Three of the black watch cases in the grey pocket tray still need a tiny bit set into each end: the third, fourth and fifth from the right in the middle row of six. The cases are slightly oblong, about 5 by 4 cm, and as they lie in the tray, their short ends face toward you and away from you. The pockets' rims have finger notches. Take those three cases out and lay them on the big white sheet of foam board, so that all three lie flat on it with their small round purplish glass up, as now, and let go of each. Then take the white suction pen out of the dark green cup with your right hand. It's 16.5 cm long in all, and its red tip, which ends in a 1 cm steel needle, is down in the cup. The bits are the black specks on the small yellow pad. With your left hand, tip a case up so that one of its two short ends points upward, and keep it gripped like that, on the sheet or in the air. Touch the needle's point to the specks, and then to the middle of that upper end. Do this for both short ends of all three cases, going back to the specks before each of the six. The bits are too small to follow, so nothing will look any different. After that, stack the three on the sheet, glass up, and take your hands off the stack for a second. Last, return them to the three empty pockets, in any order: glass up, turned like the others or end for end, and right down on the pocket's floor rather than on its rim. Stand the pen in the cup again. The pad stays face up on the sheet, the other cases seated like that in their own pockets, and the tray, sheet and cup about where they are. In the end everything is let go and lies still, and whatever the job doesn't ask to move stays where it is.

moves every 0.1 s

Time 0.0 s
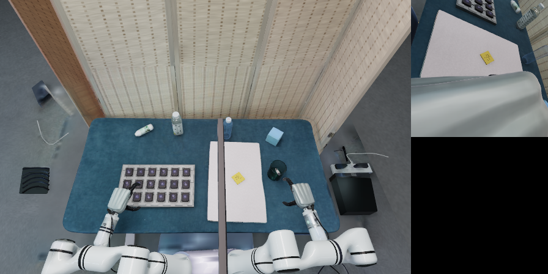C557 R597784356430562535502453588097e625714281 L423789351562568539495454589094e386721279

L496506507497499503465
L491512514494498506465
L485521526489497511486
L480528534485497515500
L477531539483498516500
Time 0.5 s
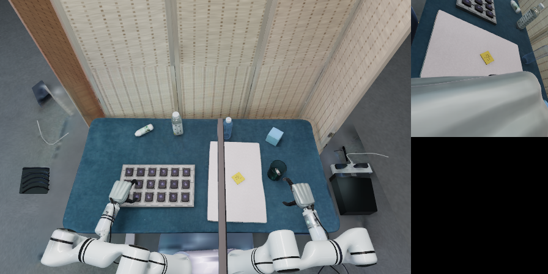C557 R597784356430562535502453588097e625714281 L415800362548584527498470596060e387716288

L476533541481498517500
L477531540482498515500
L481527536484499512500
L485520526488500509500
L491515517491500506500
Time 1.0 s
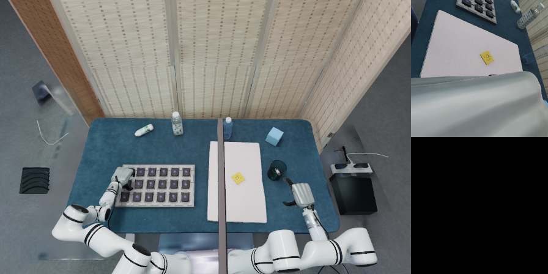C557 R597784356430562535502453588097e625714281 L405813379527596503499497600060e393711304

L495509507495500503500
L499503502
hold
hold
hold
L506507499
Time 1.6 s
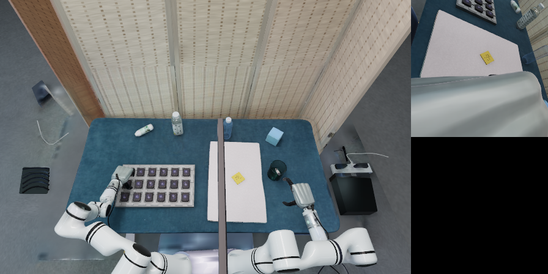C557 R597784356430562535502453588097e625714281 L405815380525597500499500600060e395712306

L512512499
L516516499
L517517500
L512515500
L507512500
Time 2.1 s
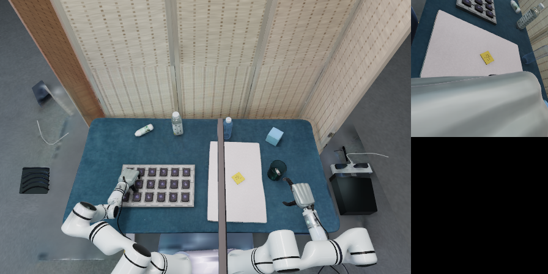C557 R597784356430562535502453588097e625714281 L411822380526597500500500600060e397717308

L502507500
L500503500
hold
hold
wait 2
L499501499500499500476
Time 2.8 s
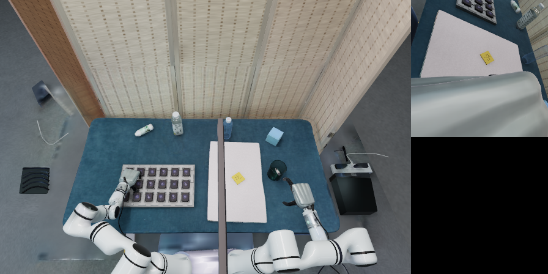C557 R597784356430562535502453588097e625714281 L411823380526597500500500600060e397719308

L499501499500499500476
L500500499500500500491
L501500500500500500493
L501500500500500500493
L501500500500500500493
L501492500
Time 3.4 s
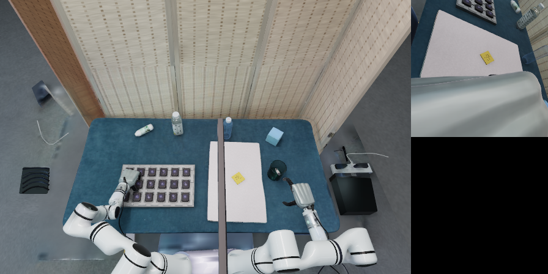C557 R597784356430562535502453588097e625714281 L411823380526597500499500600047e397718308

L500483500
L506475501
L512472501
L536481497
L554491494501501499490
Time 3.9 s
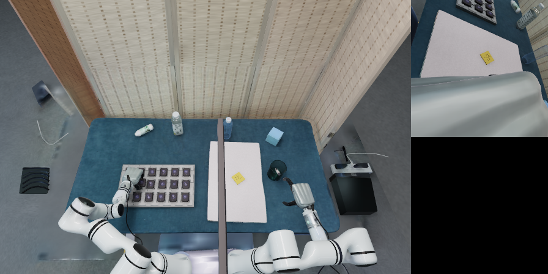C557 R597784356430562535502453588097e625714281 L417814379524597501499500600047e397710309

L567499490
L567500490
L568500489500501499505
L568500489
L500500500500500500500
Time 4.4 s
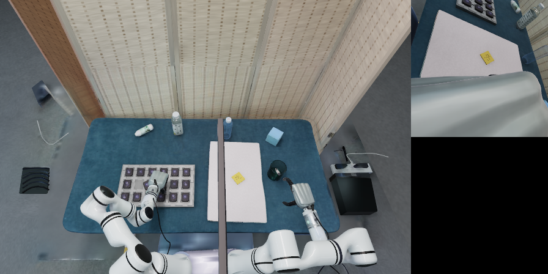C557 R597784356430562535502453588097e625714281 L450814374525597500501500600032e410716322

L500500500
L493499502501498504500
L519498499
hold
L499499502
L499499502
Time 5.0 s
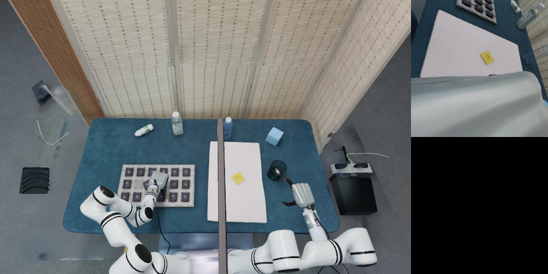C557 R597784356430562535502453588097e625714281 L450815373525597499502501600032e409715322

L491498503501499502529
L484497504501499504529
L469496505501499507515
L460496505501499508505
L450495506501499510500
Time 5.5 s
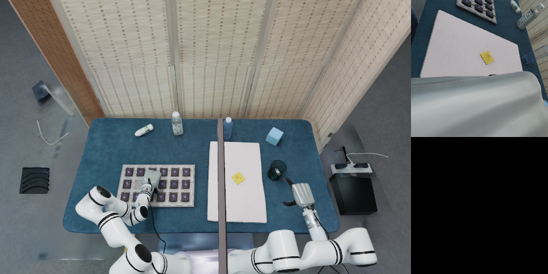C557 R597784356430562535502453588097e625714281 L438813375516599500501500600056e407712320

L447494507501499511500
L451494507501499510500
L458495506500499509500
L470497504500499506500
L479497503500499504500
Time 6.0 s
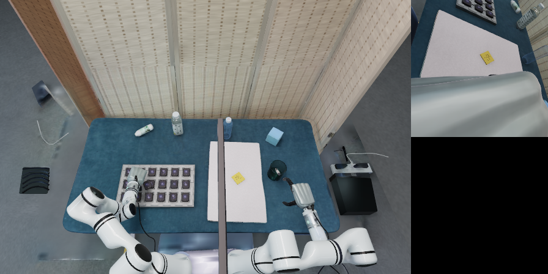C557 R597784356430562535502453588097e625714281 L418811377502600501499499600056e404707317

L490499500
L496499500
hold
hold
L503504500500493499500
L508508500501485496500
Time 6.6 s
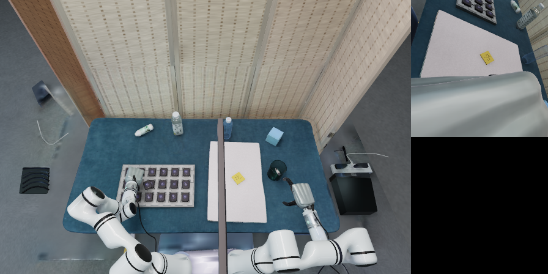C557 R597784356430562535502453588097e625714281 L415812377500600501494499600056e405707318

L518511500502479493500
L520514499502476492500
L518514499502481494500
L515513500502487496500
L510511502501494498500
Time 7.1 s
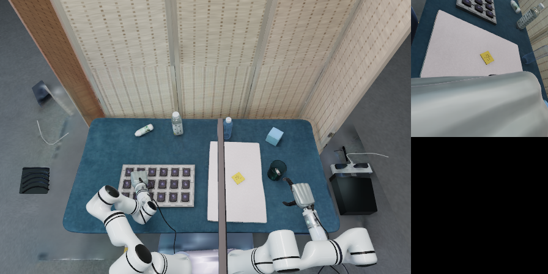C557 R597784356430562535502453588097e625714281 L422818377509599506460498592056e413719324

L508511502
L504506502
L503502500
hold
hold
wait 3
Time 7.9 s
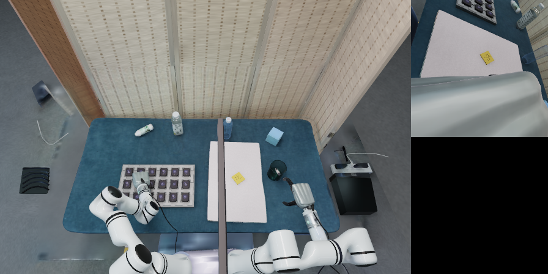C557 R597784356430562535502453588097e625714281 L423820377510599506460498591056e414722324

L501500501500499500476
L501500501500499500476
L501500500500500500490
L500500500500500500493
L499500500500500500493
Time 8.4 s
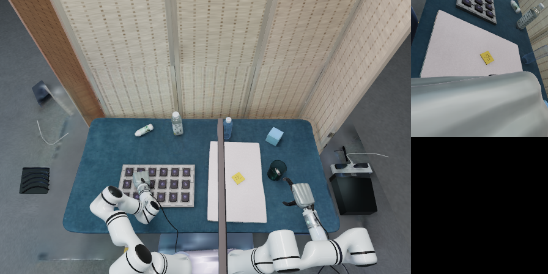C557 R597784356430562535502453588097e625714281 L424820378510599507459498591047e415721324

L499500500500500500493
L499492500
L500484500
L507476500
L514473499501502500490
L537485495500505499490
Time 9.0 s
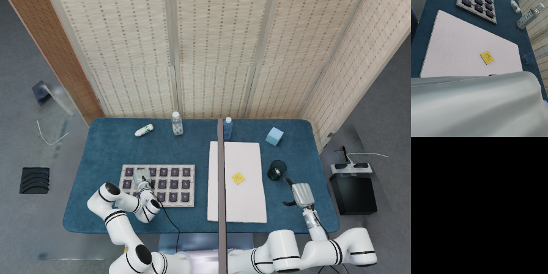C557 R597784356430562535502453588097e625714281 L428811377510599507461498592047e416716326

L554497492499507500490
L568504488498509499490
L568504487498509499490
L568504487498509499490
L567504488498509499490
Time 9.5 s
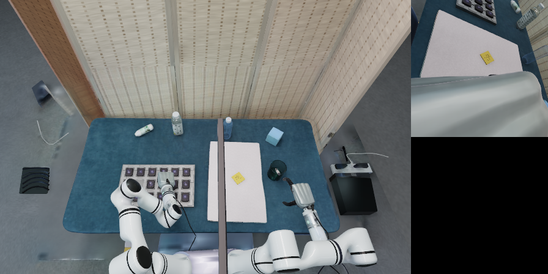C557 R597784356430562535502453588097e625714281 L460812372511599503475500597047e433722332

L567504488499509499490
L566504487499508499490
L566505486498509499490
L566505487498509499490
L566505487498508499490
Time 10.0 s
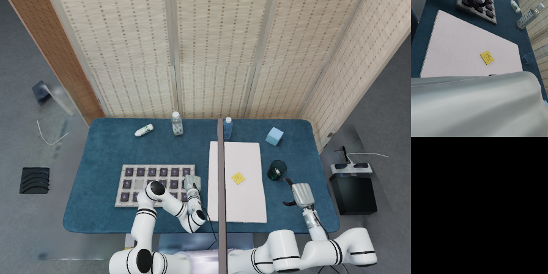C557 R597784356430562535502453588097e625714281 L489813368512599500489502599047e453728333

L567505486498508499490
L567504486498509500490
L567504486498509500490
L562508487498508499490
L557512487498507499490
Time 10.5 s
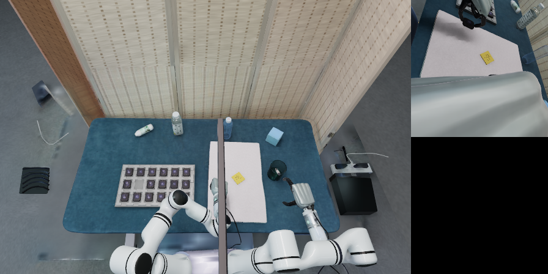C557 R597784356430562535502453588097e625714281 L525815363511599495505504600047e475732325

L534523491498504500490e530506480
L514532494e519510483
L501527498
L501518497
L501508499
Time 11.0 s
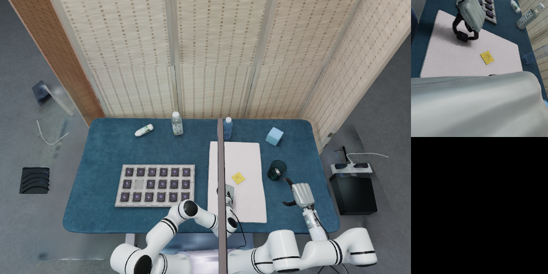C557 R597784356430562535502453588097e625714281 L531826361511599493507506600047e483736319

L500503499
hold
hold
hold
L500500500500500500521
L500500500500500500521
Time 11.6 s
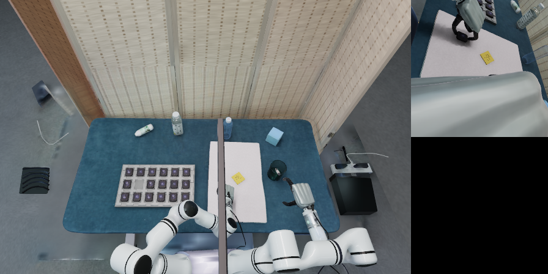C557 R597784356430562535502453588097e625714281 L531826361511599493507506600048e483736318

L500500500500500500511
L500500500500500500505
hold
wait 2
L500494500
L500488500
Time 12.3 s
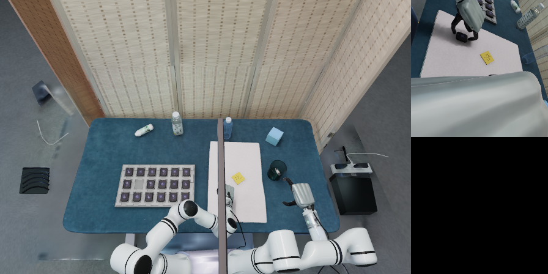C557 R597784356430562535502453588097e625714281 L531825360511599493507506600056e483735320

L500478501
L500472501
L482476506e489474518
L464483509e477476522
L445491514502499502500
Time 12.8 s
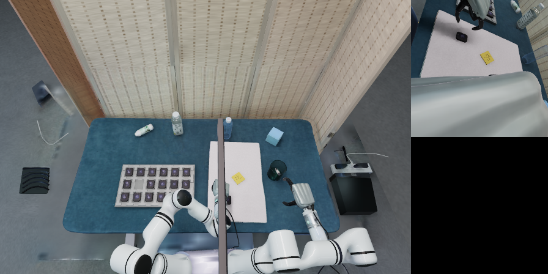C557 R597784356430562535502453588097e625714281 L522816362512599493507506600056e476726327

L440495514502498501500
L437498513
L438497514502498501500
L437497514502498501500
L437498513
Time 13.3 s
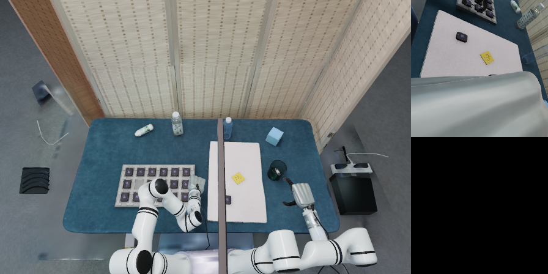C557 R597784356430562535502453588097e625714281 L491815367511599496505504600056e453721334

L437498514501499502500
L437498514502498502500
L437498513
L437498512501498501500
L436498513
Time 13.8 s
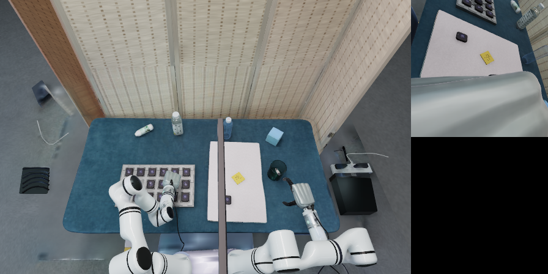C557 R597784356430562535502453588097e625714281 L460815373510600498503502600056e431715332

L436498513501498502500
L435498513501498502500
L436497514502498502500e461488480
L440497512502498502500
L445498511
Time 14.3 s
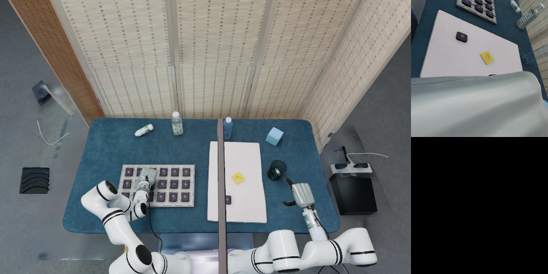C557 R597784356430562535502453588097e625714281 L433815378508600500500500600057e413710325

L460499508
L471498506
L488499503
L494499501
hold
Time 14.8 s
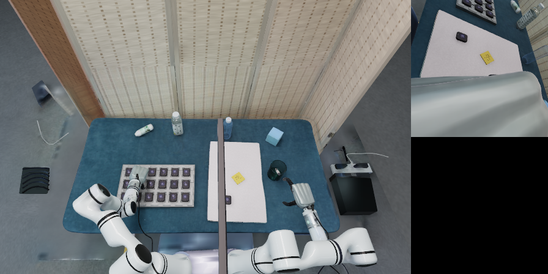C557 R597784356430562535502453588097e625714281 L421814380507600500500500600057e408708321

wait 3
L505506500
L511512500
L516516500
L517517502
L513515502
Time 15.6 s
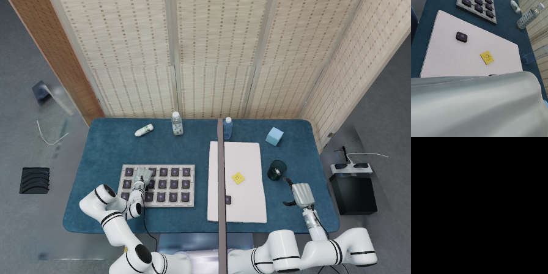C557 R597784356430562535502453588097e625714281 L426821380507600500499500600057e411714323

L509512501
L504506501
L501502501
hold
hold
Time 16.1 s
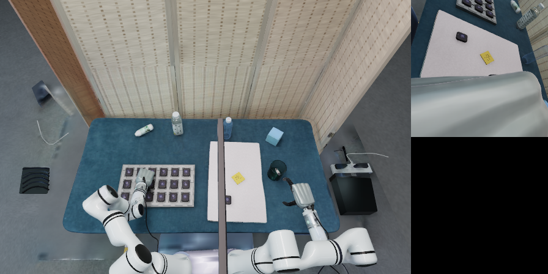C557 R597784356430562535502453588097e625714281 L427823380507600500500500600057e412717323

hold
hold
L501500501500499500475
L501500500500499501475
L501500500500500500490
L502500500500501500493
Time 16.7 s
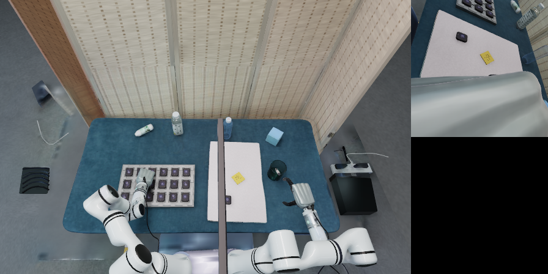C557 R597784356430562535502453588097e625714281 L427823380507600500499500600047e412717324

L499500500500500500493
L499500500500500500493
L499492500
L500484500
L504477501
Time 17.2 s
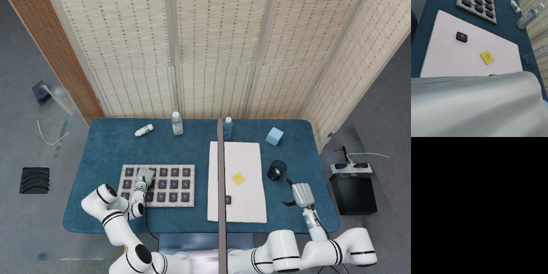C557 R597784356430562535502453588097e625714281 L428819380507600500499500600047e413714324

L508472502
L531481502500498500490
L551493501500497500490
L567502496499498498490
L566503495499497498490
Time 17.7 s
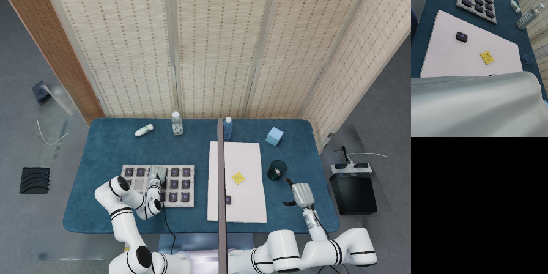C557 R597784356430562535502453588097e625714281 L447814380507600500495500600047e425711330

L565502496499497498490
L565503496499498498490
L564503497499497499490
L564502496499497499490
L565502496499497498490
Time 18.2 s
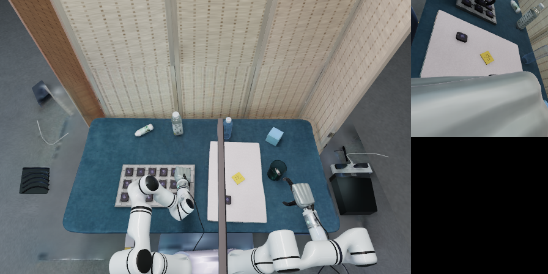C557 R597784356430562535502453588097e625714281 L476814380509600499489502599047e447717335

L563503496499497499490
L564503496499497499490
L563503495499497499490
L557508495499497499490
L550514495498498498490
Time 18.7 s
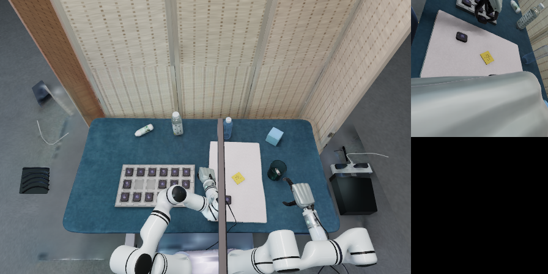C557 R597784356430562535502453588097e625714281 L506815379510600498484503599047e473724329

L528524495
L511530496
L501525497
L500517498
L499508500
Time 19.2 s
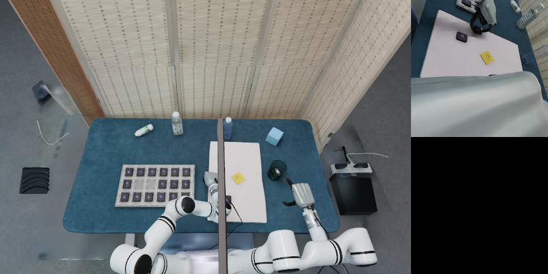C557 R597784356430562535502453588097e625714281 L514826378511599497483505598047e480734322

L499503499
hold
hold
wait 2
L500500500501500501521
L500500500500500500521
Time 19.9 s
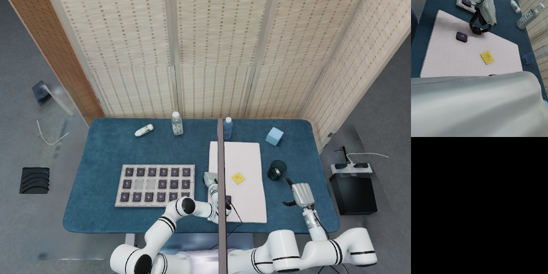C557 R597784356430562535502453588097e625714281 L514826378511599497483505598048e481734321

L501500500500500500511
hold
hold
hold
L500494499
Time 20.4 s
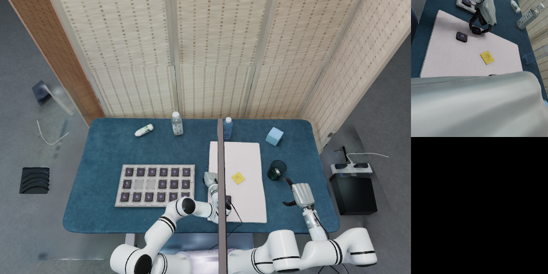C557 R597784356430562535502453588097e625714281 L514826378511599497483505598056e481734321

L500487500
L499477502
L499470502
L479476503501501501500
L459483504501502502500
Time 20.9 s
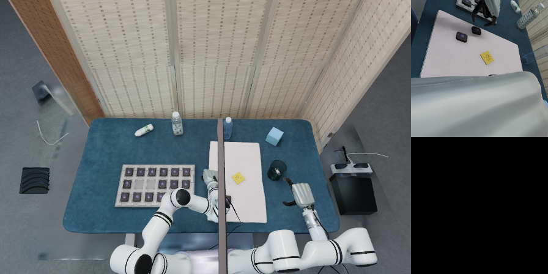C557 R597784356430562535502453588097e625714281 L512817377511599497485505599056e476726327

L440492506501502503500
L436494507502503502500
L432497505502503503500
L433497505502503503500
L433498504501503503500
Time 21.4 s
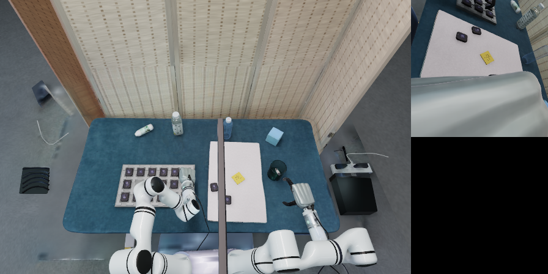C557 R597784356430562535502453588097e625714281 L478815379506600499491502600056e450719334

L433498504501504503500
L433498504501503503500
L433498504501503504500
L439498503501503503500
L443498503501503503500
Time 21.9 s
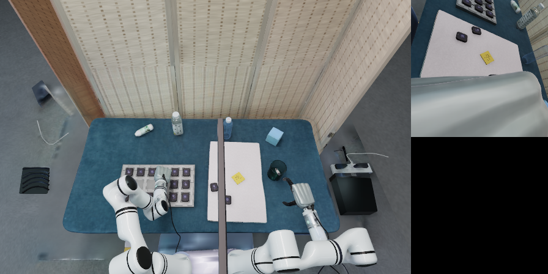C557 R597784356430562535502453588097e625714281 L449815380502600500497500600056e428713332

L458498502
L471498501
L487499502
L493500501
hold
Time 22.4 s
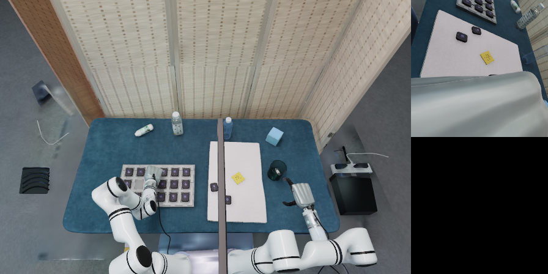C557 R597784356430562535502453588097e625714281 L437814380500600500499500600056e421711329

hold
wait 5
L505505500
L511511500
L516517499
L518518500
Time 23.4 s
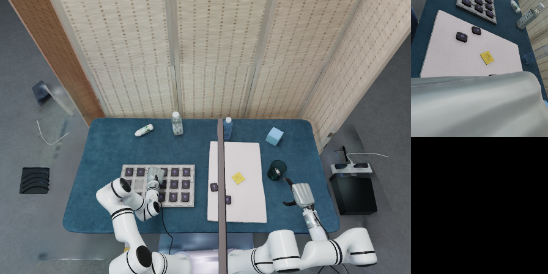C557 R597784356430562535502453588097e625714281 L440818381500600500498500600056e423715330

L513516499
L509513499
L504507500
L502502499
hold
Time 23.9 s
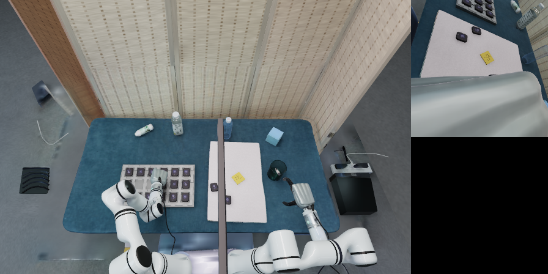C557 R597784356430562535502453588097e625714281 L443823381500600500499500600056e426720330

hold
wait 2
R500500500500500500460 L501500500500501500475
R500500500500500500460 L501500500500501500475
R500500500500500500470 L501500500500500500490
R500500500500500500487 L500501500500500500493
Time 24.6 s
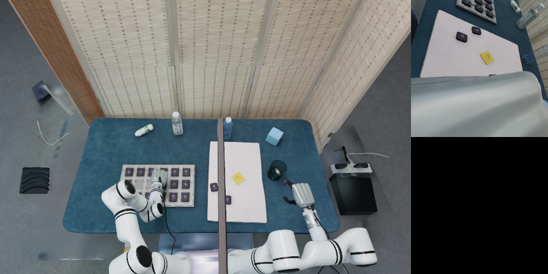C557 R597784356430562535502453588046e625714281 L443823381500600500499500600047e426720330

R500500500500500500495 L500500500500500500493
L501500500500500500493
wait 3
L500493500
L500485500
L503476501
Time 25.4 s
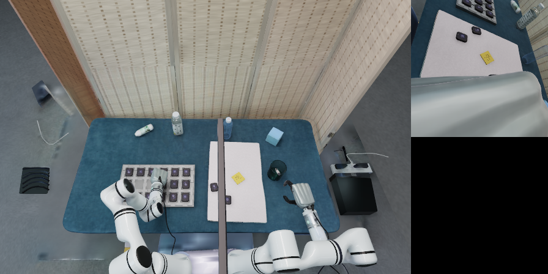C557 R597784356430562535502453588042e625714281 L444820380500600500499500600047e426717331

L507472500
L528482493501502500490
L547494487501503500490
L561502480500505499490
L561503479500504499490
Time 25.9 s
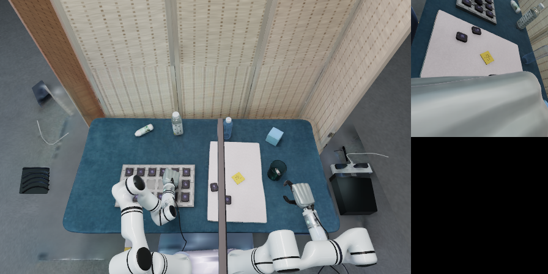C557 R597784356430562535502453588042e625714281 L460814376500600501503499600047e435716334

L559503479499504500490
L559503479499504500490
R503500508501500496500 L559502480500504499490
R506501515503501492500 L560502480500504500490
R510501528505501485500 L559503480500503500490
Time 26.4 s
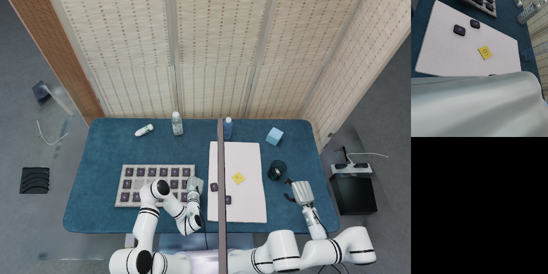C557 R599784360437568538498450587042e625715283 L493815365499600501510499600047e459724333

R512502536506501481500 L559503480500503499490
R512502543507501479500 L552508481500503500490
R512506545506501479500 L546513484500503500490
R504514535504501486500 L525523489
R498520525502501492500 L509529495
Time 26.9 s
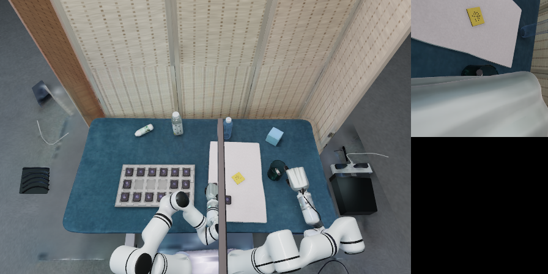C557 R603789379462580546483445582042e622721292 L513821359500600501514499599047e475732326

R495520513 L500524499
R496514509 L500516499
R499508504 L500507500
R499503502 L500502500
hold
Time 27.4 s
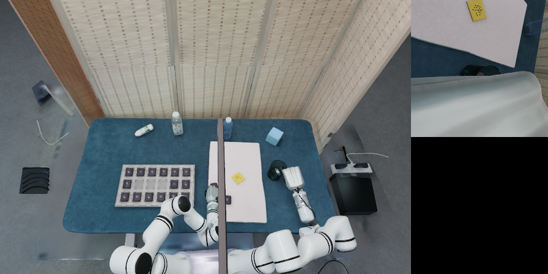C557 R602794382464581546482446582042e620727294 L513827358500600500514500599047e476736323

hold
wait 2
L500500501500500500521
L499500501500500500521
L499500501500500500511
hold
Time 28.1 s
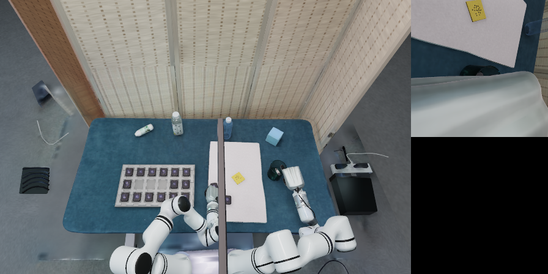C557 R602794382463581546482445582042e620727294 L513827358500600500514500599056e476736323

hold
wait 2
L500494500
L500488500
L500480501
L500476501
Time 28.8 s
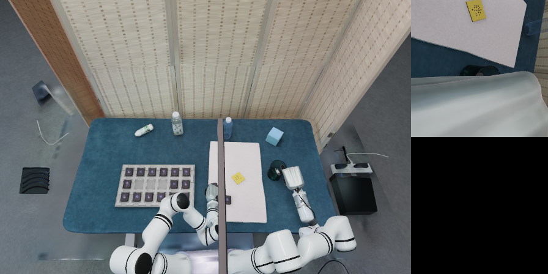C557 R602794382464581546482445582042e620727294 L513823358500600500514500599056e475733325

L501481504501513500500
L501487506500525500500e478470519
L499494507500531500500e469468520
L499495510500533500500
L497498508500534501500
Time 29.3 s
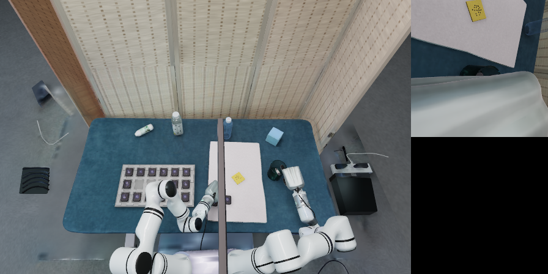C557 R602794382464581546482445582042e620727294 L515817360501600500559499581056e461720333

L497498510501534501500
L497499510501534501500
L495498512501534502500
L498497511501530501500
L493500512503519503500
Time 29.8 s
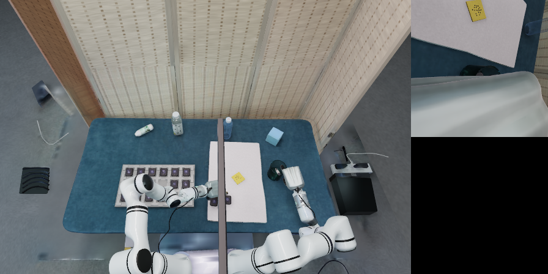C557 R602794382464581546482445582042e620727294 L516816363502600498593499536056e443714335

L495499514504518502500
L498500507501516501500
L498500509504525502500
L502500506502531500500
L503499506504528500500
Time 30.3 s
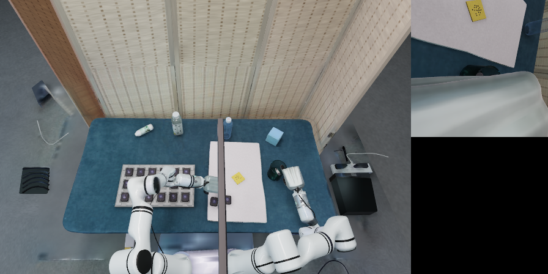C557 R602794382464581546482445582042e620727294 L514816367500600498600500500056e449717335

L504500501503520500500
L505500499501510500500
L503501499501504500500
L501501498
hold
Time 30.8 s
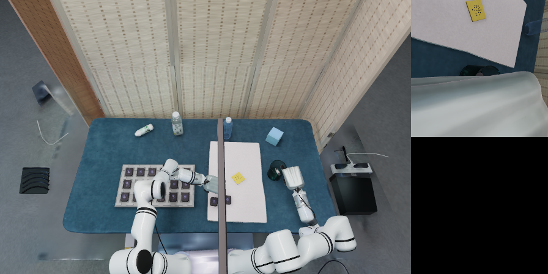C557 R602794382464581546482445582042e620728294 L515816367500600500599500486056e453723334

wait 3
R498506503 L500507492
R495512507 L499514485
R492515509 L498519481
R492516510 L498522480
R494513508 L499519484
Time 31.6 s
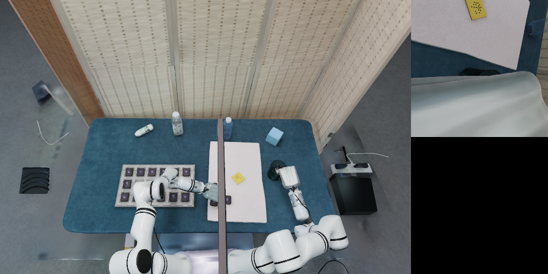C557 R599800386464581546482445582042e617733296 L514824359499600501599501485056e452725334

R495510506 L500515490
R498505503 L501507498
R499502501 L500503500
hold
hold
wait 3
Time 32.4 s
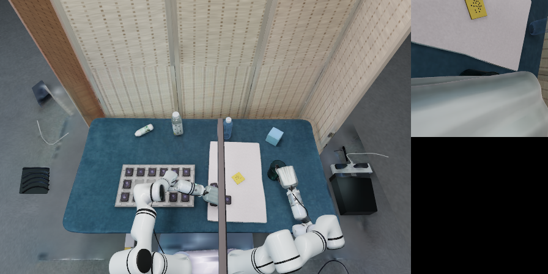C557 R598802387464581546482445582042e615736297 L514827358500600500599500486056e452727333

R500500500501499501460
R500500500501499500460
R500500500500500499492
R499500499500500500492
R500500499500500501492
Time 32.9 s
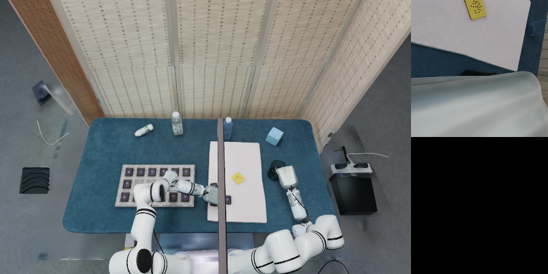C557 R598802387463581546482445581013e615736297 L514827358500600500599500486056e452727333

hold
hold
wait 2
R498491496
R497482492
R497467490
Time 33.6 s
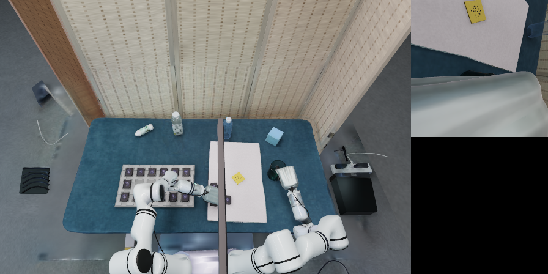C557 R597797384463581546482445582013e618731296 L514827358500600500599500486056e452727333

R497458490
R497453492
R498453494
R496457498497498503492
R494463501493495507492
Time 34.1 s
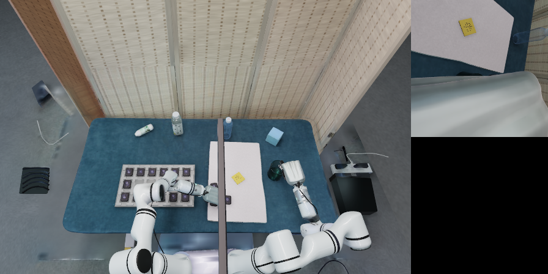C557 R596777381461581544482446582013e623712293 L514827358500600500599500486056e452727333

R491475507489493510492
R491485512486492511492
R490491513485491510492
R493492513484491508492
R487500513483492508492
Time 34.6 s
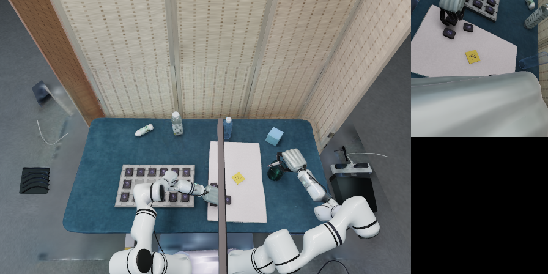C557 R589769386436575513480467592013e619692300 L514827358500600500599500486056e452727333

R481506514484492506492
R472517511487494504492
R469524509491496502492
R463529505491497504492
R464529506491497503492
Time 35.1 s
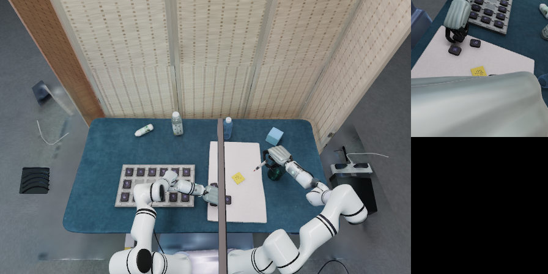C557 R574779390430571492474485595013e615694310 L514827358500600500599500486056e452727333

R464528506491497503492
R465527507492497503492
R474521505494498502492
R482514503496499501492
R492507502
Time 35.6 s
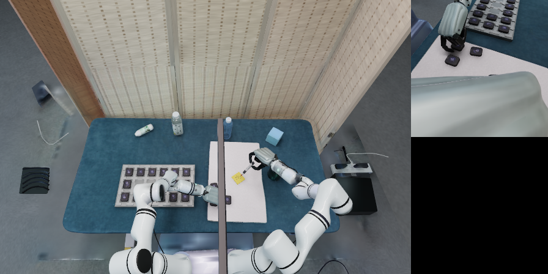C557 R561789392428567482471494595013e610701318 L514827358500600500599500486056e452727333

R497502501
hold
hold
L500500500500500500467
L500500500500500500467
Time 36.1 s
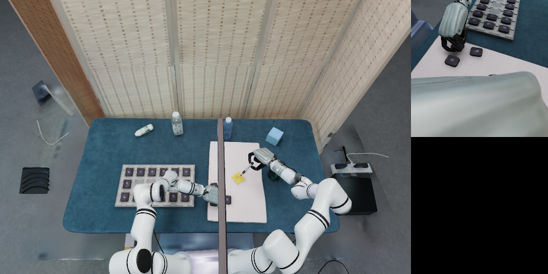C557 R560790393428566482471494595013e610701319 L514827359499600501599501487042e452728333

L500499499499501499485
L502498496499502499493
L502499496499501499493
L501499497499501499493
L501491499
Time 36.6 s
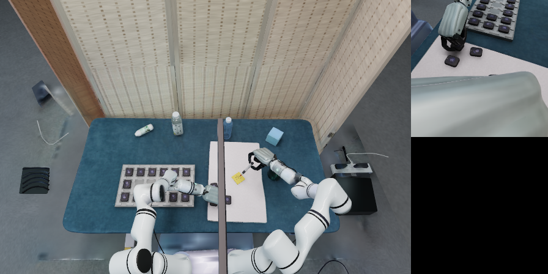C557 R560790393428566482471494595013e610701319 L514826358500600500599500485039e452727333

L500485499
L502475503498496499490
L503470505496492498490
L507477509488481494490
L510486511480471491490
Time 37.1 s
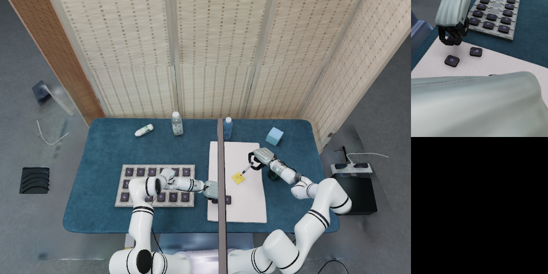C557 R560790393428566482471494595013e610701319 L516816359507599487600493505039e449719335

L509492512477467489490
L510493511476468487490
L510493511475469486490
L511493509475470485490
L511493509475470483490e479523492
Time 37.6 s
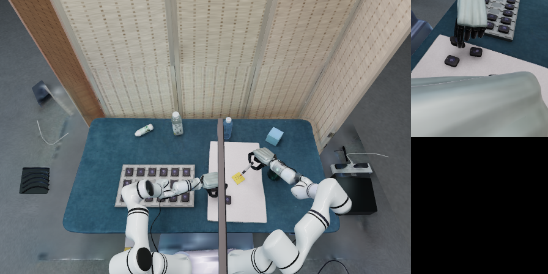C557 R560790393428566482471494595013e610701319 L521813364541583462581486558039e442724333

L511493509475471481490e479527489
R498507500 L511494510475472479490
R497513500 L512493510475473477490
R497513499 L512494509476476476490
R498510500 L512493509478478476490
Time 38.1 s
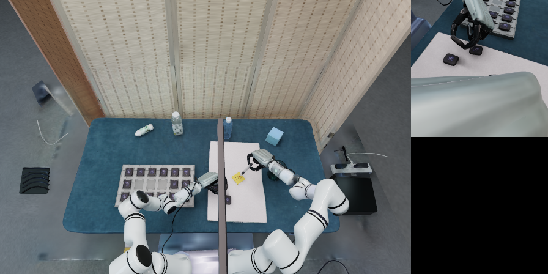C557 R560793393428567482471494595013e609704319 L527809370587536466536500593039e435739327

R498508500 L509495507485484482490
R498508499 L506496505490489487490
R499505499 L502497505496494493490
R499504499 L500499503499498497490
R499503498 L499499503
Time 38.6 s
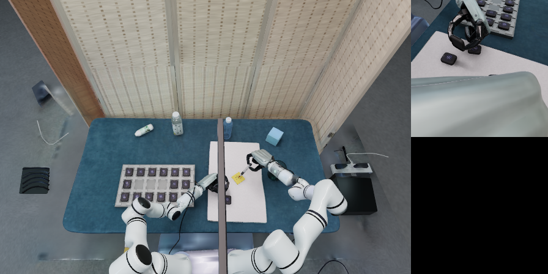C557 R559795393427567483471493595013e609706320 L529808371595517475524508597039e436746323

R499503498 L499500502
R499504497
R499504497
R500503497
R500503497
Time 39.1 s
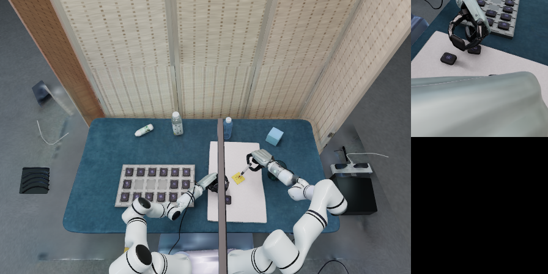C557 R559795394427567483471493595013e609706320 L529808372595517475524507597039e436746323

R499503497
R500503497
R500503498
R499503498
R499503498
R501494497
R503485497
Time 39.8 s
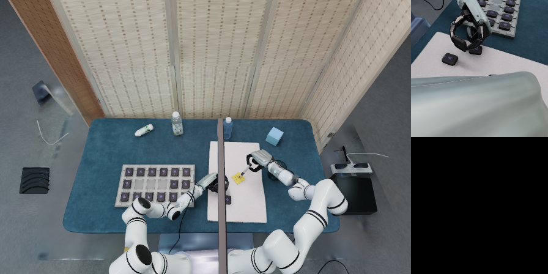C557 R559794392428566482471495595013e609704319 L529808372595517475524507597039e436746323

R498470494501498500492
R491459491503496500492
R485455488503495501492
R485456488503496501492
R485456488503496501492
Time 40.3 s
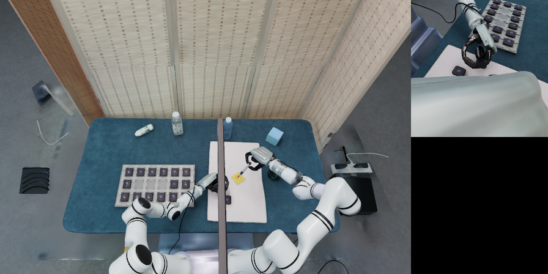C557 R555778386429567479465493593013e611691315 L529808372595517475524507597039e436746323

R485456487503496501492
R483460484503496501492
R480465480503496501492
R479481477502497501492
R478495476
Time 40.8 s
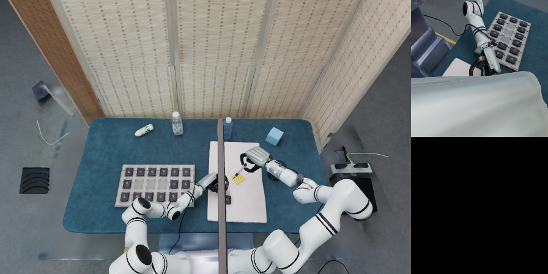C557 R546763375431568476458489590013e609678308 L529808372595517475524507597039e436746323

R484506484
R490508494
R496504500
hold
R500497503
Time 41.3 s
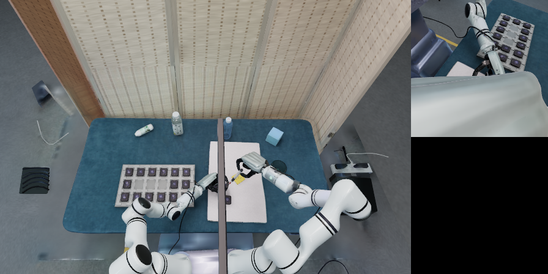C557 R542766372430567475458489590013e610680309 L529808372595517475524507597039e436746323

R500497502
R500497502
R500498502
R500499501
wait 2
R500502500
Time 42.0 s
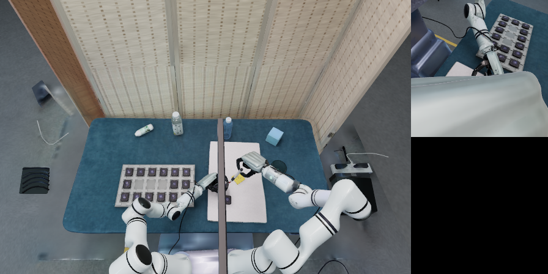C557 R542766372429567476459489590013e610680309 L529808372595517475524507597039e436746323

R499505500
R499507500
R499506500
R500506501
R499506500
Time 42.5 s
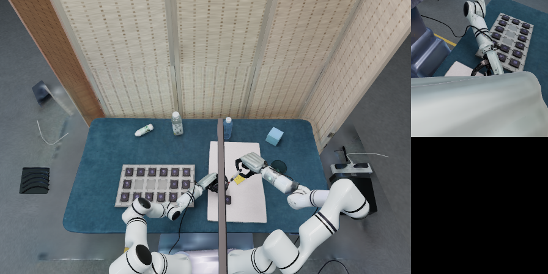C557 R541768372429567476459488590013e610682310 L529808372595517475524508597039e436746323

R500504500
R501503499 L501498500
R501503499 L501498500
R501503499 L501498500
R501503499 L501498501
R501503499 L501498500
R501502499 L501498500
R501502499 L501498500
R501502499 L501498501
R501502499 L501498501
R501502499
R501502499
R501502499
R504495500
R507487501
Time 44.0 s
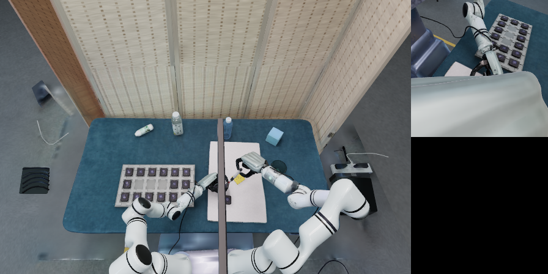C557 R542767373429566476459489591013e610682310 L530807372595517475524507597039e437746323

R513489511 L498501500
R518493522 L497506499
R520503527502501498492 L497506499506501506490
R518512524501502498492 L497505499513502510490
R515521518499503499492 L499501499524505514490
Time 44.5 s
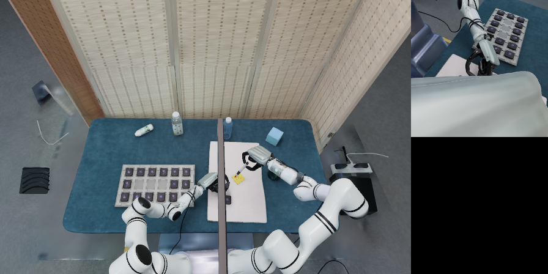C557 R551769382429567477461490592013e610684311 L529808372592531476527494596039e437746323

R514525516499504499492 L499501500533507519490
R512527514499504500492 L501499499538508522490
R513526514499504500492 L502499497541509524490
R513526514499504500492 L502499496542509524490
R512525514500504500492 L502500496541509524490
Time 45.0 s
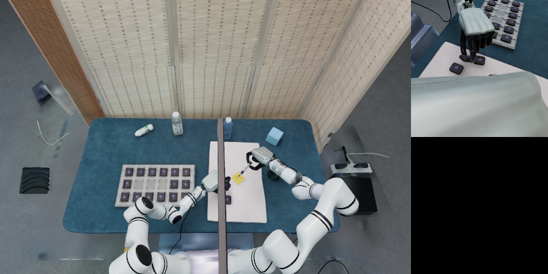C557 R557783389428567481468492594013e611695316 L529807372565576506553448567039e439746323

R511526512500503500492 L502501497541510525490
R510527512500503501492 L502500497541510525490
R504522507 L502500497542510525490
R498516502 L502501496542510524490
R495509501 L502502497542510525490
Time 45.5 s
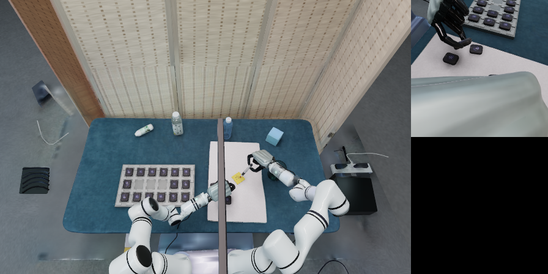C557 R560794392428567483471493595013e610705319 L529807372535575556584448517039e444747324

R497506502 L502502497542509525490
R498502502 L502502497541509525490
R498502500 L501504497541510526490
R499502499 L501504497537509524490
R499502499 L501504498533507521490
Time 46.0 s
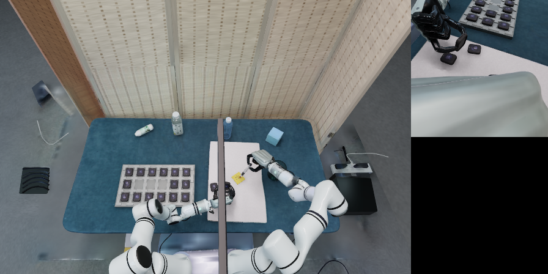C557 R559795393427567484471492595013e610707319 L529806372522522595597501477039e448748323

R499502499 L501503498523505514490
R499502498 L500504498514504510490
R499502498 L500503498507502505490
R499502498 L500502499
R499502498
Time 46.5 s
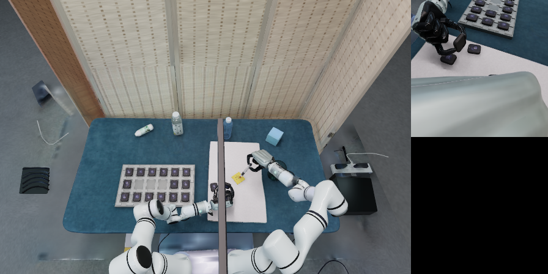C557 R559795393427566484471492595013e610706319 L530807371524507597595517475039e449748323

R499502498
R499502499
R499502499
R499502498
R499502498
R499502498
R499502498
R499502498
R499502498
R499502498
R500493498
R502483497
R496469494501498500492
R490460491503497501492
R484456488504496502492
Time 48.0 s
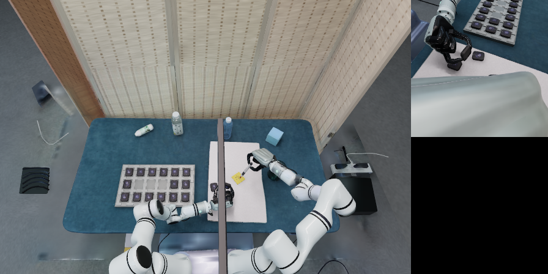C557 R558784389428567482468492594013e611697316 L530807371524507597595517475039e449748323

R484456487504496501492
R484456486504496501492
R484456486504495502492
R482461483504496502492
R479465480504496501492
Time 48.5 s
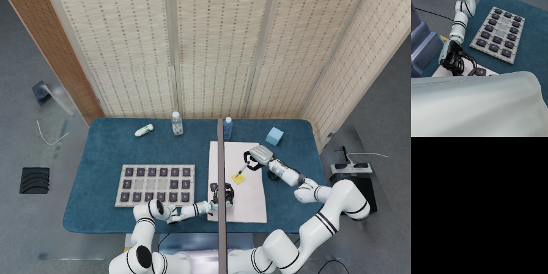C557 R550765380429567480461486591013e611683309 L530807371524507597595517475039e449748323

R476481476501498502492
R477495476
R483506483
R489509494
R495506500
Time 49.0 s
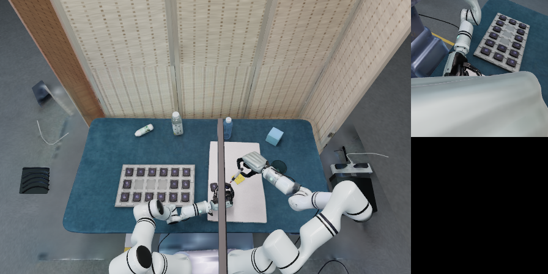C557 R543766372429567479460485591013e611682308 L530807371524507597595517475039e449748323

R498500500
R499497502
R499497501
R499497501
R499497501
R500498501
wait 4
R499503500
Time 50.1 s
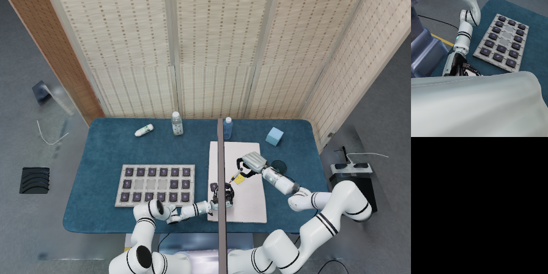C557 R542766372428567480461485591013e612682308 L530807371524507597595517475039e449748323

R498507500
R498509500
R499509501
R500506501
R501503500
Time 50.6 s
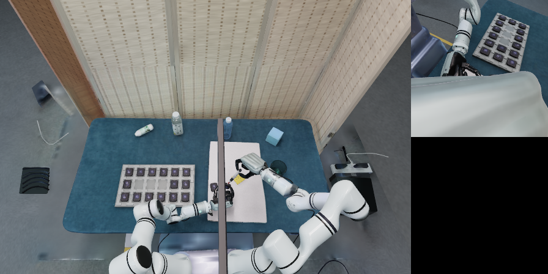C557 R541768372428566480461485591013e612685310 L529807371524507597595517475039e449748323

hold
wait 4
R504493501
R507485503
R514487515 L497502498492502499490
R519494524 L495504496485503498490
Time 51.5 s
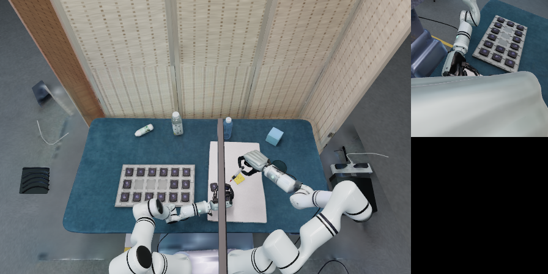C557 R545765376427565479461485591013e611682309 L529808370526515595595513472039e448746324

R522507526501501498492 L492504495477504498490
R518515523501502498492 L489506492468505498490
R515524518499503499492 L486505492464505501490
R513528515499503500492 L485505492462503503490
R513529513499504500492 L485505492463500506490
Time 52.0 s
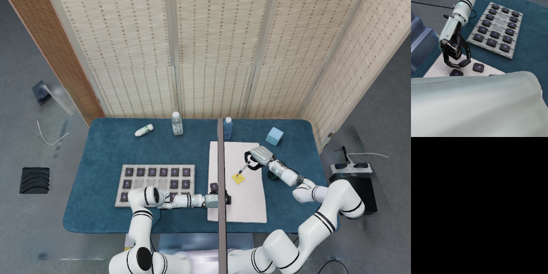C557 R554775386428567483465486593013e612691313 L523813364531571564594490466039e447732331

R513528513499504500492 L485506492463499509490
R513528514499504500492 L485507492464497513490
R513529514499504500492 L484507493467495515490
R511523512499504500492 L486510493472493516490
R508518509 L487513494476492517490
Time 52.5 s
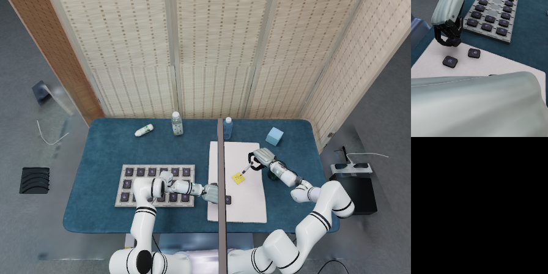C557 R560788392427567486471488595013e612702316 L515818358507600507598495484039e454721334

R504509505 L493520497487496510490
R501502502 L498527501498500504490
R499498501 L499525497
R499498501 L501517497
R499498501 L501508499
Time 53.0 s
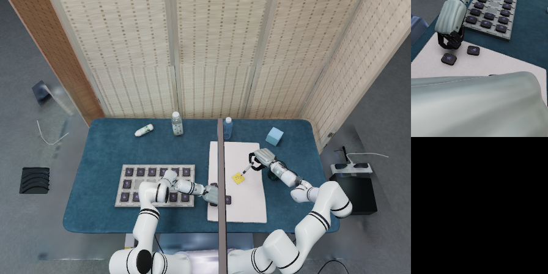C557 R561790393427567486472489595013e611704317 L514827358500600500599500486039e457727333

R499498501 L500503499
hold
hold
hold
L499501500500500500523
L500501500500500500523
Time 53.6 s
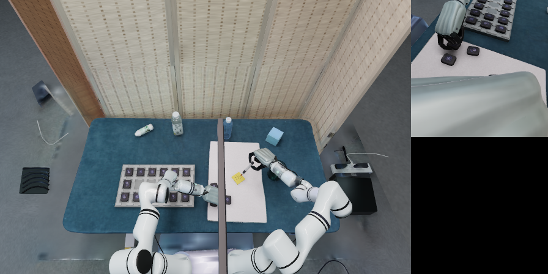C557 R561790393427567486472488595013e611704317 L514827358500600500599500486044e457728332

L500501499500500500511
L500501499500500500505
hold
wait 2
L499494500
L499488500
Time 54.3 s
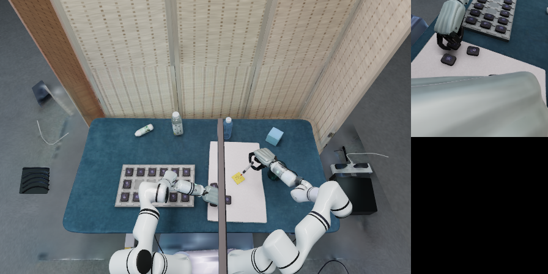C557 R561790393427567486472488595013e611704317 L514826357500600500599500485050e457726333

L501477504500499500500
L502469508
L502475533501491499500
L501484555501483499500
L500490564502481499500
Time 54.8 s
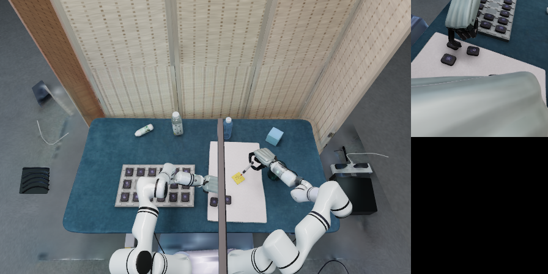C557 R561790393427567486472488595013e611704317 L513817371499600498600501502050e456720334

L500493558502483499500
L500496542502488499500
L501496528502493499500
L501498513501497499500
L501498505
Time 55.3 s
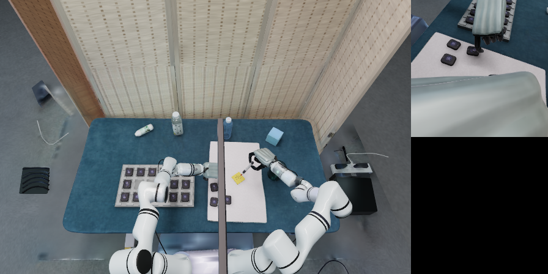C557 R561790393427567486472488595013e611704317 L513816387500600500598500518050e456727333

L501499500
L501498501
L502497501
L502497501
L501497501
L501497502
L501498501
hold
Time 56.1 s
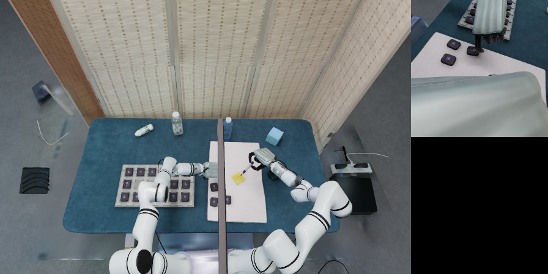C557 R561790393427567486472488595013e611704317 L513816387501600500598499518050e456727333

hold
hold
L502508493
L503515486
L503521480
L504523479
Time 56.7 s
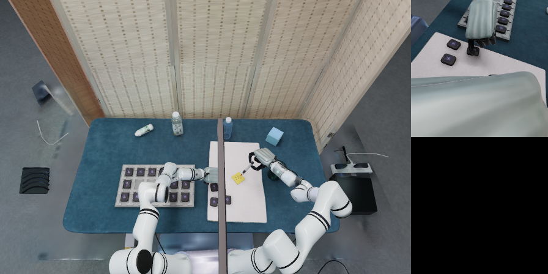C557 R561790393427567486472488595013e611704317 L514822382500600502599499517050e456727333

L503520484
L501516490
L500508497
L500503500
hold
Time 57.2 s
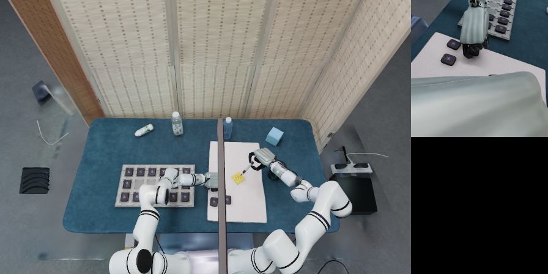C557 R561790393427567486472488595013e611704317 L515827378501600500599499517050e456730332

hold
hold
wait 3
L500501500500500500473
L500500500500500500473
L500500499500500501490
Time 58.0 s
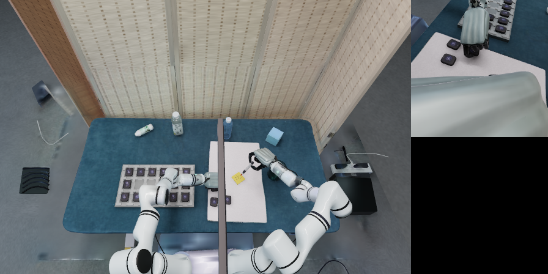C557 R561790393427567486472488595013e611704317 L515827378501600500598499518039e456731332

L500500499500500501493
L500500500500500500493
L500500500500500500493
L500492500
L500484500
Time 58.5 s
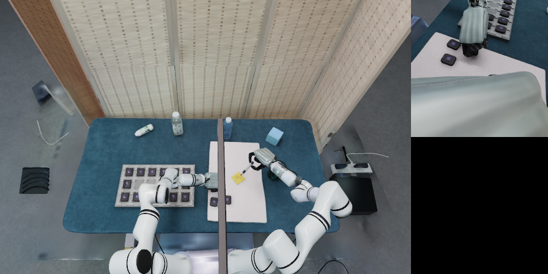C557 R561790393427567486472488595013e611704317 L515825377500600500598500517039e456728332

L502474502497496497490
L503469502495491495490
L507476500487480488490
L511485498479471482490
L510492495476469480490
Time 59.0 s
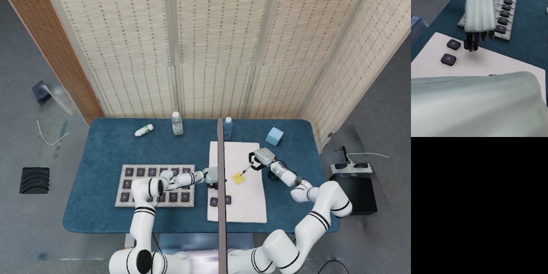C557 R561790393427567486472488595013e611704317 L518815377518597484590490543039e452720335

L511492494475470478490
L511491495474472476490
L511492494474474475490
R498506499 L513492493475476474490
R496512499 L514492493474477473490
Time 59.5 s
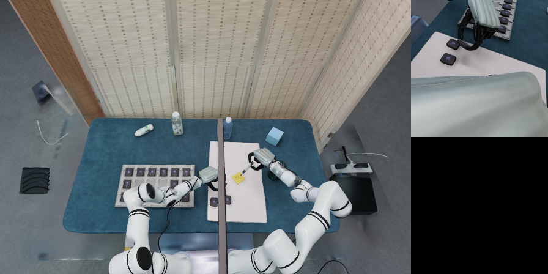C557 R560791393427567486471488595013e611705317 L524810374573560467548491587039e442731331

R496513499 L513493493475479472490
R498511500 L512493493476481472490
R499508500 L509496494483487479490
R499507500 L507497496489492486490
R500505500 L504498499495496493490
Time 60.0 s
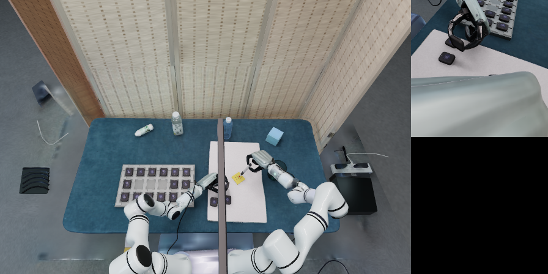C557 R559795393427567486472488595013e611709318 L529808372595519474525507597039e440743326

R501503500
R501502500 L500499501
R501502499 L500498501
R501502499 L500499501
R501502499
R500502499
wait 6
R502492499
R503483498
R497469494500498500492
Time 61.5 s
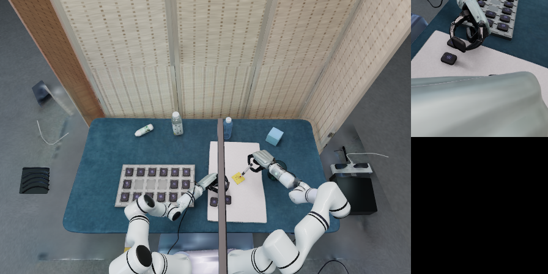C557 R560792391427567485471489595013e611705317 L529808372595517475524508597039e440744325

R490460490501497501492
R485455488503496501492
R485457487503495501492
R484456487502495501492
R484456487502495500492
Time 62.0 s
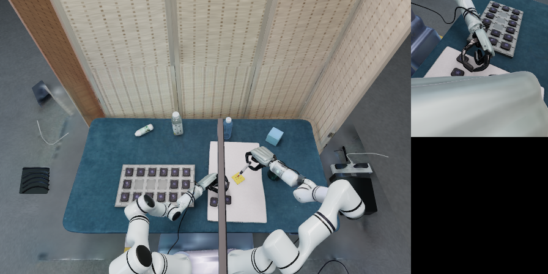C557 R554774385428567482465487593013e612689312 L529808372595517475524508597039e440744325

R481460482502495501492
R480465478502496501492
R480482475
R480496474
R484506482
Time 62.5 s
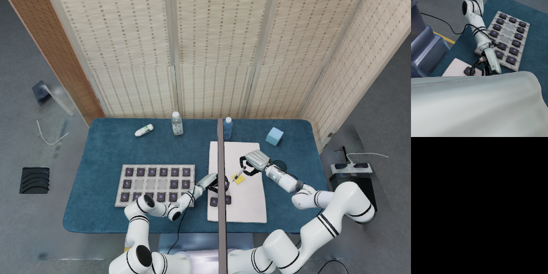C557 R545764373430568480460486590013e611679306 L529808372595517475524508597039e440744325

R489508493
R496506499
R498500500
R499497501
R499497501
R499497501
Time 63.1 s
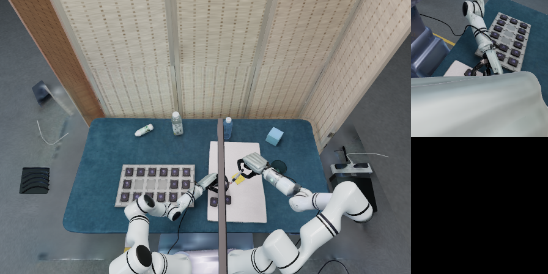C557 R543766372429567479460486591013e612682308 L529808372595517475524508597039e440744325

R499497501
R499498501
R499498501
hold
R499502500
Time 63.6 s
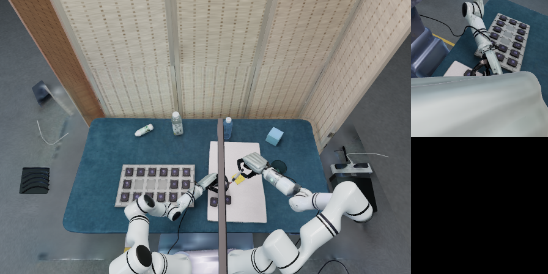C557 R543766372428567480460485591013e612682308 L529808372595517475524508597039e440744325

R498505501
R498506500
R500506500
R500505501
R500506501
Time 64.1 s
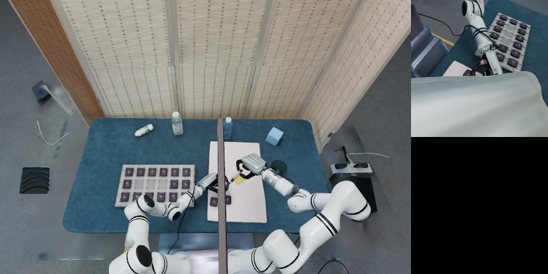C557 R542768372428567480460485591013e612684309 L529808372595517475524508597039e440744325

R500504501
R501503500
R501502500
R501502500
R501503500
R501502500
R501502499
R501502499
R501502499
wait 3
R504493501
R507485502
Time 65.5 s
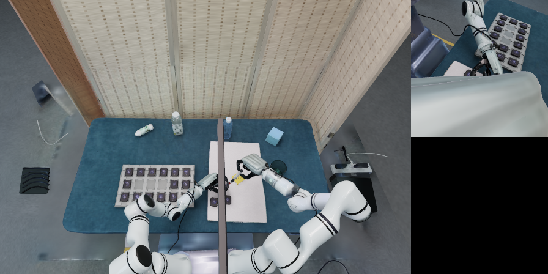C557 R542768372428566479461486591013e612684309 L529808371595517475524507597039e440744325

R513486514
R515489525
R518501528502501499492 L499501500506502505490
R515509525 L499501500514503509490
R513518520500502500492 L499499501525505514490
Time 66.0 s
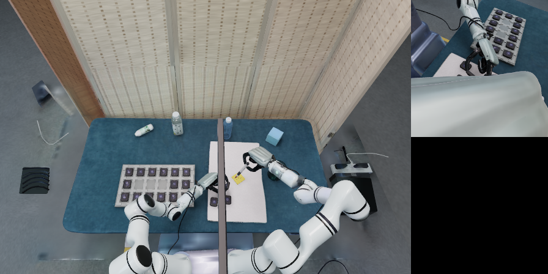C557 R551769382428567480462487592013e612685310 L529808372592531476527494596039e441743325

R512522517500504499492 L500500500533506519490
R510524515500504500492 L501499499538508522490
R510524515500504501492 L501499498540509523490
R511524515500504501492 L501499498542509524490
R510523515500504501492 L502500497542509525490
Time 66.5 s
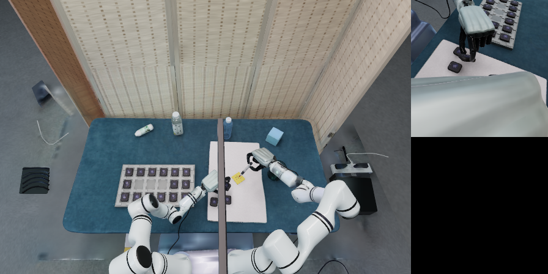C557 R558783389428568484469489594013e612697315 L529808372565576506554449567039e444743326

R509524514500503501492 L502499497542510524490
R507525513500503501492 L502499497542510524490
R502519509 L501500498542510525490
R496513504 L502501497541510525490
R495507502 L502501498542509525490
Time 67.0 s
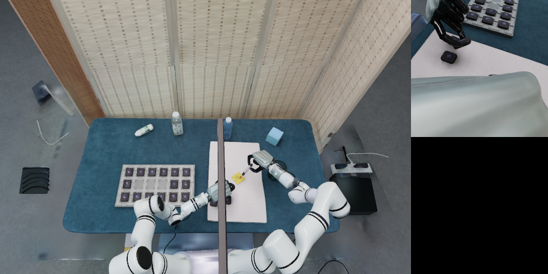C557 R560795392428568486472490595013e611707317 L529807372532572561587452512039e450744326

R496505502 L502501497542510525490e505507495
R497502502 L502502496542510525490e503506496
R497501500 L499503499542509525490
R497501499 L500504498537508523490
R497501499 L501503498532507521490
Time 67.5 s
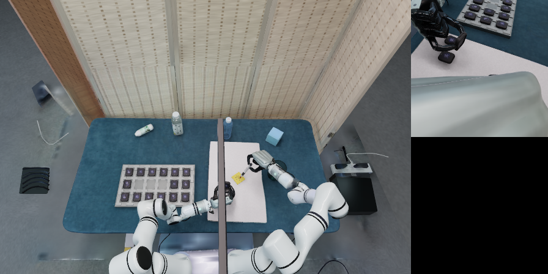C557 R560795393427567487473488595013e611709318 L529807372522522595597501477039e453746324

R497501499 L501503498523505515490
R498501499 L500503500514504509490
R498501499 L500502500507502504490
R497501498 Le495501500
R497501498 Le494501500
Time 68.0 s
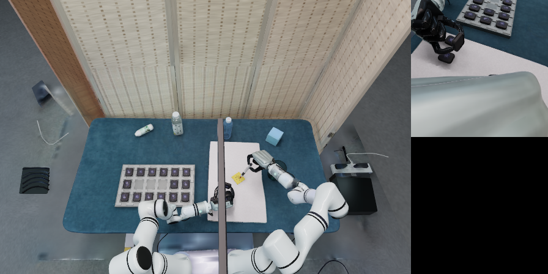C557 R560795393427567487473488595013e611709318 L530807371525508596595516474039e454747323

R497501498 L498501502
R498501498 L498500502
R497501498 L498500501
R497501498
R498501498
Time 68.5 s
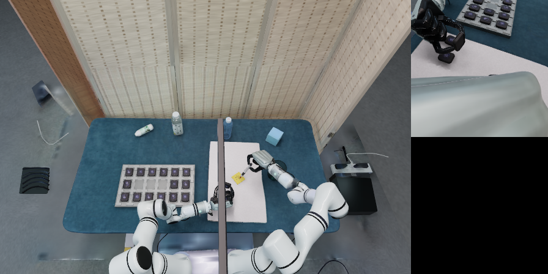C557 R560795393427567487473488595013e611708317 L529807371525507597595517474039e453747324

R498501498
R497501498
R497501498
R497501498
R497501498
R499492498
R501483498
R495469495502498501492
R488459491504496501492
R483455488504495502492
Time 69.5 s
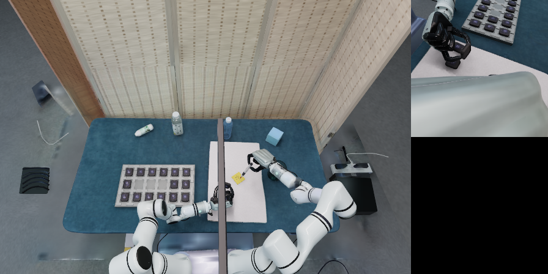C557 R558785389428568485469488594013e612699315 L529807371525507597595517474039e453747324

R483454489504496502492
R483454488504496502492
R482454487505495502492
R479459484505496502492
R476464480504496502492
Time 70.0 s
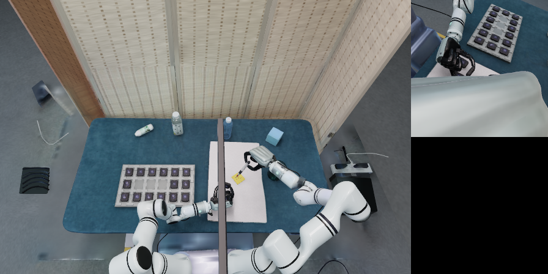C557 R551766381429568484463483591013e612685309 L529807371525507597595517474039e453747324

R475480477502497503492
R476494478
R481505485
R486508494
R494504499
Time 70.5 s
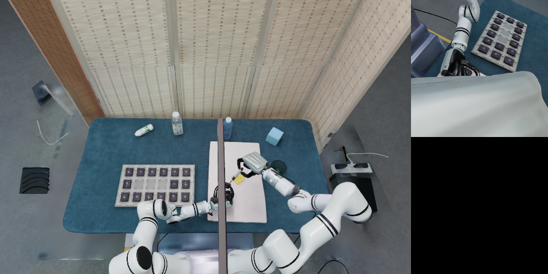C557 R543766373429568483461481590013e613685308 L529807371525507597595517474039e453747324

R497498501
R498495502
R498496502
R498496502
R498496502
R498496501
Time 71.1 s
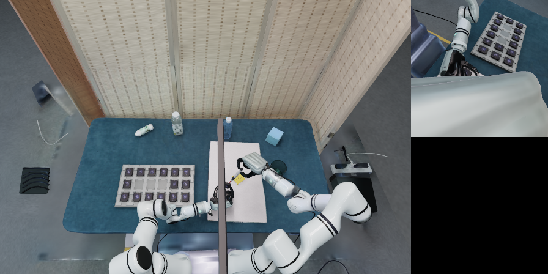C557 R543767373428567483461481590013e613685308 L529807371525507597595517474039e453747324

R499497501
R499498501
hold
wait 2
R499503500
R499507500
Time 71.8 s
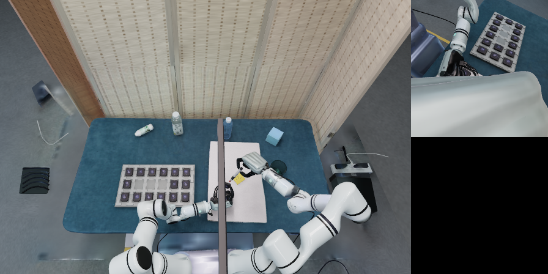C557 R542766373428567484461480590013e613685308 L529807371525507597595517474039e453747324

R498509499
R499509499
R500506499
R501503499
R501503499
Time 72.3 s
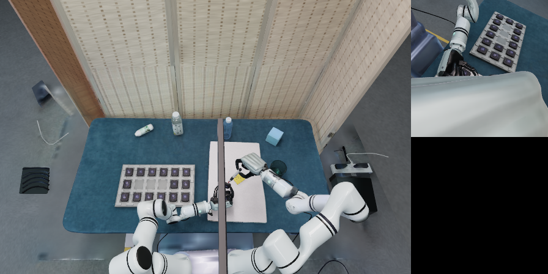C557 R541769373427567484461480590013e613688309 L529808371525507597595517474039e453747324

R501503499
R501503499
R501503499
R501502499
R501502499
R501502499
R501502499
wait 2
R504493501
R507485503
R514486514 L498502502492500499490
R517489524 L495505503484500499490
R520502527502501499492 L491506505474500498490
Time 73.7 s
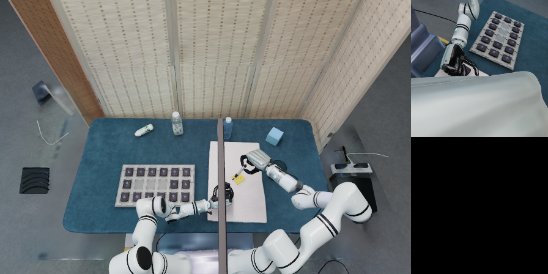C557 R548766378427567483462482591013e613685308 L528809372525524594596509472039e452743326

R517511525502502499492 L489507506466499497490
R513520519500503500492 L486506508464496499490
R511524516499504500492 L485507508462495500490
R510525514499504500492 L485508509462492502490e496468511
R511525514500504500492 L484508511463491504490
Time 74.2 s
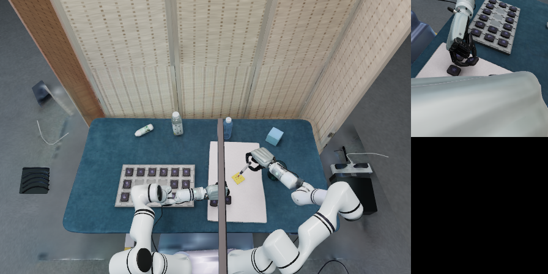C557 R556779387428568487468484593013e613695313 L522813374519581555598487485039e450728333

R512525515500504500492 L485507510464488505490
R511525515500504501492 L484507512466486508490
R508519513500503501492 L485511510468485509490
R506514510 L485513512473485510490
R502504507 L491521507485492507490
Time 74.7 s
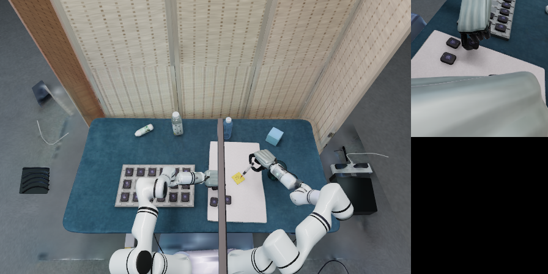C557 R561790392427568489473486595013e613705316 L516817377504600502599496516039e456720334

R499498504 L496528504498499504490
R496494503 L498527497
R496494503 L499520497
R496495503 L499510499
R496495503 L499505498
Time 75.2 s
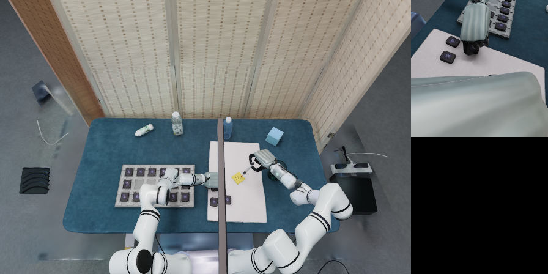C557 R561791392427568489473486595013e612706316 L515826378500600501599499517039e457730332

R497496502 L499502499
R498497502 L499502500
R499498501 L499502500
L499502499
L498502499
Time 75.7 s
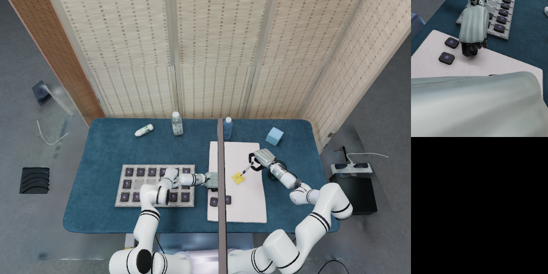C557 R561790393427567490473485595013e612706316 L515826378500600500599500517039e457730332

hold
hold
L499501500499499500524
L499501500499499500524
L499501500500500500513
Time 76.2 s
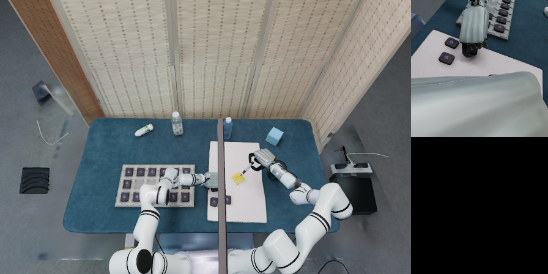C557 R561790393427567490473485595013e612706316 L514827378500600500598500518050e457731332

L501499500500500500505
hold
hold
hold
L501494500
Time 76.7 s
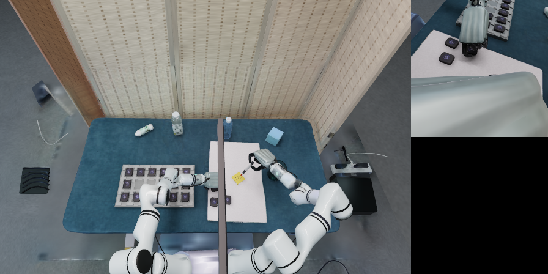C557 R561790393427567490473485595013e612706316 L514827378500600500598500518051e457729332

L501488500
L501480502
L500476503
L514479496501505499500
L528483489501510500500
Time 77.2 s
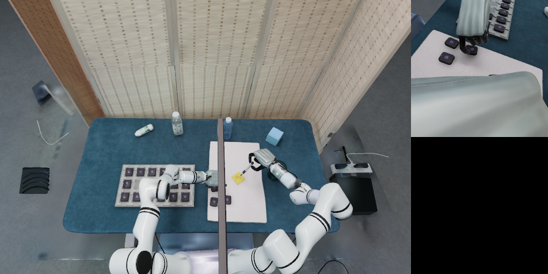C557 R561790393427567490473485595013e612706316 L516819377500600500599500516051e458721334

L537490481500513500500
L538495481501513500500
L528499485501511500500
L519499489500508500500
L508500495501504500500
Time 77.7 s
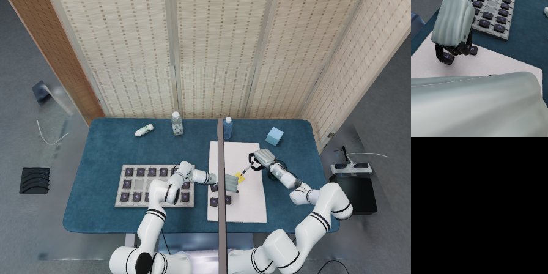C557 R561790393427567490473485595013e612706316 L532816370500600500600500497051e467723331

L504500498
hold
hold
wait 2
L500507493
L500514486
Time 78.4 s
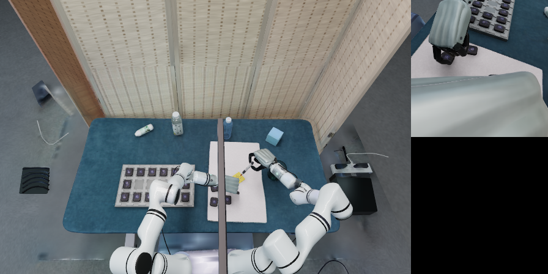C557 R561790393427567490473485595013e612706316 L533818368501600501600499495051e467724331

L499521480
L499523479
L498520484
L498516489
L499508497
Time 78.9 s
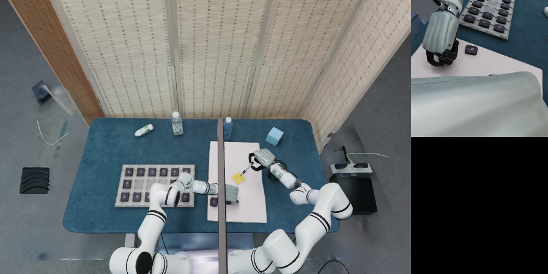C557 R561790393427567490473485595013e612706316 L532826361500600501600500496051e467728330

L500503498
hold
hold
hold
L500500501500500500472
L500500501500500500472
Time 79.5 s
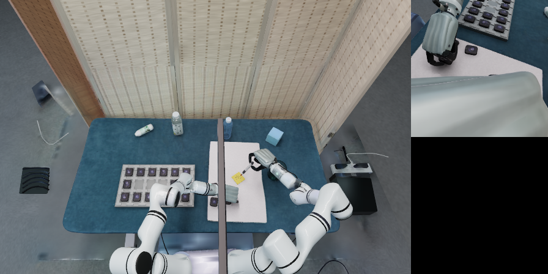C557 R561790393427567490473485595013e612706316 L532827361501600500600499496044e467728330

L499500500500500500489
L499501499499500501493
L499500500499500500493
L500500501501500500493
L500493499
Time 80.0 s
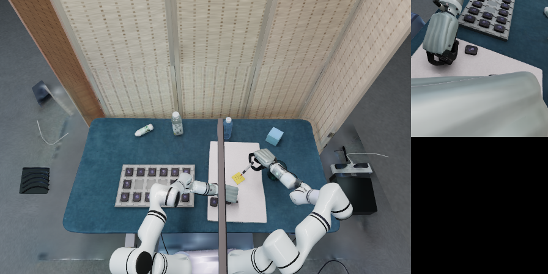C557 R561790393427567490473485595013e612706316 L532827361500600501600500496039e467728330

L500485499
L501475503498497499490
L501470505496494498490
L500477508489483493490
L499486510481472489490
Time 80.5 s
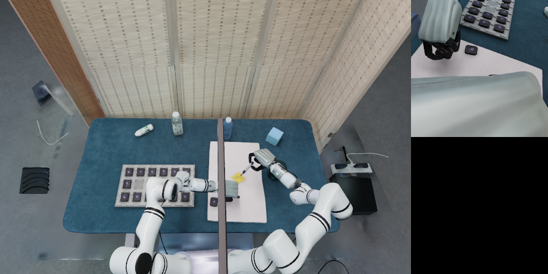C557 R561790393427567490473485595013e612706316 L533816361508599489599493513039e464719333

L495493510477468487490
L496492510476469486490
L496492509475470484490
L497492510476471483490
L497493509476472481490
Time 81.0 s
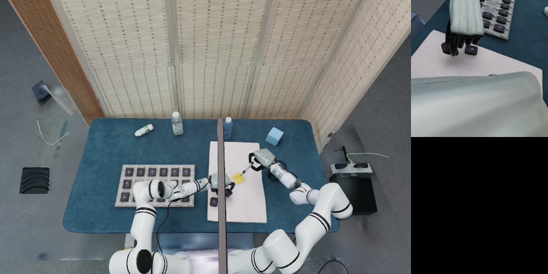C557 R561790393427567490473485595013e612706316 L531812366548580463573487567039e451725334

L498493508476473480490
R498506500500501500492 L498494507475475478490
R497512500 L499492508475476476490
R496513499 L497494509478478477490
R498510500 L498494508479479477490
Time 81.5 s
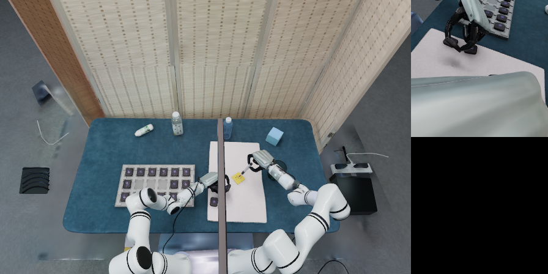C557 R560793393427567490473485595013e612709316 L530809370585540466538499593039e443736330

R499508500 L499496506485485482490
R499508499 L499497504491491487490
R500506499 L499498503496496494490
R500504499
R501502500
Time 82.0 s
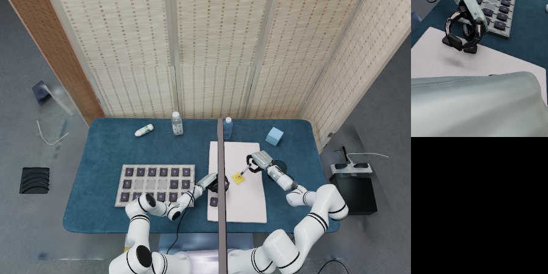C557 R559795393427567490473484595013e612710317 L529808372595518475524508597039e441743326

R501502499
R501502499
R501502499
R501502499
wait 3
R502492499
R504483499
R497469495501498500492
R489461490501496500492
R483456487502495501492
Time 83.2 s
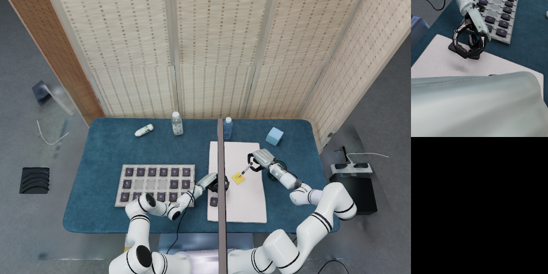C557 R558784389428568488470485594013e613700314 L529808372595517475524508597039e441743326

R484456486502495501492
R483457485502494501492
R483457485502494500492
R481462481502495500492
R479466477502496501492
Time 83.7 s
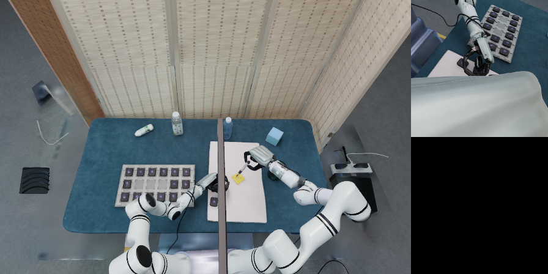C557 R552767382429569484463483591013e612684309 L529808372595517475524508597039e441743326

R478482473
R479496473
R484507481
R489510492
R495506498
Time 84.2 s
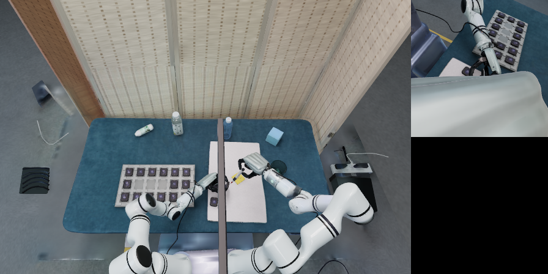C557 R544766372429568483461482590013e613683307 L529808372595517475524508597039e441743326

R496500499
R498497500
R498498500
R498498500
R498498500
R498498500
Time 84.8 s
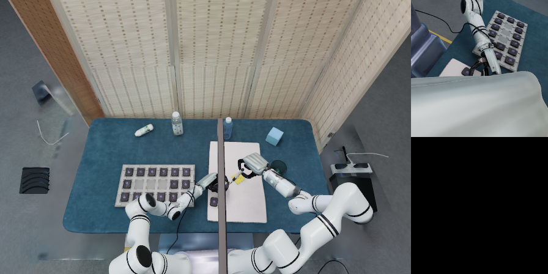C557 R544766372429568483462482590013e613684307 L529808372595517475524508597039e441743326

R498498500
hold
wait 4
R499503500
R498507500
R497509499
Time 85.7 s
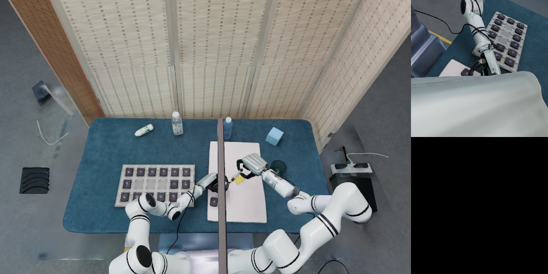C557 R542767372428568483461481590013e613685308 L529808372595517475524508597039e441743326

R499509500
R500506500
R501503500
R502502500
R502502500
R502502500
R502502500
R501502500
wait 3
R504493501
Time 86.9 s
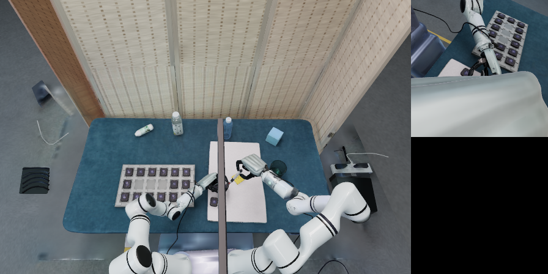C557 R542768372428567483462482590013e613686309 L529808372595517475524508597039e441743326

R507485503
R512486514
R516492523
R519504526501501498492 L500500499507501504490
R517512525 L500500499514503508490
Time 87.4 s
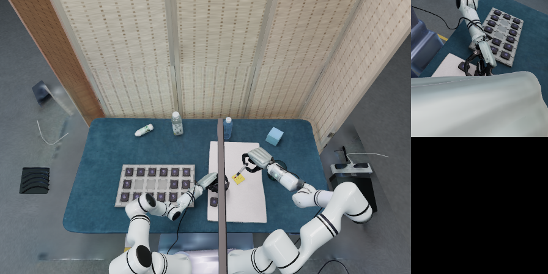C557 R549766379428568484462482591013e613684308 L529808372594521475524504597039e441743326

R513520519500502500492 L501499500524505514490
R513525515500504499492 L501501499533507519490
R512527513499504500492 L501499498538508521490
R511526514499504501492 L501500497541509524490
R512526514499504500492 L502498497541509524490
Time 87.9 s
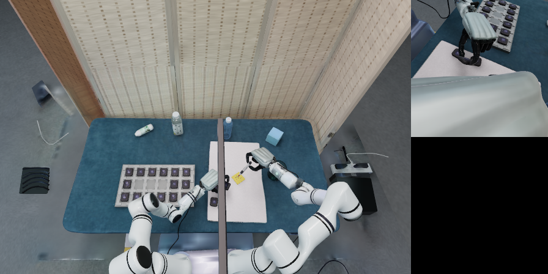C557 R556779387428568487468484593013e613695313 L529808373575566493543459580039e444742327

R511526513499504500492 L503499496541510524490
R511527513499504500492 L503500496542510524490
R509527512499503500492 L502501496542510524490
R503522507 L502501496541510525490
R497517502 L503501496542510525490
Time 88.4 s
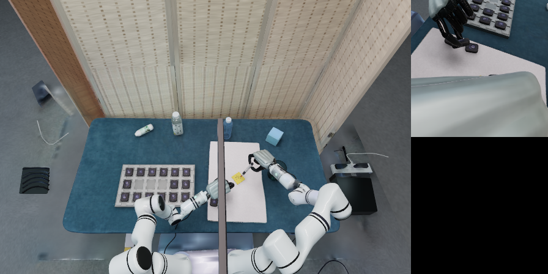C557 R560793392428569490473486595013e612707316 L529807373537578550581446522039e451743326

R494510500 L503501496542510525490e505507496
R496507500 L502502495541510525490e503507495
R498502501 L500503497541509525490
R499502500 L501503498541509525490
R499501499 L502504496537509523490
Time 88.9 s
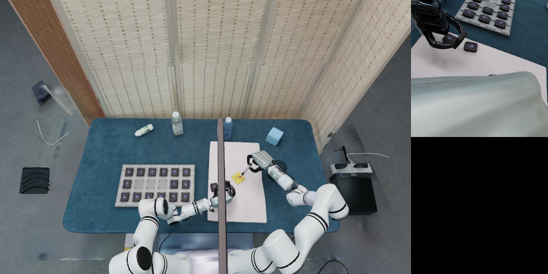C557 R559795393428568490473485595013e612710317 L529806372522538590597486482039e454745325

R499501499 L501504497532508520490
R498501499 L501504498522505514490
R498501499 L501503498514503509490
R499501499 L501502499507502505490e495502500
R499501499 L500502499e494501500
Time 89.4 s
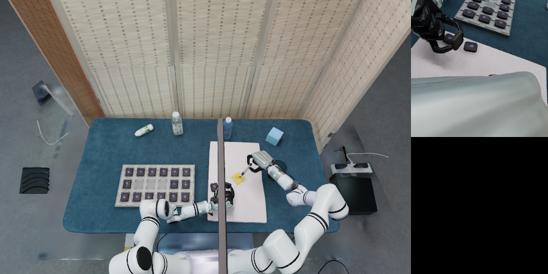C557 R559795393428568490473485595013e612710317 L530807371525508596595517474039e455746324

R499501499 L498501501
R499501499 L498501501
R499501499
R499501499
R499501499
R499501499
R499501499
R499501499
R499501499
R499501499
R499501498
R501492498
R503483498
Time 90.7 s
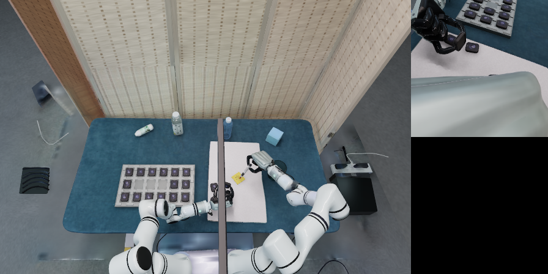C557 R559794392428568489472487595013e612708316 L529807372525508597595517474039e454746324

R498469496502499501492
R492459493504497501492
R487455490504496502492
R487454490504496502492
R486454490504496502492
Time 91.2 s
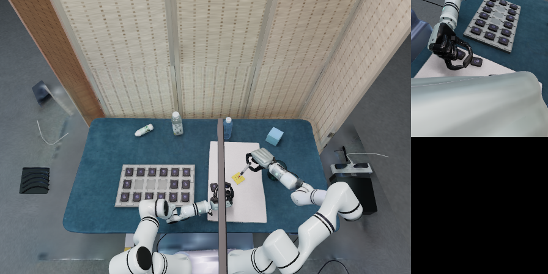C557 R555777386428568486467484593013e613694312 L529807372525508597595517474039e454746324

R485454490505496502492
R483459486504496501492
R481463482504497501492
R479480479503498501492
R478494478
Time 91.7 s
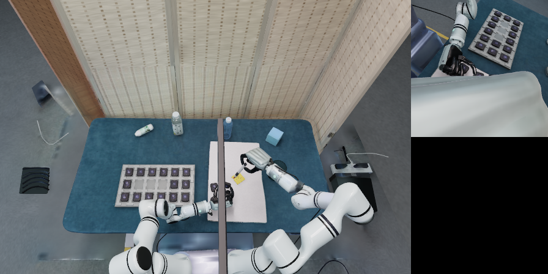C557 R547763377429569485461479590013e613682307 L529807372525508597595517474039e454746324

R484505486
R491509495500501503492
R498505501
R501499504
R502496505
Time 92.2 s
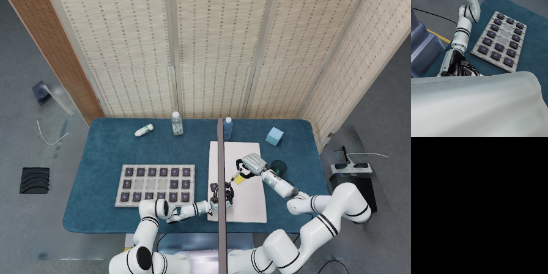C557 R542767372428568484461480590013e614686308 L529807372525508597595517474039e454746324

R502496505
R502496505
R502496504
R501497503
R501498502
R501498501
hold
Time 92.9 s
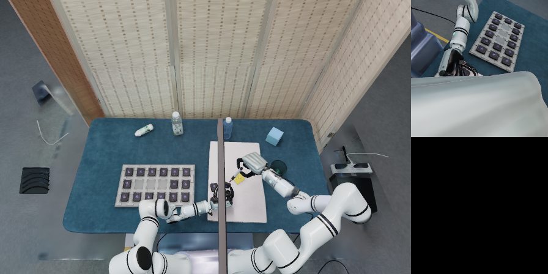C557 R542766373428568485462479590013e613686308 L529807372525508597595517474039e454746324

hold
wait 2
R499503500
R498507500
R497509499
R498509499
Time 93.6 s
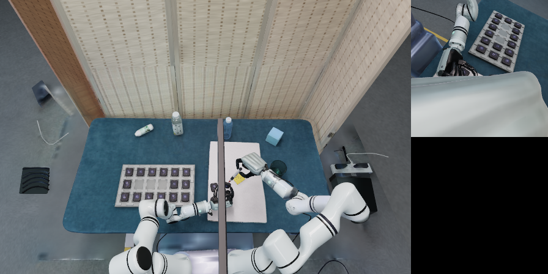C557 R541768373428568486462478590013e614688309 L529807372525508597595517474039e454746324

R500506499
R501503500
R501502500
R500502499
R500502499
R500502499
R500502499
R500502499
R500502499
hold
R504492500
R508483500499501500492
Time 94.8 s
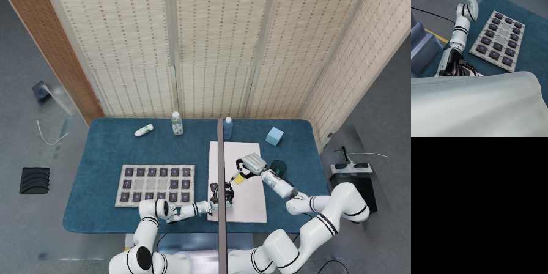C557 R543767373428567485462479590013e614688308 L529807371525508597595517474039e454746324

R525485504501506502492 L498502498493501499490
R538491507503510504492 L496504496486503498490
R548498509503513505492 L492504494476504498490
R549499509503513505492 L489505492468505499490
R549501509503513505492 L486504492465504501490
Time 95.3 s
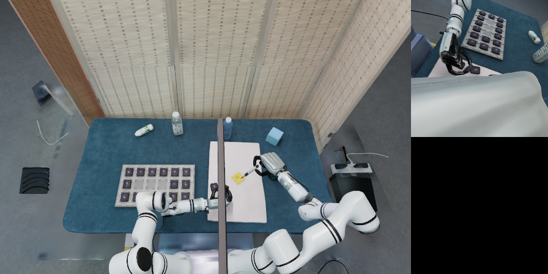C557 R562765376421561501482475595013e618687301 L526810367531547583594499465039e452737329

R548501509504513505492 L485505492464503503490e492468514
R548500508504513504492 L485505491463501506490e496467512
R548500508504512504492 L484505493463499509490
R548500508504512505492 L484506492465497512490
R549501508504513505492 L484507492467495515490
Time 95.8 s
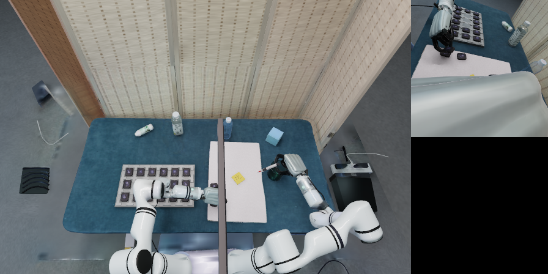C557 R587766380419554522506469595013e621693295 L519814360520593530596487474039e453722334

R548504508505515505492 L485507492470493516490
R548505508506516505492 L486508494475492517490
R545507507507516505492 L491516498486496512490
R545508507508517505492 L496523501496499506490
R534507505506514505492 L497523498
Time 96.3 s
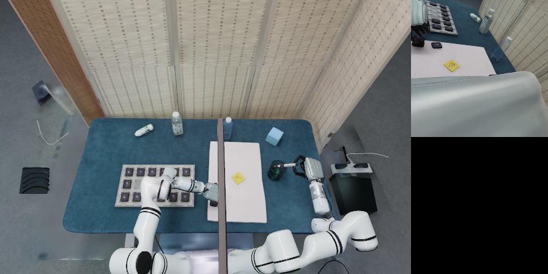C557 R608771383424544547532463587013e624705292 L515819359501600500599499485039e459720334

R524503504505510503492 L498517497
R511499504504505501492 L499509499
R504497502 L498505499
R501495502 L498503500
R501495501 L498502500
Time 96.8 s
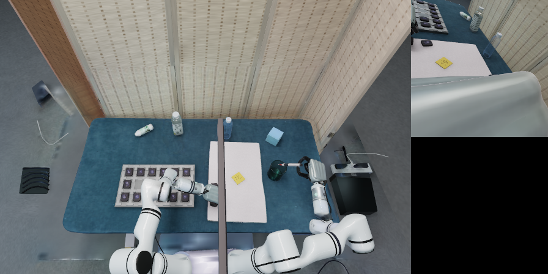C557 R613773384427541555541461583013e624710291 L515823358501600500599500485039e459724333

R501496501 L498502500
R501496501 L498502500
R501497501
R500498501
hold
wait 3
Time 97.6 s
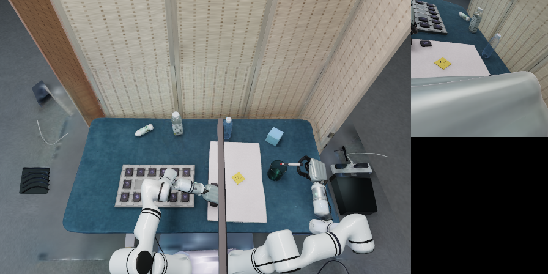C557 R614772385427540555541461582013e624710291 L514824358500600500599500485039e459724333

L500500500500500500523
L500500500500500500523
L500500500500500500511
L501500499500500500505
hold
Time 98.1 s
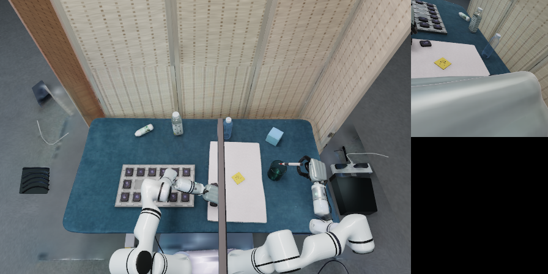C557 R614772385427540556541460582013e624710291 L514824358500600500599500486050e459724333

hold
hold
R500509501 L501492501
R499518502 L501486501
R497534502 L501477504
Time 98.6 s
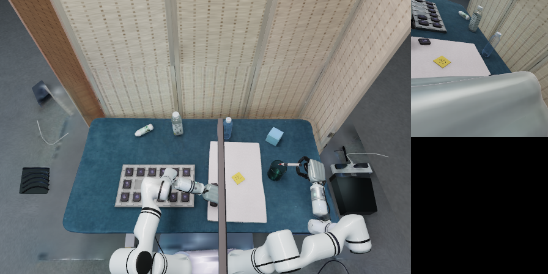C557 R614777386427540556541460582013e623715291 L514821358499600499599501485050e460721334

R496545503 L501472506500498499500
R495551504 L500481530501490499500
R494549505498500500492 L499494552501483500500
R493538505 L497502561501482500500
R493527506 L497504555501484500500
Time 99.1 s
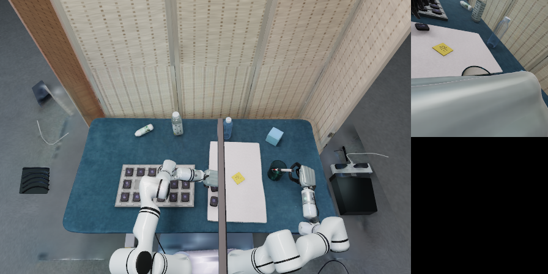C557 R611797388427540556541461582013e617733295 L514815378500600499600500508050e458720334

R495517505 L498504540501488500500
R496513502 L500503526501492500500
R497508500 L499503512501497501500
R498505499 L499503503
R499503499 L499502499
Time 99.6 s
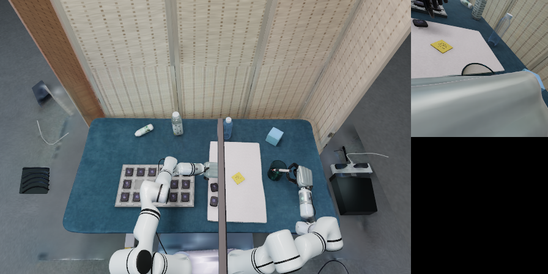C557 R610801390427540556541461582013e615737296 L514815387500600500598500517050e458727332

R499503499
R499503499
R499503499
hold
hold
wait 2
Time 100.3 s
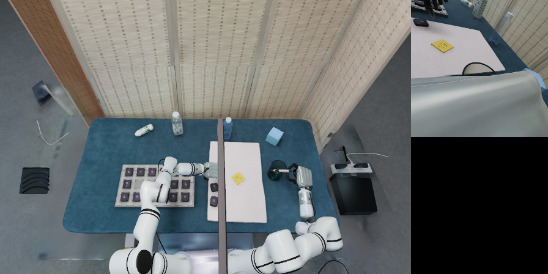C557 R610801389427541555541461583013e615738296 L514816387500600500598500517050e458727332

R500500500500500500538
R500500500500500500538
R500500500500500500522
R500500500500500500506
hold
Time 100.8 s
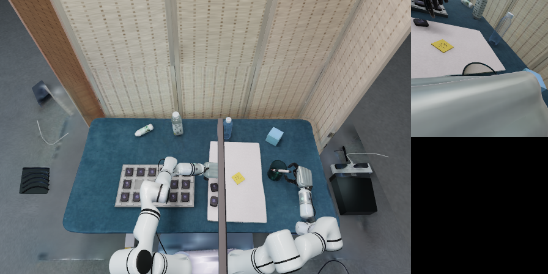C557 R610801389427541555541461583038e615737296 L514816387500600500598500517050e458727332

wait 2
R506496495 L501507493
R512493491 L502514486
R523486482 L505520480
R528482475 L506522479
R528480472 L504520482
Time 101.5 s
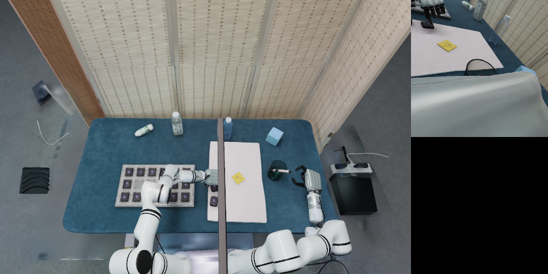C557 R618796382427540555541462583039e619732291 L515824380499600501599501517050e459728332

R524480472 L502516489
R516485479 L502508496
R512490485 L502503498
R504495493
R502497497
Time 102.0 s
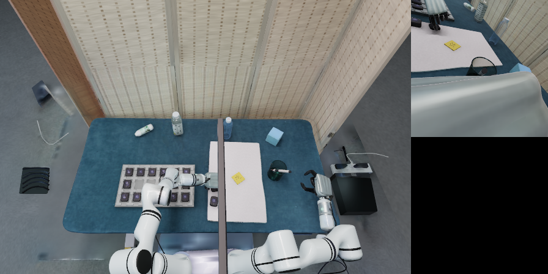C557 R625791374427541555541462583039e622726286 L515827378499600501599501517051e459730331

hold
hold
hold
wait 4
L500500500500500500473
L500500500500500500473
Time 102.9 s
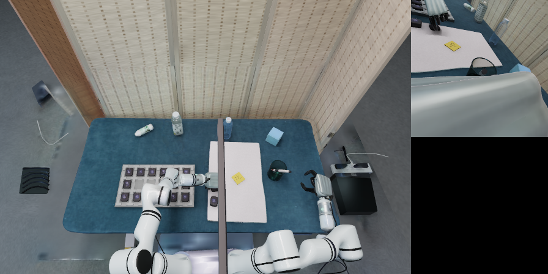C557 R625790374427540555541461583039e622725286 L515827378500600500598500517041e459730331

L500500500500500500487
L500500500500500500494
L500500500500500500493
L500500500500500500493
L500493500
L500486500
L500474502
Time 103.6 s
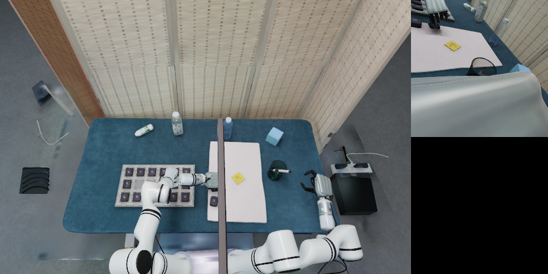C557 R625790374427540555541461583039e622725286 L515824377500600500598500517039e459726332

L500468502
L500472484500508499490
L499479466500517499490
L497490454500522500490
L497496454500523500490
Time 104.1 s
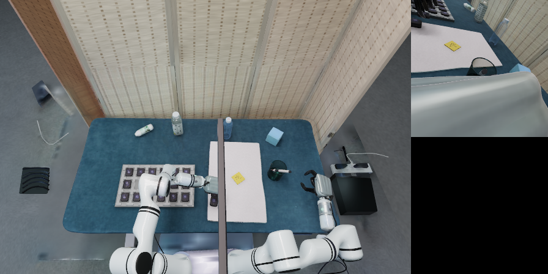C557 R625790374427540555541461583039e622725286 L515814366501600500600499498039e459714334

L498509470500514501490
L499519487500506500490
L499519496
L499514497
L500506498
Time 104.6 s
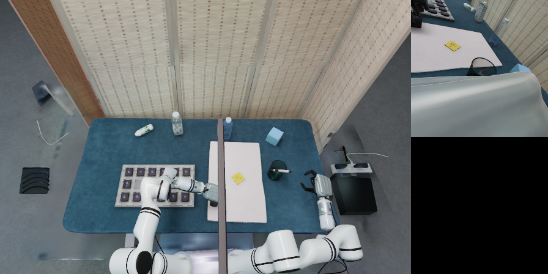C557 R625790374427540555541461583039e622725286 L515820358501600500599499485039e459721334

L499503498
hold
hold
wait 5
L500500500500500501529
L500500500500500501529
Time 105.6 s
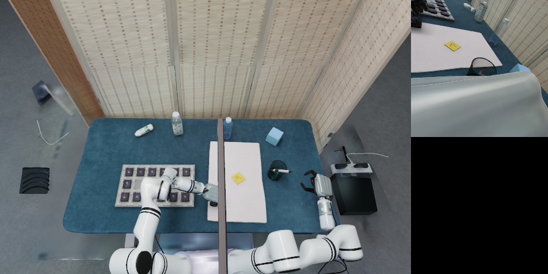C557 R625790374427540555541461583039e622725286 L515821358500600500599500485048e459721334

L500499501500500500515
L499499501500500500505
hold
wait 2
L500494500
L501488500
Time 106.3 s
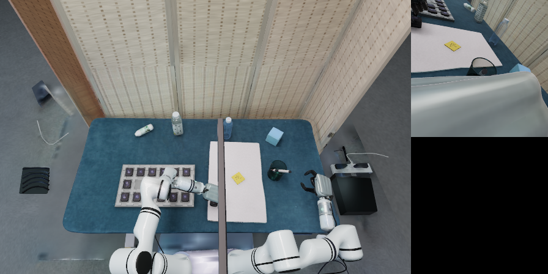C557 R625790374427540555541461583039e622725286 L514819358500600499599500485056e459719334

L501480501
L501475501501499499500
L498480503501486499500
L494488503500474500500
L489496500498467501500
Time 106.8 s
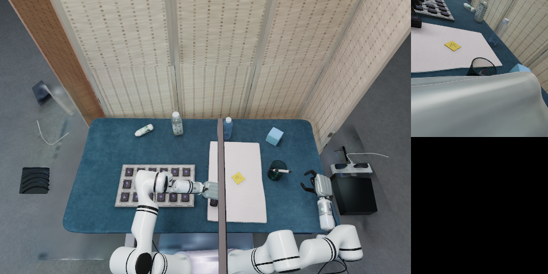C557 R625790374427540555541461583039e622725286 L513812359500600502600500508056e458707335

L490498500498465500500
L489500497497464499500
L489501496497464499500
L490501496497464499500
L493502495498466499500
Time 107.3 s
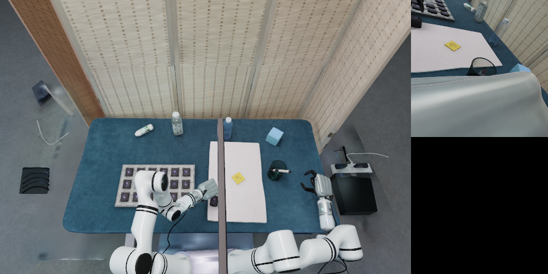C557 R625790374427541555541461583039e622725286 L507811360499600501579500561056e458705335

L493502496499466499500e525519496
L492502496499466499500e524521494
L492502496499467499500
L493502498500468500500
L496502498500476500500
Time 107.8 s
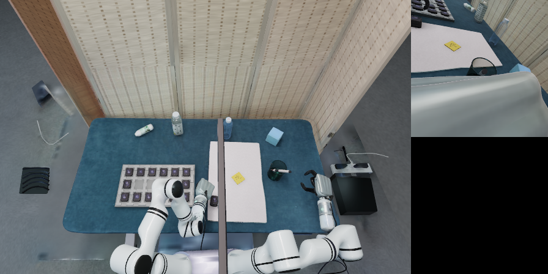C557 R625790374427541555541461583039e622725286 L502811360500600501526500597056e471714331

L498502498500484500500
L498501499500492500500
hold
hold
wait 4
L510505498
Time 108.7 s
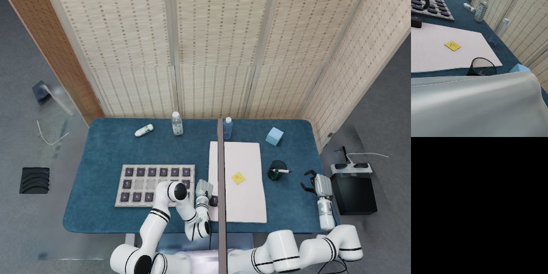C557 R625790374427541555541461583039e622725286 L502812360500600501515499599056e474717330

L520510497
L529516494
L531519493499502500500
L522517493
L511515495
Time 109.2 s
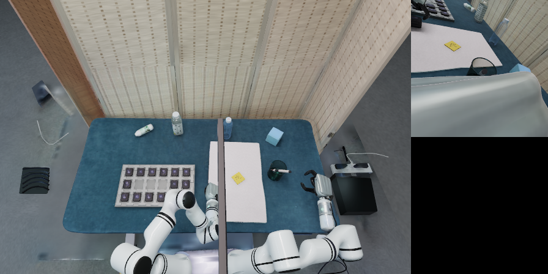C557 R625790374427541555541461583039e622725286 L513819358500600500516500599056e481723325

L504509498
L502504499
hold
hold
hold
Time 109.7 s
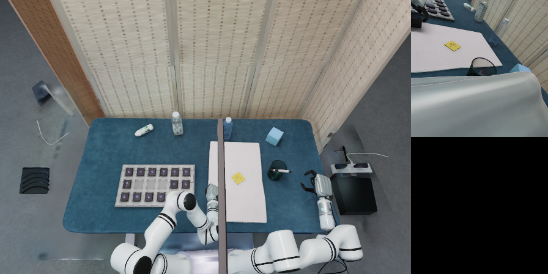C557 R625790374427541555541461583039e622725286 L514821358500600500516500599056e482725324

L500500500500501500475
L500500500500500500475
L500500500500500500491
L500500500500500500493
L500500500500500500493
L500500500500500500493
L500492500
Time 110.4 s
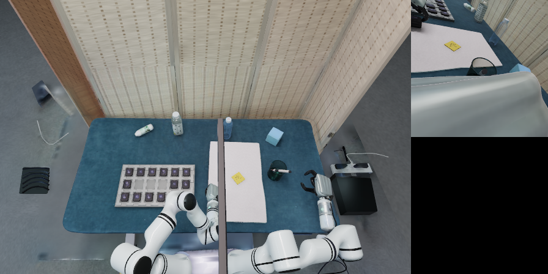C557 R625790374427541555541461583039e622725286 L514821358500600500516500599047e482725324

L500485500
L497476503
L493473504
L473483511501497500490
L455494517501496500490
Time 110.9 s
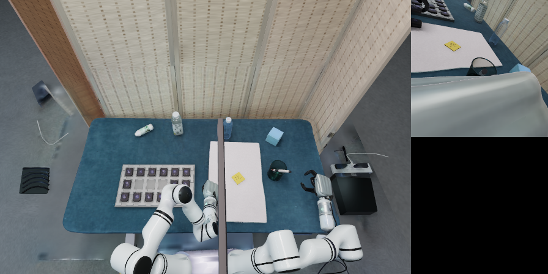C557 R625790374427541555541461583039e622725286 L510812359501600500516500599047e478717328

L442501521500495501490
L442501521500495500490
L442502520500495500490
L441502520500495501490
L441502520501495501490
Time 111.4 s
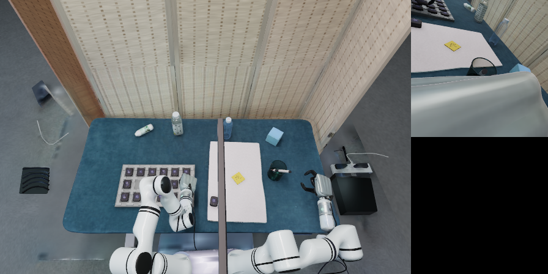C557 R625790374427541555541461583039e622725286 L478813369500600500507500600047e457714334

L441502520501495500490e454495504
L442502519500496500490e453494501
L440502519500495500490
L447505518500496500490
L453507516500497501490
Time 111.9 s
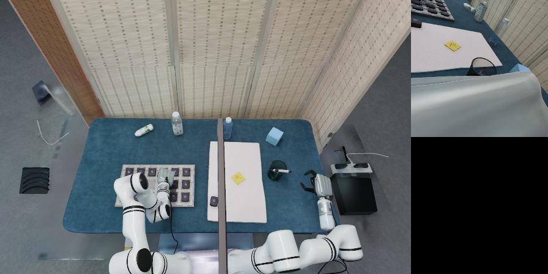C557 R625790374427541555541461583039e622725286 L453815377500600500501500600047e439711335

L468508511
L478508508
L490505504
L495501501
hold
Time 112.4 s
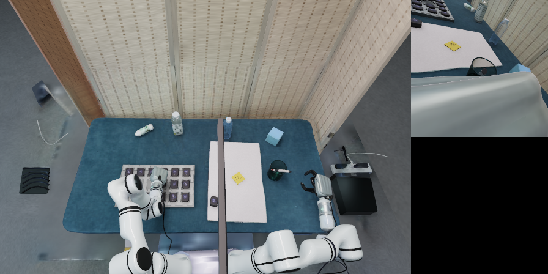C557 R625790374427541555541461583039e622725286 L444818380500600500500500600047e433713333

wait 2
L499506501
L499513501
L500515499
L501512499
L501506500
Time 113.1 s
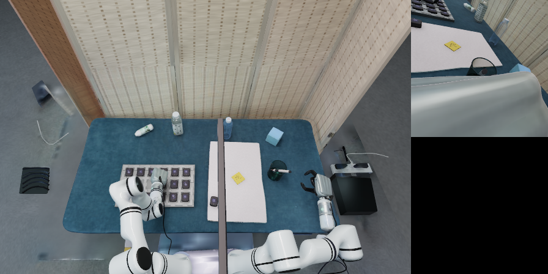C557 R625790374427541555541461583040e622725286 L443822381500600500499500600047e433716333

L500503499
hold
hold
hold
hold
L500500500500500500521
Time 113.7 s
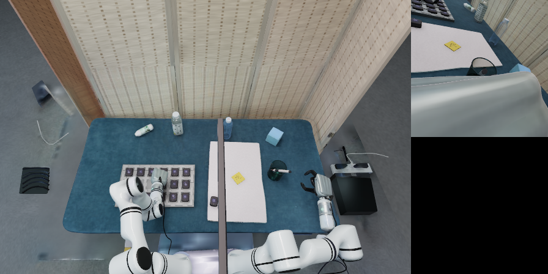C557 R625790374427541555541461583040e622725286 L444823381500600500500500600047e433717333

L500500500500500500521
L500500500500500500511
hold
hold
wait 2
L500494500
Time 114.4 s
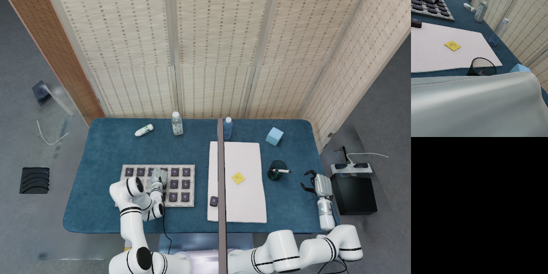C557 R625790374427541555541461583040e622725286 L443823381500600500500500600056e433717333

L500488500
L501479502
L502474502
L520480495501501500500
L538489488501503500500
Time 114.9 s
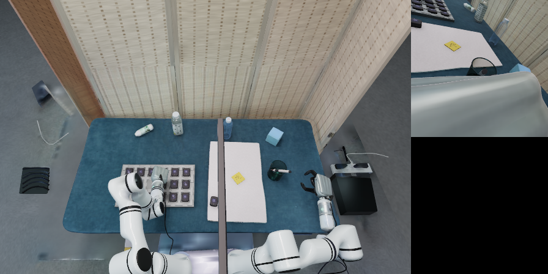C557 R625790374427541555541461583040e622725286 L448814379499600501500499600056e436710334

L555497480500505499500
L558501477500505499500
L560502476499505499500
L559502476499505500500
L559502477500505500500
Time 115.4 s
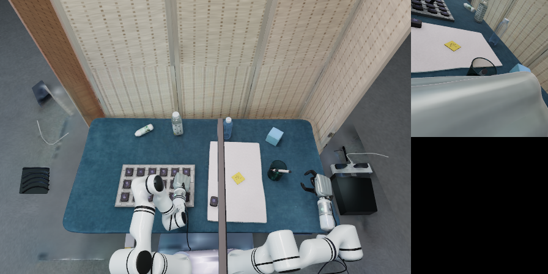C557 R625790374427541555541461583040e622725286 L476814369500600501508499600056e454715335

L559503477500505500500
L554502478499505500500
L549502480499504500500e528513491
L534501487e519511493
L523501490500501499500
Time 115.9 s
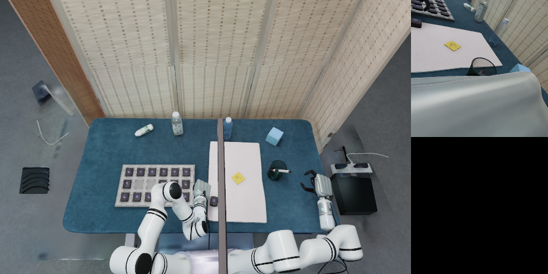C557 R625790374427541555541461583040e622725286 L499815361500600500514500599056e468721331

L510500496
L504500498
hold
hold
L510505498
L520510496
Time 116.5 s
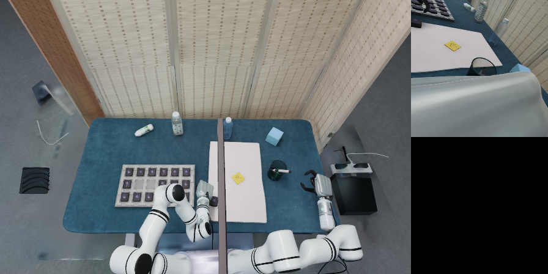C557 R625790374427541555541461583040e622725286 L503816360500600501514499599056e472723330

L529515493
L532518493
L523517494
L513515495
L505509497
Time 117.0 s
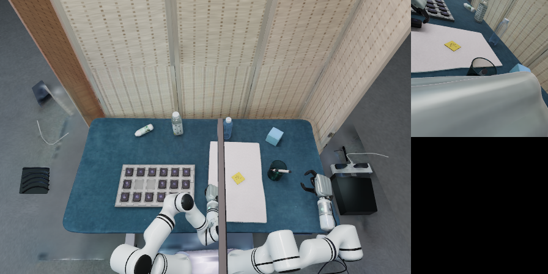C557 R625790374427541555541461583040e622725286 L513823358500600501515499599056e479729324

L502503498
hold
hold
hold
L501500500500501500475
L501500500500501500475
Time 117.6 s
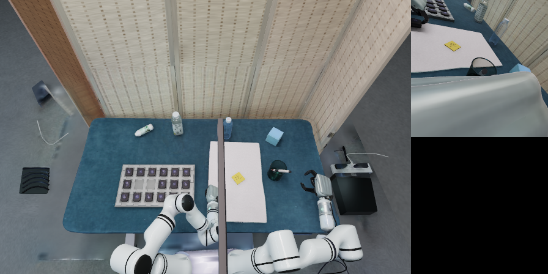C557 R625790374427541555541461583040e622725286 L514824358500600500515500599049e480730324

L500500500500500500488
L500500500500500500493
L500500500500500500493
L500500500500500500493
L500492500
L500485500
L496477503
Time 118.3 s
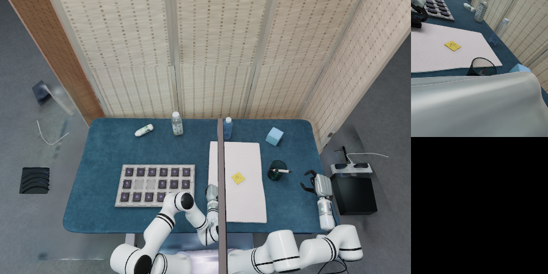C557 R625790374427541555541461583040e622725286 L514820357500600500516500599047e478727325

L492473503
L470482510500498500490
L451493515500497500490
L438499518501495501490
L440499517501496500490
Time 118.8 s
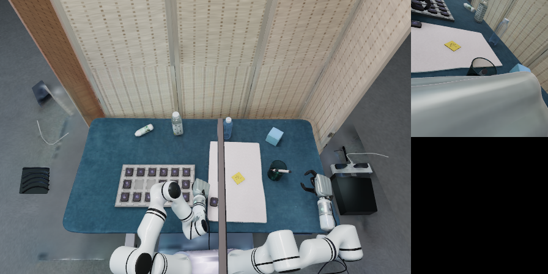C557 R625790374427541555541461583040e622725286 L497814362500600500512500599047e468721332

L439500517500496500490
L438500517500496501490
L439499517500496501490
L439500516500496500490
L438500517500496500490
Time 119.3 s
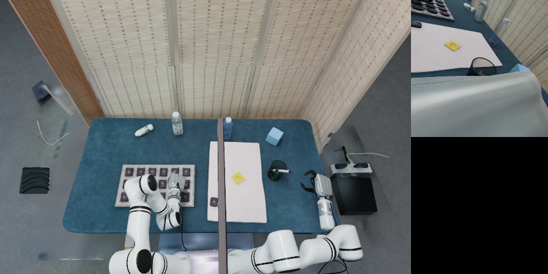C557 R625790374427541555541461583040e622725286 L467814370500600501506499600047e446715335

L438500516500496500490
L439499516500496500490
L438499517500496501490
L443502516500497501490e462493488
L450506514e467499488
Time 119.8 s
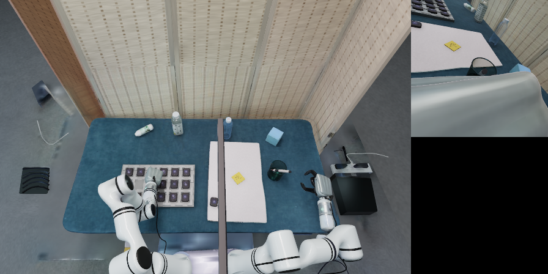C557 R625790374427541555541461583040e622725286 L436815378500600500501500600047e426710331

L464509508
L476509505
L490506502
L496503500
hold
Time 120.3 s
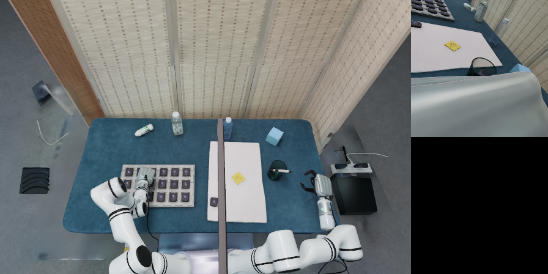C557 R625790374427541555541461583040e622725286 L427818381500600501500499600047e420711329

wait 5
L500506500
L499513500
L500514499
L500511499
L501506500
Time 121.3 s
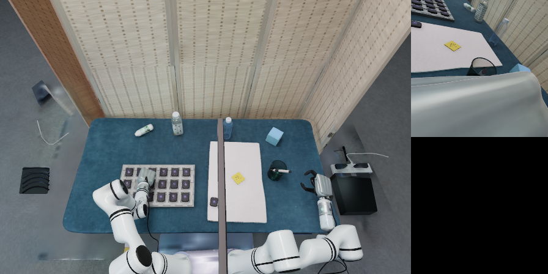C557 R625790374427541555541461583040e622725286 L427822380500600500500500600047e421715329

L500502500
hold
hold
L500500499500499500521
L500500500500499500521
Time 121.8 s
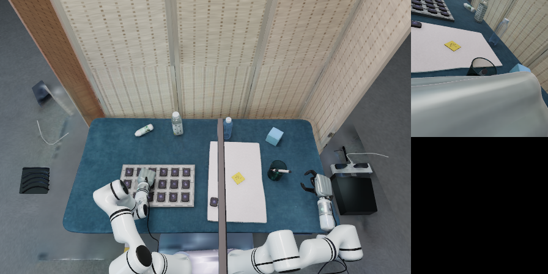C557 R625790374427541555541461583040e622725286 L427823380500600500500500600051e421716329

L501500500500499500511
hold
hold
hold
hold
L500494500
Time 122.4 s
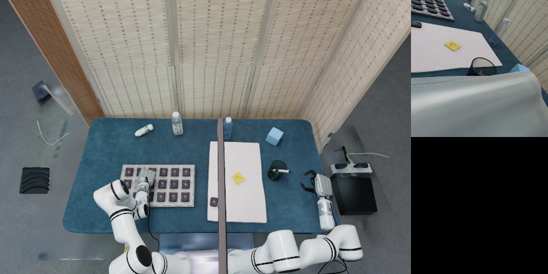C557 R625790374427541555541461583040e622725286 L427823380500600500499500600056e421715329

L500487500
L500478501
L501473501
L521482496501501500500
L540492490501503500500
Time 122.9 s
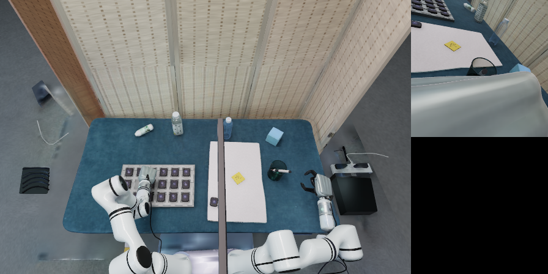C557 R625790374427541555541461583040e622725286 L430814380499600501499499600056e422708329

L557501483499504499500
L560504481499504499500
L562505481500504499500
L562505480500504500500
L562505480499504500500
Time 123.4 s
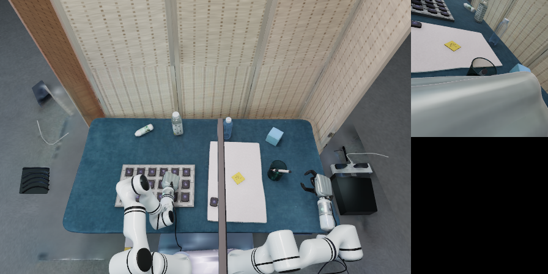C557 R625790374427541555541461583040e622725286 L463815371499600501507499600056e441716334

L562505480499504499500
L561505481500504499500
L561505481500504500500
L556505482500503500500
L551505483500503499500e532516490
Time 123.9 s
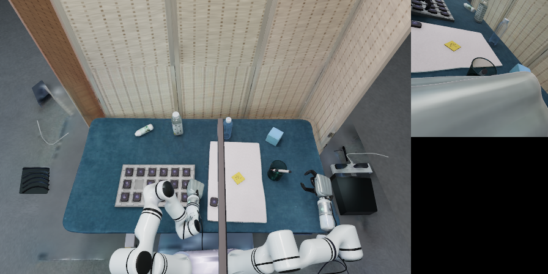C557 R625790374427541555541461583040e622725286 L493817362500600501513499599056e462724333

L535504488e521512492
L524503492
L510501497
L504500499
hold
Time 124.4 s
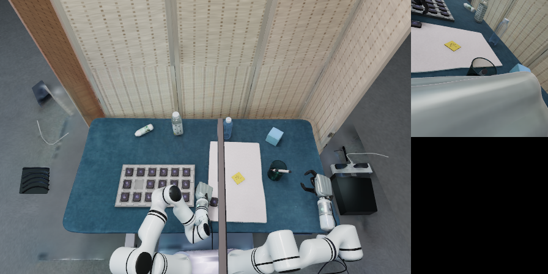C557 R625790374427541555541461583040e622725286 L501818359500600500514499599056e468727330

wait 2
L509504500
L519510498
L528516493
L531519492499501500500
L523518494
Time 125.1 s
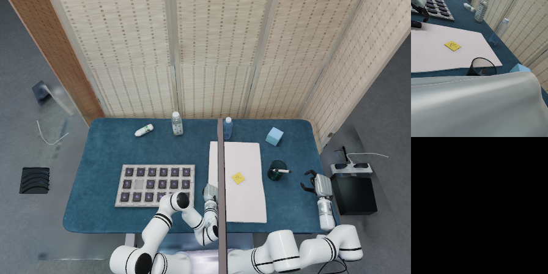C557 R625790374427541555541461583040e622725286 L512823358500600501514499599056e475732325

L513516495
L504509497
L502503498e504498498
Le503496500
hold
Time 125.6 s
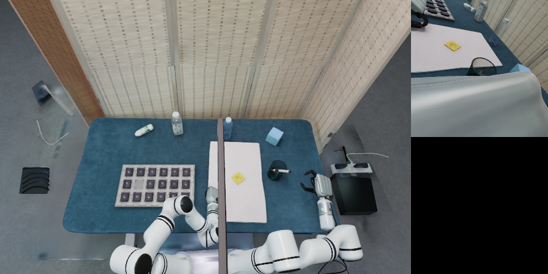C557 R625790374427541555541461583040e622725286 L514826357500600500515500599056e478734323

hold
hold
L499500501500500500475
L500500501500500500475
L500500500500500500491
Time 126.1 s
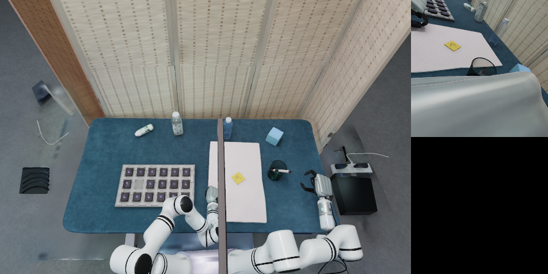C557 R625790374427541555541461583040e622725286 L514826358500600501515499599047e478734323

L500501500500500500493
L500501500500500500493
L500500499500500500493
L500492499
L500484499
L497474503
L494468504
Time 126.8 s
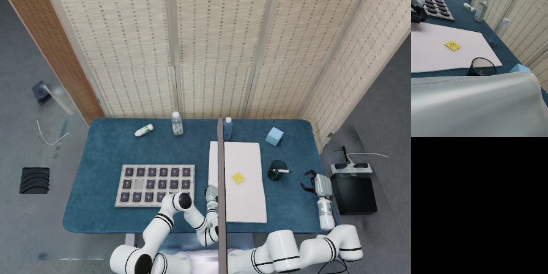C557 R625790374427541555541461583040e622725286 L513820357500600500515500599047e476729326

L472477510500499500490
L452489514500498500490
L437496517501496501490
L438496517501497500490
L437497516501497501490
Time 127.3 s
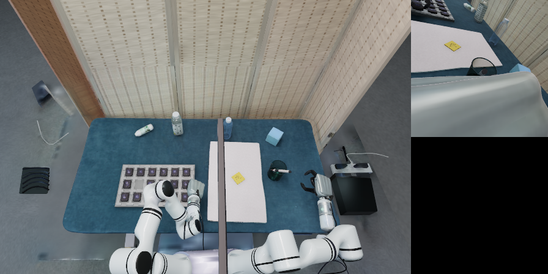C557 R625790374427541555541461583041e622725286 L488815363500600500511500599047e459722333

L437498516500497501490
L438498516500497500490
L436498516500497500490
L436498515500497501490
L436498515500496501490
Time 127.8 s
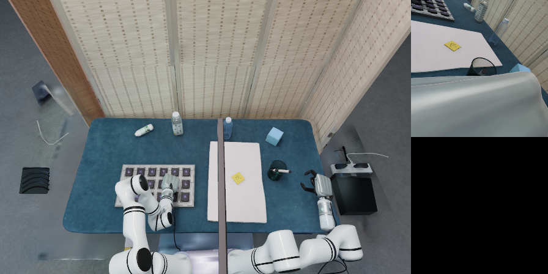C557 R625790374427541555541461583041e622725286 L456815370500600500506500600047e436715334

L437497516501496501490
L436497517501497501490
L436497516501497501490
L434497516500497501490
L440501514
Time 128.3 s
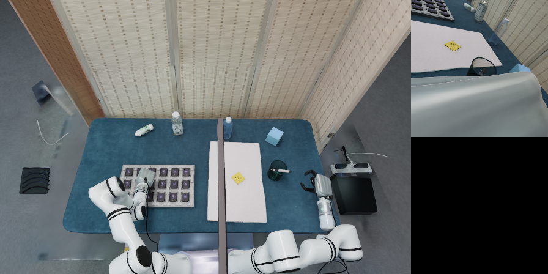C557 R625790374427541555541461583041e622725286 L426815377501600500501500600047e419708328

L445504513501498501490
L463507508
L475508505
L490506502
L496503500
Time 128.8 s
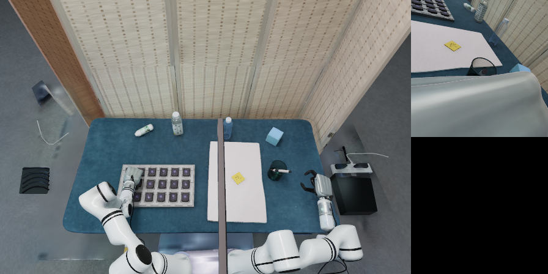C557 R625790374427541555541461583041e622725286 L411818380500600501499499600047e412710324

hold
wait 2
L500506501
L500513501
L500515499
L501512499
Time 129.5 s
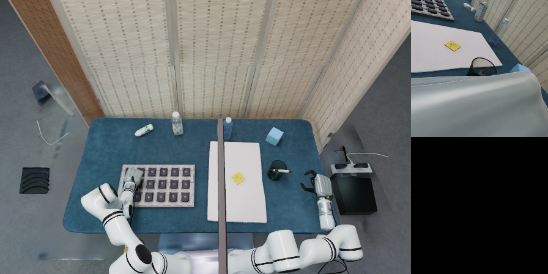C557 R625790374427541555541461583041e622725286 L411821380500600501499499600047e412713324

L501506500
L501502500
hold
hold
L501500500500500500521
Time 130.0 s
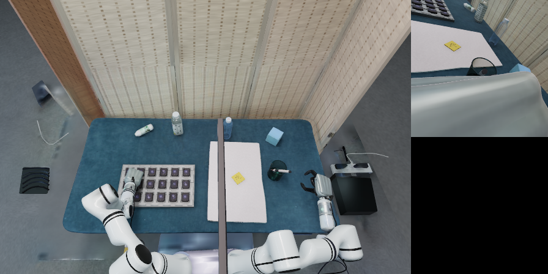C557 R625790374427541555541461583041e622725286 L411823380500600501499499600048e413715324

L501500500500500500521
L501500500500500500511
hold
hold
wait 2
L500494500
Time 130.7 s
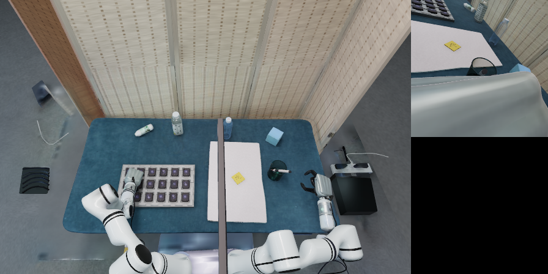C557 R625790374427541555541461583041e622725286 L411823380500600500499500600056e412714324

L500488500
L498480502
L498475502
L485474492
L473476482
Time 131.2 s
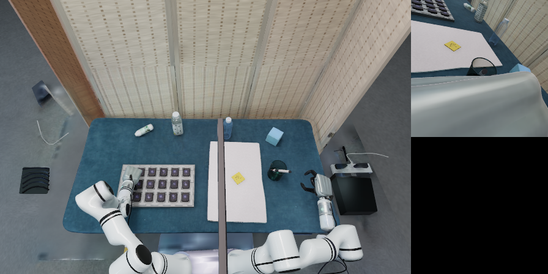C557 R625790374427541555541461583041e622725286 L410813378501600501500499600056e410705322

L464481475
L464484475
L472489480
L479492486
L491495494
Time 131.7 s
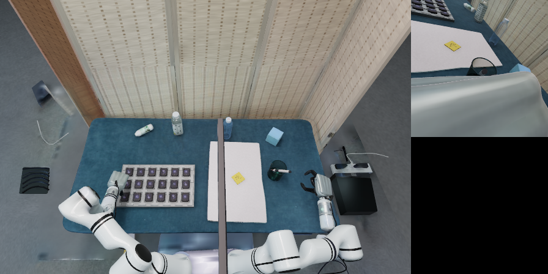C557 R625790374427541555541461583041e622725286 L398807369501600501500499600056e403699315

L495498497
hold
hold
hold
hold
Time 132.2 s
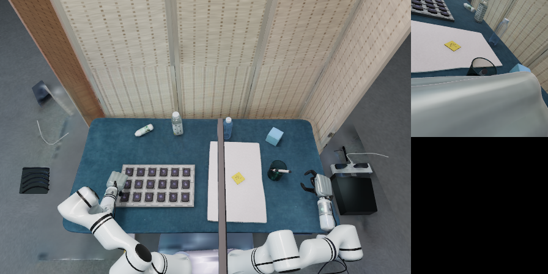C557 R625790374427541555541461583041e622725286 L397807368500600501499499600056e403699315

hold
hold
hold
hold
hold
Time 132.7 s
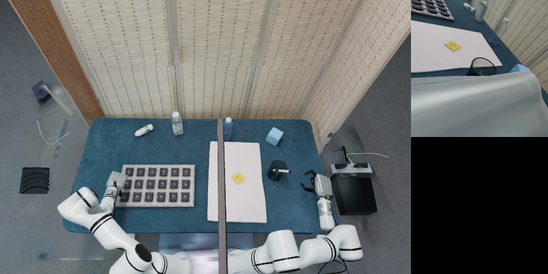C557 R625790374427541555541461583041e622725286 L397807368500600501499499600056e403699314

hold
hold
hold
hold
hold
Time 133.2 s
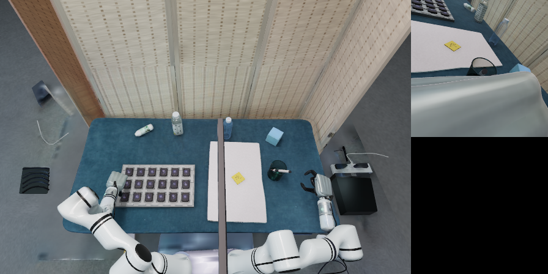C557 R625790374427541555541461583041e622725286 L397807368500600501499499600056e403699314

done
